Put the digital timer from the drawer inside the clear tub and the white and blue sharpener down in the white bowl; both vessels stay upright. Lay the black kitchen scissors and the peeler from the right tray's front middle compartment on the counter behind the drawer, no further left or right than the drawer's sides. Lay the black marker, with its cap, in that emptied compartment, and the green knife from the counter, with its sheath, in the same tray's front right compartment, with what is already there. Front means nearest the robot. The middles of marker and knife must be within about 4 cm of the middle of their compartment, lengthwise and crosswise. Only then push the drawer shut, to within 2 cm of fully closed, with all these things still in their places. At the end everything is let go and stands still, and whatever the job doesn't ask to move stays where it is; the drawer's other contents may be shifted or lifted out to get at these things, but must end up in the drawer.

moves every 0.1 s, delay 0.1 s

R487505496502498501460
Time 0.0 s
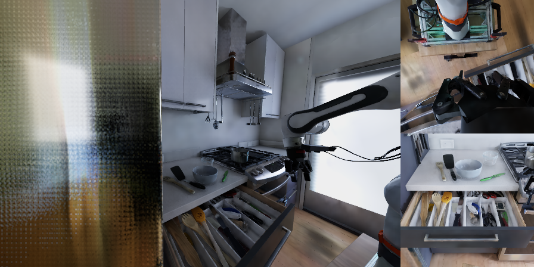C505 R625571384503595469404494473088e671471300

R473510492504495501460
R462515489506494502460
R456517486507493502460
R454518485507494502460
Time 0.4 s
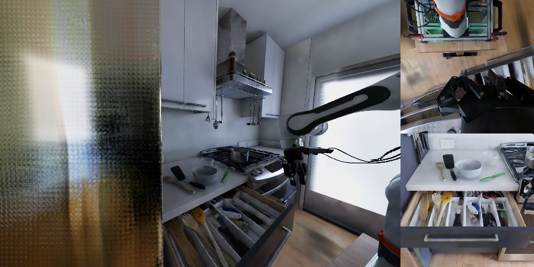C505 R618573382504596473406495467059e672471300

R455518486507494502467
R455518487507494503477
R454519487506494503487
R455519487506495502500
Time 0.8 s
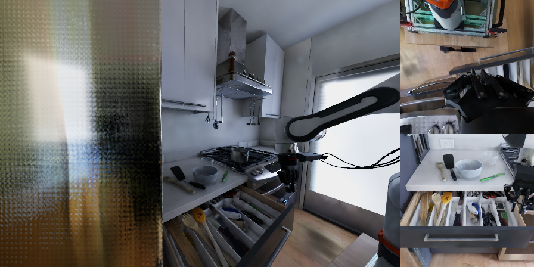C505 R605578378504598481409496459022e672471301

R454519487506495502500
R453519487506494502500
R454519487505494503500
R454520487505494503500
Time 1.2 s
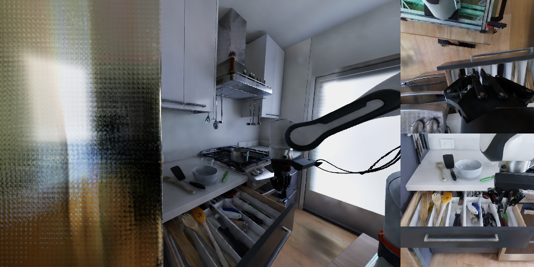C505 R593583374503599489413498452021e670470303

R453520487505494503500
R453520487505494502500
R453524486504495502500
R454527486503496502500
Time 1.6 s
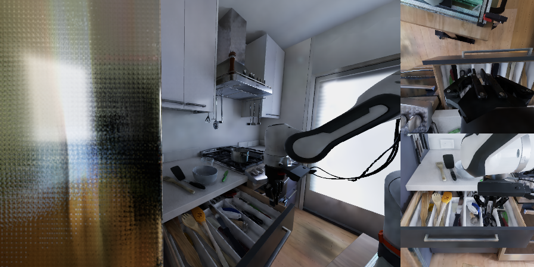C505 R581589370502600497417500445021e666468308

R456529487503496502500
R463536489
R469541490
R477535494
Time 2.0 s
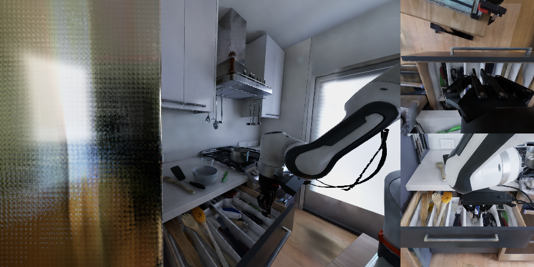C505 R571597365499600501419500441021e658467314

R482531496
R484526499
R487521498
R490517496
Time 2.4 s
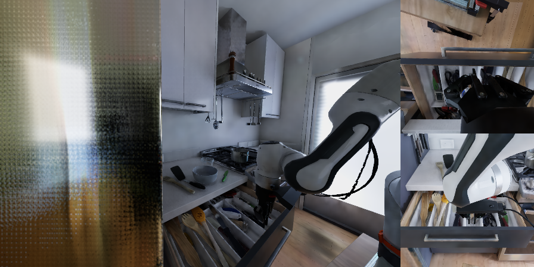C505 R568606362500600501420500441021e651466322

R494511494
R498507493
R500504494
R503502493
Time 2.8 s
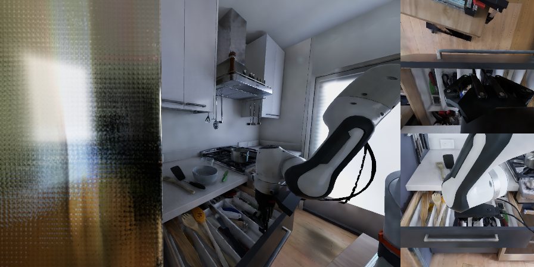C505 R567609360500600500420500441021e648466325

R504502492
R505501491
R509500486
R513500480
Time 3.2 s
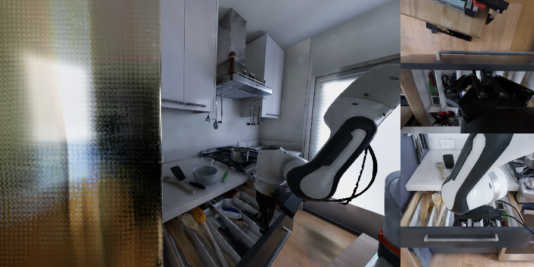C505 R567610359500600500420500440021e648466324

R517500475
R520500472
R521500471
R522500472
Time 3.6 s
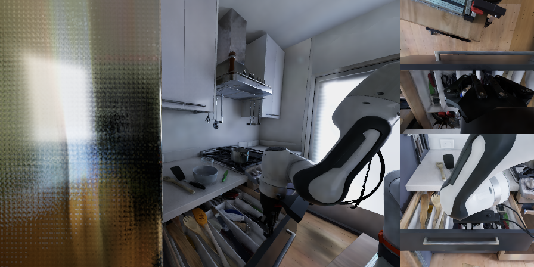C505 R570610355499600500419499441021e651466321

R521499474
R520499476
R517499480
R516499483
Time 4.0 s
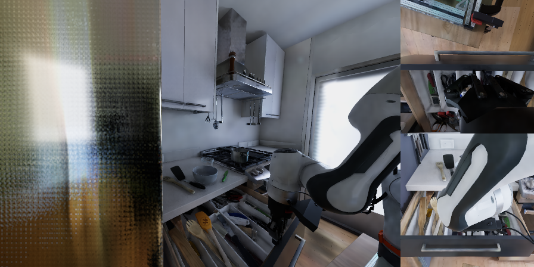C505 R574610349499600500419499441021e656466316

R514499486
R513499487
R511499489
R511499489
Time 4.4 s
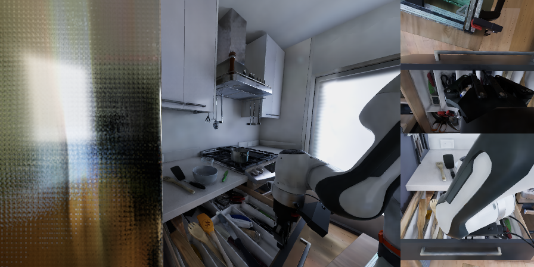C505 R576610346499600501420499441021e659467314

R512499488
R512500488
R511500489
R510500490
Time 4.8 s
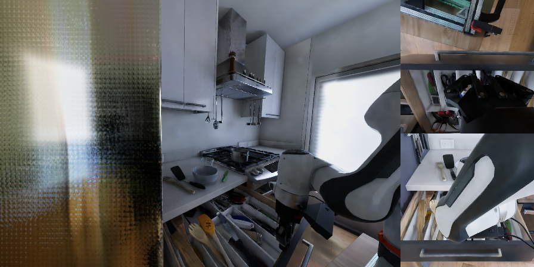C505 R577610344498600501420499441021e660467313

R509500492
R508500493
R508500493
R508500493
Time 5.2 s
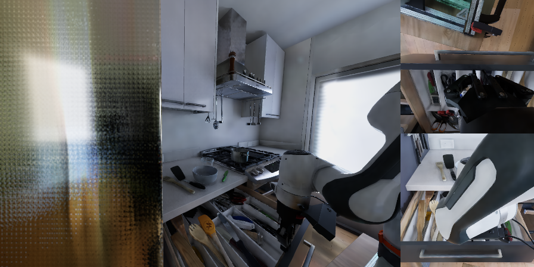C505 R578610344498600501420499440021e661467312

R507500494
R507500495
R505500497
R503500499
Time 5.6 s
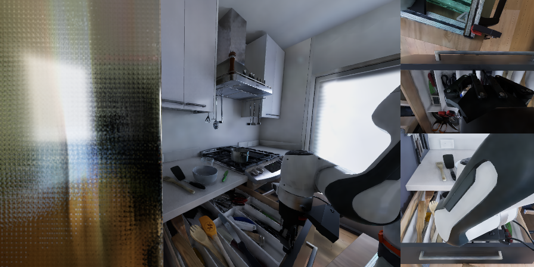C505 R579610342499600500419500441021e662467311

hold
R498500502
R497500501
R495483512500500500510
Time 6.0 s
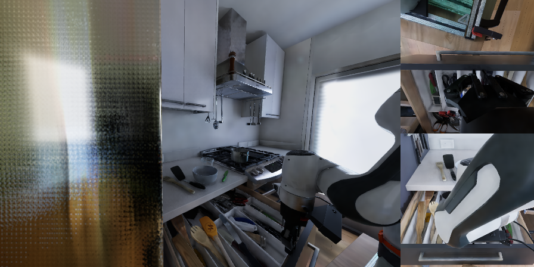C505 R580610342500600500419500441021e664467310

R492466522500500500510
R492467537500500500507
R492475550
R495487555
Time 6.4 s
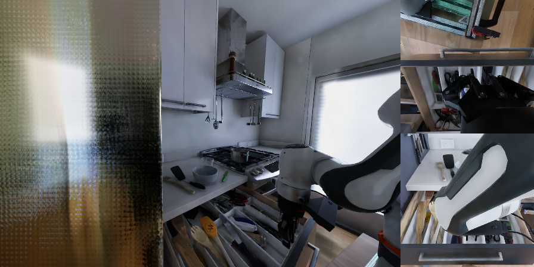C505 R580604346500600499418500443031e666468308

R497498556
R497504556
R495508554
R493510556499497500500
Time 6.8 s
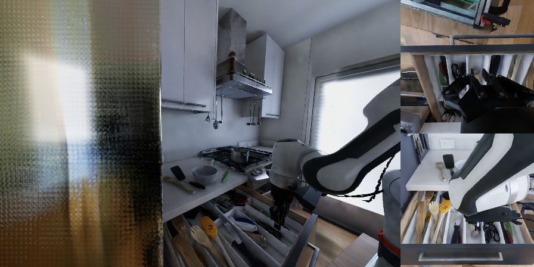C505 R582602359501600500418501443031e664468310

R491512558500497501500
R490513558500497502500
R490514560500497502500
R491514560500497502500
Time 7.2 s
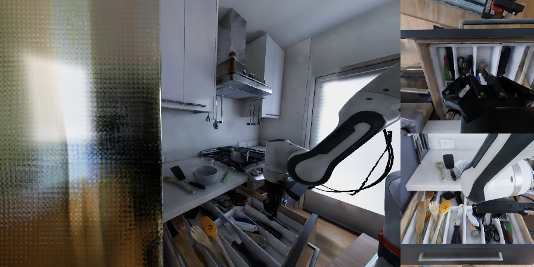C505 R583604372501600500418501443031e657466317

R491514558501497501500
R490512547501497501500
R490511542501497502500
R490510538501497502500
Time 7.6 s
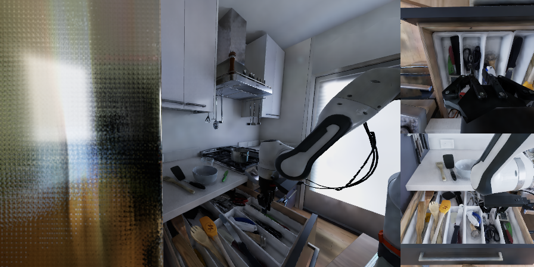C505 R583607384502600499418501443031e652466326

R492508537502497502500
R493508536502497502500
R493507533502497502500
R493507531502497502500
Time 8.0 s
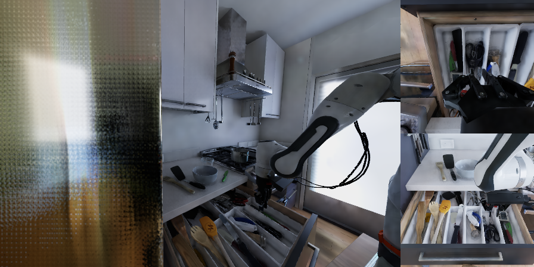C505 R582608390502600498418500443031e649466331

R494507529502497502500
R494507529502497502500
R494507529502497502500
R494506528502497502500
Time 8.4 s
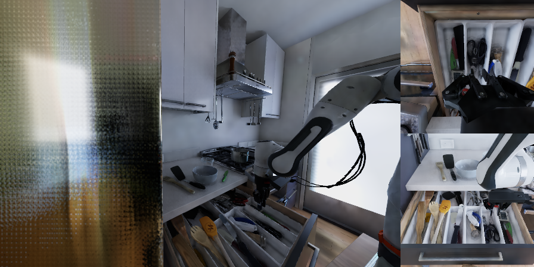C505 R582609393501600498418500443031e648467334

R494506525503497501500
R495505522503497501500
R495505520503497501500
R495505519502498502500
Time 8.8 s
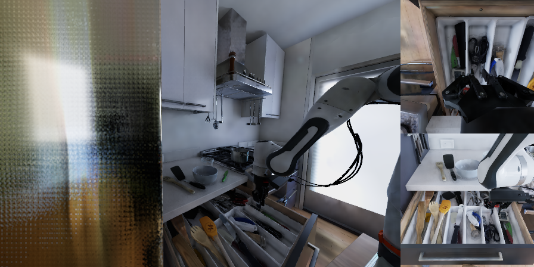C505 R582609395502600498418500443031e647467336

R495504519502498502500
R496504516
R497504511
R497503505
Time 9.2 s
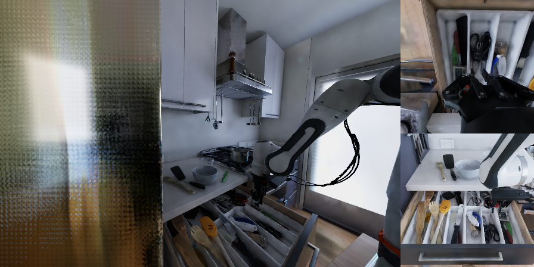C505 R581610399500600499419500442031e647467338

R498501501
hold
R500498499
R501498498
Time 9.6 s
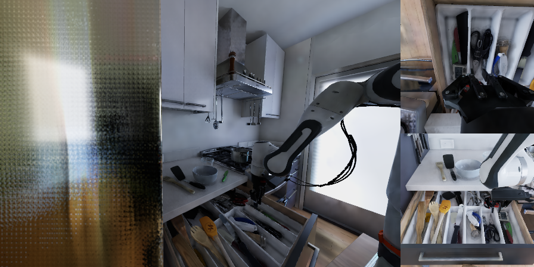C505 R581611400500600499419499441031e646468340

R501498498
R501498498
R501498498
R501498498
R501498498
R501498498
R501498498
R501499498
R502499498
R502500498
R502500498
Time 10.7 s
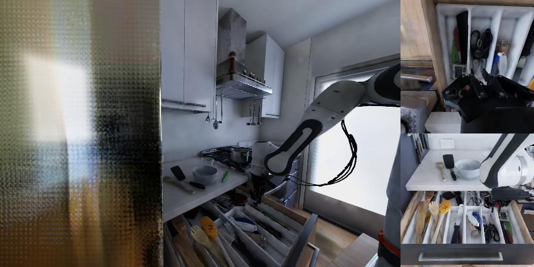C505 R580610400500600500419500441031e646468340

R501500498
hold
hold
hold
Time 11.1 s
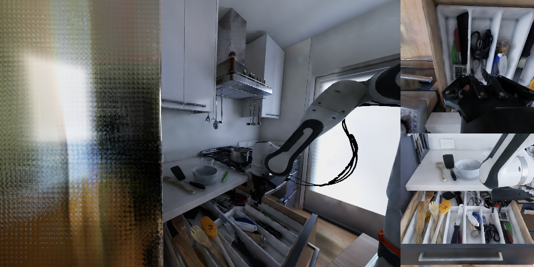C505 R581610399500600500419500441031e646468340

hold
R506505510
R513510520
R519515530
R522520537
R520528538
R515534536
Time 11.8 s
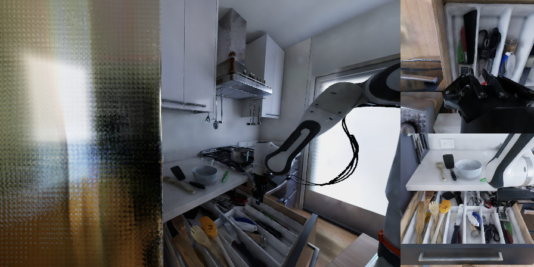C505 R587612405500600500419500442031e646468342

R507537528
R501538521
R497534515
R495530512
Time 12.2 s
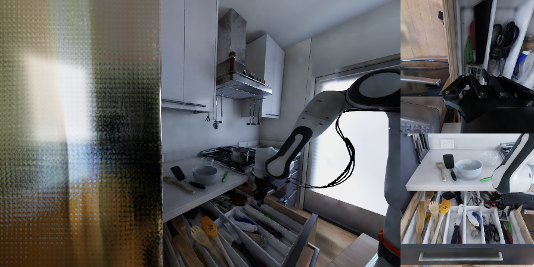C505 R591620411501600500419500441031e644470351

R491522508
R487515505
R483510502
R481507500
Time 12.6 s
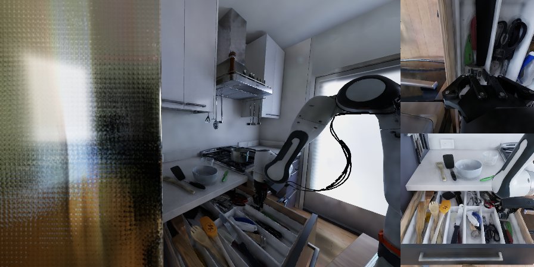C505 R590625410500600499420500441031e642472355

R480507498
R477507495
R474508492
R471508490
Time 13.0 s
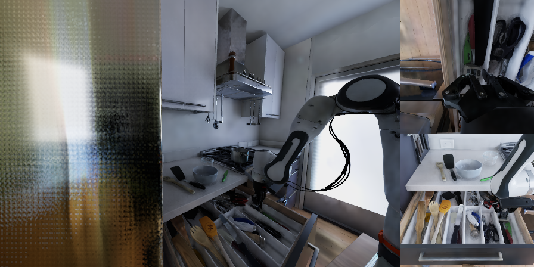C505 R588624410501600500419500441031e642472355

R473509490
R476510491
R492510494
R506509495
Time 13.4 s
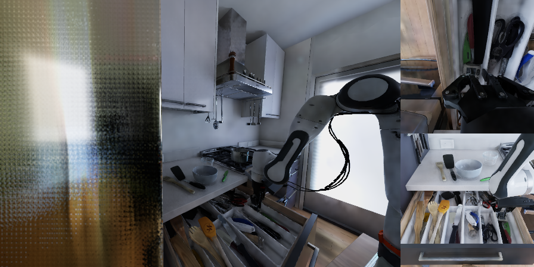C505 R587624409501600501419501441031e641472355

R518509490
R529509485500498500500
R533507477501497500500
R534503473502495500500
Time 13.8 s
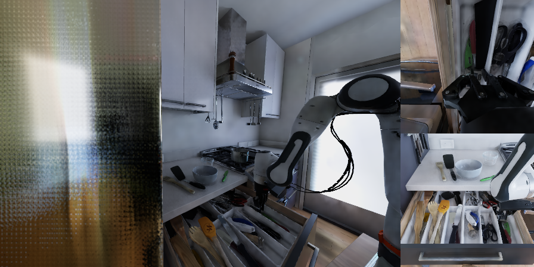C505 R591626406502600499420501441031e642472354

R533500470503494500500
R532498469503494500500
R530497470503494500500
R526497473503494500500
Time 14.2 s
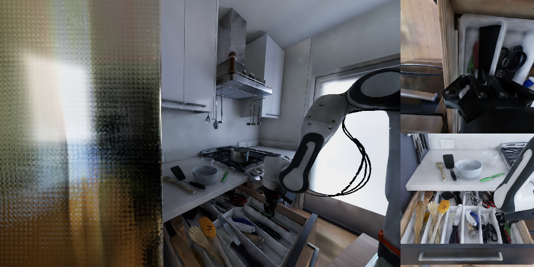C505 R601627397503600500423502437031e645470348

R521497478503495500500
R517498482503496500500
R513500486503496501500
R510501489503496501500
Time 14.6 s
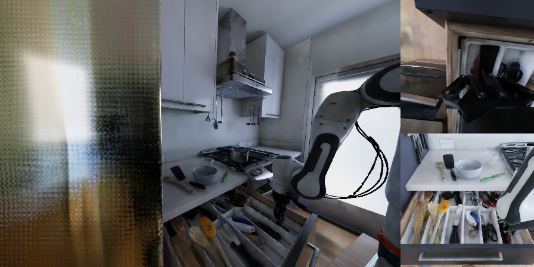C505 R608627390505600501425504434031e647468342

R507501493502497501500
R504504497502498501500
R501506500
R500507501
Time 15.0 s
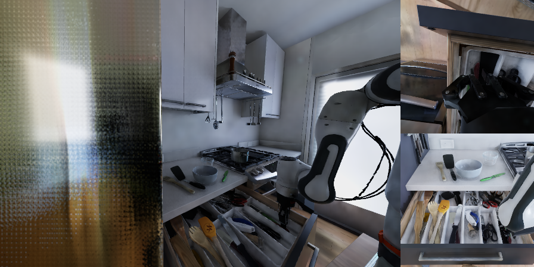C505 R610628387505600503427505432031e648467340

R499509502
R498512501
R497512501
R496510501
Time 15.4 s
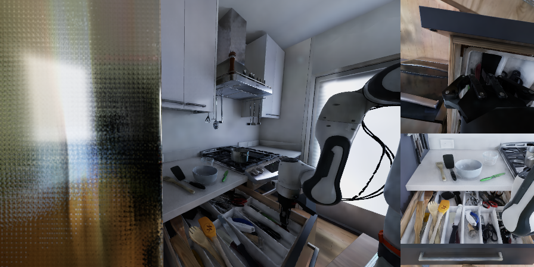C505 R611629387505600505428507431031e648467341

R495508501
R494506502
R494505502
R494505503
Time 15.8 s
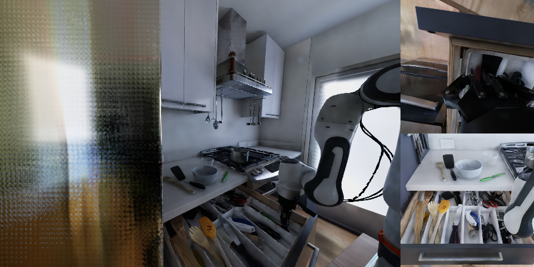C505 R612630387505600504427507432031e648468343

R495505502
R496504502
R496503502
R498501501
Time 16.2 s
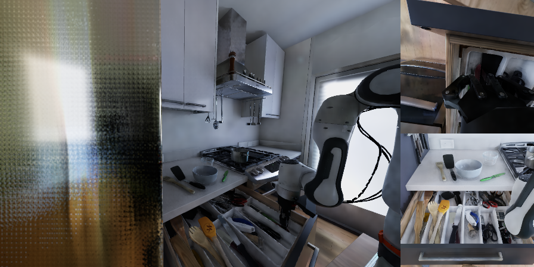C505 R611631387504600504427505432031e647468345

hold
hold
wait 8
R500502499500499499500
R500503499501498498500
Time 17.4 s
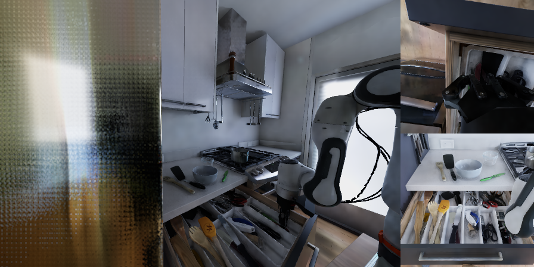C505 R610631387504600504427505432031e647469346

R500505499501498498500
R501507499501498498500
R501509500501499497500
R502511500500499497500
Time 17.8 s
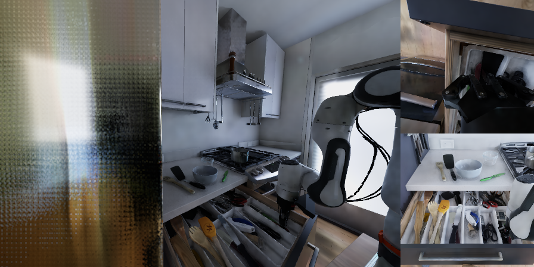C505 R610631388505600507429508430031e647469347

R502512499500499497500
R502514498499499497500
R502513497499499497500
R501512496498500497500
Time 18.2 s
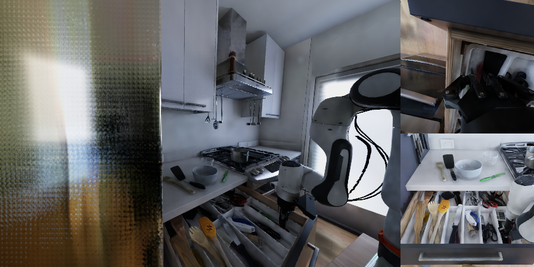C505 R610632389505599510430511429031e648469349

R501512495497500497500
R501511494497500497500
R501511494497500497500
R501511494497500497500
R501511494497500497500
R501511494497500497500
R501511494497500497474
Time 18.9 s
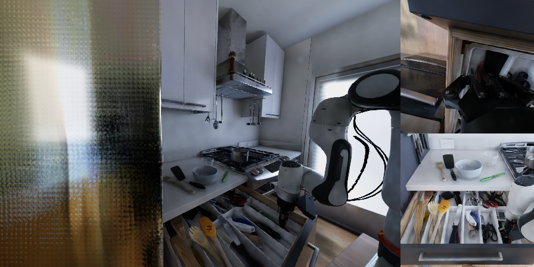C505 R610632389505599511430511429031e647469350

R501511494497500497474
R501510494497500497477
R503509496498501498488
R503508496498501498488
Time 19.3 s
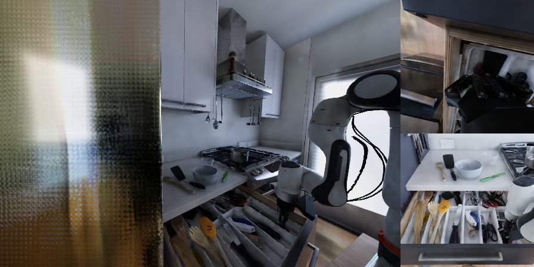C505 R610633389506599510430511429016e647470351

R503508496498500498489
R503508496498500498490
R503508496498500498490
R503508496498500498490
R503508496498500498490
R499504498495506500490
R495499500493511503490
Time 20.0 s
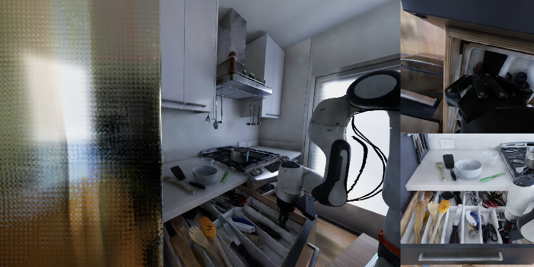C505 R610633389506599510430511430016e647470351

R492496502492516505490
R490492503492517507490
R491491505495520506490
R493491508498522504490
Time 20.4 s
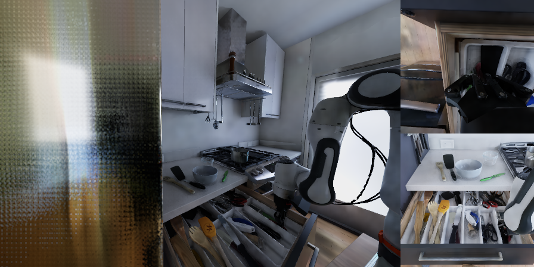C505 R607632390502600502419503441016e646470350

R496492507499516502490
R500494506500509500490
R501488504501503500490
R501483503502500501490
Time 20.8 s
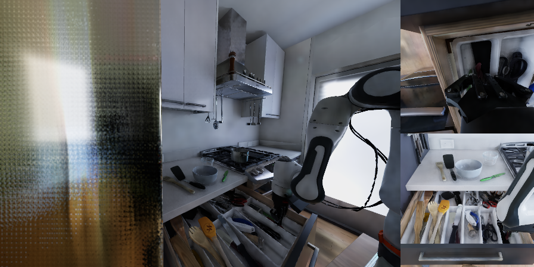C505 R605631390499600501412499453016e645469348

R500477501504495501490
R500473499506491501490
R501472496506486501490
R502472495506482502490
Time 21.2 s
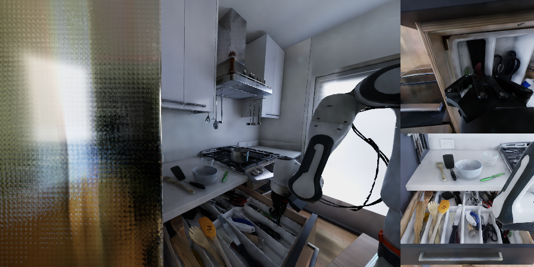C505 R602628390496600503414498449016e645468344

R503477496505485501490
R504483497503489500490
R505488498502493500490
R505491499501495500490
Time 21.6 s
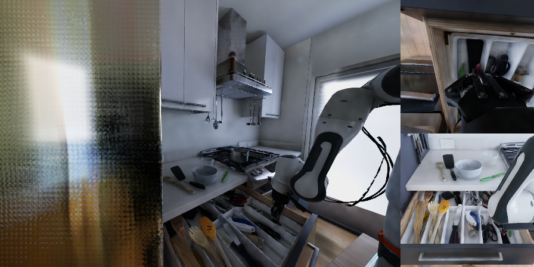C505 R599624388494600506422499437016e647467337

R506492500500497500490
R506493500
R506493500
R506493500
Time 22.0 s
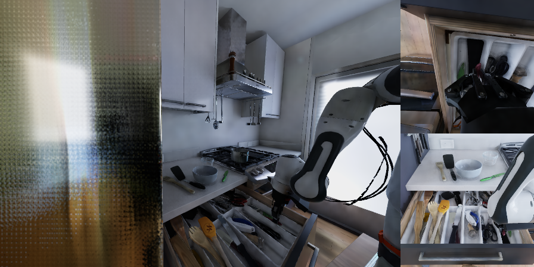C505 R599624388494600506424499435016e647467336

R506493500
R506493500
R507493500
R506494501
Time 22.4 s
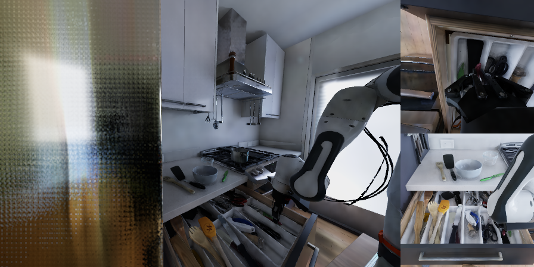C505 R599623387494600506424499434016e648467335

R505496501
R503498501
hold
hold
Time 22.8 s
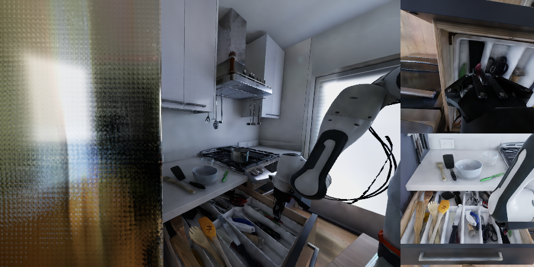C505 R601622388494600506425500434016e649466333

hold
R499502500
R499502500
R499502500
R499502500
R499502500
R499502500
R499502500
R499502501
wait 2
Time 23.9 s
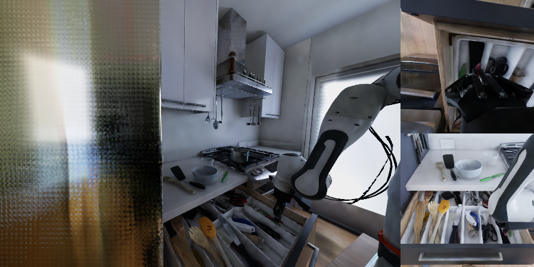C505 R601622387494600506425500434016e649466333

R498500502
R498500502
R498499502
R499499502
R499500502
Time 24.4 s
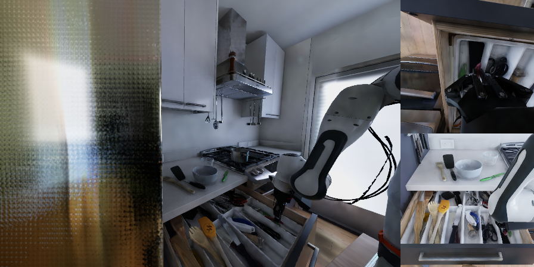C505 R601622387494600506425499434016e649466333

hold
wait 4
R501504501501502500490
R501508501502504500490
R502512501502507501490
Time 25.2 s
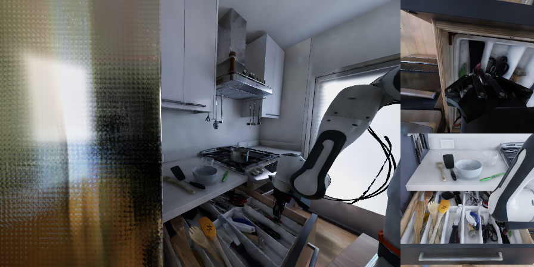C505 R601622388494600506424499435016e648467334

R503514500502508501490
R505515500502510501490
R506514500502512501490
R507512502501516501490
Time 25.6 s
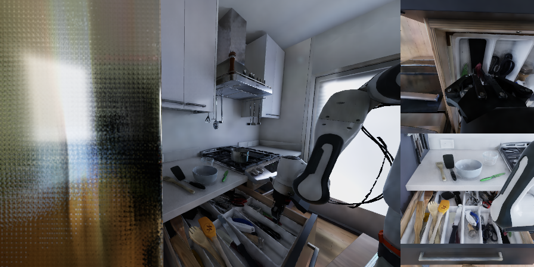C505 R601626390494599509419500442016e646467340

R507510502501517501490
R505507502501514500490
R502505501501509500490e508503519
R499503499501506500490
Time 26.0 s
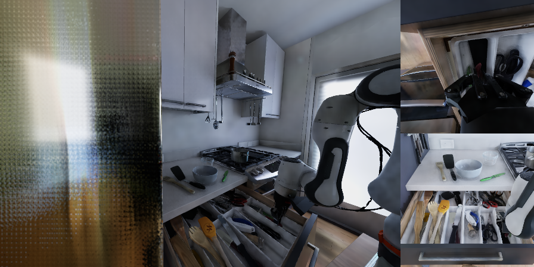C505 R603628391494599510411500453016e647468346

R500499499502503501490
R501495498504501501490
R502492497506498502490
R504490498508496503490
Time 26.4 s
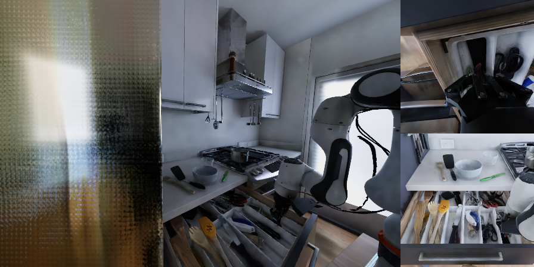C505 R603628391493599512410499456016e649469349

R505491500507497503490
R505492502506499502490
R503494502504500501490
R501495501
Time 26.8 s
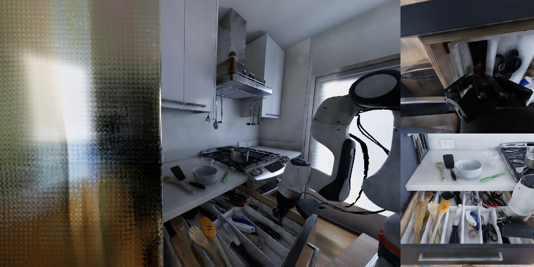C505 R604627390490598517412499453016e650469350

R500496500
R501496499
R501496499
R501497500
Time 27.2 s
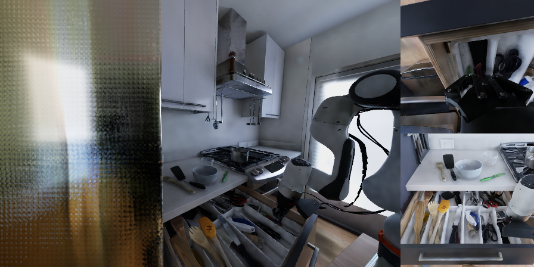C505 R604627391490598517411499454016e650469350

R501497500
R501498500
hold
R501500498
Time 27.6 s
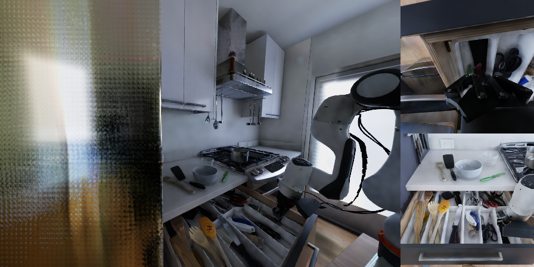C505 R604626391490598519412500453016e650469349

R501501497
R501501497
R501501498
hold
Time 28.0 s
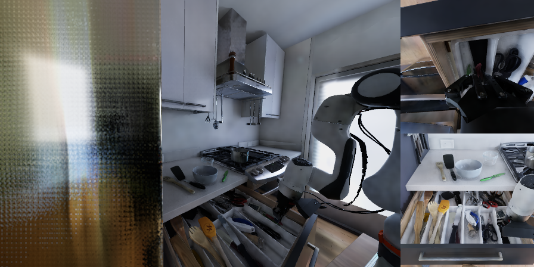C505 R604626391490598519412500453016e650469348

hold
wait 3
R500496499501497500490
R500493499501494501490
R499489498501491501490
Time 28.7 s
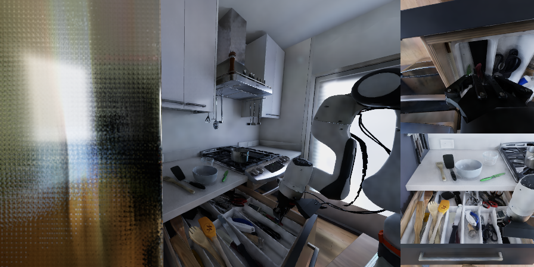C505 R604625390489598519412500452016e650468347

R499488499501490500490
R498488497501487499490
R496488495501485499490
R495491494501487499490
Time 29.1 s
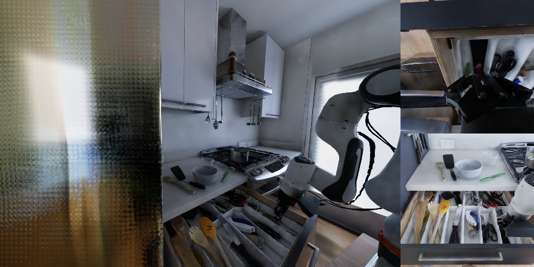C505 R603623390487597519417499444016e650467343

R494494494500490499490
R495498493499492499490
R496501493499493498490
R499503495499495498490
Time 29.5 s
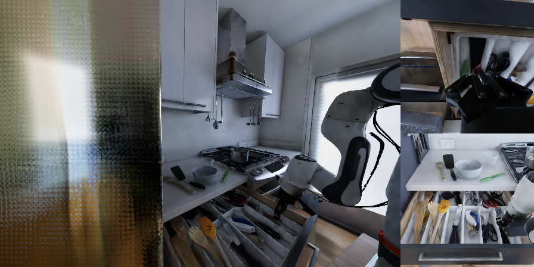C505 R601620389484597518422499437016e653466340

R501503497499497497490
R503503498500498497490
R503504498500498497490
R503504498500498497490
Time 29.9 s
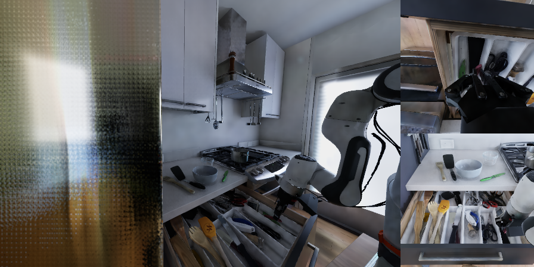C505 R600620388483597518423498436016e654466340

R503504498500498497490
R503503498500498497490
R504503500
R506503503
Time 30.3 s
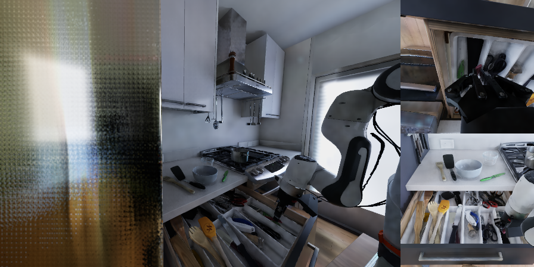C505 R599621387484597517425499434016e653466339

R505502503
R504501503
R502501502
hold
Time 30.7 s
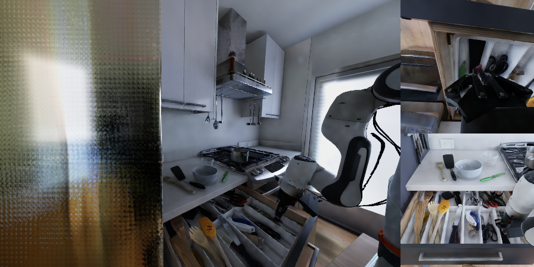C505 R601621388485597517424500435016e653466339

hold
hold
hold
R502504500498505499490
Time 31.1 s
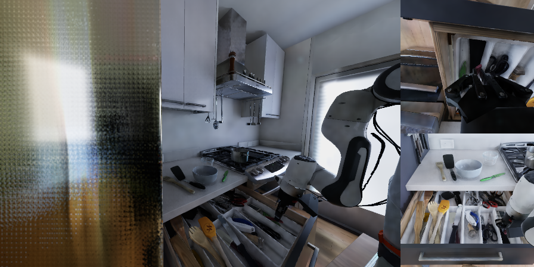C505 R601621388486597517424500435016e653466339

R504508500496511498490
R506512499494514497490
R505516497493514496490
R505518495492511495490
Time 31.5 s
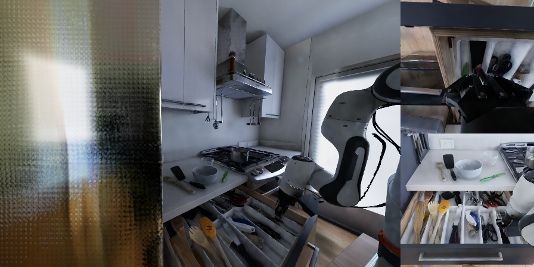C505 R603622388489598516419500441016e653467340

R505518496492508495490
R504516497492506496490
R503516498493504496490
R503516498493503496490
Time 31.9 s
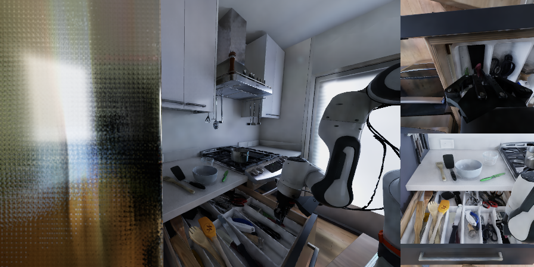C505 R604625387493599511414500449016e651467341

R503516499493502495490
R504516499493502495490
R503513500494501496490
R503510500496501497490
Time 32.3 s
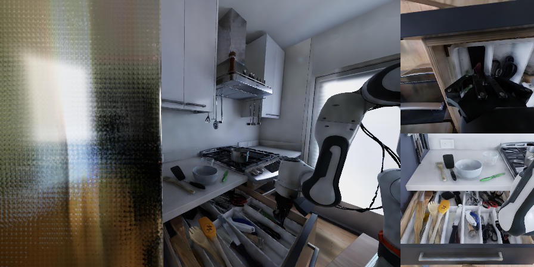C505 R604628387496600505413499450016e648468343

R503508501497501498490
R502507500
R501506500
R501506500
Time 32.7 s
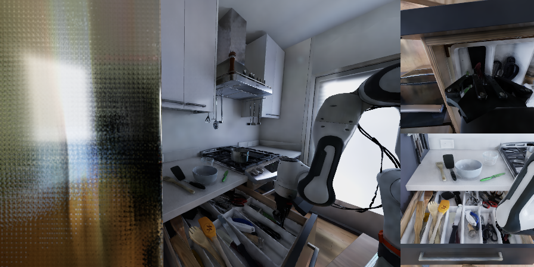C505 R604629387497600504413499450015e647468344

R501506500
R502505500
R502504501
R501501501500500499491
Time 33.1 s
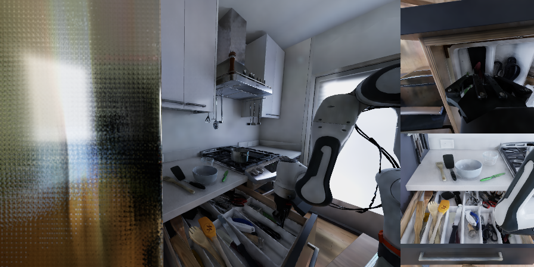C505 R605630387499600502413500451010e645468345

hold
hold
hold
hold
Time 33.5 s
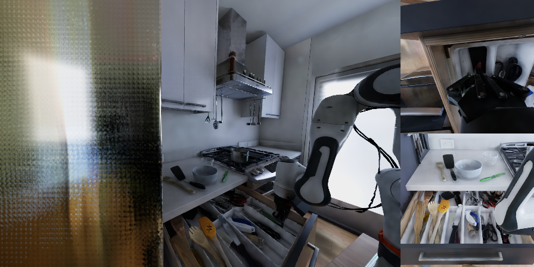C505 R605631387499600502413500450005e645469345

hold
hold
hold
hold
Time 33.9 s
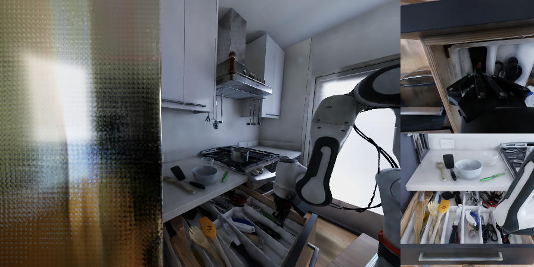C505 R605631387499600502413500450005e645469345

hold
hold
R498481505499498500496
R496462510498495499514
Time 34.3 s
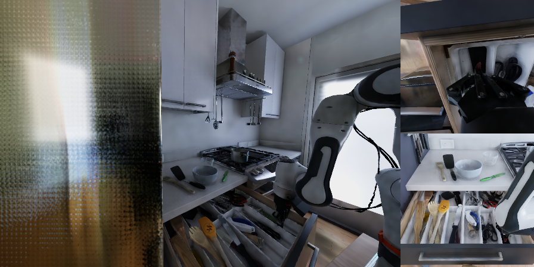C505 R605631387500600502413501451004e646469345

R489460523498495500500
R483464534499494501500
R483476534500495502490
R482488535499496501485
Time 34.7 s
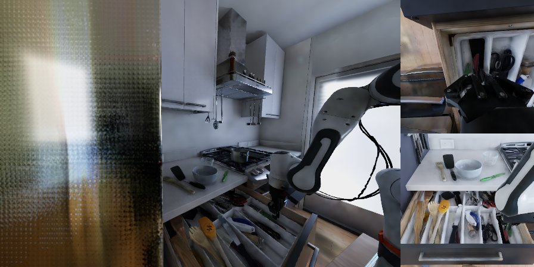C505 R601621393501600501415501448017e651467341

R480496537499496500489
R479501535498497500500
R477504538498497500500
R475505540498497500500
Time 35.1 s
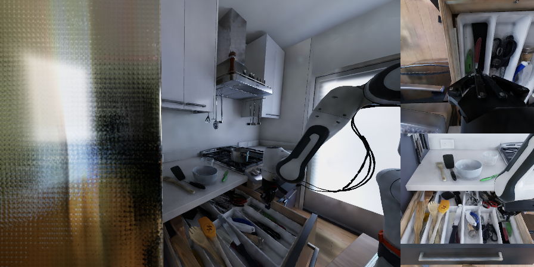C505 R596617404500600502416501445004e649468343

R476506538498497500500
R474506539498497500497
R473507540497496501514
R476507532497497501500
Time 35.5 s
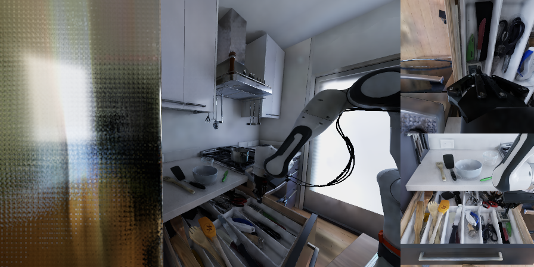C505 R590617415501600502417502444004e643470349

R478512525497497501500
R479517519498498501490
R481519513498498501487
R483520509498498502490
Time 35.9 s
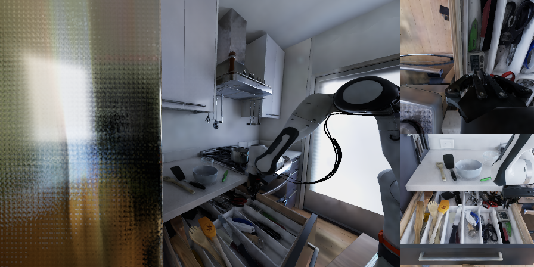C505 R586619423502600502418502442010e637473354

R486516506498499502500
R489511504498499503500
R486507500499499503500
R483504496499499503496
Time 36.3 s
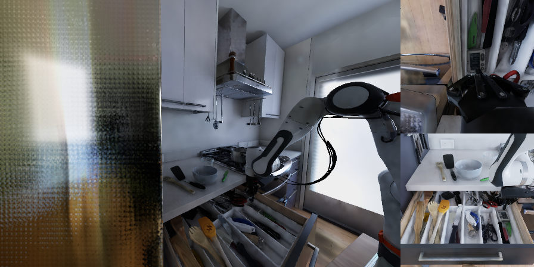C505 R584623424503600501418503442005e634476357

R479503492499499503514
R477503490499499503500
R481503492
R482503492499501502490
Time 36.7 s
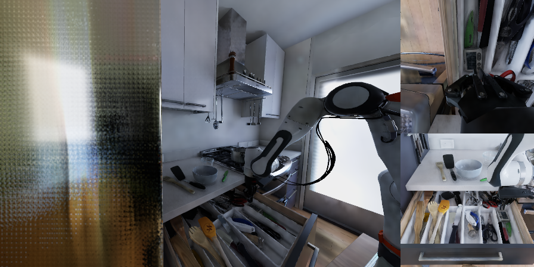C505 R581623423502600500419502441017e633476357

R483503493499501502485
R483503492499501502489
R483503492
R483503492
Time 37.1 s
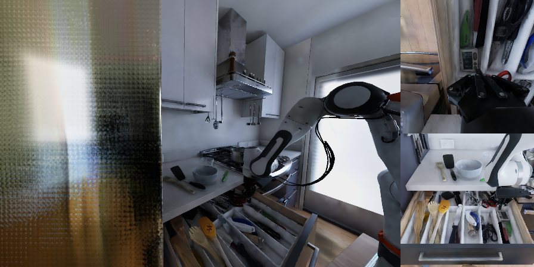C505 R578623421502600500419502441004e632476357

R483503492
R484504493
R487504495
R489504496
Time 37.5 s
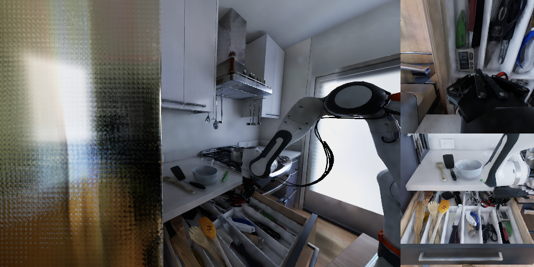C505 R576623419501600500419501441005e632476356

R491503498
R491503498
R492503498
R492503498
R492503498
R494502498
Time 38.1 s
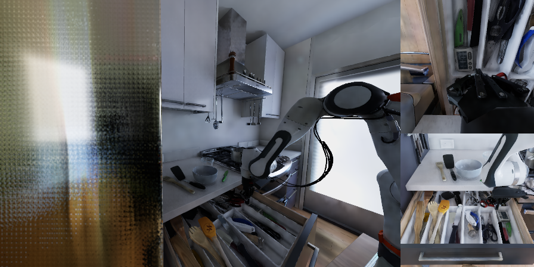C505 R575623419501600500419501441005e631476356

R496501499
R499501499
hold
hold
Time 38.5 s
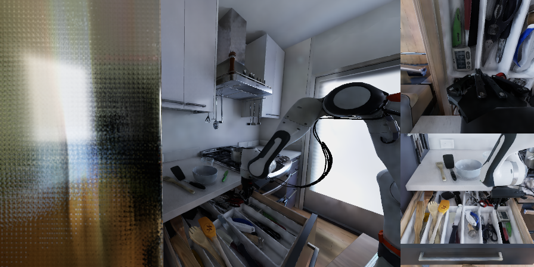C505 R574623418500600500419500442005e631477357

R511495493500500500524
R523489487501500500524
R526487485500500500521
R534487475501501500511
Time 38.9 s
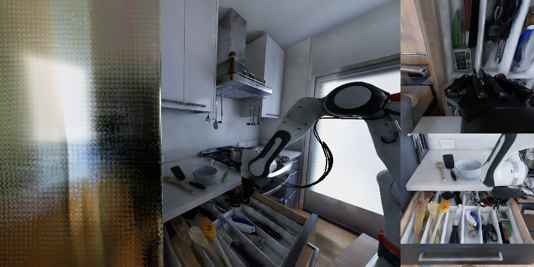C505 R575623417501600499418500442022e631476356

R539487470501502501500
R538487471502503501500
R540487469503504501500
R538488469503504502500
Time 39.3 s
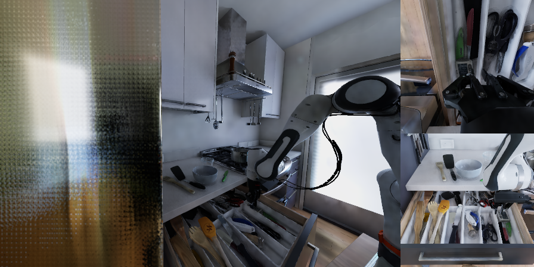C505 R582623410501600497418500443029e636473352

R537489470503504501500
R529489478503503501500
R526489482504502501500
R523490485504502501500
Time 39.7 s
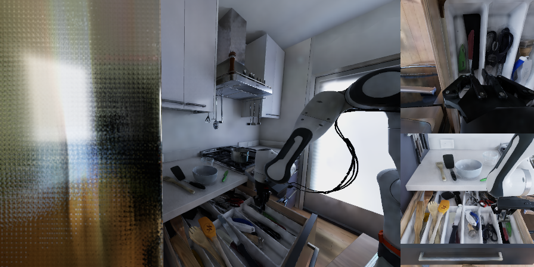C505 R590622403501600497416499446029e642470348

R523491486504502501500
R521492487503501501500
R519492489503501501500
R517492490504501501500
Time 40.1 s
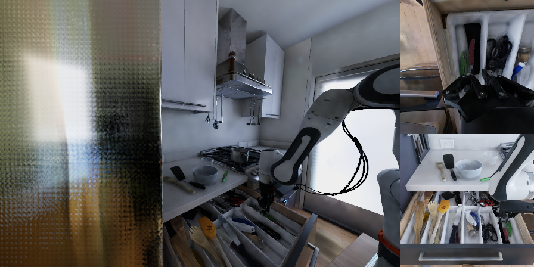C505 R593621399501600497415499447029e645469345

R517492491504501501500
R516493491504501501500
R516493491503501501500
R514493493503501501500
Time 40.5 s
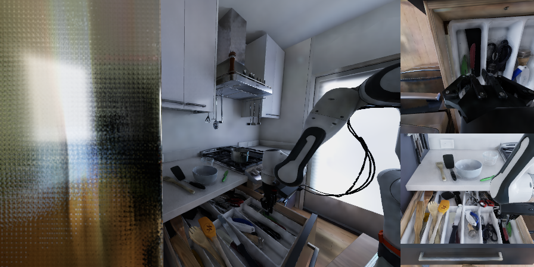C505 R596621397501600497415499448029e647468343

R511493495503501501500
R510494497503501501500
R509494498503500500500
R508494499503500500500
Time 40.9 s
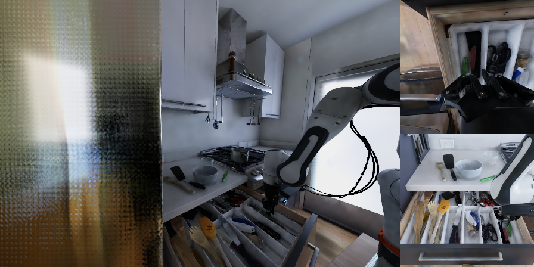C505 R597621395500600497414499448029e648467342

R508494499503500500500
R507495498503500501500
R505496498
R503498498
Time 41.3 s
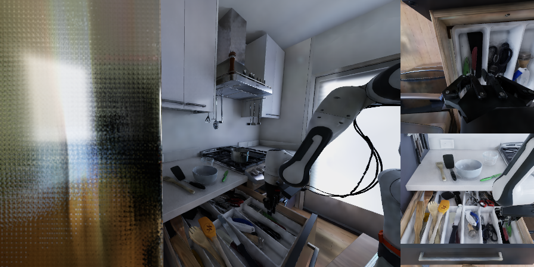C505 R598620395500600499414500448029e650467341

hold
hold
R499501501
R499501502
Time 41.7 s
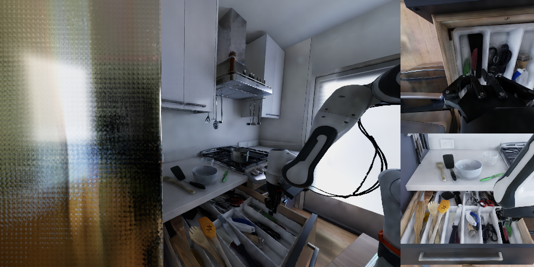C505 R599619395500600500414500448029e652467339

R499502502
R499502501
R499502501
R499502501
R499502501
R499502501
R499502501
R499501501
R499501502
R498500502
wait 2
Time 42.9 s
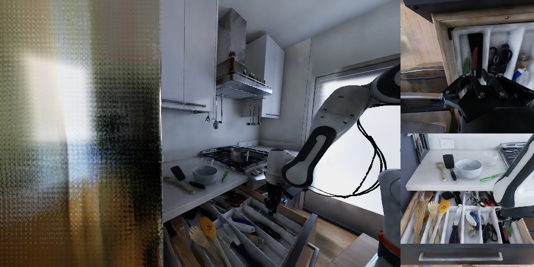C505 R599619395500600500414500448029e651467340

hold
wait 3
R506507491
R512514484500499500500
R512514484
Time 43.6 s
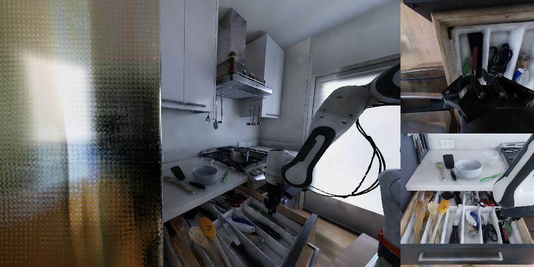C505 R599620395500600500415500448029e651467340

R514516481
R514515482500498500500
R513514483
R511514485
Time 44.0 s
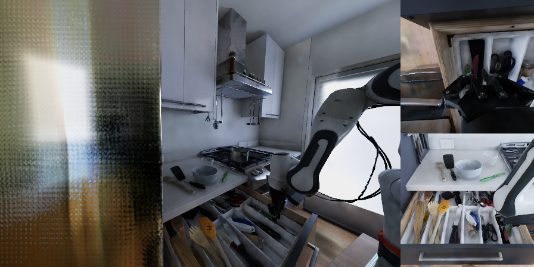C505 R602624390501600499415500447029e649467341

R509513488
R507510491
R506509494
R504509495
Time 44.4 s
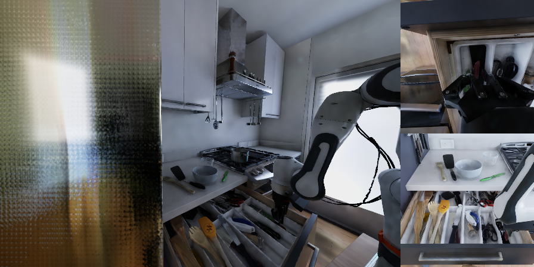C505 R604628388501600499415500447029e647468343

R504509496
R503509496
R503509497
R503509497
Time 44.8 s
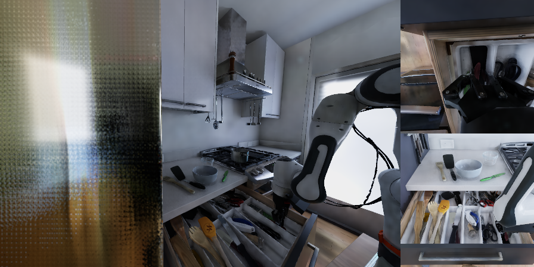C505 R605630387501600500415501447029e645469345

R502506497
R502504498
R502502498
hold
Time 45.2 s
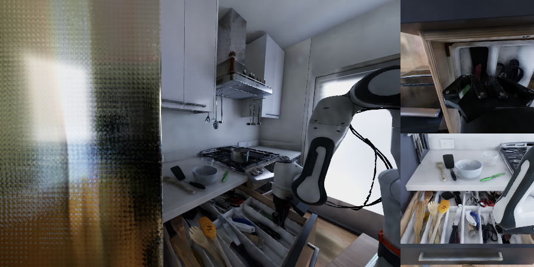C505 R605632387501600500416501446029e643469346

hold
hold
hold
R502500498
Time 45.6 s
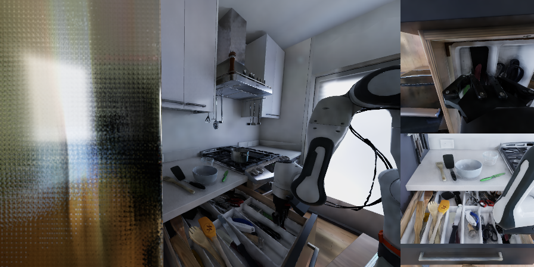C505 R605632387501600500416500446029e643469347

R501500498
hold
hold
R499499499500500500476
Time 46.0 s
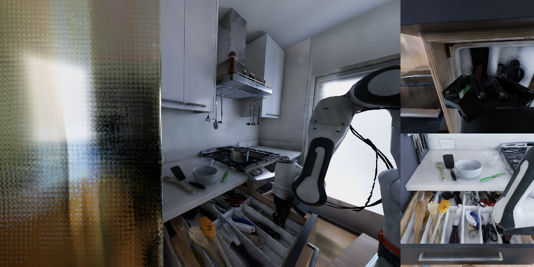C505 R605632387500600500416500446029e643469347

R499499500500500500476
R499499500500500500479
R500499500500500500487
R500499500500500500487
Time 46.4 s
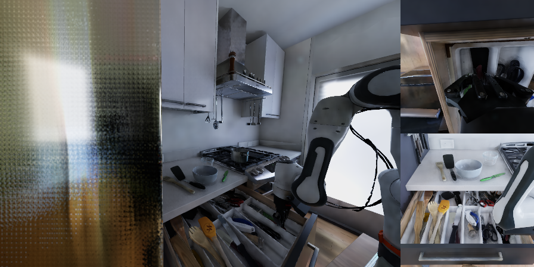C505 R605632387500600500416500446018e643469347

R500499500500500500487
R497497503499505499490
R495495506497511498490
R493494510496516498490
R493494514496518498490
R494495512497513498490
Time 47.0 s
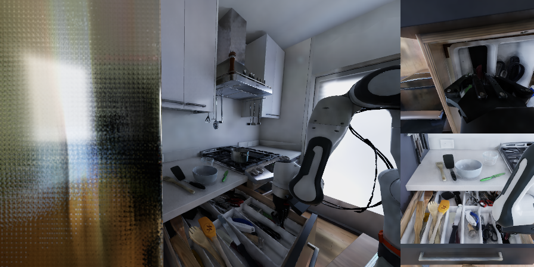C505 R605632388500600498411500454018e643469347

R497496508497509498490
R500498505497505498490
R501499503498504498490
R502494503503500501490
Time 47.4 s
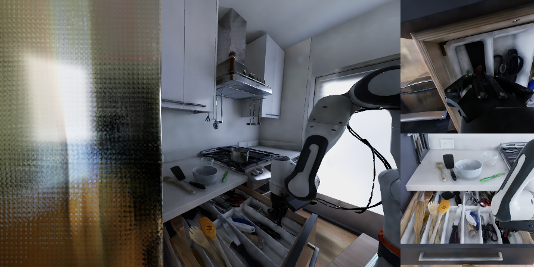C505 R603631389500600497408499460018e643469347

R503489502508497503490
R503484501512490505490
R504481497513486506490
R503480495510482506490
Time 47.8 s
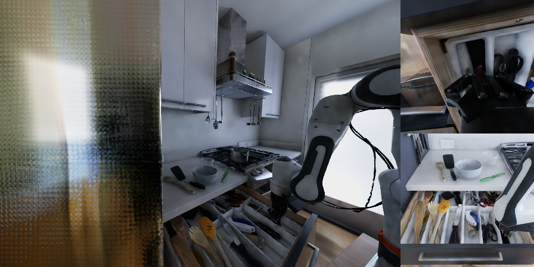C505 R603629390499600504411501455018e645469346

R501481494508479506490
R498486494505483505490
R496490495504486503490
R494494495503490503490
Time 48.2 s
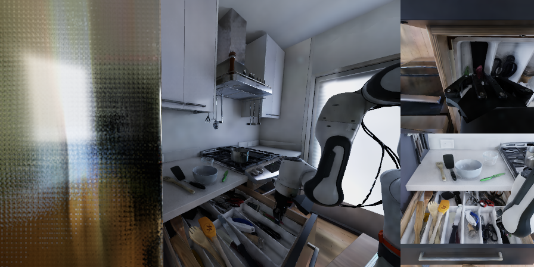C505 R603626389494599509419500441018e649467343

R493496496503491502490
R494496496502493502490
R495497497502495502490
R496497498502496502490
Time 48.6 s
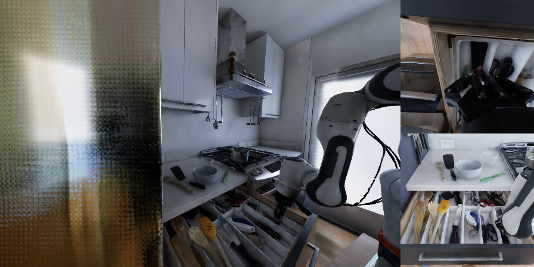C505 R602626388492599510422500437018e650467342

R496497498502496502490
R497497499502497502490
R498497499
R499498500
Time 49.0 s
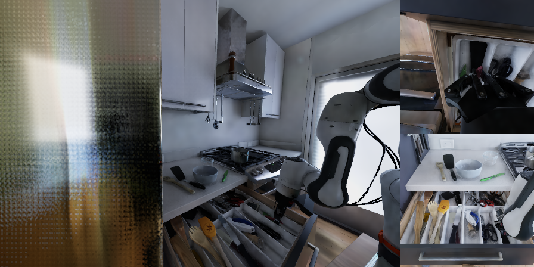C505 R601625388491599511424500435018e650467342

hold
hold
R502499500
hold
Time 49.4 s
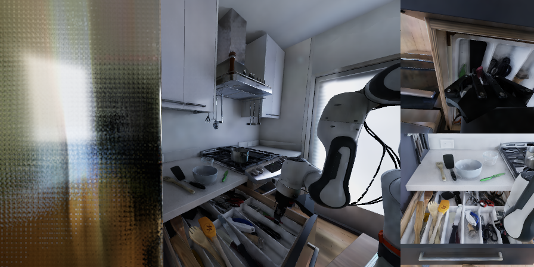C505 R601625388490599511425500434018e650467342

hold
hold
hold
hold
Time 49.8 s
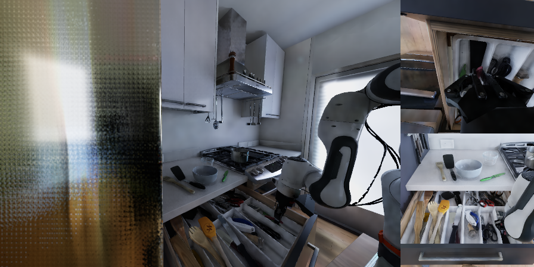C505 R601625388490599512424500435018e650467341

hold
R502505499498503498490
R504510498496506497490
R506513498494508495490
R507516497493508494490
R505515498494505495490
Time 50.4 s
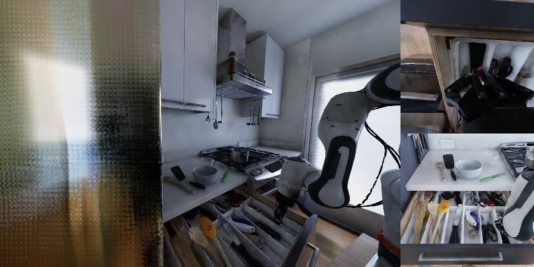C505 R602626387492599510420499440018e650467342

R504515501494504495490
R504515502493503495490
R504514502494502495490
R504515501493502494490
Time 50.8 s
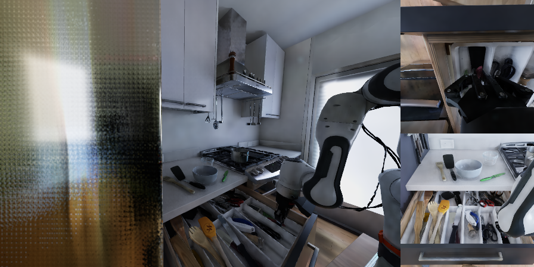C505 R604628386494600506417499444018e648468342

R505515500493502494490
R504514501494502495490
R502512501495501496490
R501510500496500497490
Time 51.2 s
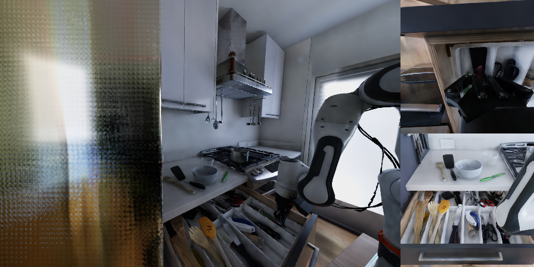C505 R605629387497600503416499446018e647468344

R500509500496499497490
R500508500497499497490
R499508499497499497490
R499508500497500498490
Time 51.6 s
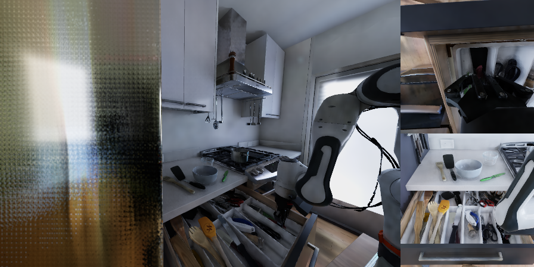C505 R605630387498600502416500446018e646468344

R500506500
R500504501
hold
hold
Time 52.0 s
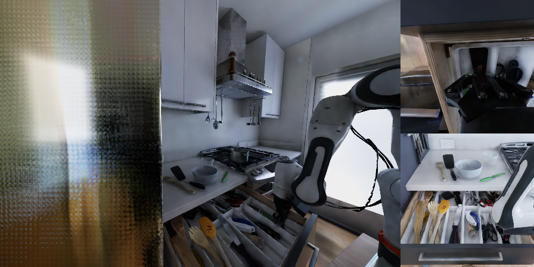C505 R605632386500600500416500446018e643469346

R501498500
R501498500
R501498500
R501498500
R500498500
R500498500
R500498499
R500498499
R500498499
R500498499
R500498499
R500498499
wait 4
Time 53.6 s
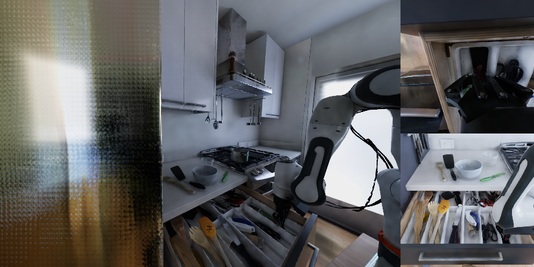C505 R605632387500600500416500447018e643469346

hold
hold
hold
hold
R500501500500500500514
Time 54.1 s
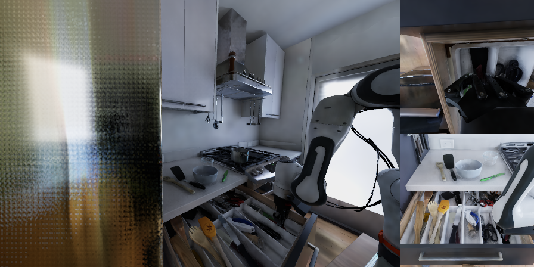C505 R605632386500600500416500447018e644469346

R500501500500500500510
R500501500500500500510
hold
hold
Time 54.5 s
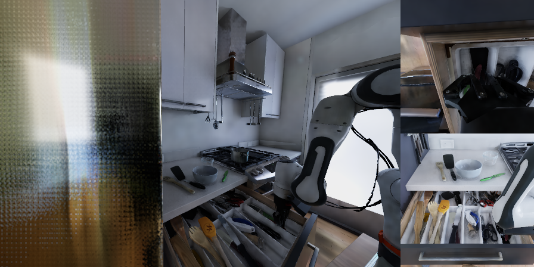C505 R605632386500600500416500447027e644469346

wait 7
R496500508501499498500
R491500515502499497500
R488501521502500496500
R488502524502501496500
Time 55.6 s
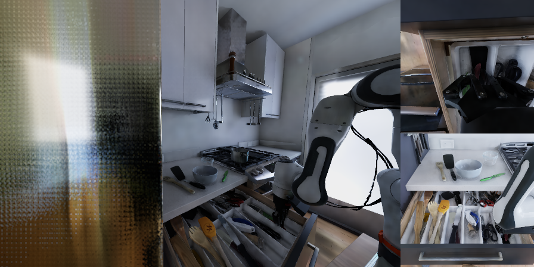C505 R604631387500600501416500445027e643469346

R489504523502501496500
R493505517501501496500
R494506514501501496500
R495505513501501496500
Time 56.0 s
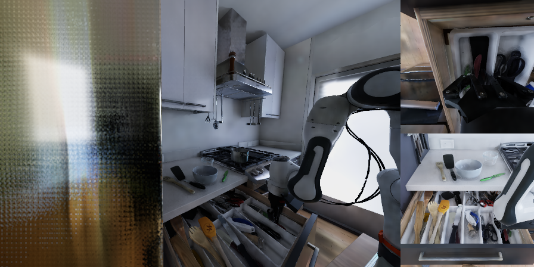C505 R601631392502600502416503446027e642470348

R494504513501501496500
R494504514501500496500
R493504514501500496500
R494504513501500496500
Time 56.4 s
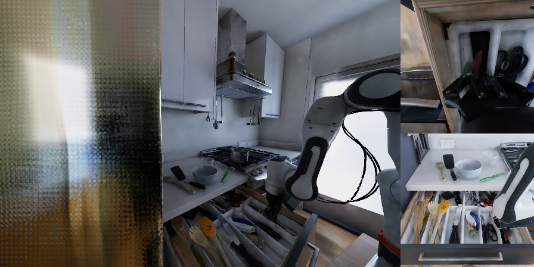C505 R600631394503600503416504446027e641471349

R496504510501501497500
R497504507
R499504506
R499504505
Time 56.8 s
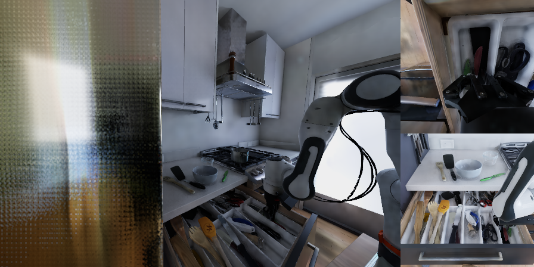C505 R599631396504600503416505446027e640471350

R499504505
R499503505
R499502503
R499501502
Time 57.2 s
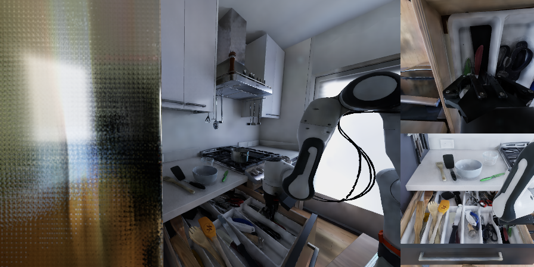C505 R599632397505600504416506447027e639472350

hold
hold
hold
hold
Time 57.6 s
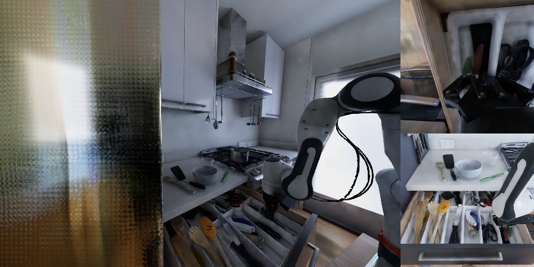C505 R598632397506600504416507447027e638472351

R501500499500500500477
R501501499500500500477
R501501499500500500481
R501501499500500500491
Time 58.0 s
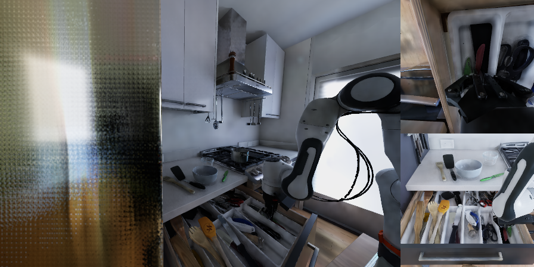C505 R598632397506600504416507447014e638472351

R501501499500500500491
R501501499500500500491
R500500503499500499490
R499499506499501498490
R499498510499502497490
R498497513499503497490
R498498516500503497490
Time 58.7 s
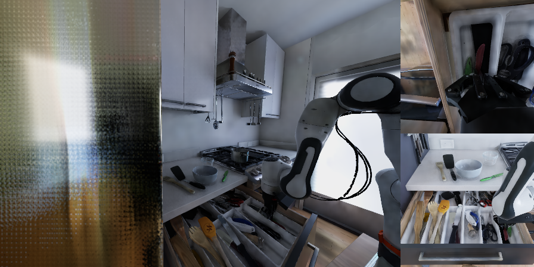C505 R599632398508600503415509447014e638472351

R498498517501503497490
R498499517501503497490
R498500516501502497490
R498500512
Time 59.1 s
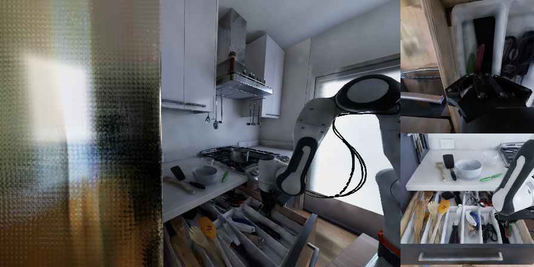C505 R599631403511599503414512450014e637473352

R497500508
R498496504503499503490
R498492501505497507490
R496488500506496510490
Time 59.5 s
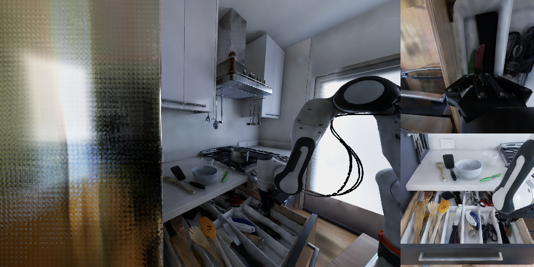C505 R599631405512599504414513450014e637473353

R496485496507494512490
R495482493506492513490
R494480492505491513490
R496482493503493510490
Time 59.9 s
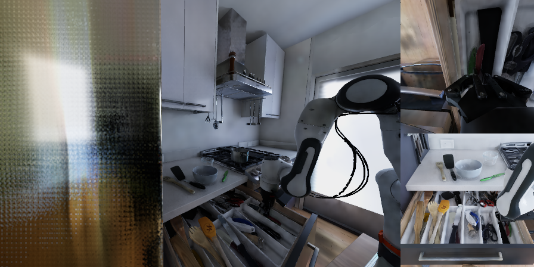C505 R598630405504599510416509446014e639472352

R498485495502495508490
R498488497501497506490
R498490498501498505490
R497492498501498505490
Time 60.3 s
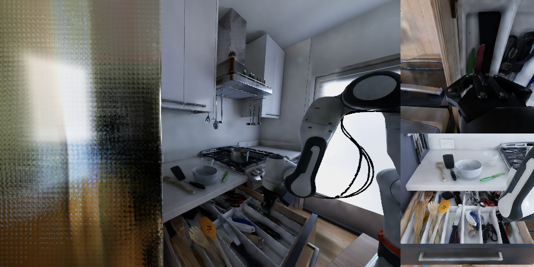C505 R597628404500599511418506443014e641471350

R498492498501499504490
R499493498501499503490
R499495499
R499497499
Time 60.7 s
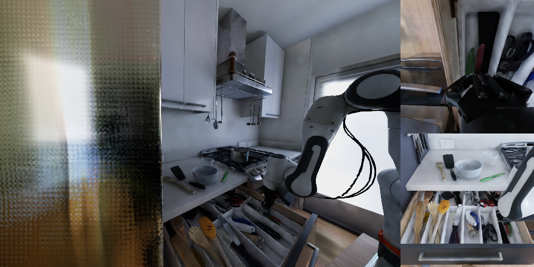C505 R597626403497599511419504442014e643470349

hold
hold
hold
hold
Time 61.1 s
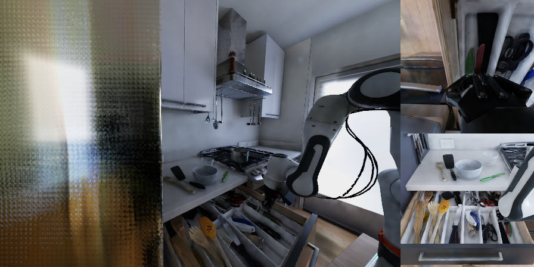C505 R597626403496599512419503442014e644470348

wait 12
R499500502
R499500502
hold
hold
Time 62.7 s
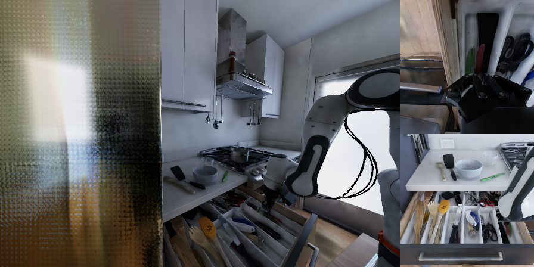C505 R597626403496599512419504442014e643470349

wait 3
R498498498500499501490
R496496496500497501490
R494495494499496502490
R493495492499495502490
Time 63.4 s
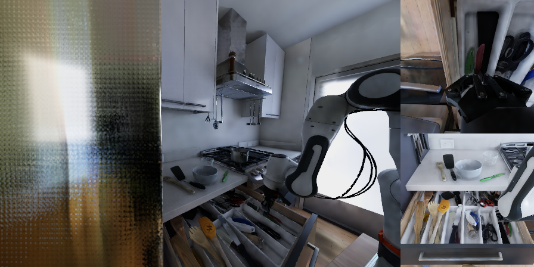C505 R596626403496599512419503441014e643470349

R492494492499495502490
R493494492499495502490
R496494494499496502490
R497495495499497501490
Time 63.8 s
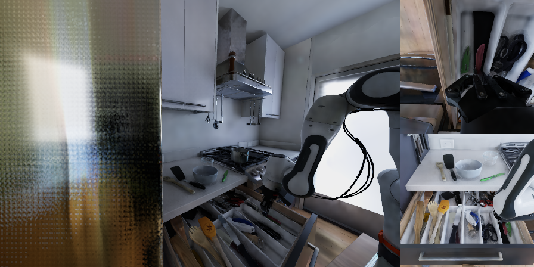C505 R593626401494599510422501438014e642470348

R497495495500497501490
R497496495500496501490
R496496494500496501490
R498497495500497501490
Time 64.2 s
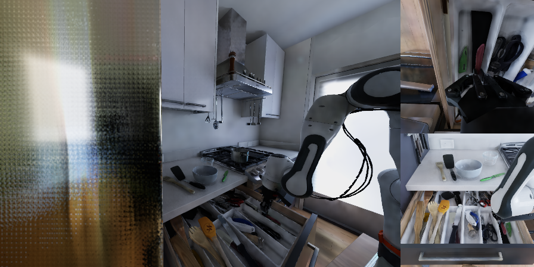C505 R592626400493599509423500436014e642470348

R498497496
R498497496
R499497496
R499497496
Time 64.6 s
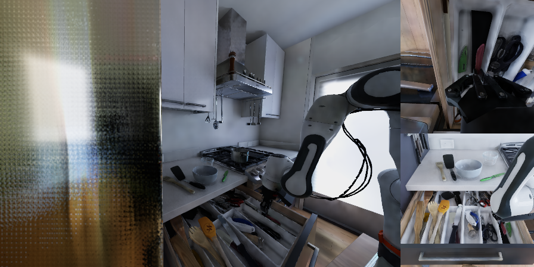C505 R592626400492599509423500436014e642470348

R499497496
R499497496
R499497496
R499497496
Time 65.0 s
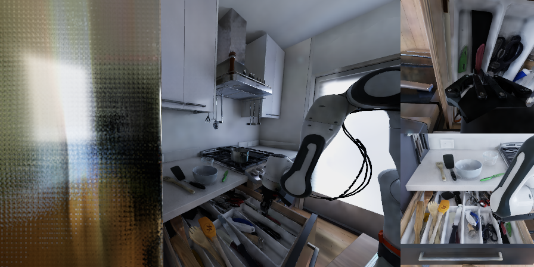C505 R592626400492599509424500435014e642470348

R508498497501499498490
R517500499502499496490
R518500499502499496490
R522504498501500495490
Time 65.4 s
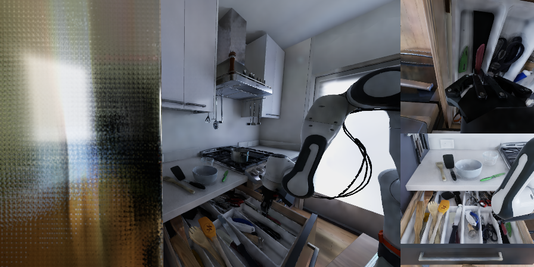C505 R593626400493599510425502434014e642470348

R523507499500501494490
R523509500500502494490
R520508501500502494490
R518509500500503494490
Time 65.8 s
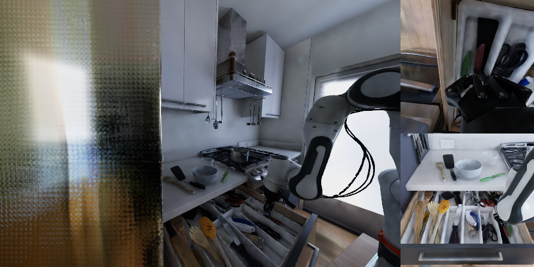C505 R596627399496599511426505432014e643470348

R516511499499503494490
R515512499499502494490
R514511500499502494490
R515511500499502494490
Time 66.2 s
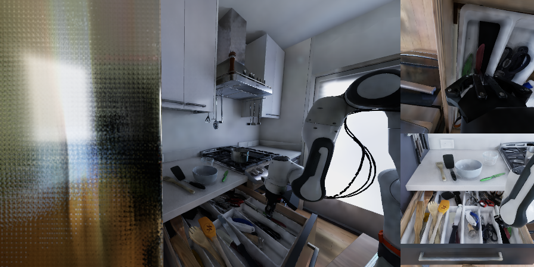C505 R598629398498599511426506433014e642470349

R515512501499502493490
R514511502499502494490
R513509504500502494490
R511507505500502495490
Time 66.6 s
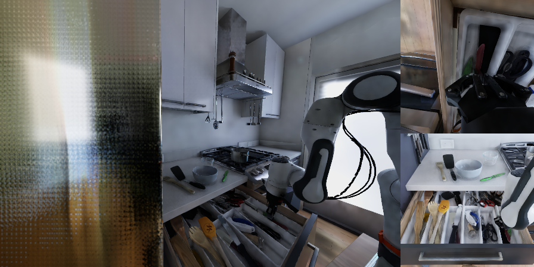C505 R599631397500599510427507432014e641471350

R510505506500503495490
R509504507500503496490
R509504507500502496490
R508504506500502496490
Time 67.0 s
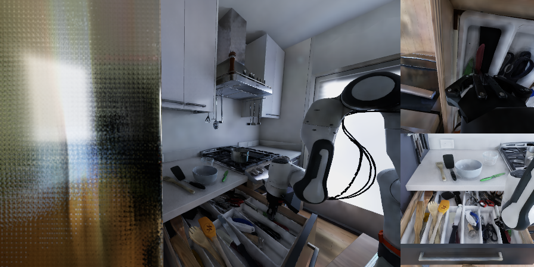C505 R600631397502599510426508433014e641471351

R505503504500501497490
R502502502
hold
hold
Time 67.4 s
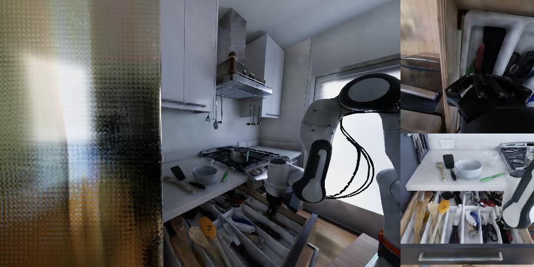C505 R602632398505599510426510434014e640472352

R500499499500500500514
R500499499500500500511
R500499499500500500511
R501500498
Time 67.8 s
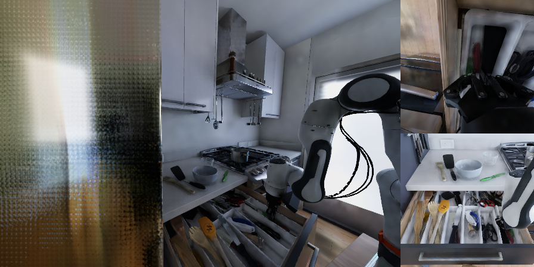C505 R602632399505599510426511434024e640472352

R501500498
R501500498
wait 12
R501479499501501503510
R500459499502503505510
R490444506503505508507
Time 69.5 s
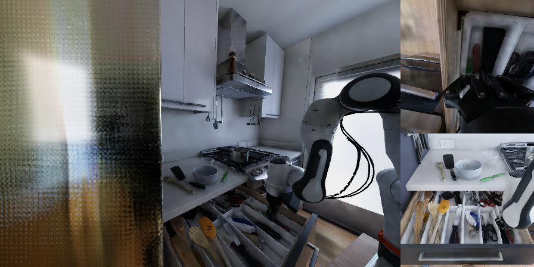C505 R602631398505599510425510434031e642471350

R480435514504505511500
R470448521504504511500
R465465522503503509500
R464481522502502507500
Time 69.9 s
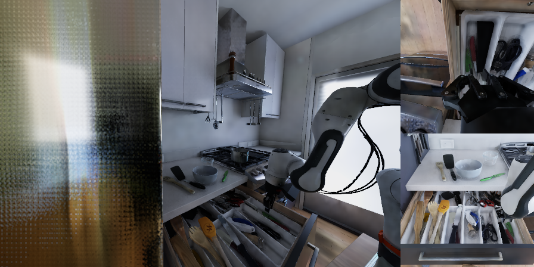C505 R597617401497599514421506439035e652467341

R470492519501501505500
R471496520501501504500
R473499521501501503500
R473500521501501504500
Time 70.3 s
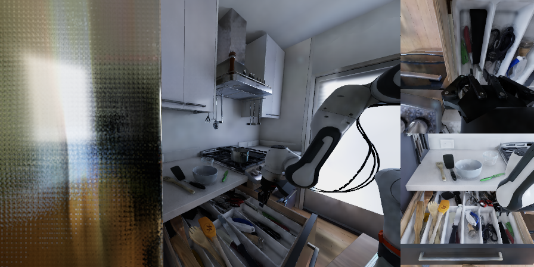C505 R590613404493599515419503441035e652467340

R473500521501501504500
R475500520501500504500
R477500519502500504500
R478500518502500504500
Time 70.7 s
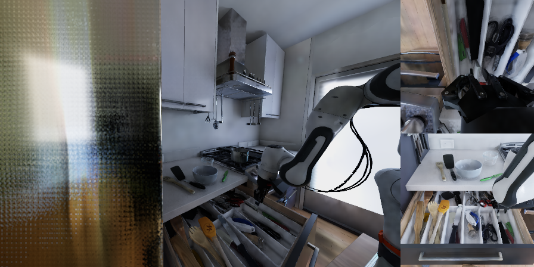C505 R586613407492598515418502443035e649467342

R479500517502500504500
R479499517502500504500
R480499516502500504500
R482499515501500504500
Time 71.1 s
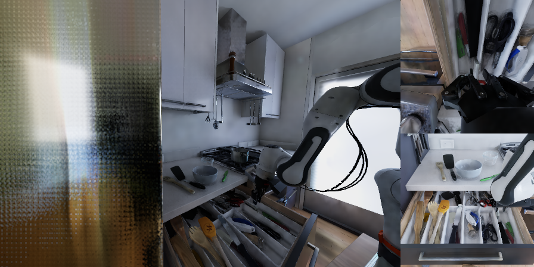C505 R583613408491598516418502443035e647468343

R484500513501500503500
R486500513501500503500
R487499512501500503500
R488499512501500503500
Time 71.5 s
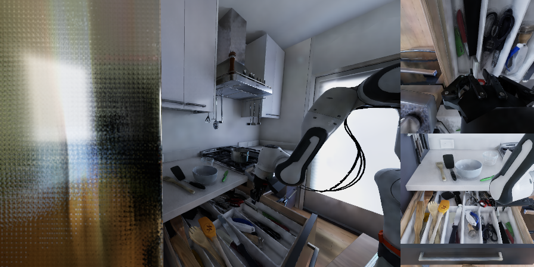C505 R582613409491598516418501443035e646468344

R488499512502499503500
R490499510
R493501507
R497501504
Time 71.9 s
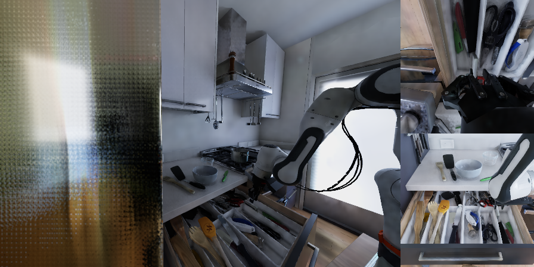C505 R580613411489598517418500443035e645469345

R499500502
hold
hold
hold
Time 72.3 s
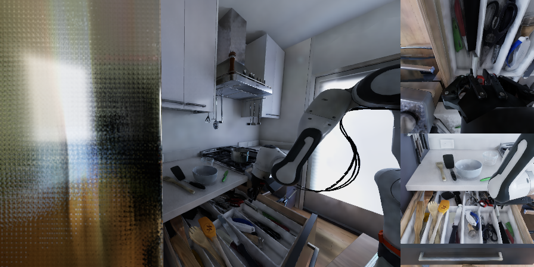C505 R579613412488598517418500442035e644469346

hold
R501499499
R501499499
R501499499
R501499499
R501499499
R501499499
R501499499
R501499499
R502499499
R502499499
R502499499
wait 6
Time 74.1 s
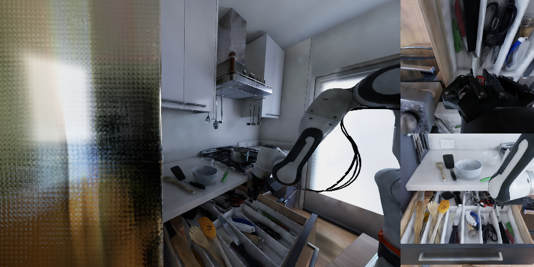C505 R579613412488598517418500443035e644469345

hold
R499507502
R499512504
R498516505
R498517505
R498518504
R497517504
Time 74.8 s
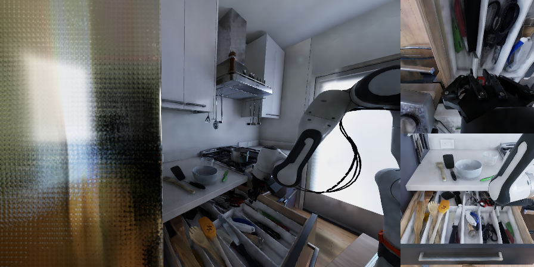C505 R580615412487598518418500443035e643469346

R497517504
R497517504
R497517505
R497515505
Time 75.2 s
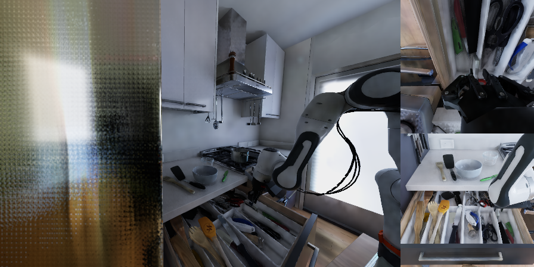C505 R580618412487598518418500443035e641470348

R496512505
R496509505
R496507505
R496507506
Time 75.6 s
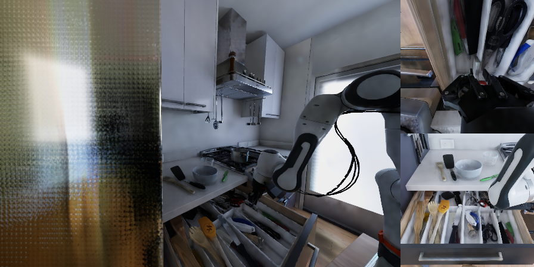C505 R580620411487598517418500442035e639471349

R496507506
R496506505
R496505504
R497503503
R498501501
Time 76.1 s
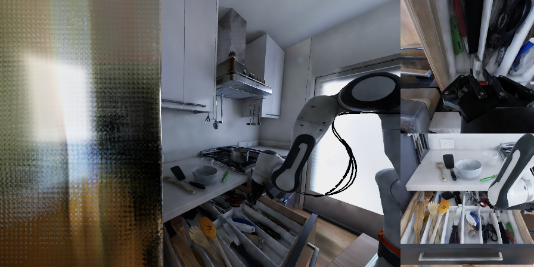C505 R579621413488598517418500442035e638472351

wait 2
R501498499
R501498499
R501498499
R501498499
R501498499
R501498499
R501498499
R501498499
R501498499
R501498499
R501499498
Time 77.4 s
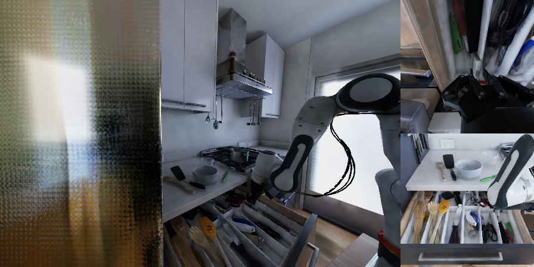C505 R579622413488598517418500443035e637472351

R501500498
R502500498
R502500498
R501500498
R501500499499499500466
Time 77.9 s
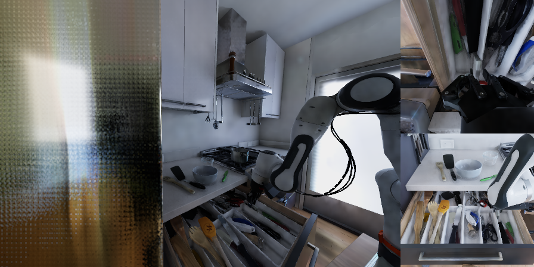C505 R579622413488598517418500443035e637472351

R500500499499499500466
R500500500500499500469
R501500501500500499480
R500500500500500499488
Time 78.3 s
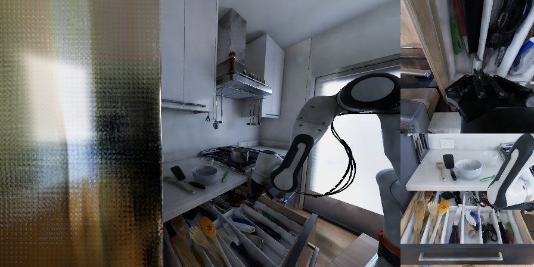C505 R579621413487598517418500442013e637472351

R500500500500500499488
R500500500500500499488
hold
hold
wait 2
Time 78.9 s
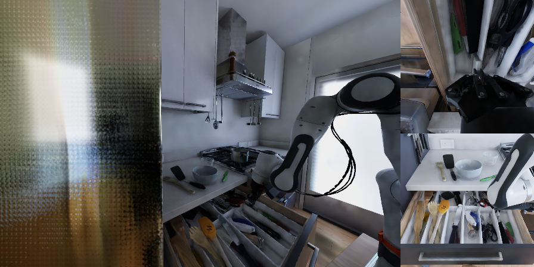C505 R579621413488598517419500442013e637472351

hold
hold
hold
hold
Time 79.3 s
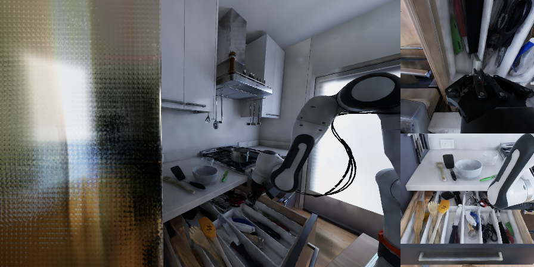C505 R579621412488598517418500442013e638472351

hold
hold
R499495501
R499490501
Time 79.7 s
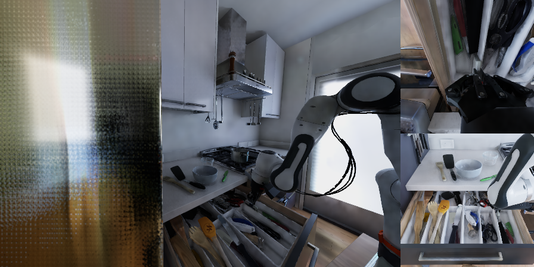C505 R579621413489598517418500442013e638472350

R500467499
R502445497
R499426501501500502490
R497416505503499503490
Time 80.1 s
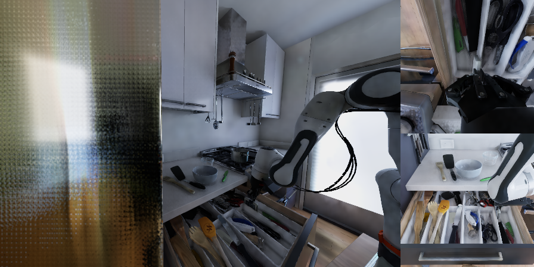C505 R579614413490598516418501443013e643470346

R494415510503499504490
R492419514504498503490
R488427524504498503490
R484435534503498503490
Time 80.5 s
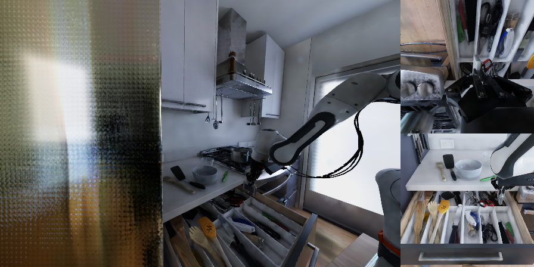C505 R577589417487597520417500444013e657466335

R480453540503497502490
R477470543502497502490
R475483544501498502490
R478495534
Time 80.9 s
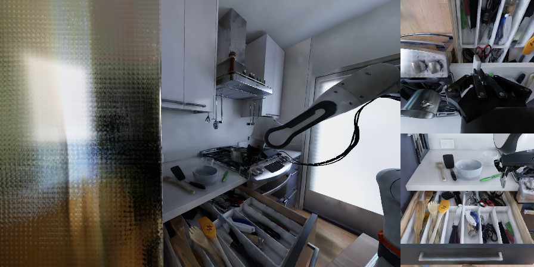C505 R573572427484596525418501443013e660465333

R476501537
R474503540499497501490
R471502546500497502490
R475503539
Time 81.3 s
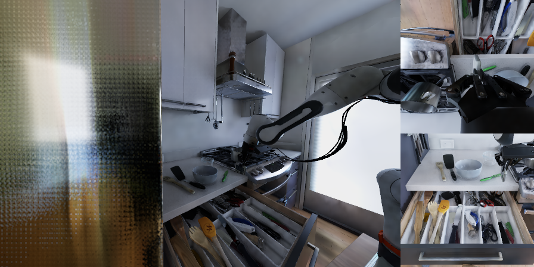C505 R568569437484595526418501443013e655466338

R474504540
R473503542500498502490
R471501547500498502490
R475502539
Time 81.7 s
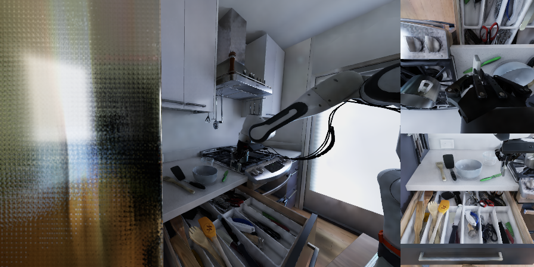C505 R563568448483595527418501443013e648468344

R473503540500498502490
R472503542500497502490
R469502547500497503490
R473503539500497502490
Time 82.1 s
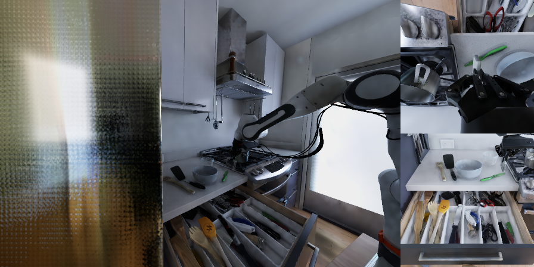C505 R558566458482594529418502443013e642471350

R472504541500497503490
R470504542500497503490
R468502547500497503490
R472503539499498503490
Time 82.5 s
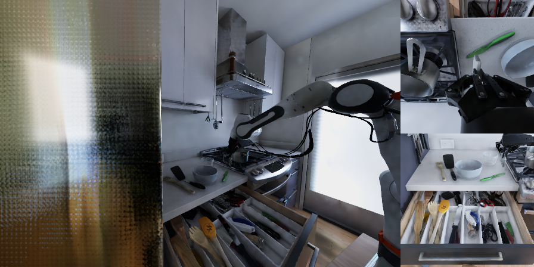C505 R554564469481593531418502443013e636475357

R470504541499498503490
R469504543500497504490
R466503548500497504490
R471504540500497504490
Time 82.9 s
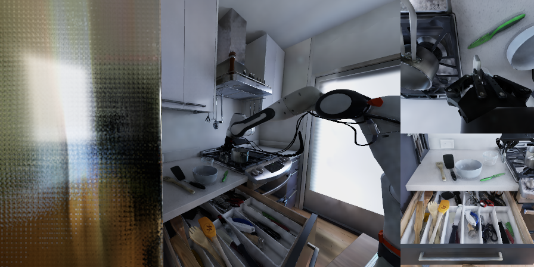C505 R549563479481593532417503444013e631480364

R470505542500497504490
R468504544500497504490
R467503547500497504490
R470504541500497505490
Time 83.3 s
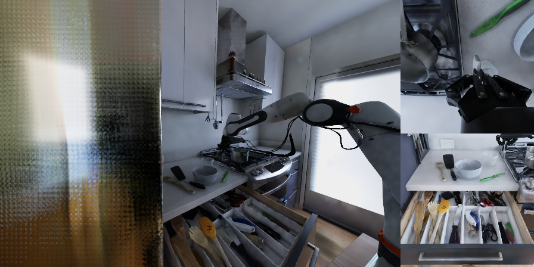C505 R544561489481592534417503444013e626487371

R471506539500496505490
R473507535499496505490e480544530
R475506532499496505490e482544529
R477505529500496504490
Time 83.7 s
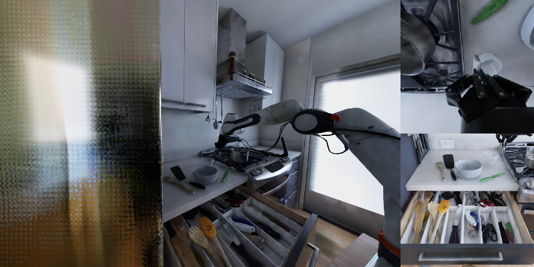C505 R539560498480592534417503444013e622495377

R478506525500497503490
R480506522500497504490
R482507520500497504490
R484507519500497504490
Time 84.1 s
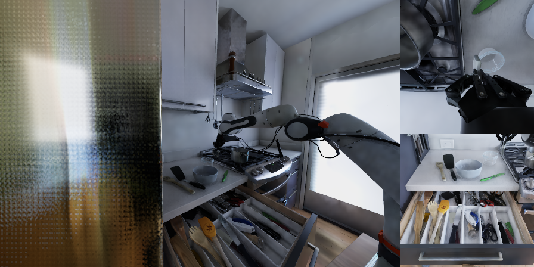C505 R536559503479592534418503443013e619502382

R486507518500497504490
R486507518500497504490
R487508516500497504490
R488508513500497504490
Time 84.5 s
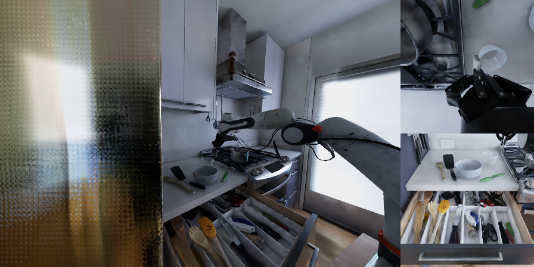C505 R534559506479591535418503443013e617507384

R490509510499497504490
R491508508499497504490
R492508507499497504490
R492508507499497504490
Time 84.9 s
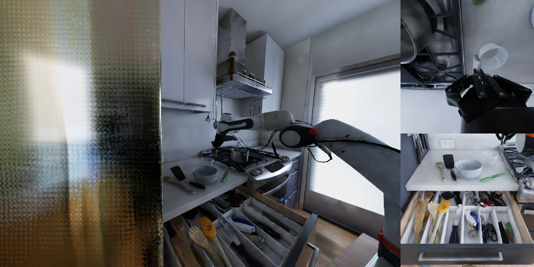C505 R533559507479591535418503443013e616510386

R494507506500497504490
R495504505500498503490
R496500503
R496497502
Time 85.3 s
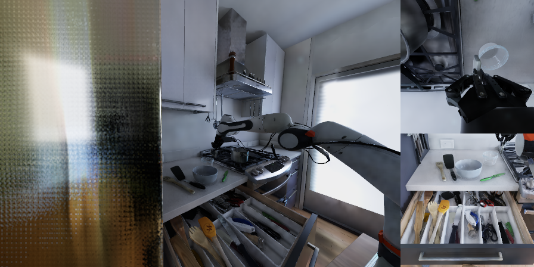C505 R532562509476591533419500441013e616513388

R497497500
R498499500
R500500500
hold
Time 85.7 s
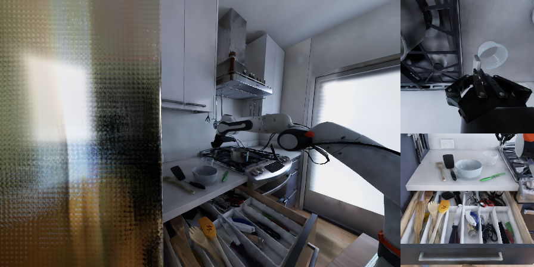C505 R531561509475591534419500441013e616514388

hold
hold
hold
hold
R501501499
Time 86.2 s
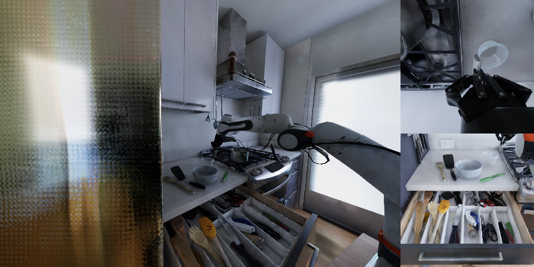C505 R531561509475591534419500441013e616514388

R501501498
R501501498
hold
R501499498
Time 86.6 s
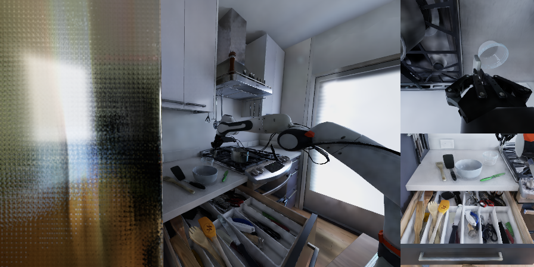C505 R531561509475591534419499441013e616514388

R501498498
R501497498
R501498498
R501498498
hold
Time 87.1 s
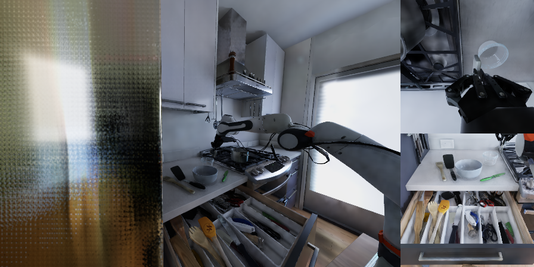C505 R531561509475590534419499441013e616513388

hold
hold
hold
hold
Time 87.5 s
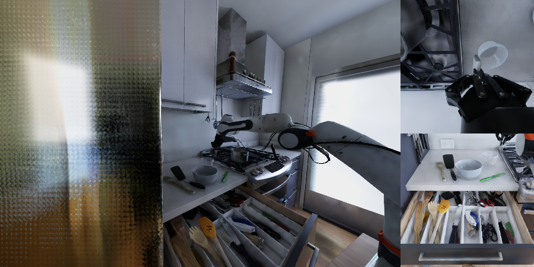C505 R531561509475591534419499441013e616513388

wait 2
R488501492
R476501483499500498490
R465502475
R472502481498502498490
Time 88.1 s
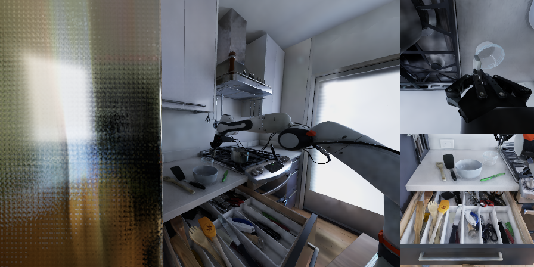C505 R528561506474591533420499440013e615513387

R477513486499502497490e486522501
R481524492499503497490
R485529496500503497490
R490533500501503497490
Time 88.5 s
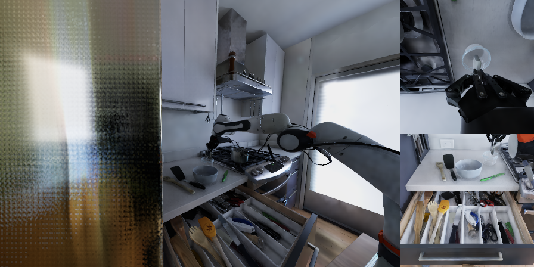C505 R519564498474592530421498439013e612514385

R494531504502503498490
R497527508503503499490
R500524509503503499490
R501520509503503499490
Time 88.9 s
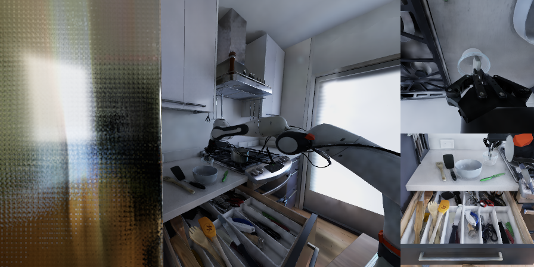C505 R517573496476593529421498439013e610517385

R501514508502503499490
R500512507502503499490
R500512508503503500490
R499512508503503500490
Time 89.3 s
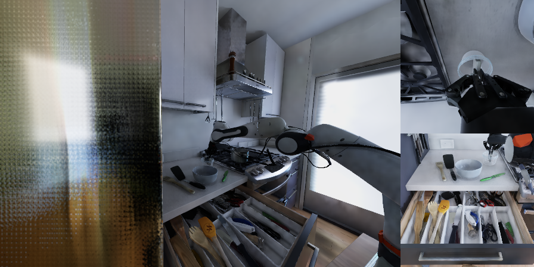C505 R517576497476593529421498439013e610517385

R499513507503503500490
R499513506502503499490
R499512506502503499490
R499509507502503499490
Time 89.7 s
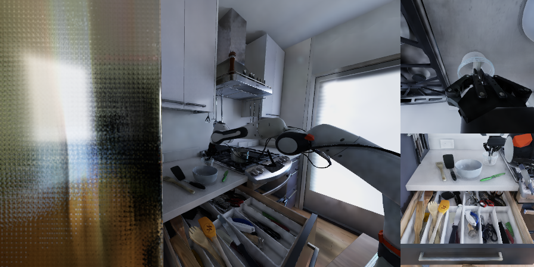C505 R518579497476593529420498439013e610517385

R499507507503502500490
R499505508503502500490
R499504507503502500490
R500503506502502499490
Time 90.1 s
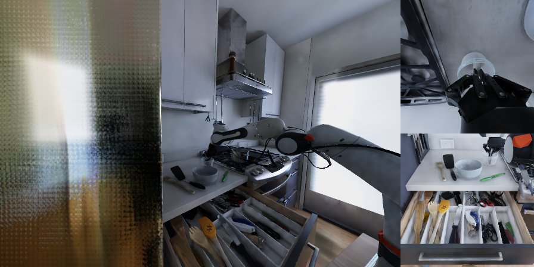C505 R517580497476593529420498440013e610518385

R500503506502502499490
R500503506502502499490
R499503505
R498502504
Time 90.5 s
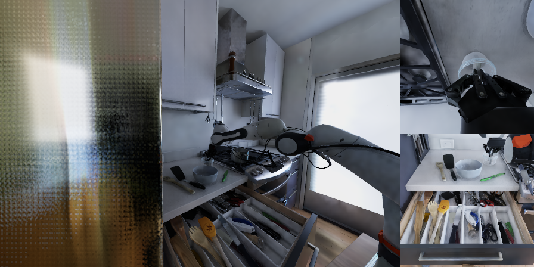C505 R518581497477592530420499440013e610518385

R498501503
R498501503
R499501502
hold
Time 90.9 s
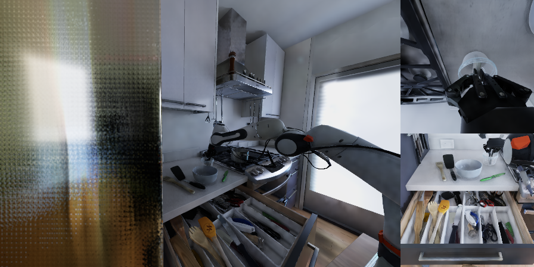C505 R517581498477592532419500441013e609519385

hold
hold
hold
hold
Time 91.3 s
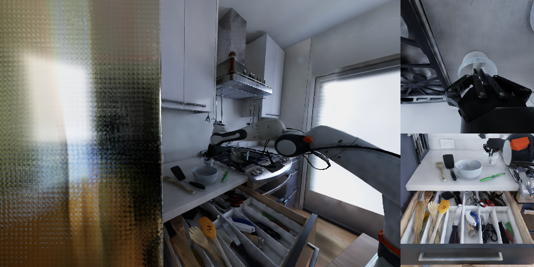C505 R517581499477592532419500441013e609519385

R501501499499500500523
R501501499499500500523
R501501499499500500522
R501499499499500500513
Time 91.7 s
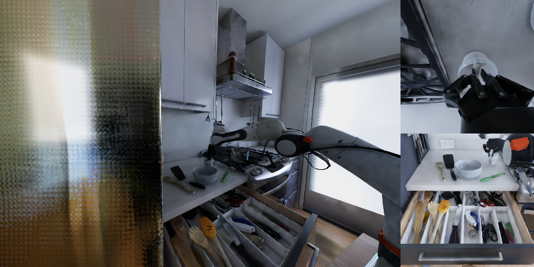C505 R517582499477592532419500441028e609520385

R501497500
R500496499
R500497499
R500499498
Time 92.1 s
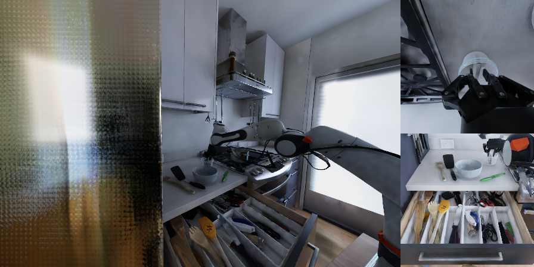C505 R517581499477592532419500441036e609520385

R500500498
hold
hold
hold
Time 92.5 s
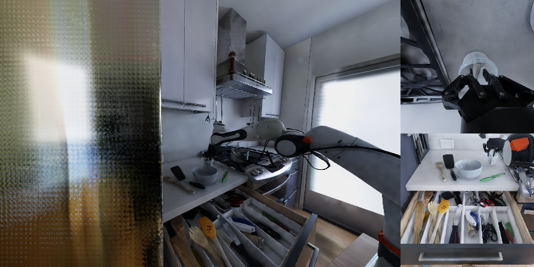C505 R517581499477592531419500441036e609519385

hold
R504480492
R509460484
R514459474497507500500
R520466463493514499500
R525483453490520497500
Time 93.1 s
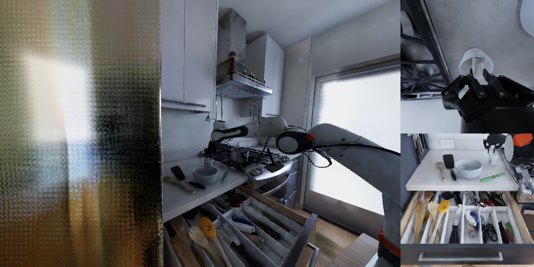C505 R518573497476592532417498444036e610515383

R529497449490522496500
R532505447490523496500
R536507447490524496500
R538506446489524496500
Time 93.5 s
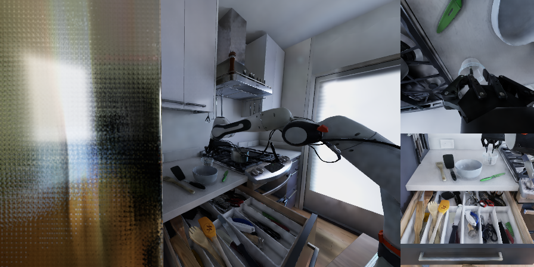C505 R521571485483595526407494463036e611504377

R540504446489525496500
R540503446489525496500
R539503446490524497500
R538504446490524497500
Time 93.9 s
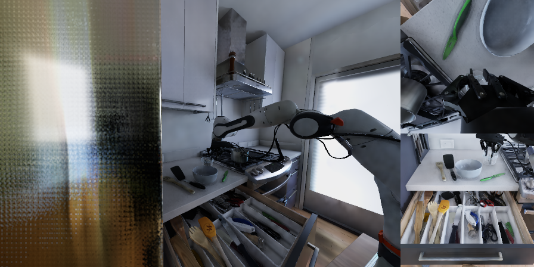C505 R527572472491598519401493487036e613496370

R538504446490524497500
R532503459493517498500
R530502461493516498500
R529503463493516498500
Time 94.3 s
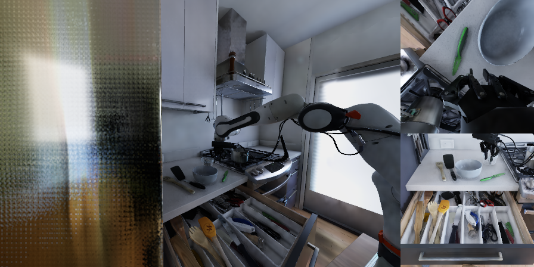C505 R533573461496599512400495509036e616490365

R528503464493515498500
R523502471495511499500
R521502473495510500500
R520502474495509500500
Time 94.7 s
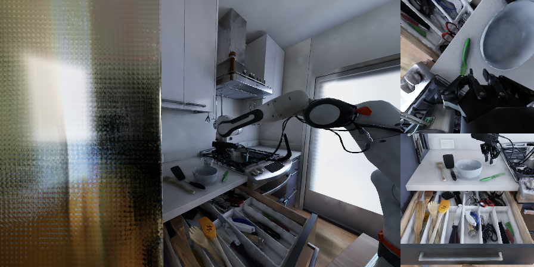C505 R537574454499600507402498521036e618486362

R519502475495509500500
R518501476495508500500
R516501477496507501500
R515501477496507501500
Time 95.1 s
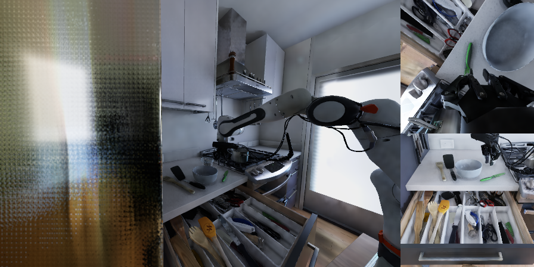C505 R539574451501600504404499529036e619484360

R515502477496507501500
R515502478495506501500
R514501481496505501500
R512501484496503501500
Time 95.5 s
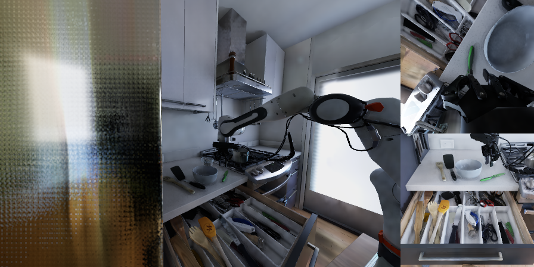C505 R541574448501600503406500533036e621483359

R511501486497502501500
R510501486497502501500
R509501487497502501500
R509501487497502502500
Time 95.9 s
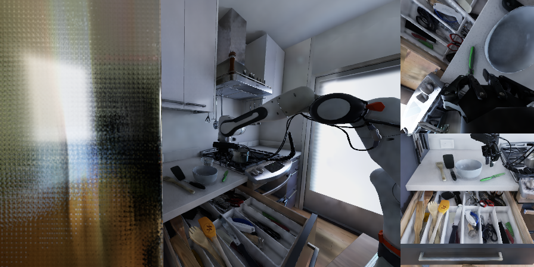C505 R541574447501600502406501534036e621483359

R509501488
R508502491
R505503495
R502503498
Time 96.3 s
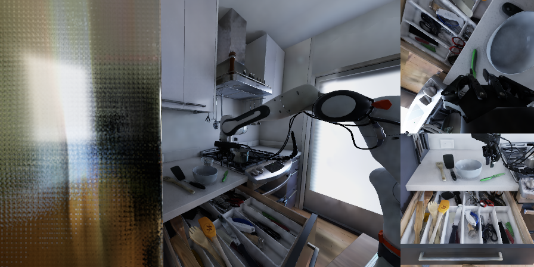C505 R544574444500600499407500536036e623481357

R499503501
R497502503
R496501504
R497501504
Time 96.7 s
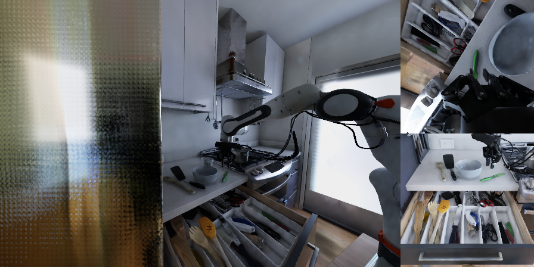C505 R544574443500600499407501536036e624480357

R497501504
R498501503
R499501502
R499502502
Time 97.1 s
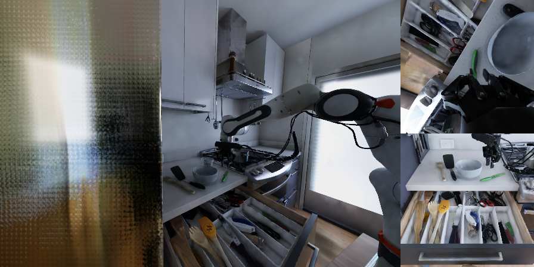C505 R544574444500600500407500536036e624480357

R499502502
R499502502
R499501502
R499501502
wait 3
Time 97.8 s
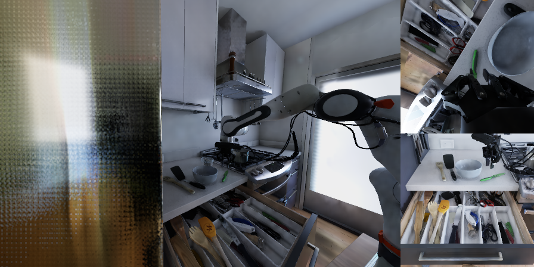C505 R544575444500600500407500536036e623481357

R499499501
R500511501502502503500
R501523500503503506500
R504534498503505507500
R507538494503505507500
R508530492502504505500
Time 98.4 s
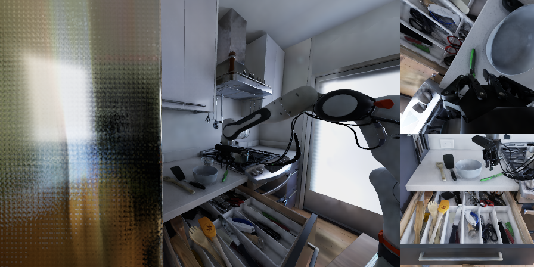C505 R542581445494600503408493538036e623481357

R507524492501503503500
R504519492
R502516492
R501512493
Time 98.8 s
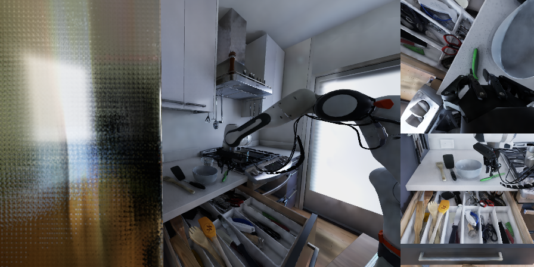C505 R544588445491599505409490540036e623481357

R500511493
R500510493
R500511493
R500511493
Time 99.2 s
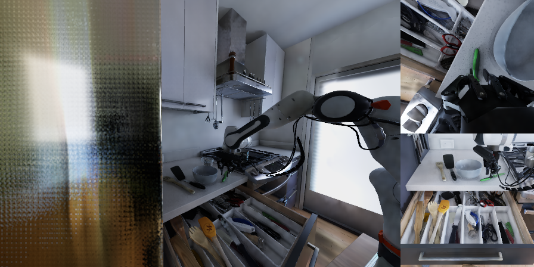C505 R544591446491599505409490541036e622482358

R500512493
R500511493
R500508493
R500505493
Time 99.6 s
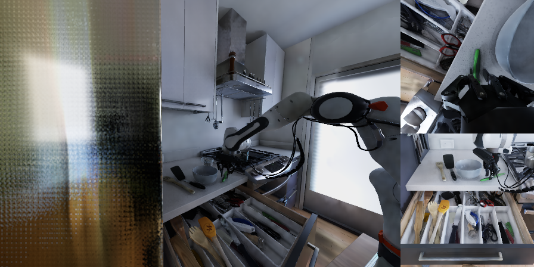C505 R544594446491599505409490541036e621482358

R500503493
R500502493
R501501493
R502500495
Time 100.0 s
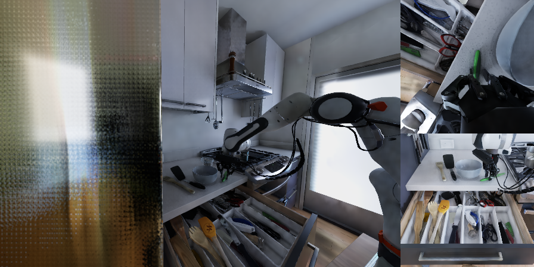C505 R543595445491599505409490541036e621483358

R503499497
R503499497
R503499497
R502499497
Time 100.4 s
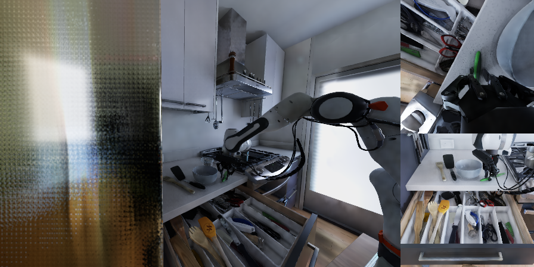C505 R543595444491599505409490541036e621482358

R501499498
hold
hold
hold
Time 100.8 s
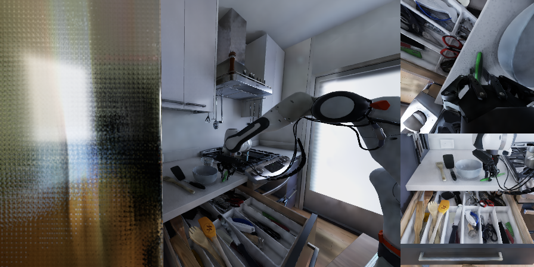C505 R544595444491599504409490541036e622482358

R499499501
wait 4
R500499501500500500471
R500499501500500500471
R500499501500500500474
R500500501500500500485
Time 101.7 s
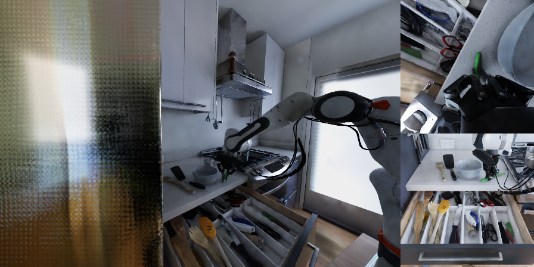C505 R544595444490599504409490541021e622482358

R500500501500500500487
R500500501500500500487
R504477499500500500487
R508454498
R519447488500494499490
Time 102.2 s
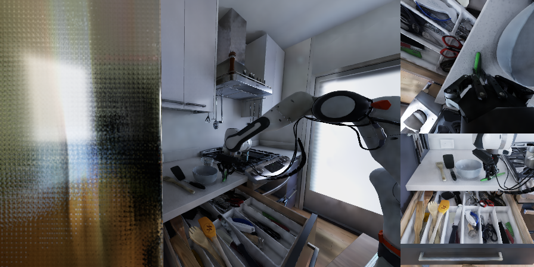C505 R543593444490599505409489541020e623481357

R532449477499489496490
R542469467499484495490
R547488461500482494490
R546501460500482494490
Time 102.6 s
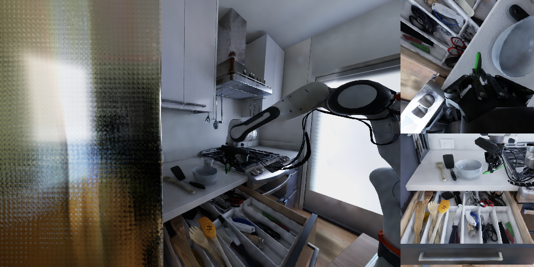C505 R549579440489599504406488531020e632475353

R545506459500482494490
R543507459501481494490
R540505462501482495490
R539504463502482496490
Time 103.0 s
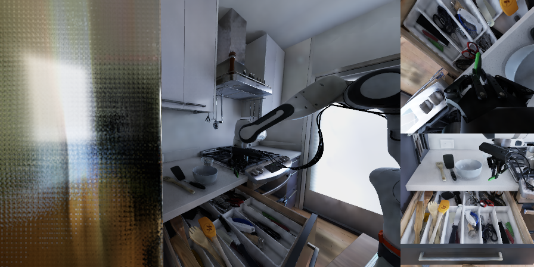C505 R561581430493600501401493513020e641470347

R539503463502481497490
R538503465502482497490
R539503464502482497490
R539504464503481497490
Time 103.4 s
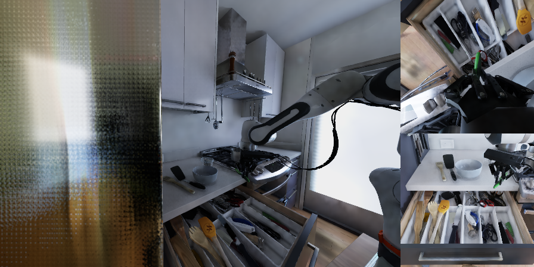C505 R571582420497600500400497495020e650467342

R537504465503482497490
R538504465503481498490
R538503465502481498490
R537503467502482498490
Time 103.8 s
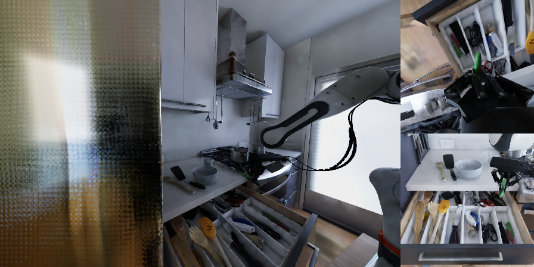C505 R581584410500600500403500477020e660466336

R538503467503481498490
R540504466503480497490
R537505469503482497490
R536513471502483497490
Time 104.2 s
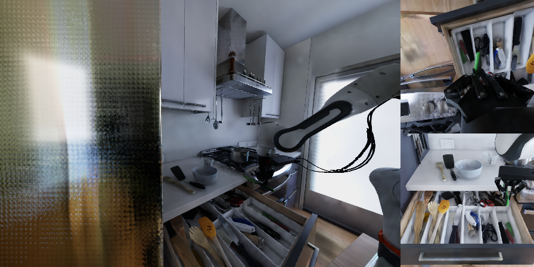C505 R591585401502600500409502459020e671466330

R534520473502483497490
R529521480502486498490
R520530487503491499490
R514537494503495500490
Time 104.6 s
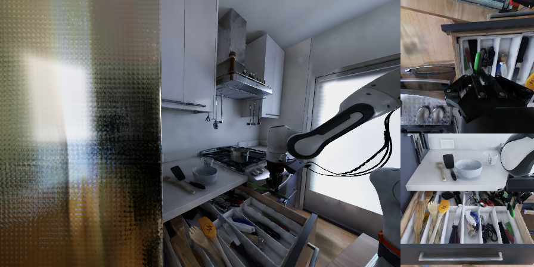C505 R599590393504600501416504446020e678467326

R511545498502498499490
R508537501
R506540504
R504543506
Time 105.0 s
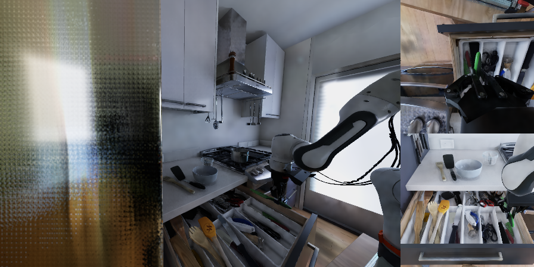C505 R602601390503600502417503444020e675467328

R504550507
R505542507
R505542507501499497490
R504539507
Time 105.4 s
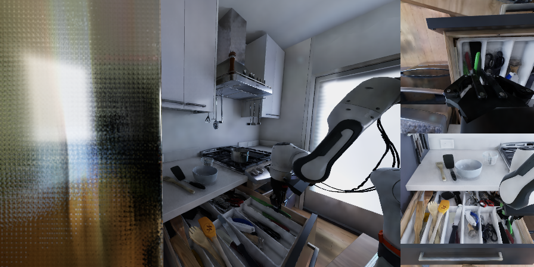C505 R602612390503600502417503445020e665466334

R503537506
R503535505
R503530504
R502523504
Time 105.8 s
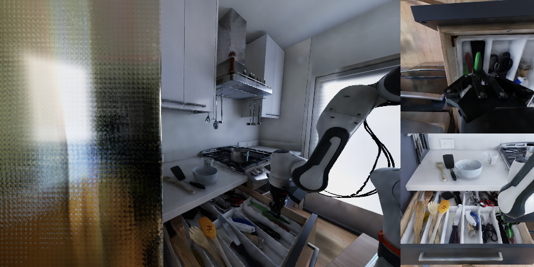C505 R603621391503600503417504444020e655466340

R501519504
R500516504
R499515504
R499515504
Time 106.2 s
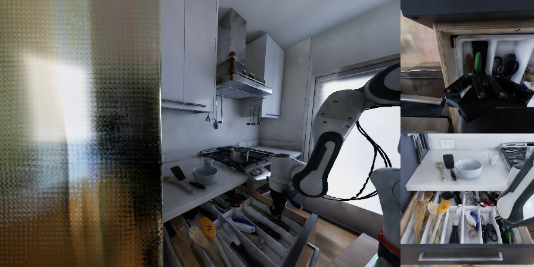C505 R603625391504600503417505444020e650467343

R498515504
R498515504
R498513504
R497510504
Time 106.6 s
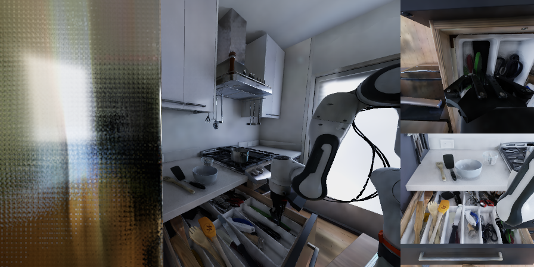C505 R604628391504600503417505444020e647468345

R497508504
R496506503
R496505503
R496505503
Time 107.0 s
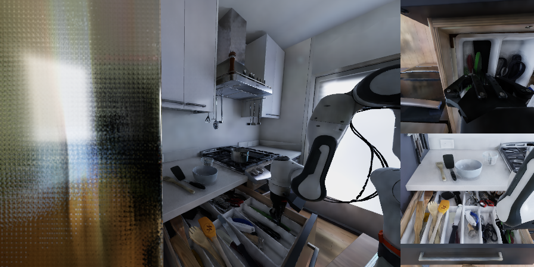C505 R604629391504600503417505444020e645469346

R497504503
R499503502
R500502502
hold
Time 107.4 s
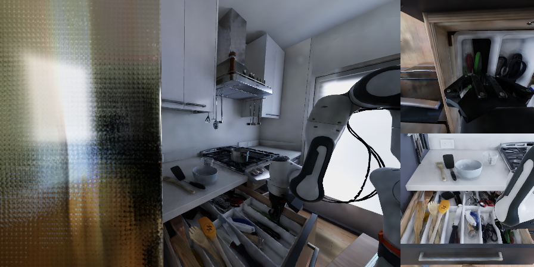C505 R603630392505600503417505444020e643469347

hold
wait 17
R501500498
R502500498
R502500498500500500515
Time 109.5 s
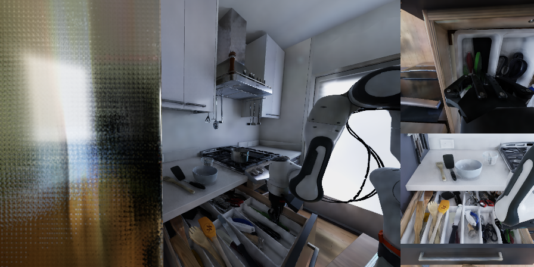C505 R603630392504600503417505444020e643470347

R501500499500500500515
R501500500500500500515
R500500500500500500506
hold
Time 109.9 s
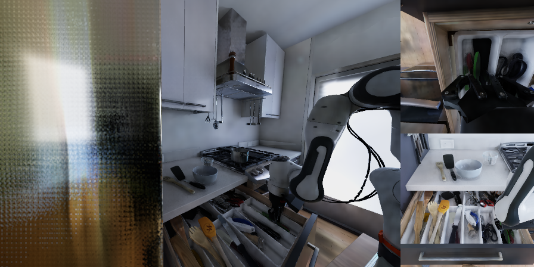C505 R603630392504600503417505444035e643469346

hold
R498482498
R495464496
R484460487497502504500
R476462481495504508500
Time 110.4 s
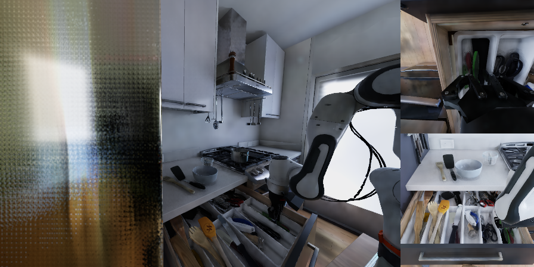C505 R601626391504600503418504443035e647468344

R474471477494505509500
R478482476493503508500
R483490479494503506500
R486494484494502504500
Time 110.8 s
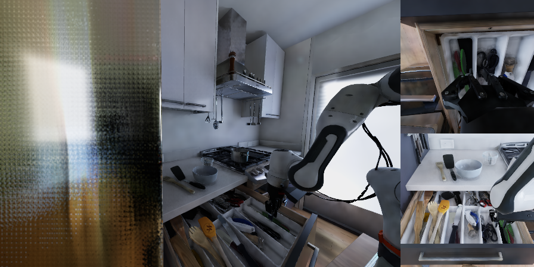C505 R593618386493600499415494447035e656466339

R489496487495502503500
R490496490496501502500
R491497492497501502500
R492497493497501502500
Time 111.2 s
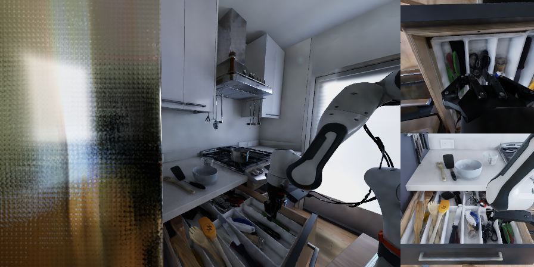C505 R590616382489599495415488449035e657466338

R492497493497501502500
R492497494497501502500
R493497495
R495498497
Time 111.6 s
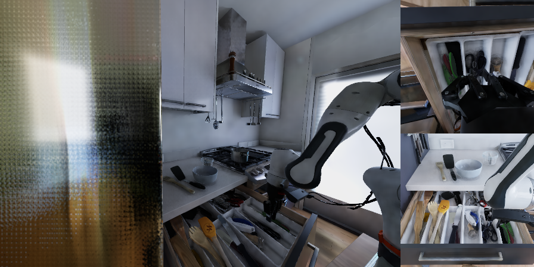C505 R587616380487599494415485450035e658466338

R497499499
R498499499
hold
hold
R500507497498500501500
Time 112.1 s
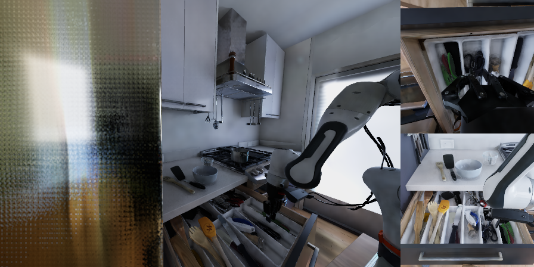C505 R587615380486599493415485450035e658466338

R502516494497500503500
R503522494497500503500
R505527496499500502500
R505526502
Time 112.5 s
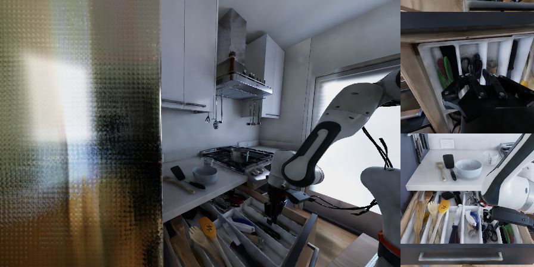C505 R586618376481597487415477452035e657466340

R505523506504500498500
R503520509504500497500
R501517511504500497500
R500516513504500498500
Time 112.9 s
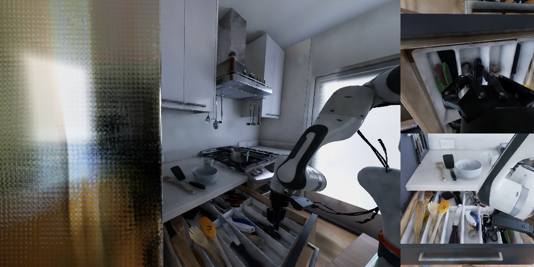C505 R588623374480597486416476452035e650467341

R500516514505500498500
R501517514505500497500
R501517513505500497500
R501514513505500496500
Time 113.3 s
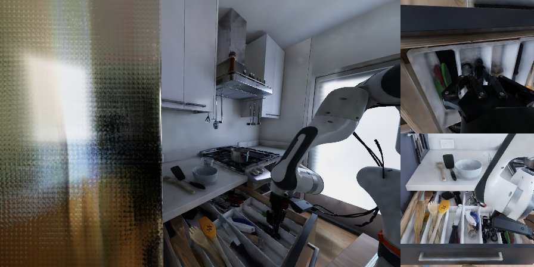C505 R587626374479597486416475452035e645468340

R501515512504500496500
R500515511504500497500
R500513510504500497500
R501511510504499497500
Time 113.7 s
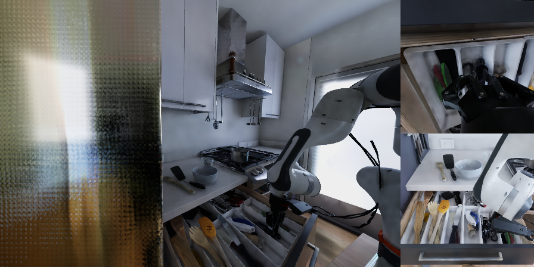C505 R587628375479597487416475452035e640469340

R501509509503499496500
R501508509503500497500
R501507508503500497500
R501507508503500497500
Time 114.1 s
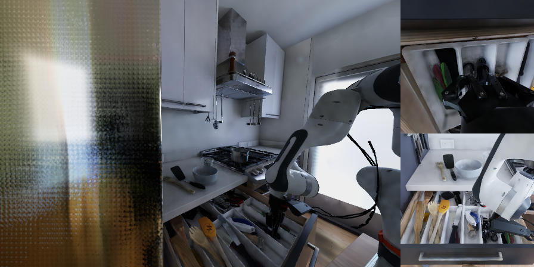C505 R587629375480597487416476452035e638470340

R502506507503500497500
R502505507502501498500
R502503505
R503503503
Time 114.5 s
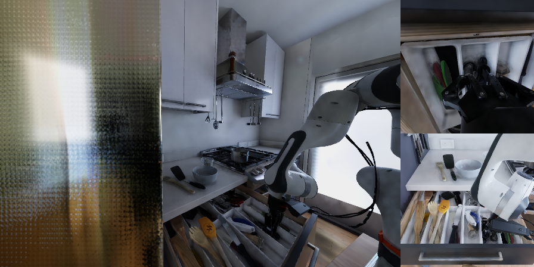C505 R587630376481598489416478451035e636470340

R504503503
R504503502501501499477
R502501502501501499477
R500499501500500500480
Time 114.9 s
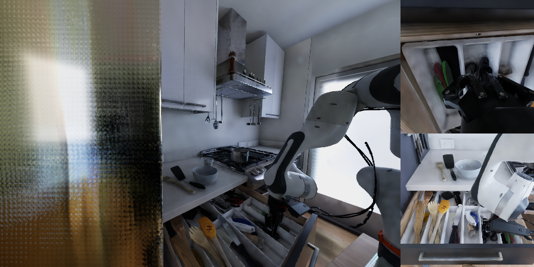C505 R587631377482598489415479451029e635470340

R501499501500500500485
R501499501500500500485
R500499500500500500485
hold
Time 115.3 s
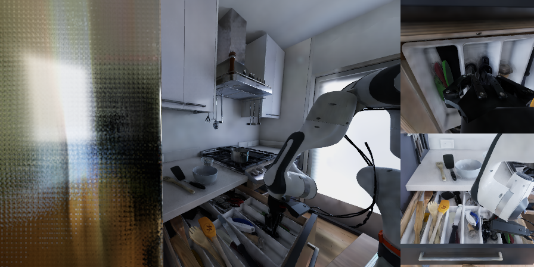C505 R587631377482598490415479451026e635470340

hold
R507478491501499498490
R513457482503497495490
R515434480504496494490e622480476
R516413479505496495490e644483457
R516419479505497497490e632487455
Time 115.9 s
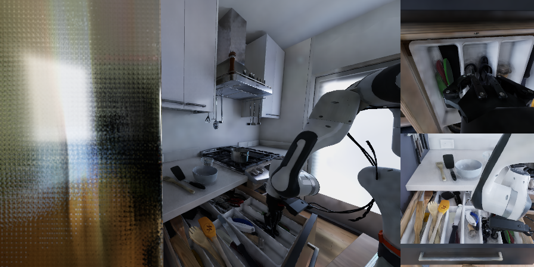C505 R587627377489599490416485448026e642469340

R516429483505499498490e614491455
R516422490507499497490e607500444
R515420494506498496490
R509418500506496494490
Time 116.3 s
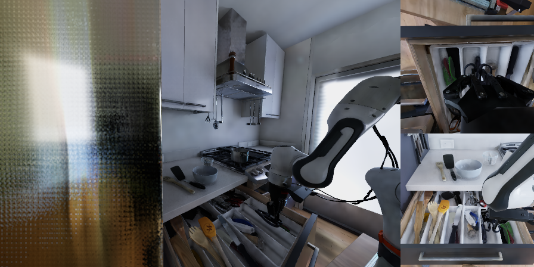C505 R588609374493600494417490445026e666466332

R503418507506496493490
R495435519504497494490
R489454528502498495490
R486471535501499496490
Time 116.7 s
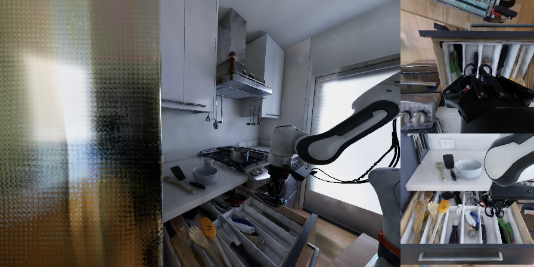C505 R587587378496600500418497442026e680468322

R490486527500499495490
R488495530498498495490
R486499534498497495490
R482500540498497496490
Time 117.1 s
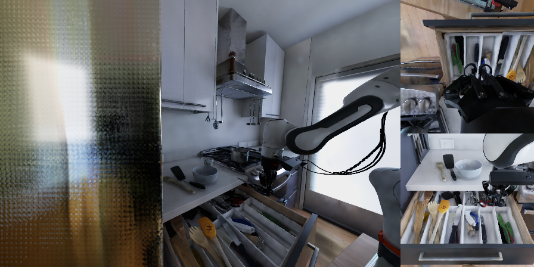C505 R582582386497600502418498443026e676467324

R485500533498497496490
R483500535498497497490
R481500537498497497490
R478499541498498498490
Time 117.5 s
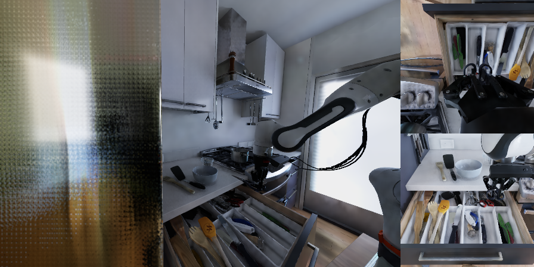C505 R578582396498600502418500443026e666466331

R481498532498498498490
R480499532497498498490
R477499533497498499490
R475498537497498499490
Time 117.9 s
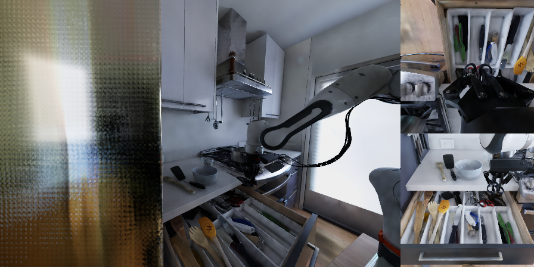C505 R572583407499600503418501443026e657466336

R480497530497498499490
R479497531496498499490
R478497532496498499490
R476496537496498499490
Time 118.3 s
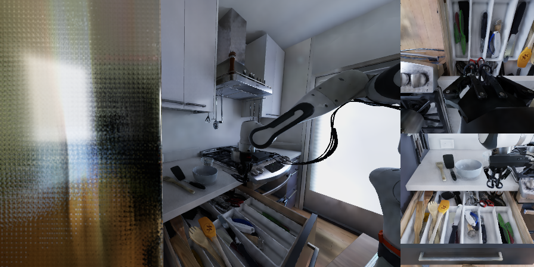C505 R566583418499600504418501442026e648468342

R480496529496498499490
R479497531496498499490
R477496532496498499490
R475495537496498499490
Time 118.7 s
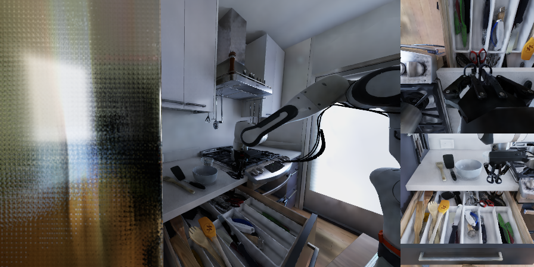C505 R561583428499600503418501442026e640471347

R479495529496498499490
R479501529496498499490
R480506526497498499490
R481507524497498499490
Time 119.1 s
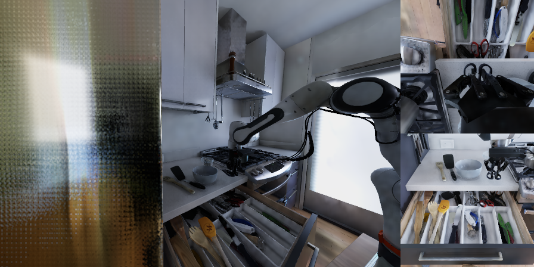C505 R556584438500600503418501442026e632475353

R485505518497498499490
R488506512496498500490
R491506506496498500490
R493505503497498500490
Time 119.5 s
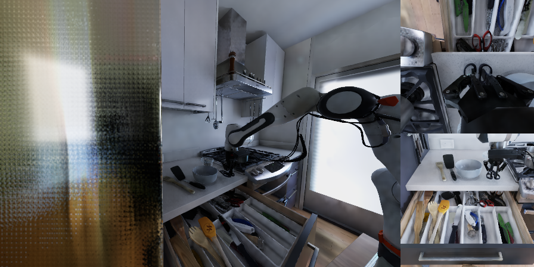C505 R552589444500600503418502442026e626479357

R495501500497499500490
R494500499497499501490
R494499499497499501490
R495499499498498501490
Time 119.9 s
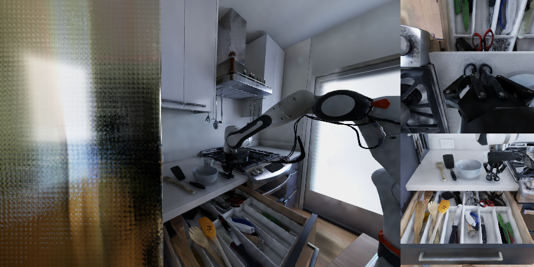C505 R552592444501600502418502442026e624481359

R495501499498498501490e501502504
R495502499498498502490
R495501500
R496499501
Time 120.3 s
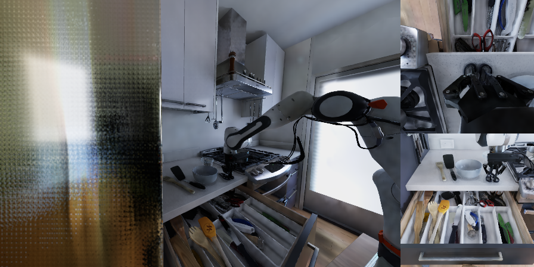C505 R552594444501600500418501442026e624481360

R496499500
R496499500
R496498500
R496498500
R496498500
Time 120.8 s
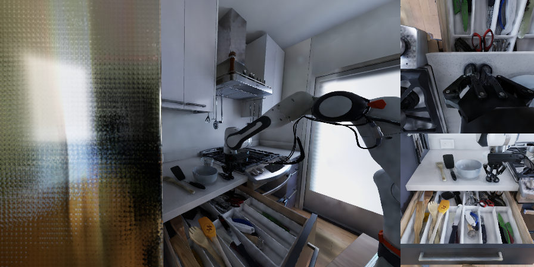C505 R552594444501600500418501442026e624481360

R496498500
R496498500
R496498500
R497498500
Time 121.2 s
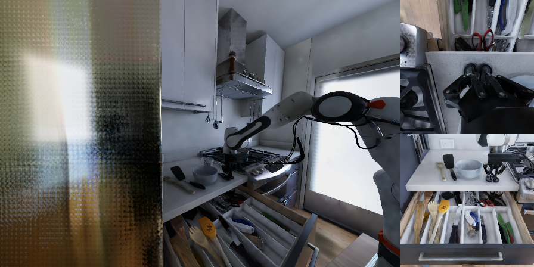C505 R551594444500600500419500441026e624482360

R499498500
hold
hold
hold
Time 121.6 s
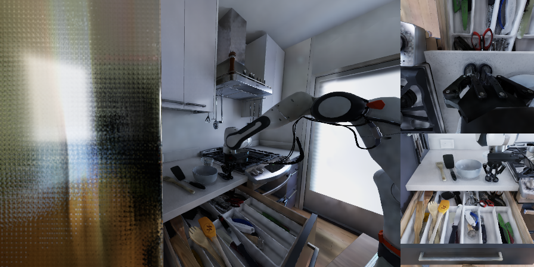C505 R550594444500600500419500441026e624482361

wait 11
R501499498500500499514
R501499499500500500510
R500499499500500500510
hold
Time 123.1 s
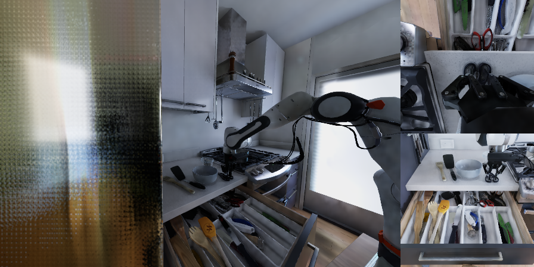C505 R550593444500600500419500441035e624482361

hold
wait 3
R503484491
R506467482
R510469469
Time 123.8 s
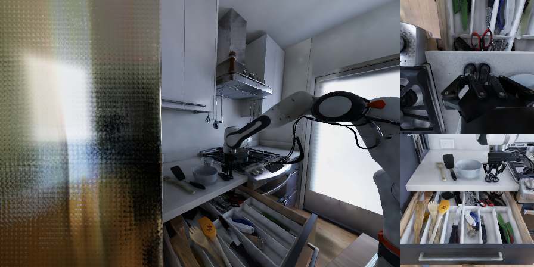C505 R550592444500600499419499441036e625481360

R515478458
R520492453
R524504451502501498500
R524510452503501498500
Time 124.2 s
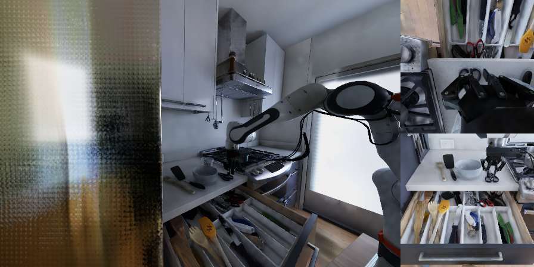C505 R552585433499600497420497440036e631476354

R522512456504501499500
R521517459504501500500
R521520460505501501500
R520522463505501501500
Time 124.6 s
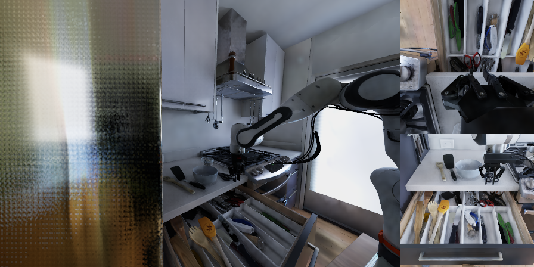C505 R558588419501600496419498441036e637472348

R520525464505501501500
R519527464505500501500
R519527466505500501500
R519527465504500501500
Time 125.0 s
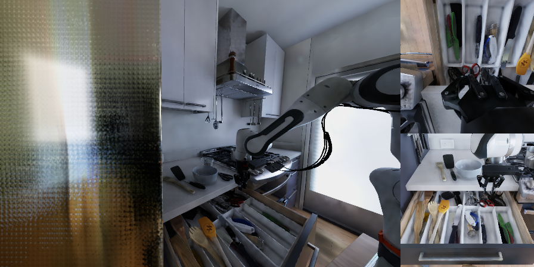C505 R563596409501600496419499441036e641469344

R518527465504500502500
R517526466504500502500
R518526466505500502500
R518526466504500502500
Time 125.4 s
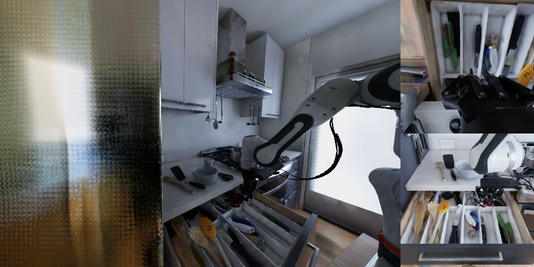C505 R568604398502600496419499441036e643468342

R516524467504500502500
R512517476504500502500
R509514480504500502500
R508511483504500502500
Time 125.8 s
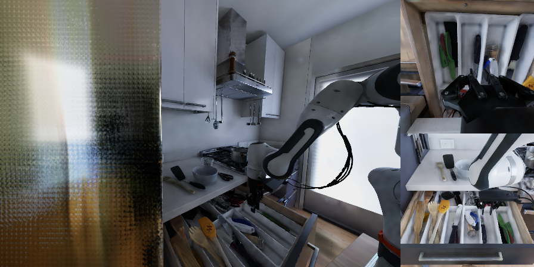C505 R573612389502600496419499441036e644468341

R507511484504500502500
R506510486504500502500
R505508488504500502500
R504506490504500502500
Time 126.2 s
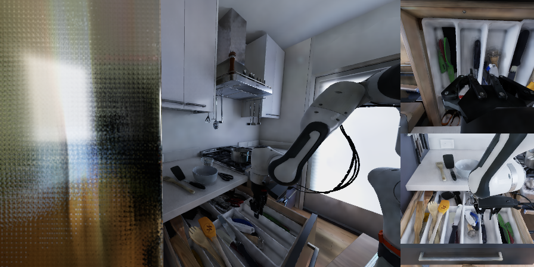C505 R575615385502600497419500441036e644468340

R503505491504500502500
R502505491504500502500
R502505491503500502500
R502505492503500502500
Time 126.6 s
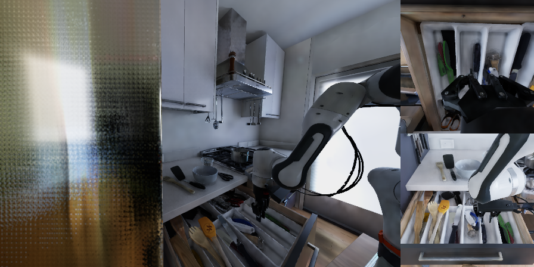C505 R577617382502600497419500442036e644468340

R501503494503500502500
R500502496503500502500
R499501498503500502500
R498500498503500502500
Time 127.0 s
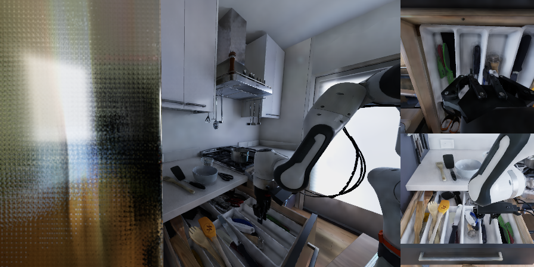C505 R578618381502600497419500442036e644468340

R498500498503500502500
R498500498503499502500
R499500498503499502500
hold
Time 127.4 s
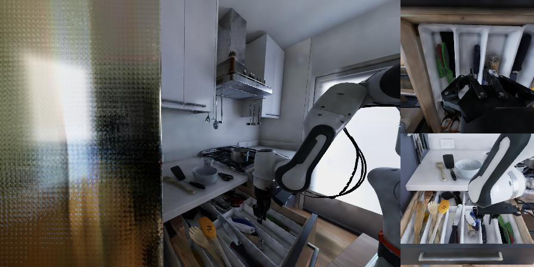C505 R577618381501600499419500441036e644468340

hold
hold
hold
hold
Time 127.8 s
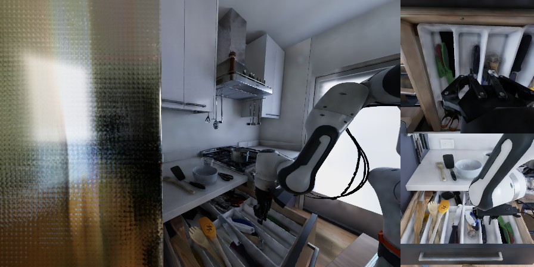C505 R577618380500600500419500441036e645468339

hold
hold
hold
R500512499501500499465
R500524497501500498465
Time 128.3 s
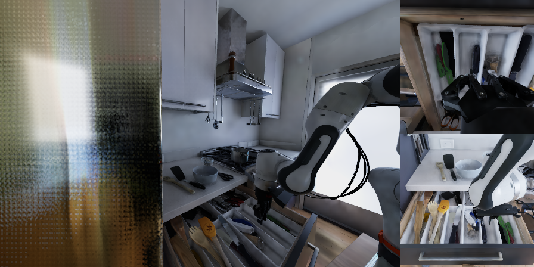C505 R577618380500600500419500441034e645468339

R501530495501500497468
R500534495501500497479
R498530497501500497489
R497525499
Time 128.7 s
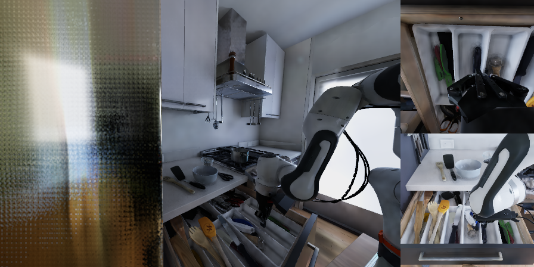C505 R578623379501600502419502441001e641469341

R497520501
R496517503
R495515504
R495515504
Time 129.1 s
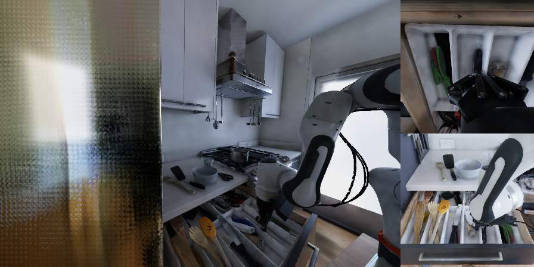C505 R578628378502600502419503441001e636471343

R495513504
R495511504
R495508504
R495507504
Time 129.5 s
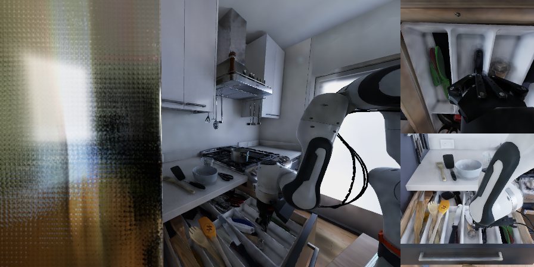C505 R579630378502600502419503441001e634471344

R498506506
R502506506
R507505506
R511505507
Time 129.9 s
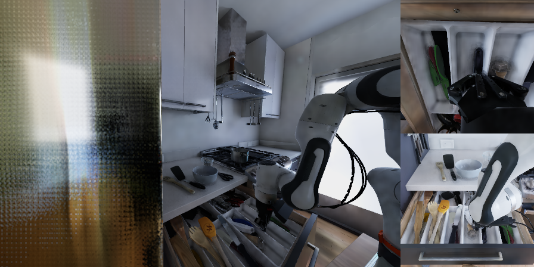C505 R578630378502600503419503441001e634472344

R514505508
R517505507
R519505507
R522505506
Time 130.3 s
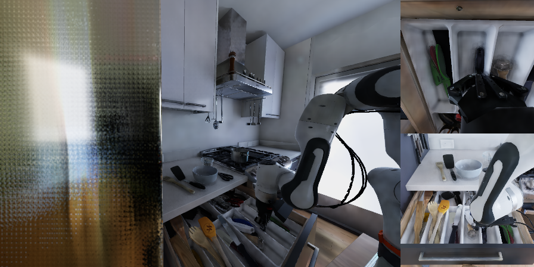C505 R579630380502600503419503442001e634472345

R524505506
R525505505
R524505504
R525505503
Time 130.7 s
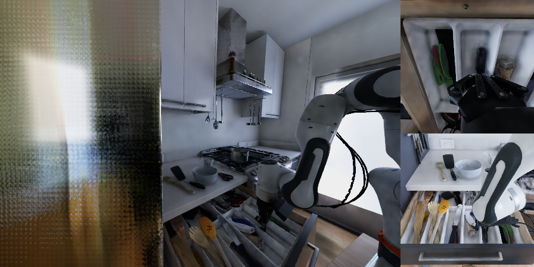C505 R580630382501600503418503442001e634472345

R525505502
R524505501
R519504500
R512501500
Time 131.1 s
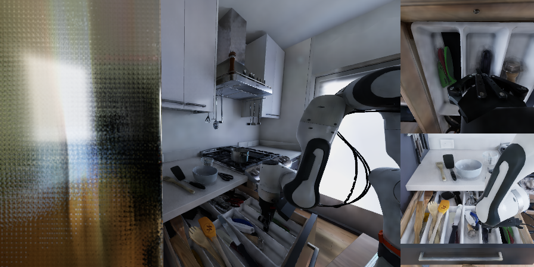C505 R585631382503600503418504442001e635472346

R508500501
R507499502
R507499502
R506499501
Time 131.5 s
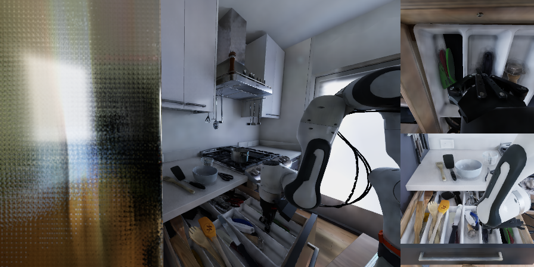C505 R586632382503600502419504442001e635472346

R504498501
R502498500
R500497499
R500497499
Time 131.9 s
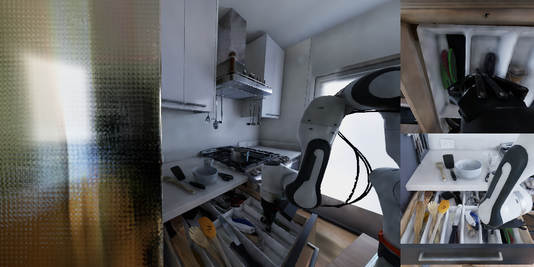C505 R587632383503600502419504441001e635472346

R500498499
hold
hold
hold
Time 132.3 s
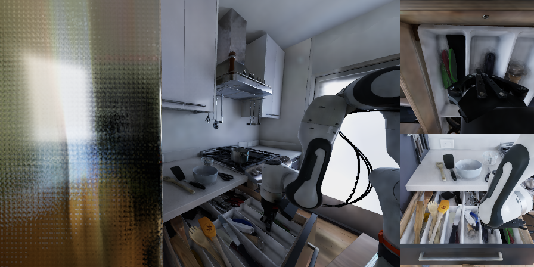C505 R587631382503600503419504441001e636471346

hold
hold
R499492500499501500530
R498483499499501500530
R493483498496501504527
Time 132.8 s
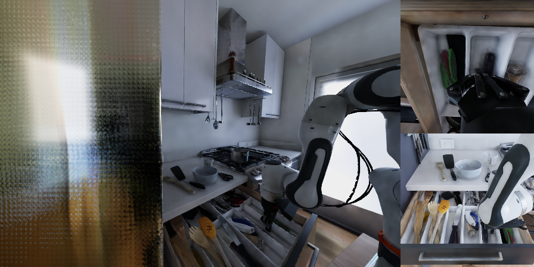C505 R587631383502600503419504441009e637471345

R490486496493500508517
R486493494490500512507
R483499493488500514500
R480503494487499515500
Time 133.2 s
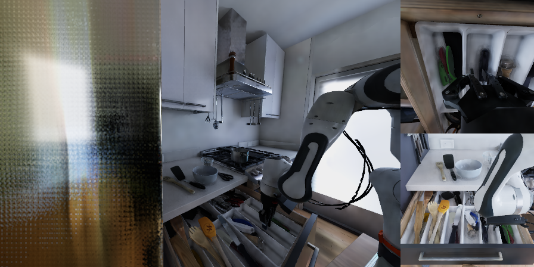C505 R584627382494600497419493442031e639470343

R476505496487499517500
R478506497490499512500
R481507499493499507500
R485510498495499503500
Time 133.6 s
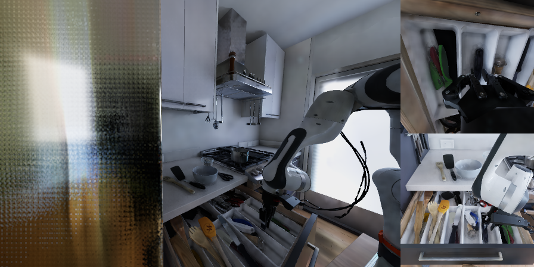C505 R581627382479597488422476443031e639470343

R487513496496500501500
R489515496496501501500
R490516497496501501500
R491517499497501501500
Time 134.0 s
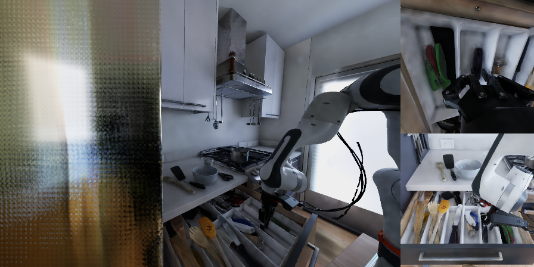C505 R580628381478597486422474442031e637471345

R491517500
R490514501
R490512501
R492509502501501497500
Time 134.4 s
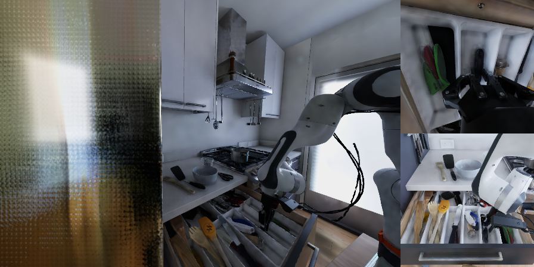C505 R580630381478596485423473443031e634472346

R495508503503501494500
R497507505506501491500
R499507504507502489500
R502508503508502488500
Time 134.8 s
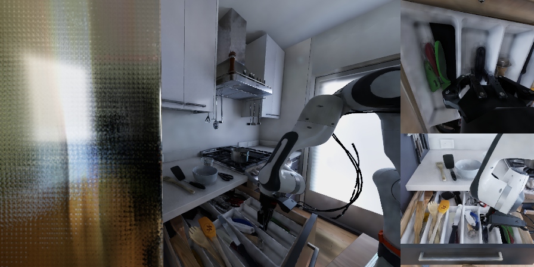C505 R580631382483598488422479441031e634472346

R504508502508502488500
R505508502508503488500
R506508503508503488500
R506509502506503491500
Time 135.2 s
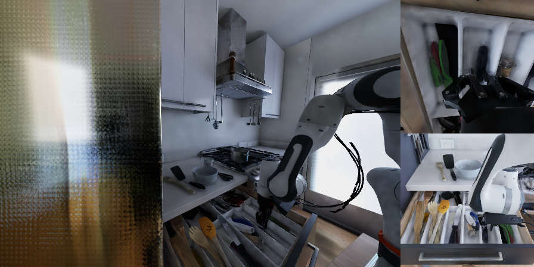C505 R580631383494600496421493439031e633472345

R506509501504503494500
R505510501502503496500
R505510501501502497500
R505510500500502498500
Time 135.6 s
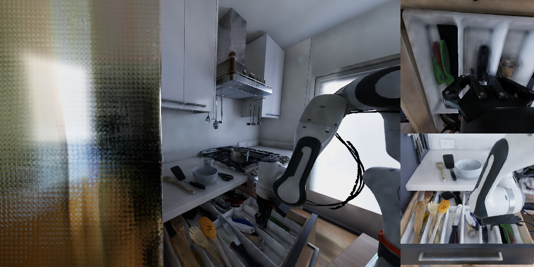C505 R580630384498600500420498440031e632472344

R505510500
R505510500
R505510500
R504497500499501499500
R502484500498501501500
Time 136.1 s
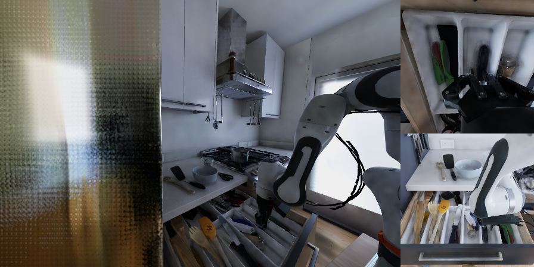C505 R580630384498600500420498441031e633472344

R501471500497501502500
R498459497495501504500
R496462495496500504500
R497470494496500504500
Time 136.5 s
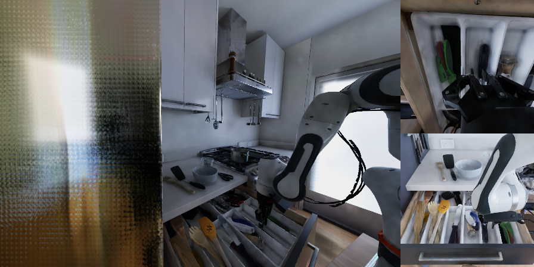C505 R581626385497600499419497441031e637470343

R499481493497500502500
R501488494
R500492495
R500492496
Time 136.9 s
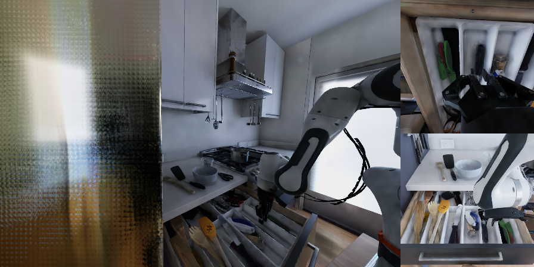C505 R581622384495600497419494442031e643469342

R499492498
R499494499
R499496500
R499498500
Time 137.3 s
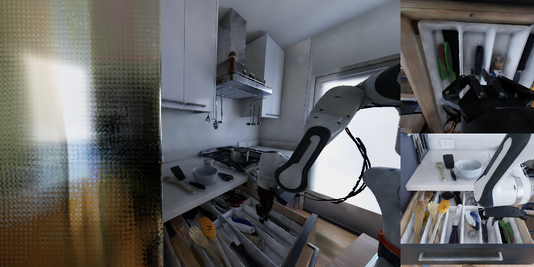C505 R581620384494600496419493442031e645468341

hold
hold
R499502500
hold
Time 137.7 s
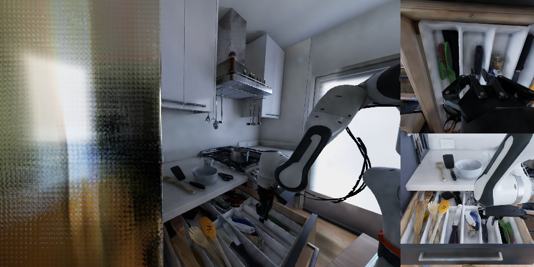C505 R581620384494600496419493442031e645468341

hold
hold
hold
hold
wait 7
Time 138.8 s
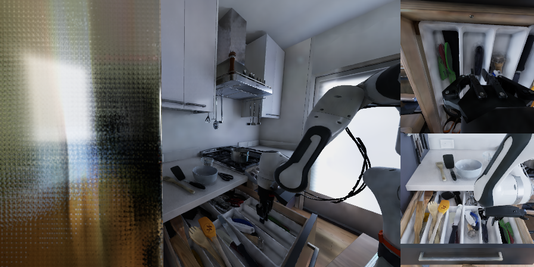C505 R581620383495600495419493442031e645468341

R491500494498500504540
R483500488495500508540
R477500482493500511540
R473501480493499513540
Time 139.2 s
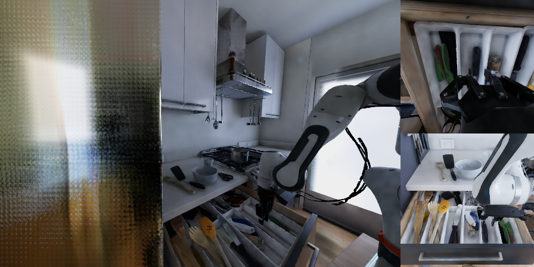C505 R579620381491599492419488443048e645468341

R472501480493499513535
R473502481493499513526
R475506483494499512516
R477510484494499510507
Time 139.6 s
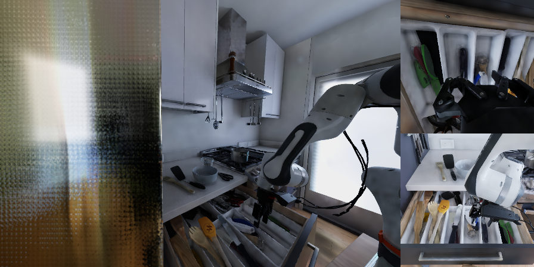C505 R571620374478596483422472444085e641469340

R480518487496499507500
R482524490498500504500
R488524494
R492522497
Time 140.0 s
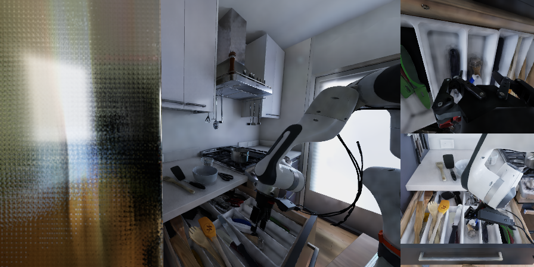C505 R566624370471593479424464445088e635470340

R496518501
R497514503
R498512503
R498512502
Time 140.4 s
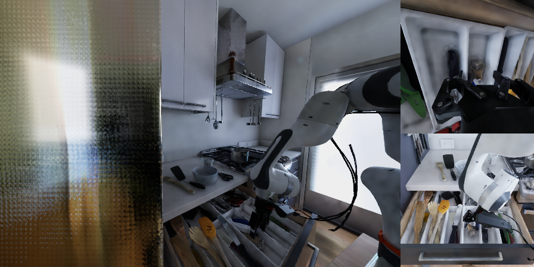C505 R565629369471593478424464445088e629473341

R498509502
R498506502
R499506502
R499506502
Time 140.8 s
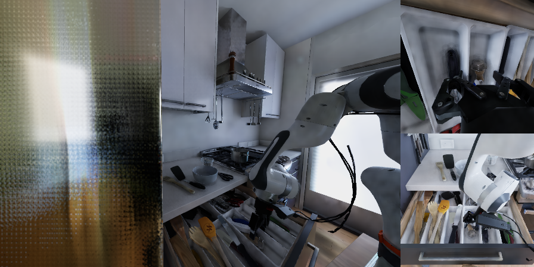C505 R565630369471593478424464446088e627474341

R501505504
R504503505
R506501507
R509500509
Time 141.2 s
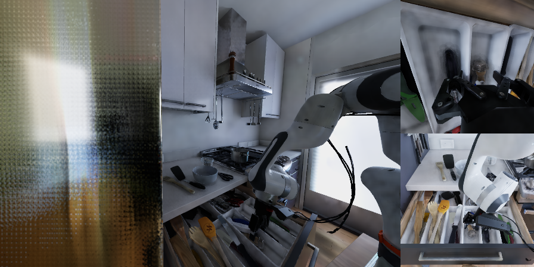C505 R565632369471593479425464445088e626475341

R510499510
R512499510
R511499507
R512499506
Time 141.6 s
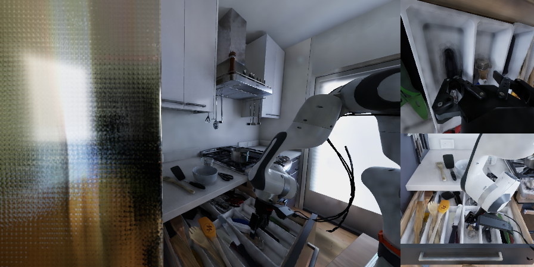C505 R566632372471593479424464445088e626475342

R513499505
R513499504
R511498503
R510498501
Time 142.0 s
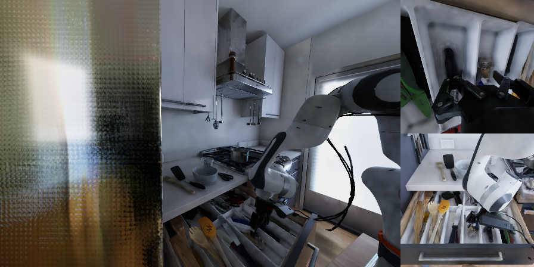C505 R567632373471593480424465445088e626475343

R508498500
R508498499
R508498499
R507498499
R505497499
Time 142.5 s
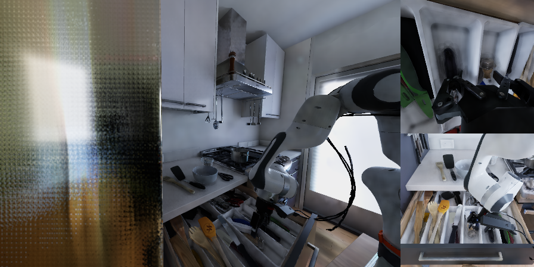C505 R569632374471594479424465445088e626475343

R502496499
R499495499
R498495499
R498497499
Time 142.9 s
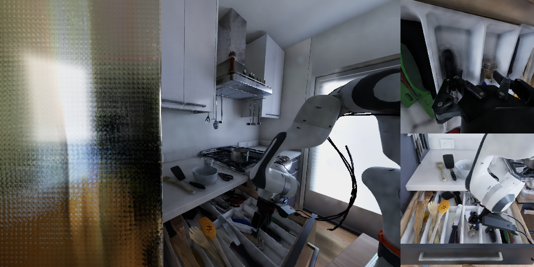C505 R570632374471593479424464445088e627474343

R499498499
hold
hold
hold
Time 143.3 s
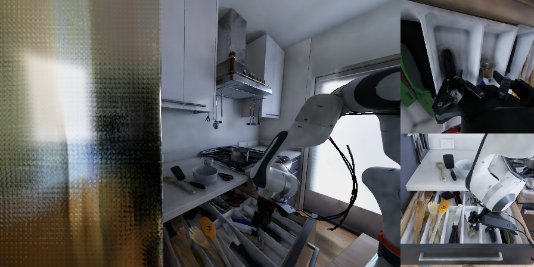C505 R570631374470593479425464445088e628474343

hold
R504489502502500497460
R508477505503500494460
R512466509505500492460
R514458511507501492460
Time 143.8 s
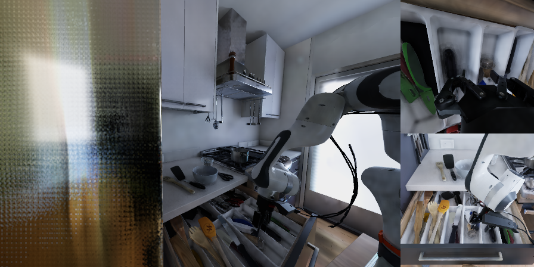C505 R571629374474594479424467444070e631472342

R517464513510501490469
R520474515513501487480
R521487518515500485490
R522497522516500484500
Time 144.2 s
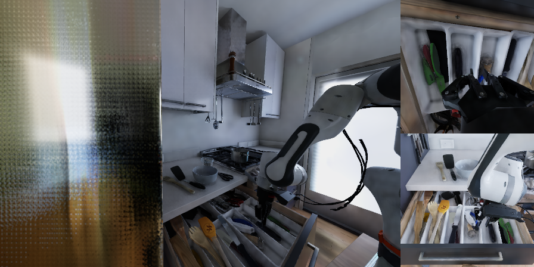C505 R576620378487598487422482440034e643468340

R521506523516500483500
R519511522516500483500
R513519516513500485500
R507524512510501487500
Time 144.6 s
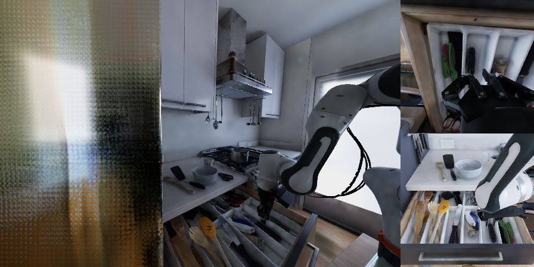C505 R583620383503600503422504438034e645468341

R502527511508501489500
R498525511506500491500
R495519511505500494500
R493513509504500496500
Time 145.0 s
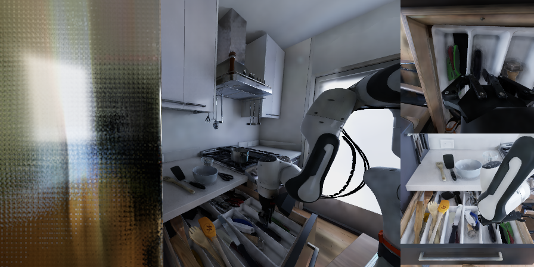C505 R586625384512599509422515439034e640469342

R493511508503500497500
R494513507502500498500
R494515507
R495517506
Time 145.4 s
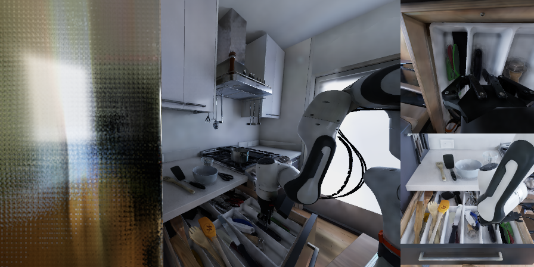C505 R586627385514599510422517440034e637470343

R495515506
R494516506
R494517506
R494515506
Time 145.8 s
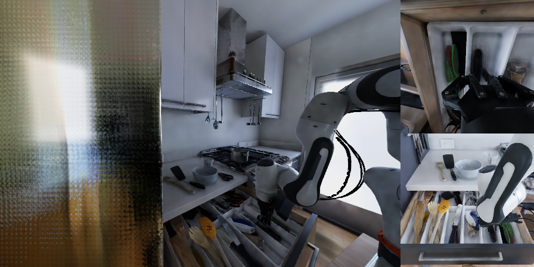C505 R586629385515598510422518440034e635471344

R494513507
R493510507
R493508507
R493508507
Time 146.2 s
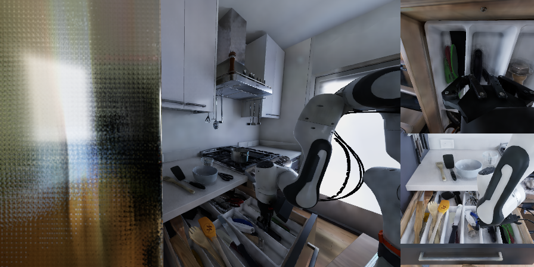C505 R586631385515598510422518440034e633472345

R493507506
R494507506
R495505504
R496503502
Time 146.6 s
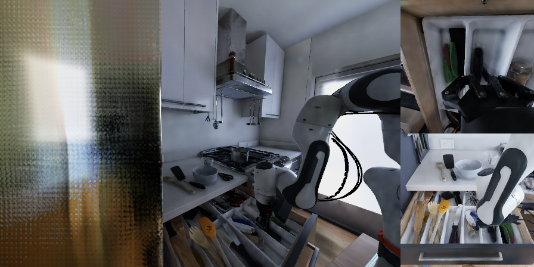C505 R585632386515598511422519440034e631473345

R497500500
R498499499
R499498498
R499498498
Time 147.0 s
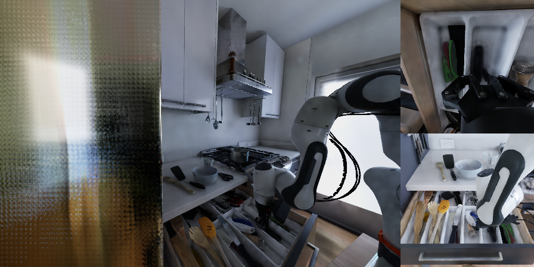C505 R585633387515598511422519440034e630474346

R499498498
R499498498
R499498498
R499498498
R499498498
R499498498
R499498498
R499498498
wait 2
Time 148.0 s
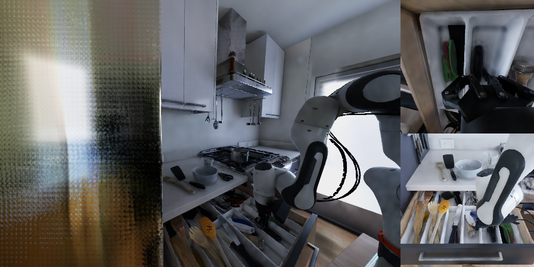C505 R584633387515598512422519440034e630474346

hold
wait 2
R502501499500500499479
R502501499500500499479
R502501500500500499482
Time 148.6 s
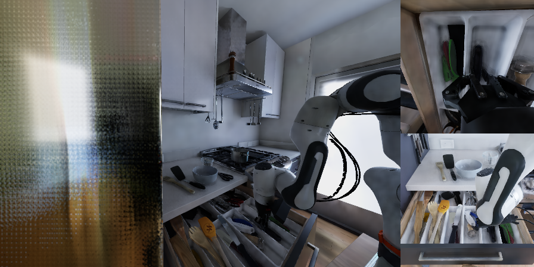C505 R584633386515598512422519440028e630473346

R503501501500500499488
R504501502500500499488
R504501502500500499488
R504501502
R504501502
R504501502
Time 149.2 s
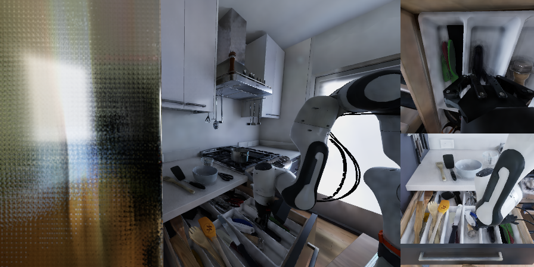C505 R584633386515598512423519440025e630473346

R503501502
R502501501
R502501500
hold
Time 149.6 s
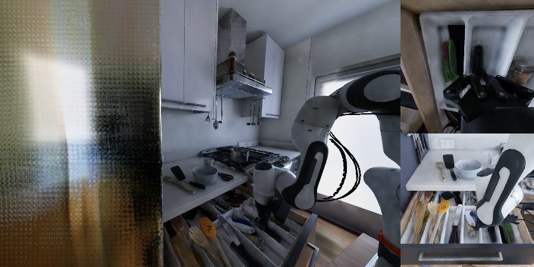C505 R584633387515598512422519440025e630473346

hold
R501495498499500501490
R501489496498501502490
R500483493497501503490
R499478492496502505490
R497479494497502505490
R497483495498501504490
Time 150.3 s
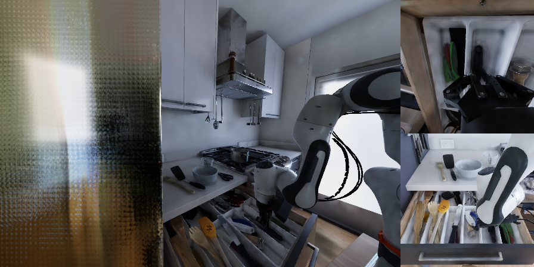C505 R585631386514598510422517440025e632472345

R497488496498501503490
R497491497
R497493498
R497493498
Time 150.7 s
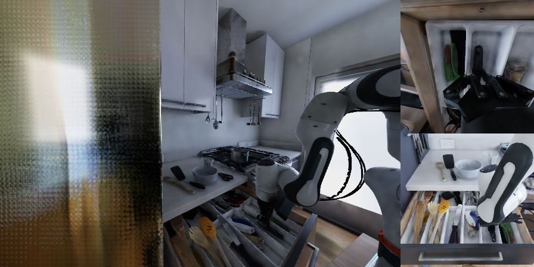C505 R585629385512599510421516440025e636471344

R497494498
R498495498
R499497499
hold
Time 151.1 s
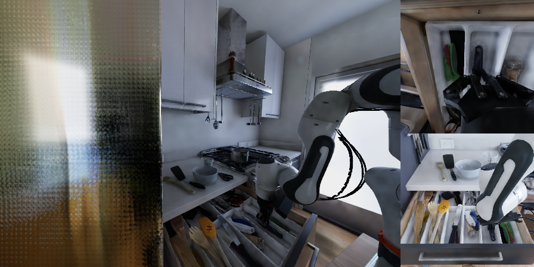C505 R584627384511599508421514440025e637470344

hold
hold
hold
R501479498
R503457495
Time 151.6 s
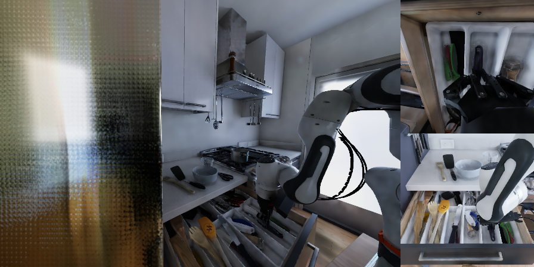C505 R585627384511599508421514440025e639470343

R502436496501501500490
R500422498
R498417499
R498417501501501501490
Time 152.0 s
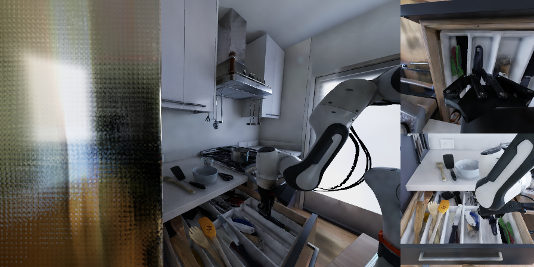C505 R585611384513599508421515441025e653467338

R493424514
R489432526
R486454539
R484475548
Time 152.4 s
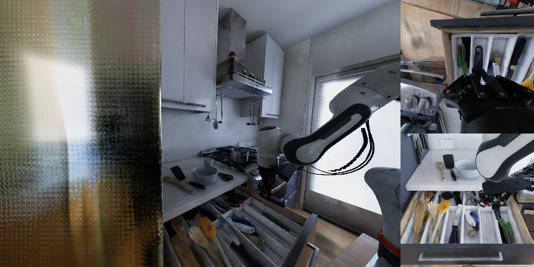C505 R584588387512599509420515441025e669466331

R483491552
R482500555
R480505557500501497490
R478506559500501497490
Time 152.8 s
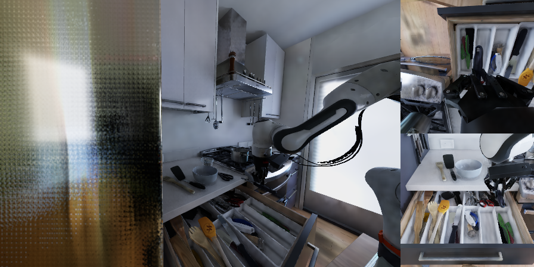C505 R582582399510599509420513441025e666466333

R481507546501501497490
R481507547501501497490
R481506549
R480505555
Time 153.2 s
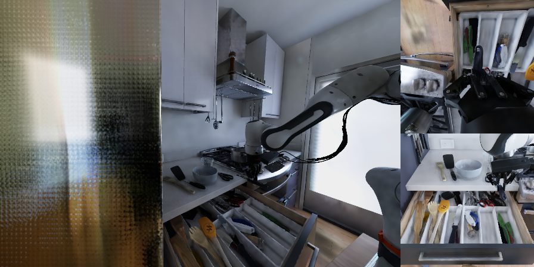C505 R578582410511599508420514442025e657466338

R484505546
R483506548
R482506550
R481505556
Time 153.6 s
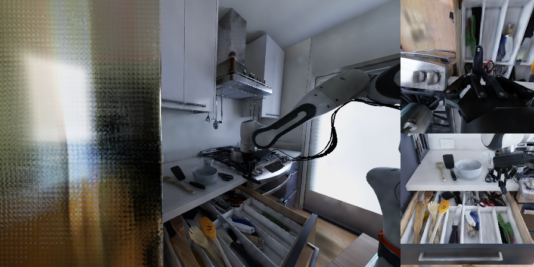C505 R575582421511599508420513442025e649467342

R485506546
R485506548501500497490
R484507550501500497490
R482505556
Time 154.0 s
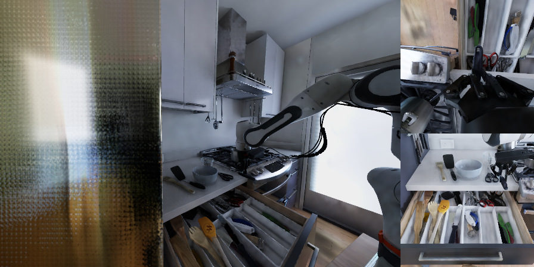C505 R572582431510599508420513441025e642470346

R485506547502501497490
R485507549502501497490
R484507551501501497490
R482506557
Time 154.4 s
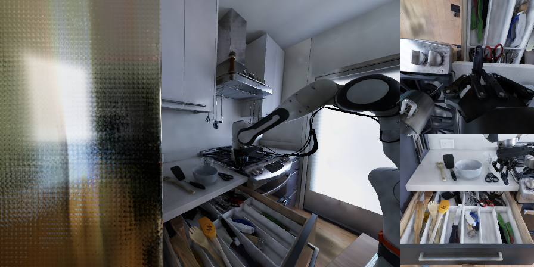C505 R569582442510599508420513441025e635473351

R485506548502500497490
R486512546502500497490
R487517541502500497490
R487518540502500497490
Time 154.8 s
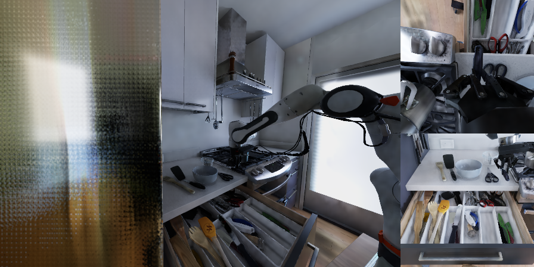C505 R566583452510599508420513441025e628478357

R489516534502501497490
R491517528502501497490
R492518522
R493517519
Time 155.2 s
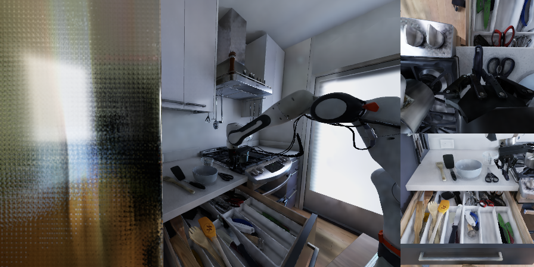C505 R564586458511599508420514442025e624482361

R494517517e489515514
R494516516e490514513
R495514516
R496514516503500499490
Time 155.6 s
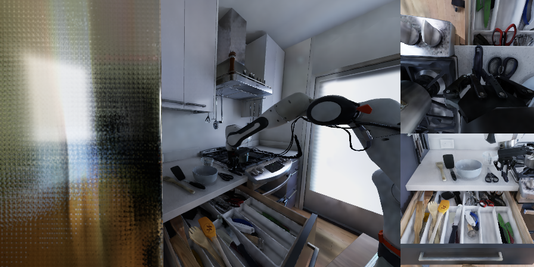C505 R563590459512599507420513441025e622484363

R496515516503500499490
R495515516503500499490
R494513516504500499490
R494511517504500499490
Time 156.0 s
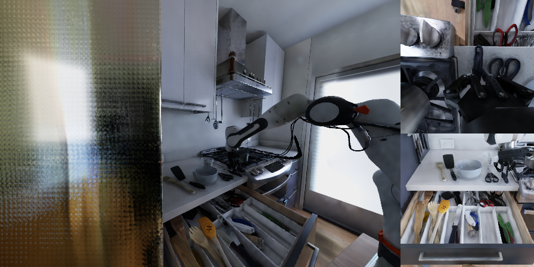C505 R564591459512599506420513441025e622484363

R493509517504500499490
R493507517504500500490
R494507517504500500490
R494507516504500500490
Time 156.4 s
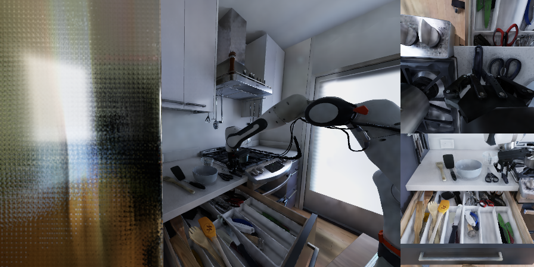C505 R564592459512599506420513441025e622485364

R495508514504500499490
R496506511
R498503507
R500500504
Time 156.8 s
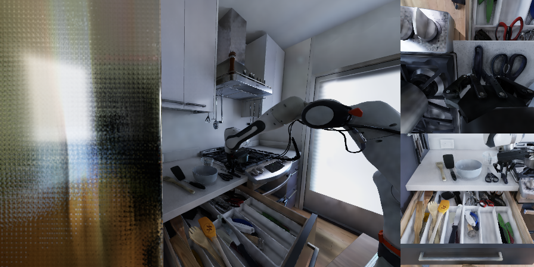C505 R562594462512599508420514441025e620487365

R503500502
R504500500
R503500500
R503500499
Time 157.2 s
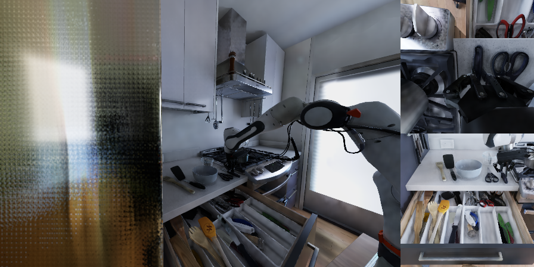C505 R562594463512599509420515442025e620487365

R502500499
R502500498
R501500498
R501500498
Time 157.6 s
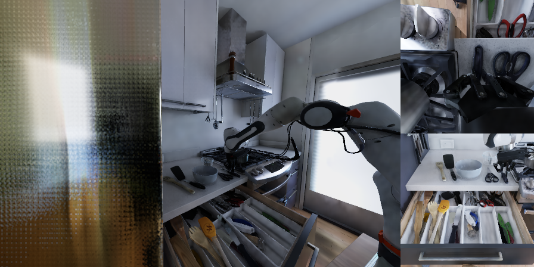C505 R562594464513599510420516442025e620487366

R501500498
R500500497
R500500497
R500500498
R500500498
R501500498
R501500498
R501499498499500501514
R501499498499500501514
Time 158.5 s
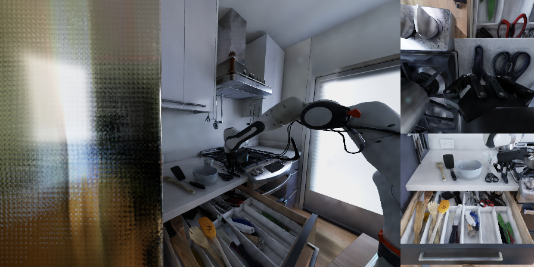C505 R562594464513599510420516442025e619487365

R500499498499500501514
R500499498499500501512
R499498499
R499497499
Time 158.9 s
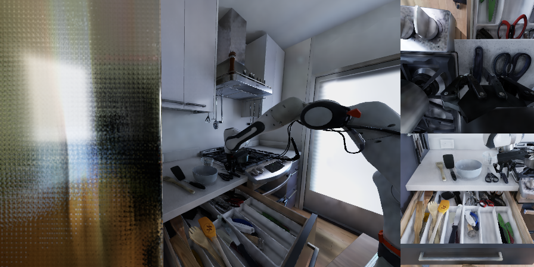C505 R563595463513599509420516442039e620487365

R498497500
R499498499
hold
hold
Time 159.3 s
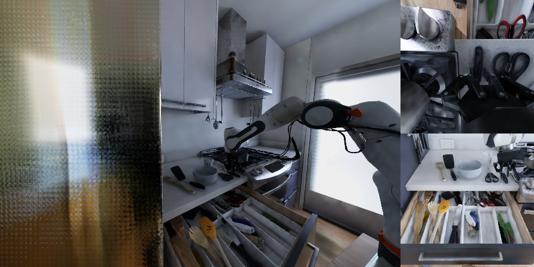C505 R562594463513599510420516442039e620487365

hold
hold
hold
hold
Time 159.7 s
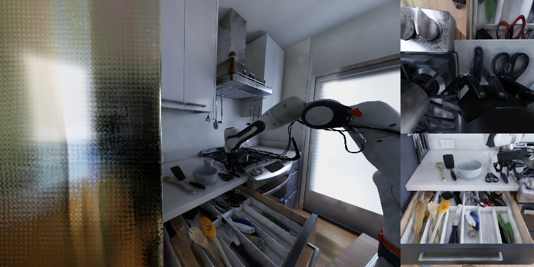C505 R562594463513599509420515442039e620487365

R498483490499496501500
R497466480498493501500
R497468466498492502500
R499475453497493501500
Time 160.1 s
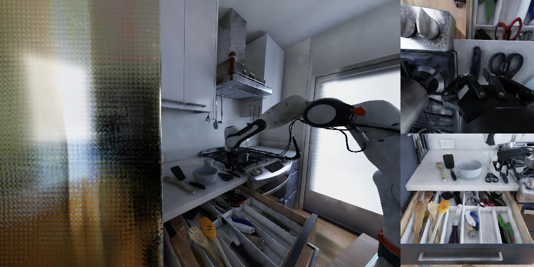C505 R561590461510599509422514439039e622485363

R502488445497493500500
R505496456498495498500
R505500458499495498500
R505501460500495499500
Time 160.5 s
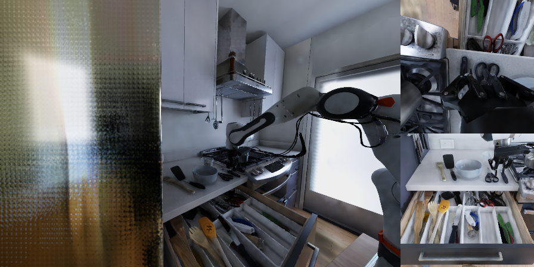C505 R559585448507600506425509434039e627478357

R503501457500495499500
R504499467501496499500
R503499466502496499500
R503500464502495499500
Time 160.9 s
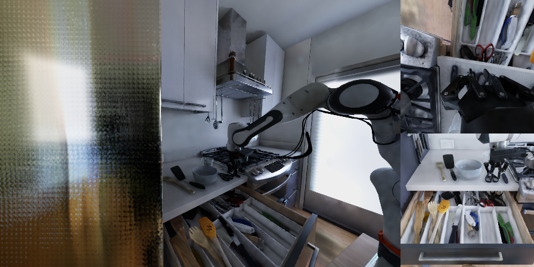C505 R558586436506600503429506430039e631475352

R502502458502495499500
R502501467502497499500
R501506467502497499500
R500510467502497500500
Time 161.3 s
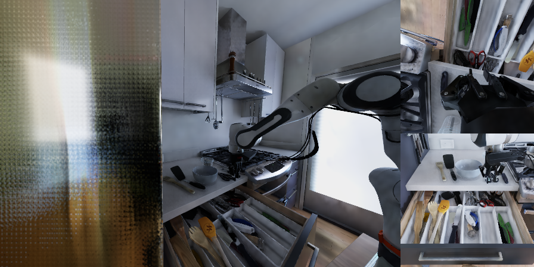C505 R557587424504600502433505426039e635472348

R498516464502496500500
R499513473502497499500
R497515472502497499500
R495518472502497500500
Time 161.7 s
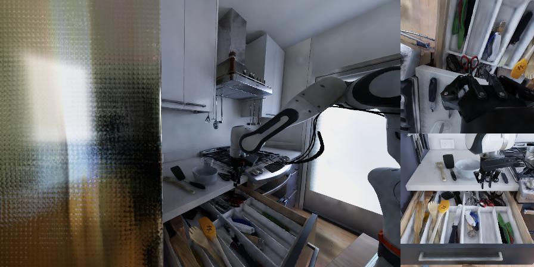C505 R556591413503600502436503423039e637471346

R493522468501496500500
R495518475
R494519474501498500500
R492521472501498501500
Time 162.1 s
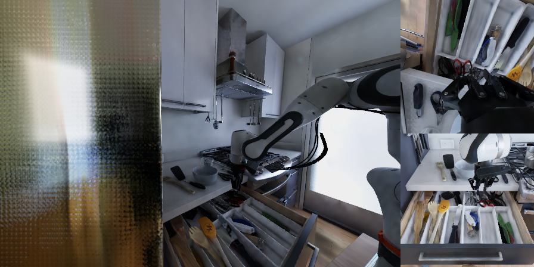C505 R554597404502600501440502420039e637471344

R491523469500497501500
R492520474
R492518477500499500500
R492517482500499500500
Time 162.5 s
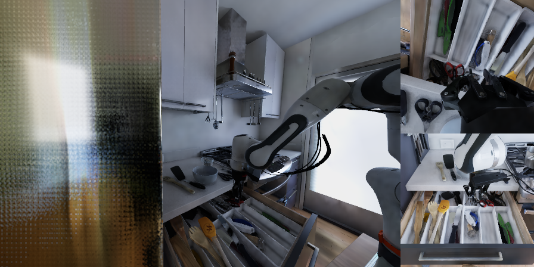C505 R552602395501600501444502417039e636471343

R492517484
R492516486499500500500
R492515488
R492513491500500500500
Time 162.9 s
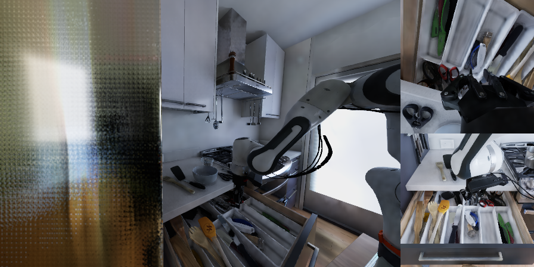C505 R551606390501600500446501416039e635471343

R493512492
R493512493
R493511493500501500500
R493511493
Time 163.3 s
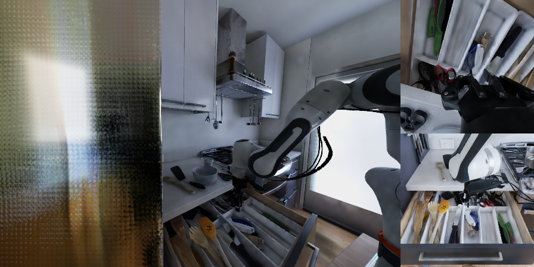C505 R550608388500600500447500415039e634471343

R494510495
R495508497
R495507498
R495506499
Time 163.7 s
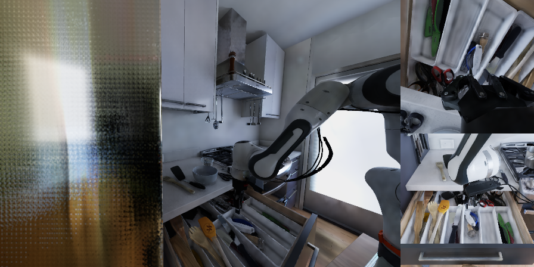C505 R550609386500600500448500415039e633472342

R495506499
R495506499
R496505500
R496504501
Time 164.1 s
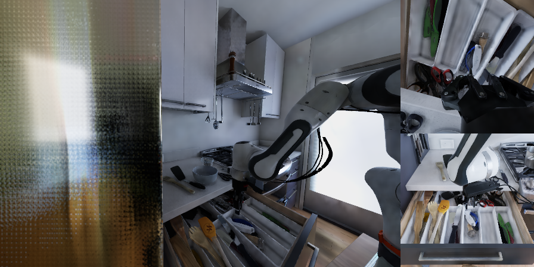C505 R549610385500600500447500415039e633472342

R497501503
R497499504
R498498503
R499499502
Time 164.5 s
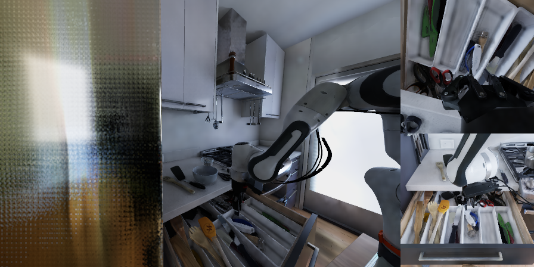C505 R549611386500600500446500416039e631472343

hold
hold
hold
hold
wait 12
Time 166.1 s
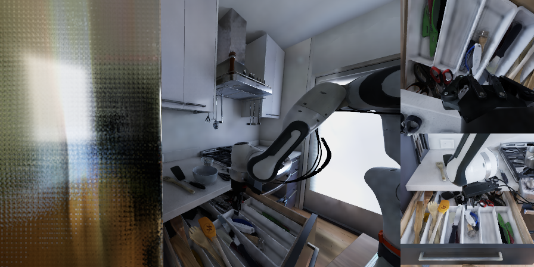C505 R549611386500600500446500416039e631473343

R503510496500501500500
R505522493500503500500
R507533491500504501500
R506538490500506501500
R503531492501505502500
R500526495501504502500
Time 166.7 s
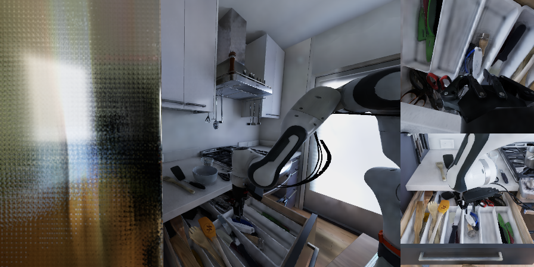C505 R551618384502600499444501417039e628474344

R498522497501502503500
R498520498501502503500
R498519498501502503500
R497518498501501503500
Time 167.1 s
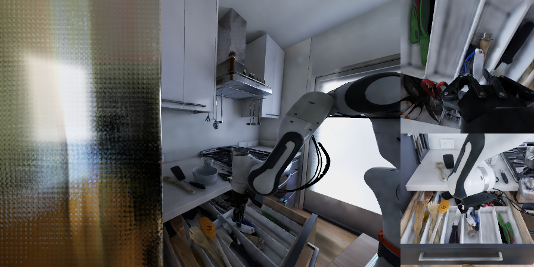C505 R551624383503600499443501418039e623477345

R497516498501501503500
R496513498501501503500
R496512499501501504500
R496512499501501504500
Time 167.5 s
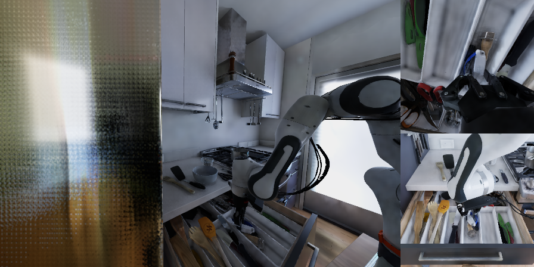C505 R552628383503600499442501418039e621478346

R496512499501500503500
R497510499501500503500
R497507500501500503500
R496504500501500503500
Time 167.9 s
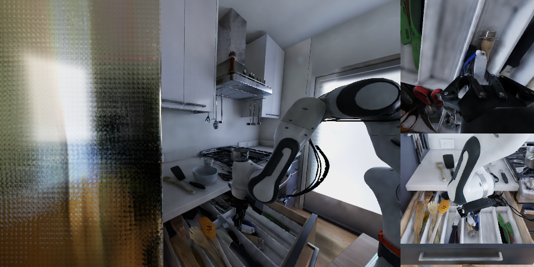C505 R552630383503600499442501419039e619479346

R496503500501500503500
R496502500501500503500
R496502500501500503500
R497503500
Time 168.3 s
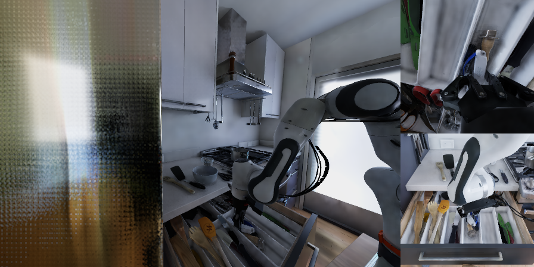C505 R551631383502600499442501419039e619479347

R498502499
R499501498
R500500498
R500499498
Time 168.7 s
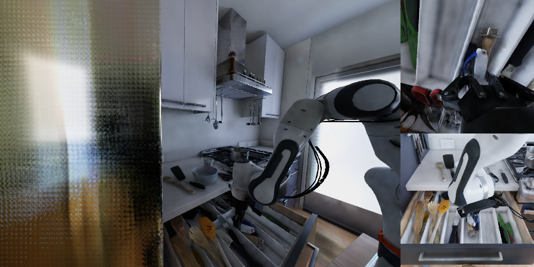C505 R551631383501600500442500419039e619480347

R500499498
R500499498
R500499498
R500499498
R500499498
R500499498500500500475
R500499498500500500475
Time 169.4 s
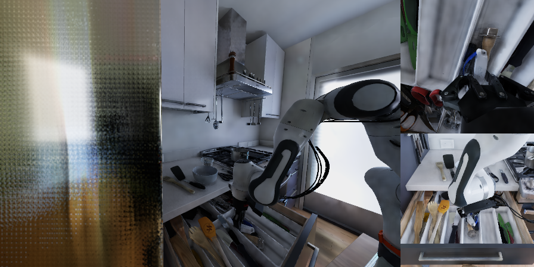C505 R551632383500600500442500419037e619480347

R500499499500500500479
R501499502500500500485
R501499502500500500485
R501499502500500500485
R502499502
R502499502
R502499502
R502499502
R502499502
R501499502
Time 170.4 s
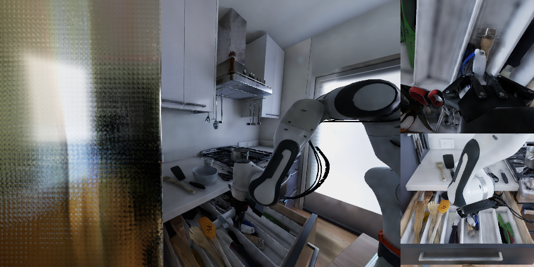C505 R550632382500600500442500419028e619480347

R501499502
R501499502
R501499502
R501499501
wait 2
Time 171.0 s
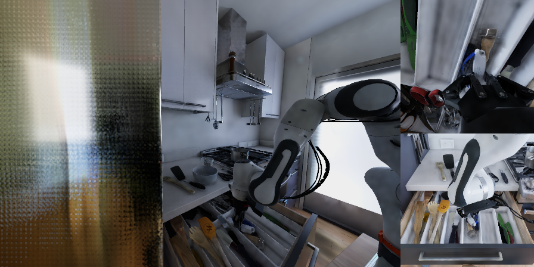C505 R551632383500600500442500419028e619480347

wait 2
R502476497
R504454494
R505432493500501500490
R506419493501502500490
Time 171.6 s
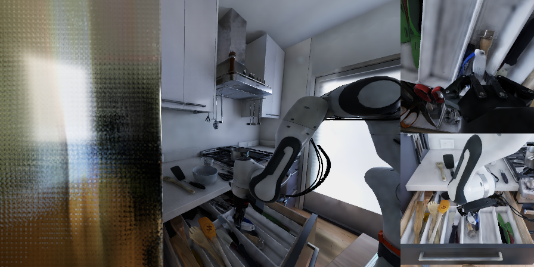C505 R550626383499600499442499419028e623477345

R506415496502504499490
R506417498502505499490
R505421500502506498490
R503424503502507498490
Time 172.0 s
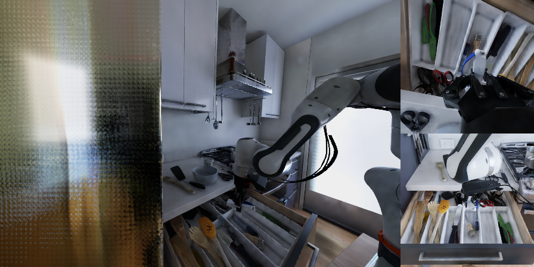C505 R550601383496600499440497420028e639469340

R496426510503508498490
R491428516503508498490
R480440530503509497490
R470451542503509497490
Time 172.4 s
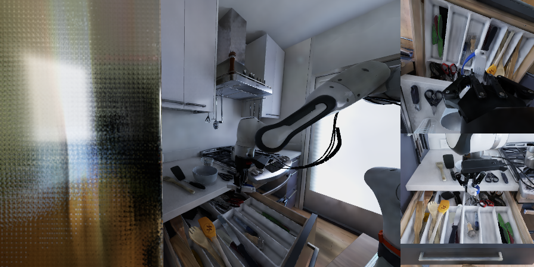C505 R548578384494600500435496424028e651466336

R465472548503508496490
R463489549503507495490
R461503548502507495490
R469509536502506494490
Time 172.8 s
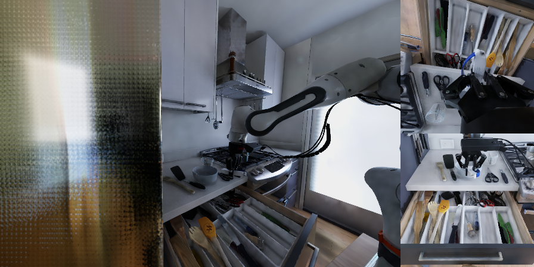C505 R541566396492600503430496428028e648467338

R468510535501506495490
R466507535501506495490
R463505539501506496490
R469505531500505496490
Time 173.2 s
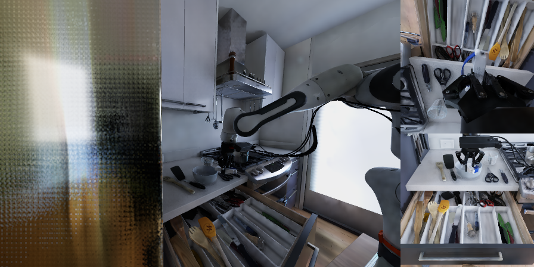C505 R533567406493600505428498431028e638470342

R468506532500505497490
R466507533499506497490
R462506537499506497490
R468506530499505497490
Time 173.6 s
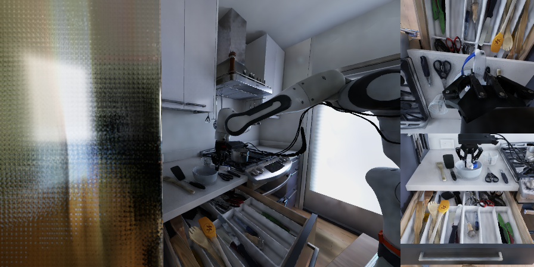C505 R526567414493600506425499433028e629474346

R466507532499505497490
R464508533500505497490
R461507538500505498490
R468508530500505498490e464535527
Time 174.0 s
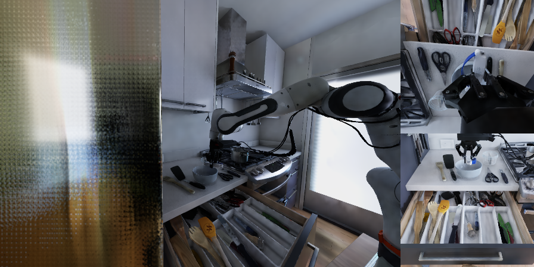C505 R519566423493600507423499436028e621480351

R467515531499505498490
R466522531499505497490
R465525534499506497490
R470535526499505498490
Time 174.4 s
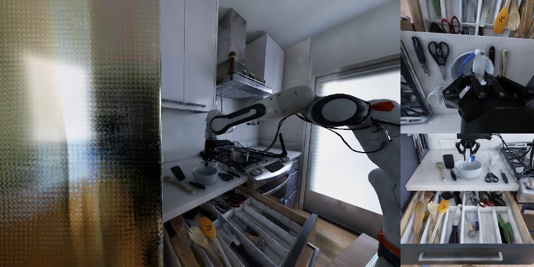C505 R512568432493599507422499438028e614487357

R476540517499504498490
R483541509499503498490
R485530505499503499490
R486525503
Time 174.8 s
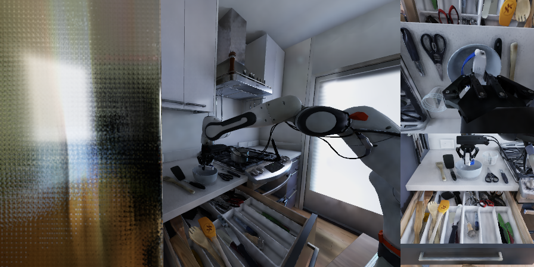C505 R508577437495600507421500439028e608494361

R487521503500503501490
R488519503500503501490
R489520503500503501490
R490520502
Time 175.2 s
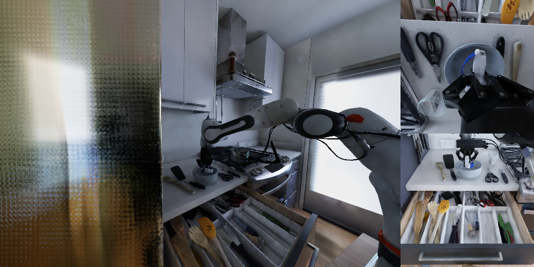C505 R507581437495600507421500439028e607496362

R490520501
R491520501
R491520500
R492520500
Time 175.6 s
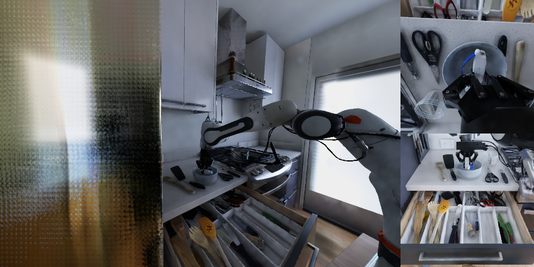C505 R507584438495600507421500439028e606497363

R493518500
R493515499
R493513499
R493512499
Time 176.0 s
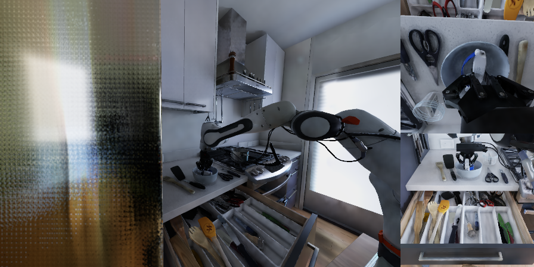C505 R507586438495600507421500439028e606498363

R493511499
R493511499
R494510500
R495507501
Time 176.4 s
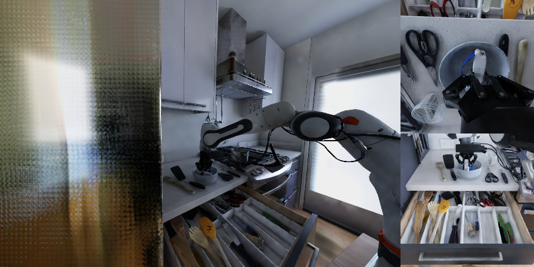C505 R506587437495600506420500440028e605499363

R497503502
R498499502
R498498502
R499499502
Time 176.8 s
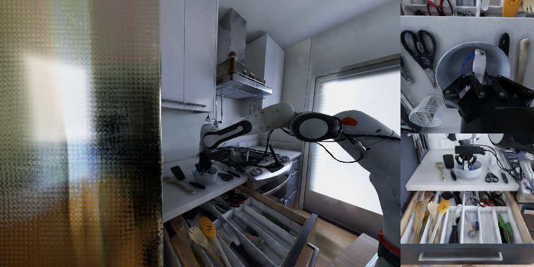C505 R505589437495600506419499441028e605499363

hold
hold
hold
hold
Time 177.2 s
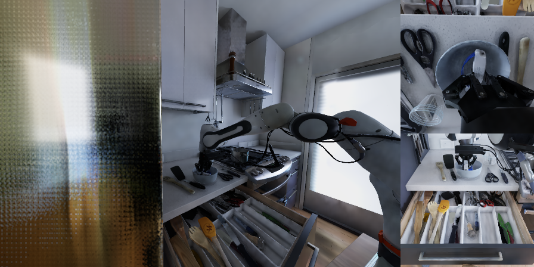C505 R505589437494600507419499441028e605500364

hold
R501500500500500499515
R501500500500500499515
R501500500500500499515
R502500500500500499506
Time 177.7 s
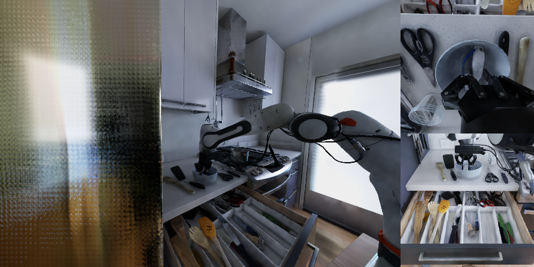C505 R504589438494600507419499441040e604500364

R502500499
R502499499
R502499499
R502499499
R502499500
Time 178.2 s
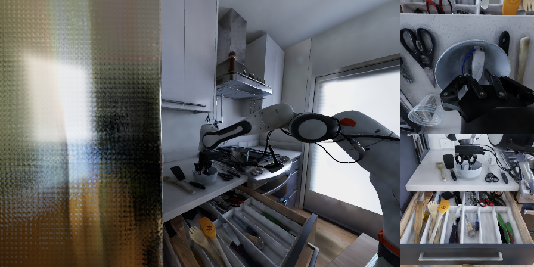C505 R504589438494600507419499441043e604500364

hold
hold
hold
R501476500
R501452500
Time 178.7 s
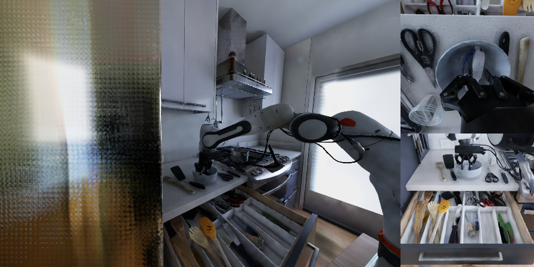C505 R505588438495600507419500441043e605500364

R508447489
R517452477
R523466470
R530484461499500499500
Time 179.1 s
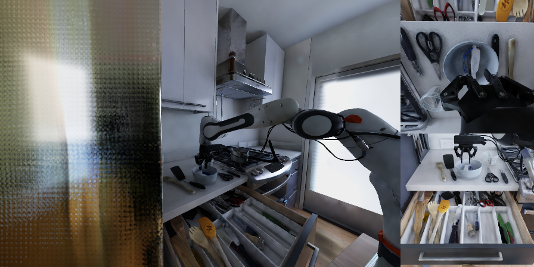C505 R505575436494600507419500441043e607496362

R536498455
R540505452498500499500
R533506461
R534510463
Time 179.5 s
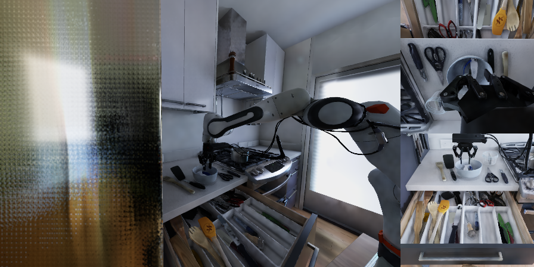C505 R512573426497600505419501442043e613487356

R536514464500499501500
R539518462
R533515467
R533517468
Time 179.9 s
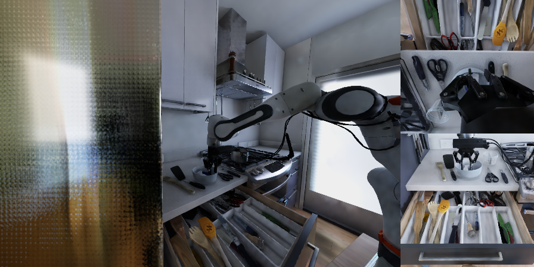C505 R520576418499600504419502441043e619481352

R535521469500500502500
R538525468
R532521473
R533523474
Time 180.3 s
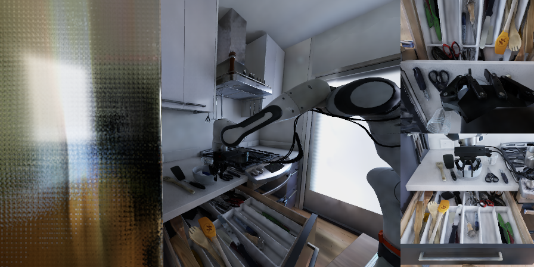C505 R528583411500600503419502441043e624477349

R534525474500500503500
R537529473
R531523477
R532524476
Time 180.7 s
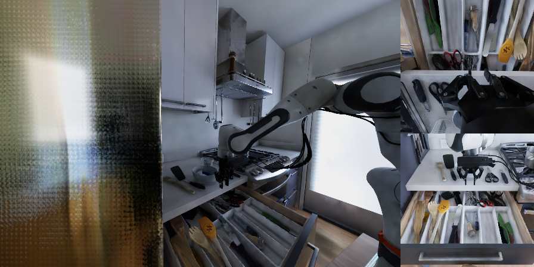C505 R536590406501600502419502441043e628475347

R533525475500500502500
R536529473
R530523477
R531524477
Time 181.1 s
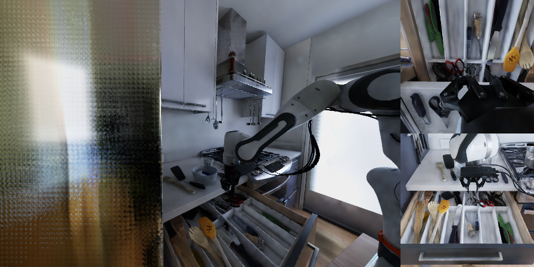C505 R543599401501600501419502441043e631473346

R532525476500500503500
R534527475
R530522477
R528519479
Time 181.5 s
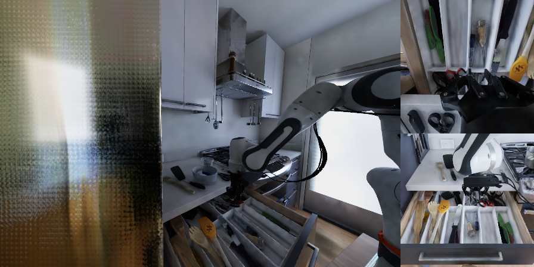C505 R551607397502600500419502441043e632473345

R525516480
R523513482500500503500
R521511483
R518509485
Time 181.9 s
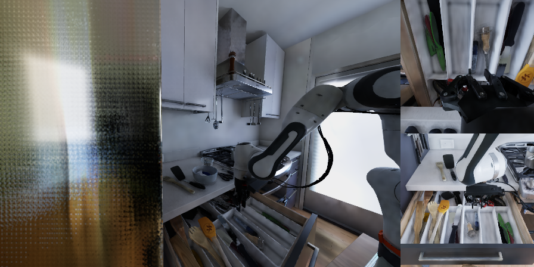C505 R556613393502600500419502441043e632472345

R516507486500500503500
R515506487500500503500
R514505488500500503500
R513505488500500503500
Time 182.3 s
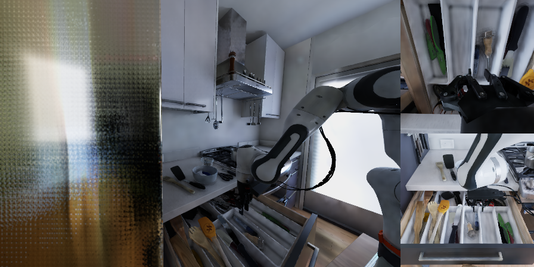C505 R559615391503600500419502441043e632472345

R513505488500500504500
R511504489501500504500
R510502490501500504500
R508500491500500503500
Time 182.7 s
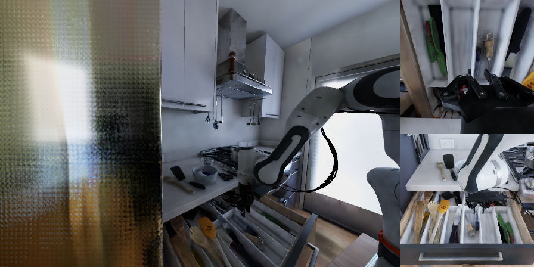C505 R561617390503600500419502441043e633472345

R508499492500500503500
R507498492500500503500
R507498492500500503500
R507498492
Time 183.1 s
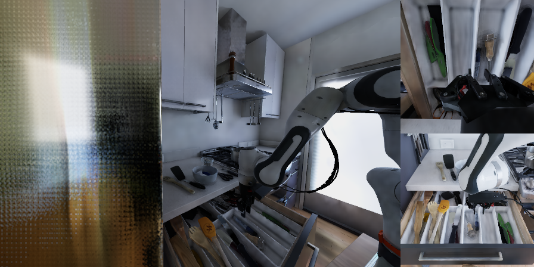C505 R561617390502600500419502441043e633472345

R506499493
R504500495
R501500497
hold
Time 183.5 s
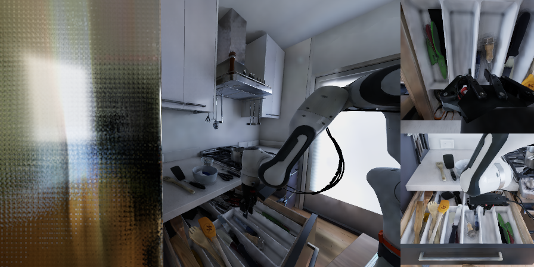C505 R563617388500600500419500441043e635471344

R498501501
R498501502
R499501502
R499501502
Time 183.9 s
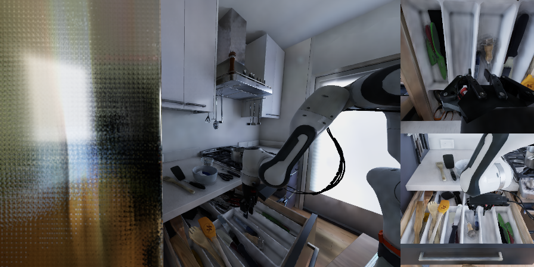C505 R563617388500600500419500441043e636471343

R499501502
R499501502
R499501502
R499501502
R499501502
R499501502
R499501501
R499502501
R499502500
R499502500
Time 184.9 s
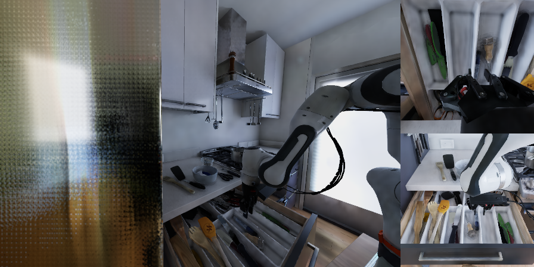C505 R563617388500600500419500441043e635471343

hold
hold
hold
hold
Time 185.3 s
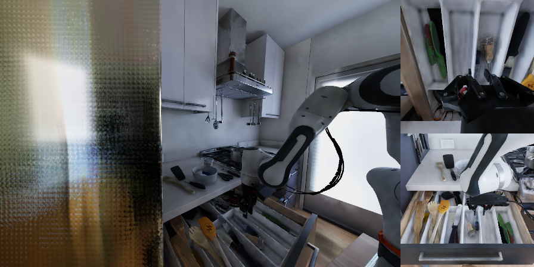C505 R563617388500600500419500441043e635471344

hold
R501505504500500500491
R502510508500500500491
R502517509500500500494
R501522509
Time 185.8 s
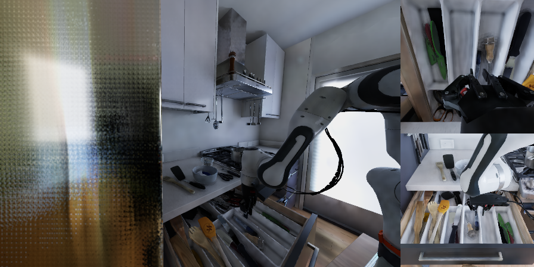C505 R563618389500600500419500441034e634472344

R500525507
R500525505
R502519506
R504512507
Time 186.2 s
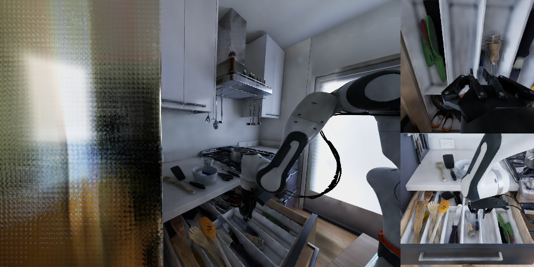C505 R564625390501600500419500441034e629474346

R505506508
R506503509
R504504507
R503507505
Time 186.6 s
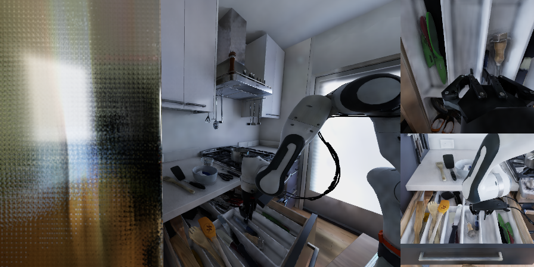C505 R565627392501600499419501441034e627475348

R502506503
R501508502
R501509501
R500507501
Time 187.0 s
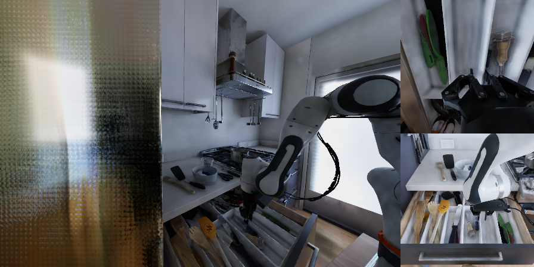C505 R566629392501600500419501441034e626476349

R500508501
R499508501
R500508501
R500507501
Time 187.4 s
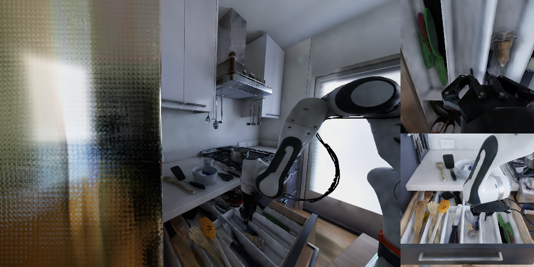C505 R566630393501600500419501441034e625477349

R500507501
R500507500
R500507500
R500507500
R500507500
R501507500
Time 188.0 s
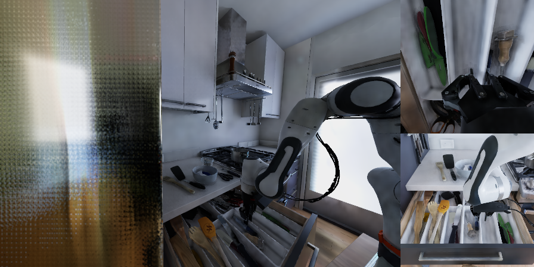C505 R566630393500600500419500441034e625477349

R501507500
R499507498
R497507496
R495507494
R494507492
R493507490
R492507489
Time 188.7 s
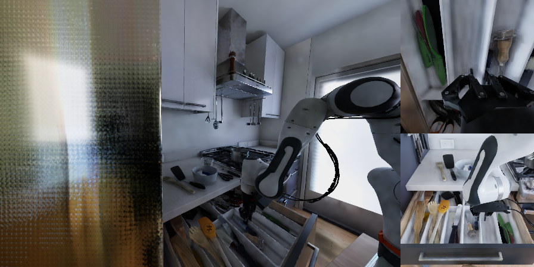C505 R565630392500600500420500440034e625477349

R492507488
R492507487
R494507488
R496507490
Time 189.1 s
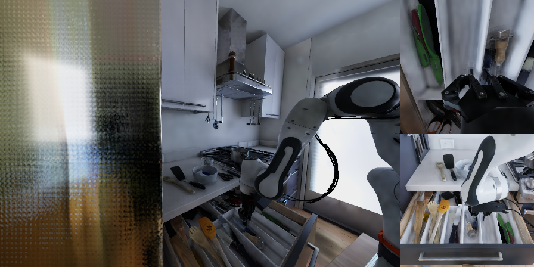C505 R563631391500600500420500440034e624477349

R498506492
R498506493
R498506493
R499506493
R499506493
R499506493
R499492495
R500478497
R501464499
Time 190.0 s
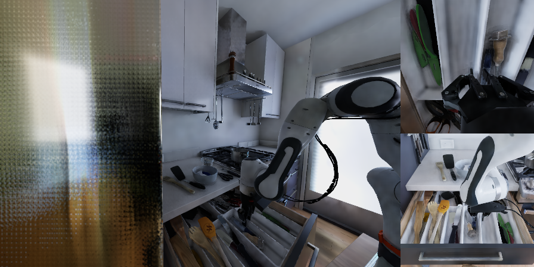C505 R562630391499600500420500440034e625477349

R503451500
R497457496503501495500
R492468492506500492500
R487483487508499488500
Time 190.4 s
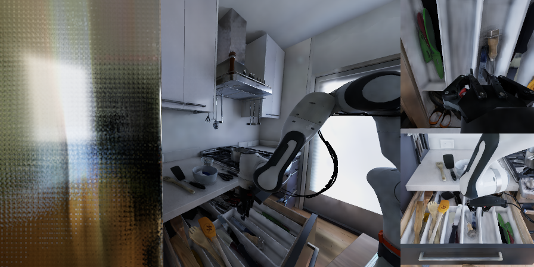C505 R560622391500600501420501440034e628474346

R484494486509498487500
R489506493507499489500
R494516500505500493500
R501522506504501495500
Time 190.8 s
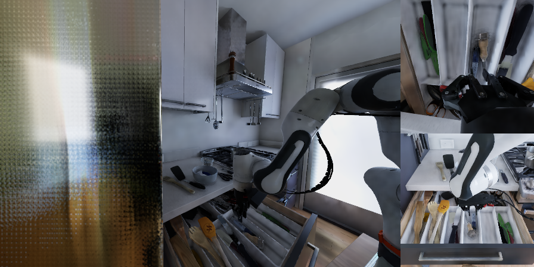C505 R555621385508599507422511438034e626475344

R504523509503502496500
R502517508503501498500
R500512507503501499500
R499509506503501500500
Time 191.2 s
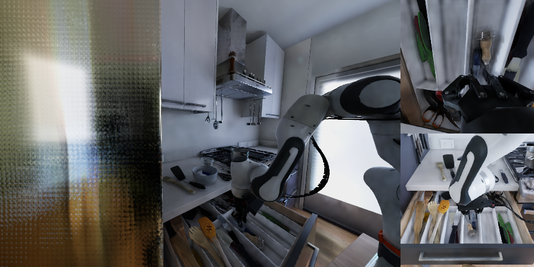C505 R555628386512599507422514438034e621478346

R499504505503501500500
R499504505503501500500
R499504505503501500500
R499503505503500500500
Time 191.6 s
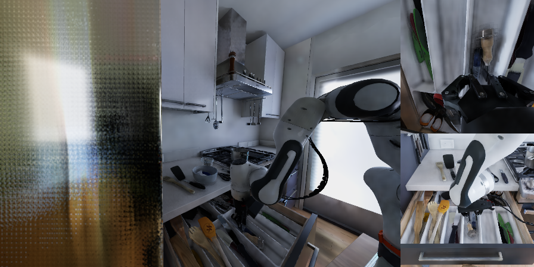C505 R555631386512599507422514439034e619480346

R499504505503500500500
R499505505503500500500
R499504505503500500500
R499502505503501500500
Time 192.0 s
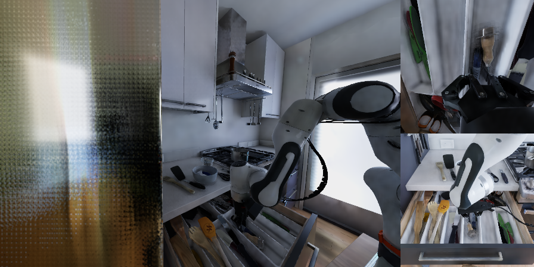C505 R555633386512599507422514438034e617481347

R499499505503501500500
R500499504503501500500
R500499504
R500499504
R500498503
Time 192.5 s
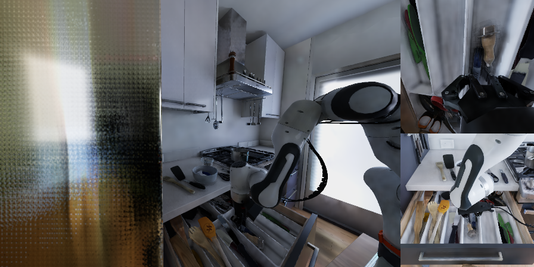C505 R555633387512599508422515439034e617481347

R500498502
R500498501
R500498500
R500498500
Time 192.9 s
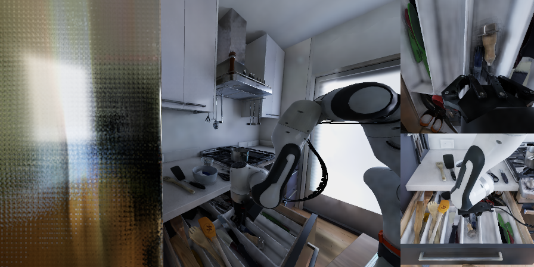C505 R555633387512599509422516440034e617481347

hold
hold
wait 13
R502500499500499500472
R502500499500499500472
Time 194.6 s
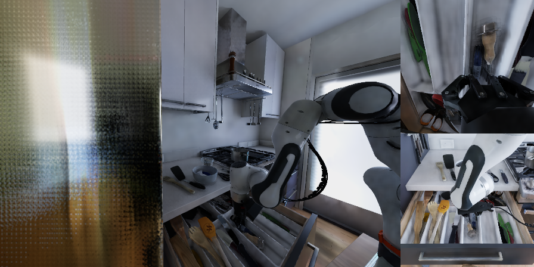C505 R555633388512599510422515440032e617481347

R502500499500499500476
R501500499500500500486
R501500499500500500487
R501500499500500500487
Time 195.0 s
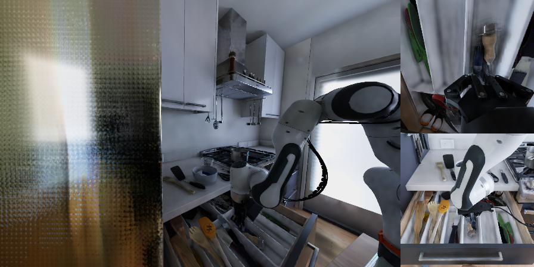C505 R555633388512599510422516439020e617481347

R501500499500500500487
hold
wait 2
R500483500
R501467500
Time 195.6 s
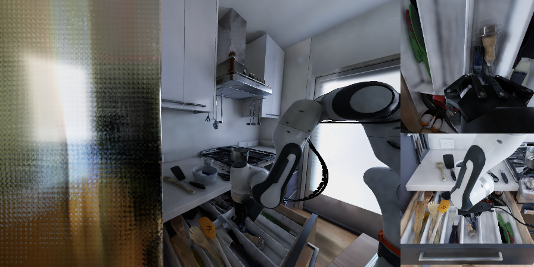C505 R555633387512599510422516439020e618480347

R510456500499500501490
R520450499498500501490
R535463499496501503490
R547477498494502505490
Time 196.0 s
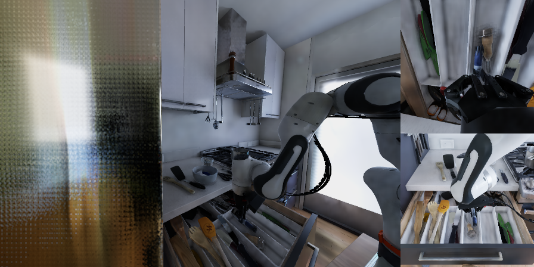C505 R556622388510599510422514439020e625476345

R542490497494502504490
R542497497493502506490
R540501498493502508490
R531501498494502508490
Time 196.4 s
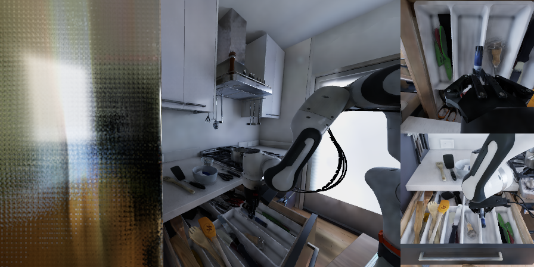C505 R569619388507600505420509440020e636471343

R525510500496502506490
R516516500497501505490
R511520500498501504490
R506522501498501503490
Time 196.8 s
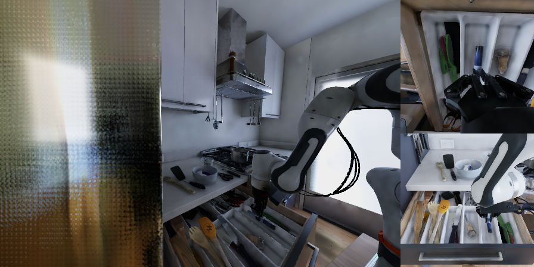C505 R578621387502600501420503440020e640470343

R502523503
R498521505
R496520505
R495518505
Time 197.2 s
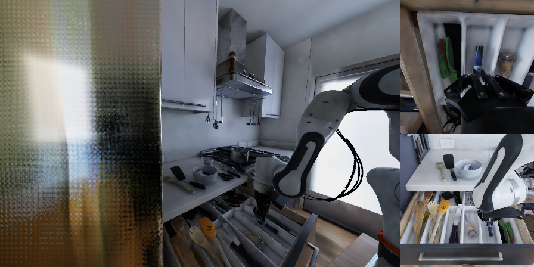C505 R580626387501600500420501440020e637470344

R494516505
R494515505
R494515506
R494514506
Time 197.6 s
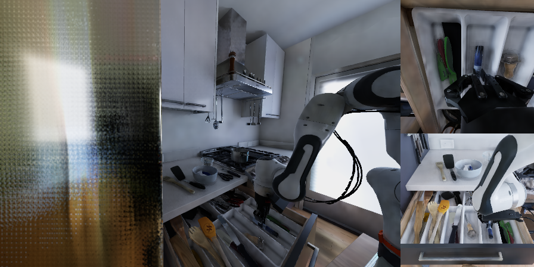C505 R581629386501600500420501440020e635472345

R494512506
R493510506
R493508507
R492507507
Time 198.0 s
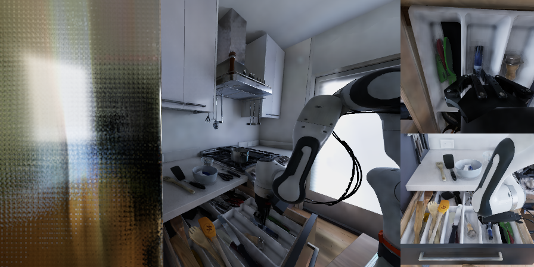C505 R581630386501600500420501440020e633472346

R492506507
R492506507
R494506506
R496505504
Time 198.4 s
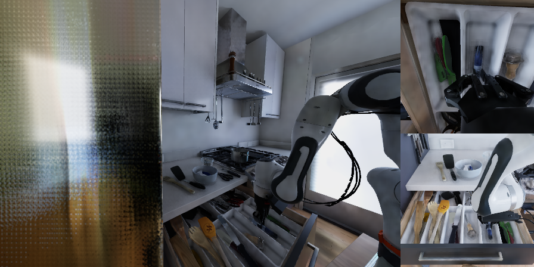C505 R580631387500600500419500441020e632473347

R498504502
hold
hold
R500498499
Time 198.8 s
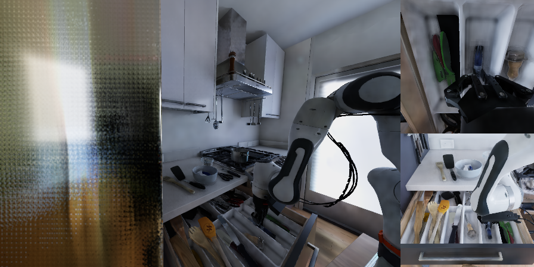C505 R579633388500600500419500441020e630474348

R500497499
R501497499
R501498499
R501498499
R501498499
R501498499
R501498499
R501498499
R501498499
R501498499
R501499499
R502499499
R502500499
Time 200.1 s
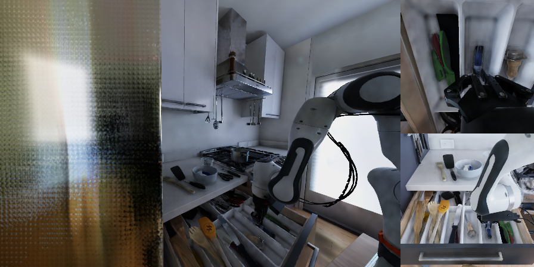C505 R578632388500600500419500441020e630474348

R502500499
hold
hold
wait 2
R500500500500500500514
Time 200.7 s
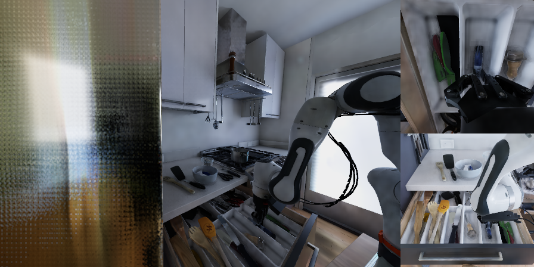C505 R579632388500600500419500441020e630474347

R500500500500500500513
R500500500500500500513
hold
hold
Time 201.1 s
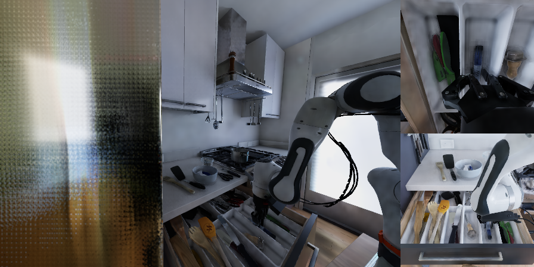C505 R579632388500600500419500441032e631474347

hold
R501477500
R501454500
R501433499
R501420498
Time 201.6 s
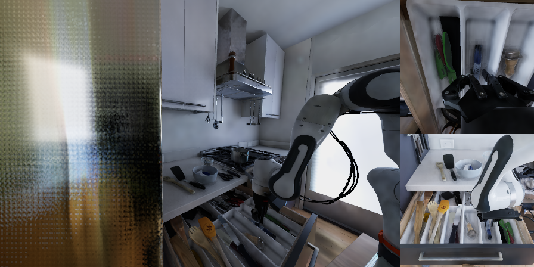C505 R578627389500600499419500441032e636472345

R502416494
R503417491
R503435480
R500452470
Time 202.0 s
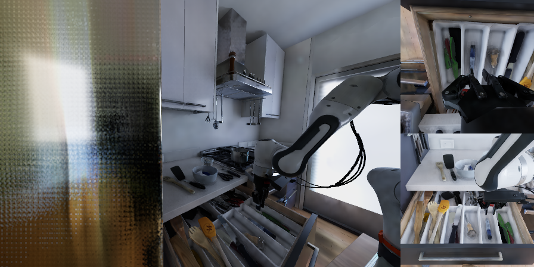C505 R578603387499600498420498440032e655466336

R498468463502501498500
R497483457502501498500
R497493455502501497500
R497498453502501497500
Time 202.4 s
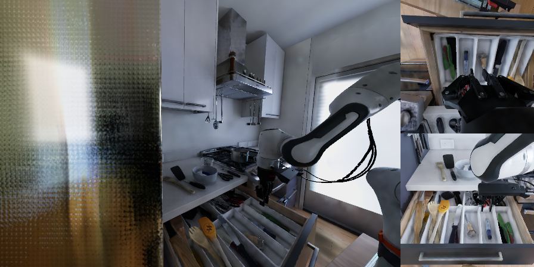C505 R576593376498600498420497440032e667466329

R499499467502502498500
R498499466
R497498464
R495498456
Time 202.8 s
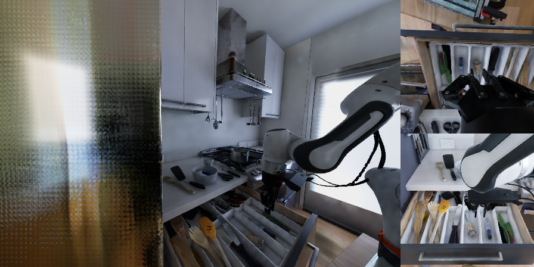C505 R575593365499600500420499440032e671466327

R496498465
R496498463
R496498461
R494498454
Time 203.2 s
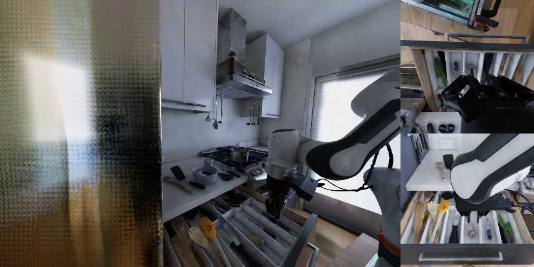C505 R574592354499600500420499440032e674466325

R496499464
R496499462
R495499460
R494498454
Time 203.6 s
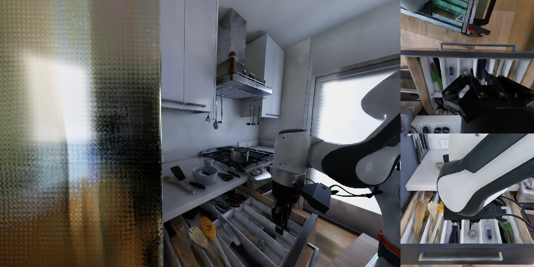C505 R572592343499600500420499440032e675467324

R496498464
R495498463
R494498460
R493498454
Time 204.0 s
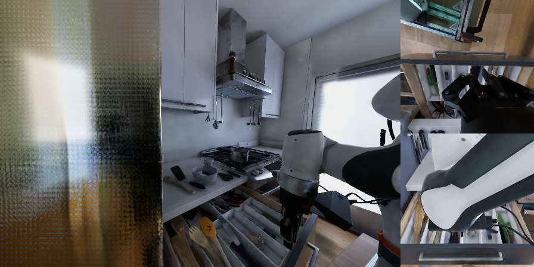C505 R571592332498600500420499440032e675467323

R493497463
R491498461
R490500459499502498500
R488502452499502498500
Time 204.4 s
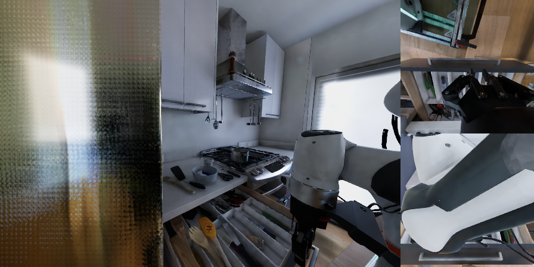C505 R570592321498600501420499440032e675467323

R489503461499502497500
R488515464499502497500
R487527467499502497500e456496496
R486536466498502498500
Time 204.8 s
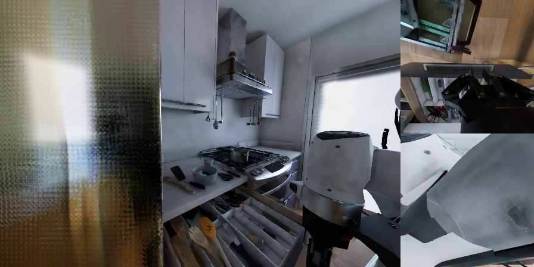C505 R570593311498600502420499439032e673466322

R484545471498502498500
R484547478498503498500
R485545485498503498500
R485538489
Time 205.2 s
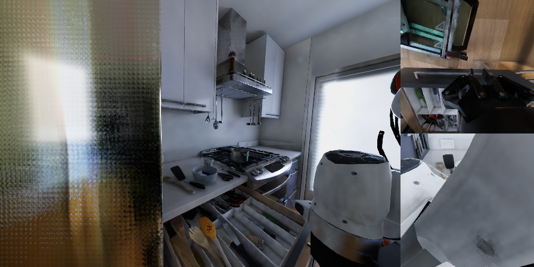C505 R569603304499600501420500440032e662466321

R485532491
R485527491
R486523491
R487520491
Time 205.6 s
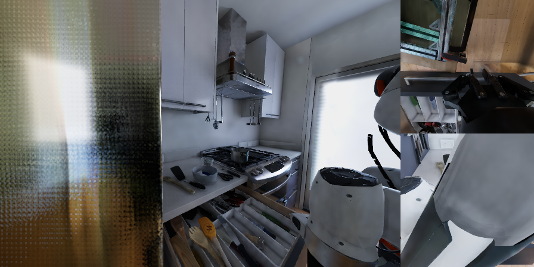C505 R568612304500600501420501441032e651466322

R488516491
R489515492
R489514492
R489515492
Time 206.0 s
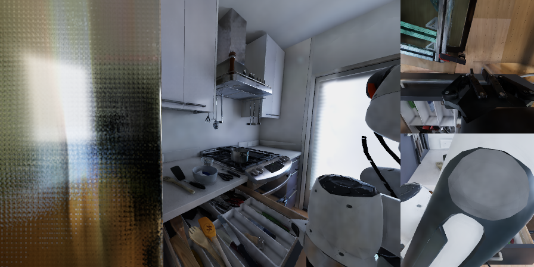C505 R567615303501600501420501441032e647467323

R489515492
R489513492
R490510492
R490507493
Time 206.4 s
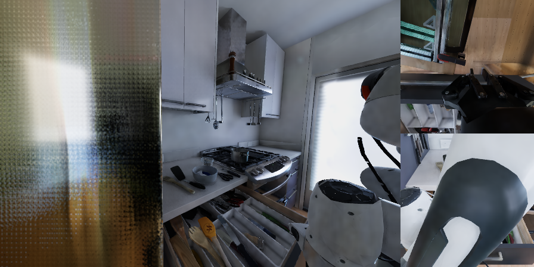C505 R567618303501600501420501441032e644467324

R490506493
R490505493
R490505493
R492505494
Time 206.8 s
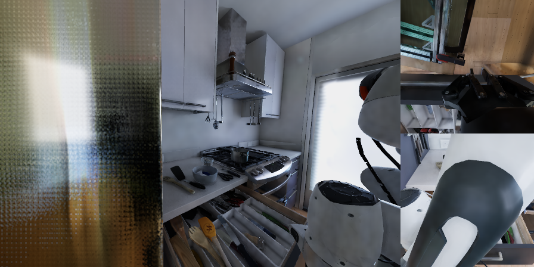C505 R566618302500600501419501441032e642468324

R495505496
R497503498
hold
hold
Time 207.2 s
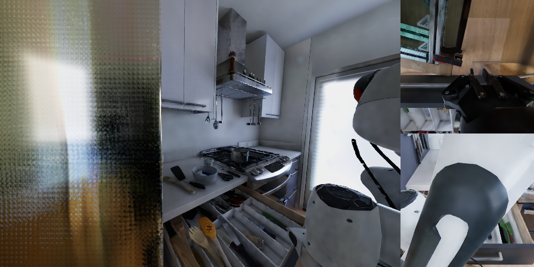C505 R565620301501600500419500441032e639468325

R501498500
R501498501
R501498501
R501498501
R501498501
R501498501
R501498501
R501498501
R501498501
R502499501
R502499501
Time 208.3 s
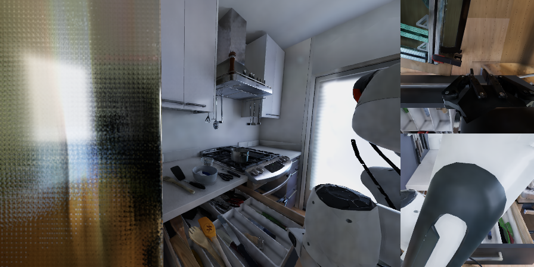C505 R564619301500600500419500441032e639469325

R503500501
R503500501
R503500501
R502500501
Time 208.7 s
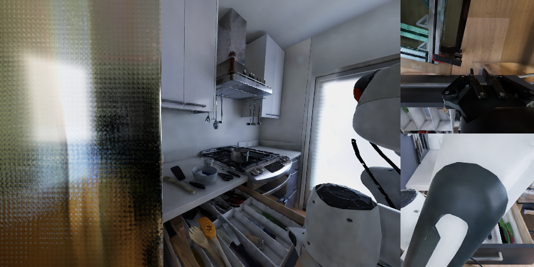C505 R564619301500600500419500441032e639468325

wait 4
R497500503
R494500507
R491500512
R489500515
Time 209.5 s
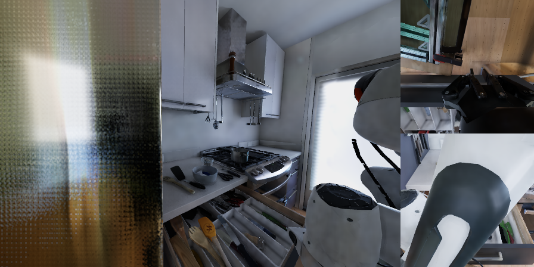C505 R565619302500600500419500442032e640468325

R486500517
R485500517
R481501520500498501500
R478502524501498501500
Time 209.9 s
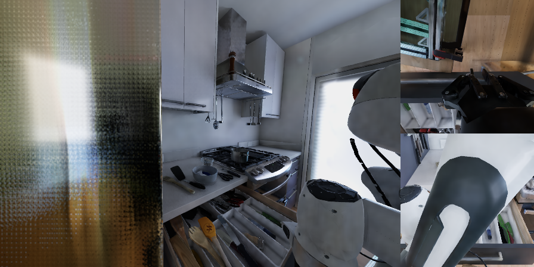C505 R563619306499600501418500442032e639468325

R475502528502498501500
R470503534
R465503542503500502500
R460503547503500502500
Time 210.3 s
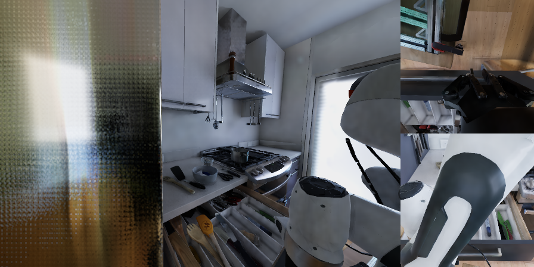C505 R559619311498600503419500441032e638469327

R466503539502501502500
R465503540502501502500
R465504540503500502500
R471505530
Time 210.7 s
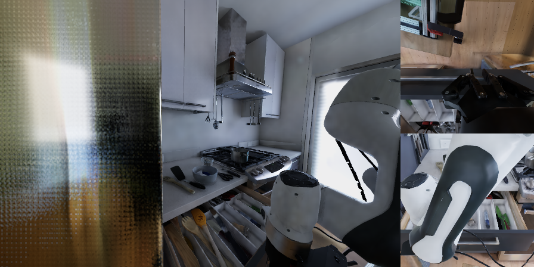C505 R552618321496600506419500441032e635470330

R469505533502500502500
R466506537503500502500
R471506530
R467506536503500502500
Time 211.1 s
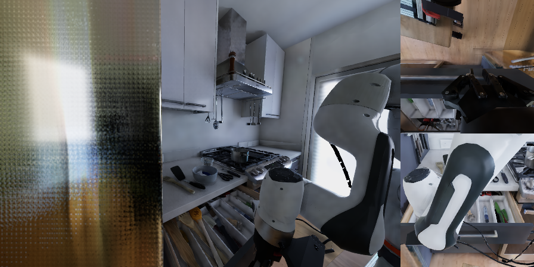C505 R546618329494599509419500441032e632471332

R464505540503501503500
R468505533502501502500
R465505537503500503500
R463505541503500503500
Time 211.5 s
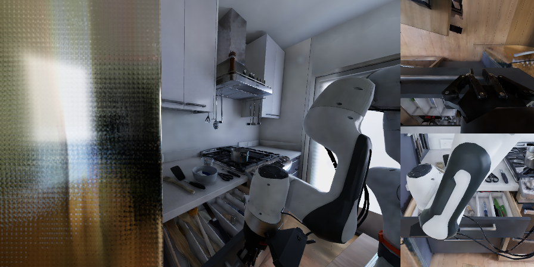C505 R540618337492599512419500441032e628472335

R468506534503500502500
R465506538503500503500
R463506542503500503500
R468506534503500503500
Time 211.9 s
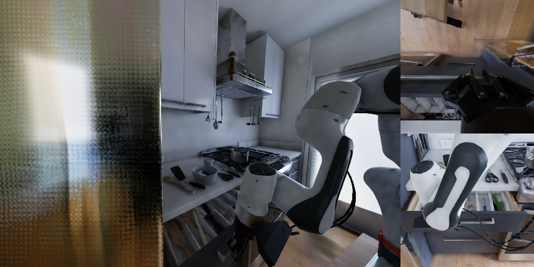C505 R534618345490598515419501441032e625474337

R465506538503500503500
R462506542503500504500
R468506535503500503500
R465506539504499504500
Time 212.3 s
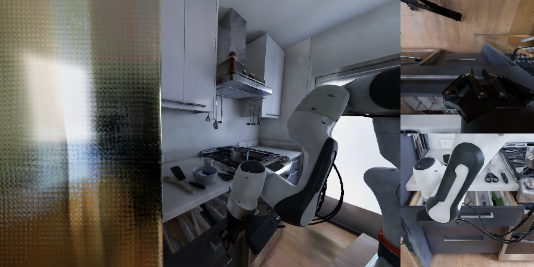C505 R529618353488598518419501442032e622476339

R462506543504499504500
R467506536503499504500
R464507540504500505500
R461507544505499505500
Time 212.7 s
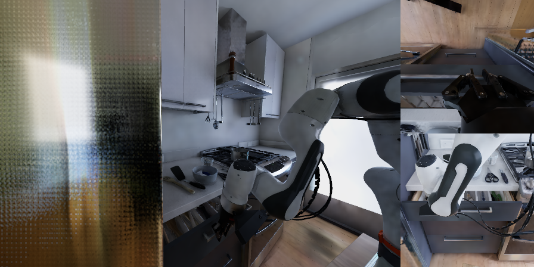C505 R523618362486597522419501442032e619479341

R467507536504499504500
R464507539504500504500
R464507540504500504500
R467507535503499504500
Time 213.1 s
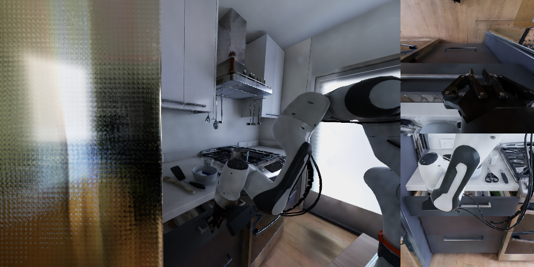C505 R516617370483595525419501442032e615481343

R468507534503499503500
R470507532502499503500
R473508529501498502500
R475508526
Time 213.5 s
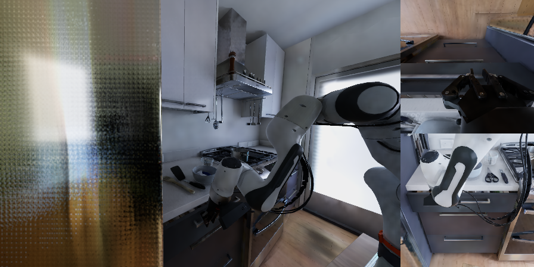C505 R511617377482594528418501443032e612484345

R477508524
R480508519
R482508516
R484508515
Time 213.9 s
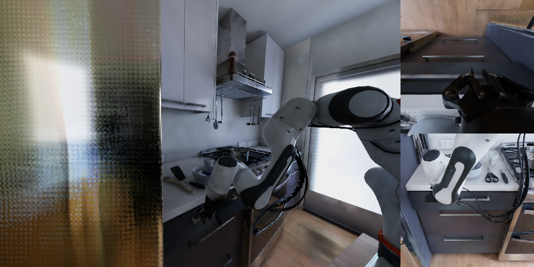C505 R508617381481594528418501442032e611486347

R484508514
R484508514
R484508514
R483508515
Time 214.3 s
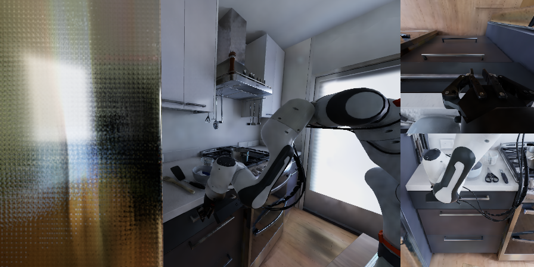C505 R507617383480594529419501442032e610486348

R485508513
R486508511
R487508509
R489508508
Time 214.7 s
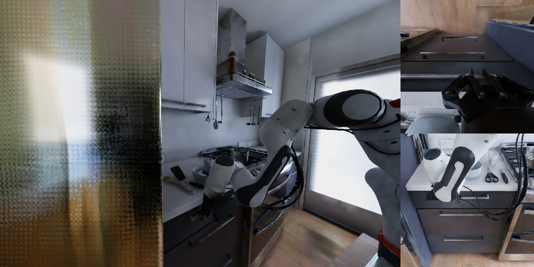C505 R506617384480594529419500442032e609487349

R489508507
R491507507
R493506506
R496504505
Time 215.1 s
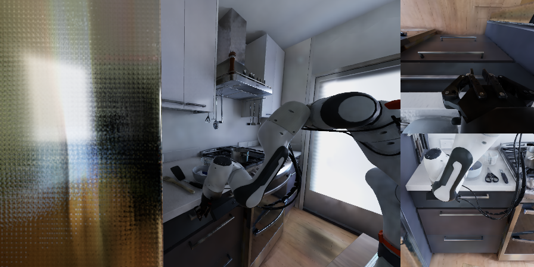C505 R503618385480594527419500441032e608489349

R499502502
hold
R501498502
R501498502
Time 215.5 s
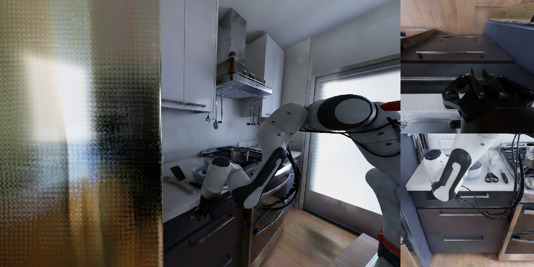C505 R503620386480594527419500441032e607490350

R501498502
R510496490500500499540
R518494478499500498540
R526493467498500498540
R536486458496500497540
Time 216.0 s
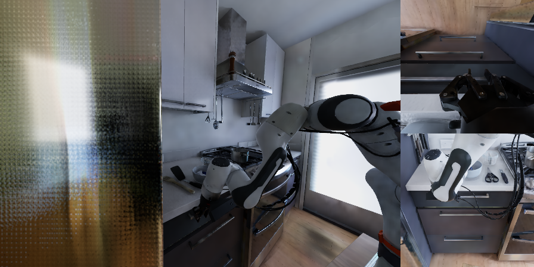C505 R502620385480594527419500441050e607489350

R545479454496501496534
R549473456496501496524
R553458463496501495514
R557446469495501494505
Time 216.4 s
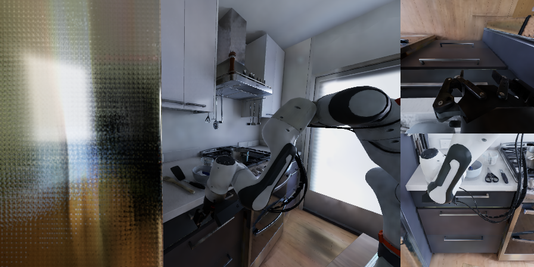C505 R508616375482596522419498441086e612485347

R558436476495500494500
R550450484497500496500
R551449486498500496500
R553450485497500495500
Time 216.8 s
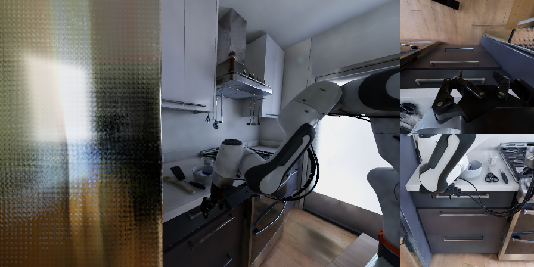C505 R516600370485597517419498441088e625475342

R554444483496500494500
R546457486498500496500
R537474489
R530492491
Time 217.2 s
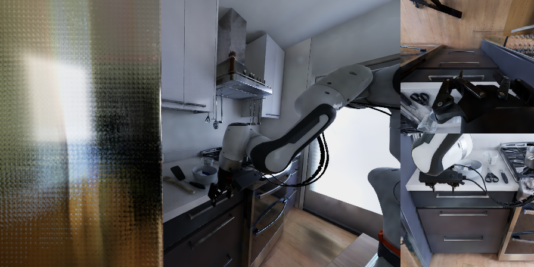C505 R523585368487598514420498441088e636470337

R526503493
R523506494500501497500
R521505494
R518502495
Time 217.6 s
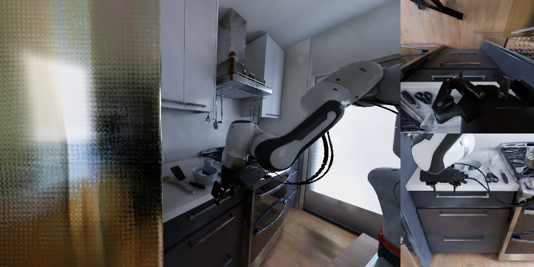C505 R526584367488598514420499440088e639469335

R513500496
R508498498
R504498499
hold
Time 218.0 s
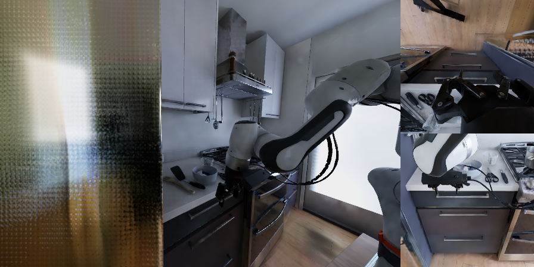C505 R530584366490598514420500440088e642468334

hold
R497502500
R497502500
R497502500
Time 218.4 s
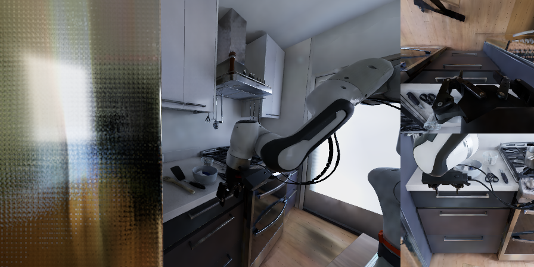C505 R531584366490598514419500441088e642468333

R497502500
R497502501
R497502501
R497502501
R497501501
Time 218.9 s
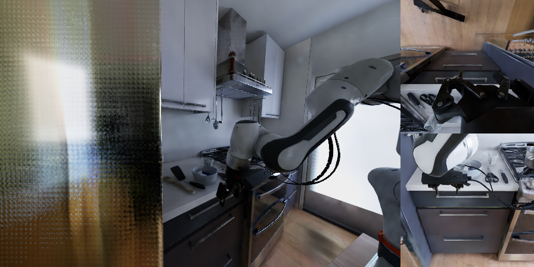C505 R531584365490598514419500441088e642468333

R497500501
R497499501
R497499501
R498499501
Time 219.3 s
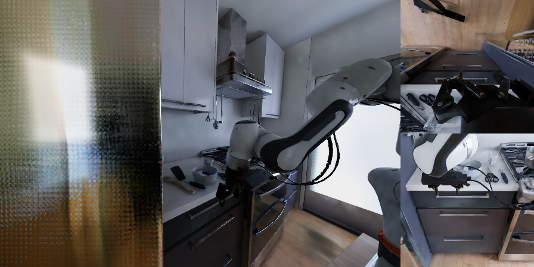C505 R531584365490598514419500441088e642468333

hold
hold
hold
hold
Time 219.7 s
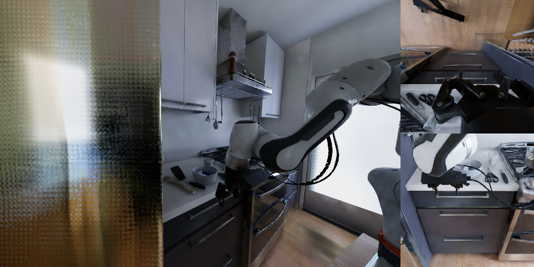C505 R530584366490598514419500441088e642468334

hold
hold
hold
hold
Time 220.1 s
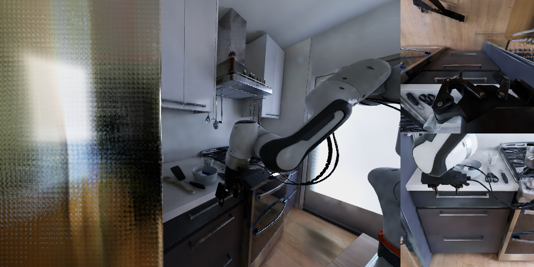C505 R530584366490598514419500441088e642468334

hold
hold
hold
hold
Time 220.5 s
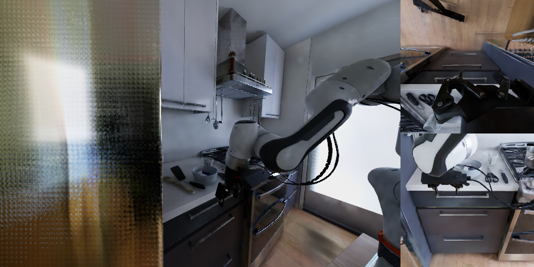C505 R530584366490598514419500441088e642468334

hold
hold
hold
hold
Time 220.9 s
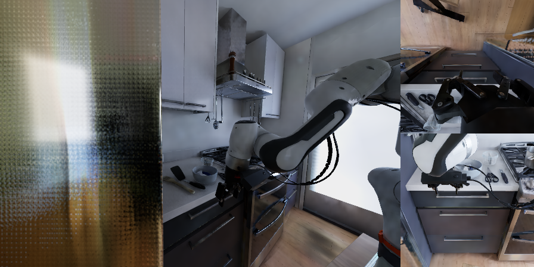C505 R530584366490598514419500441088e642468334

done
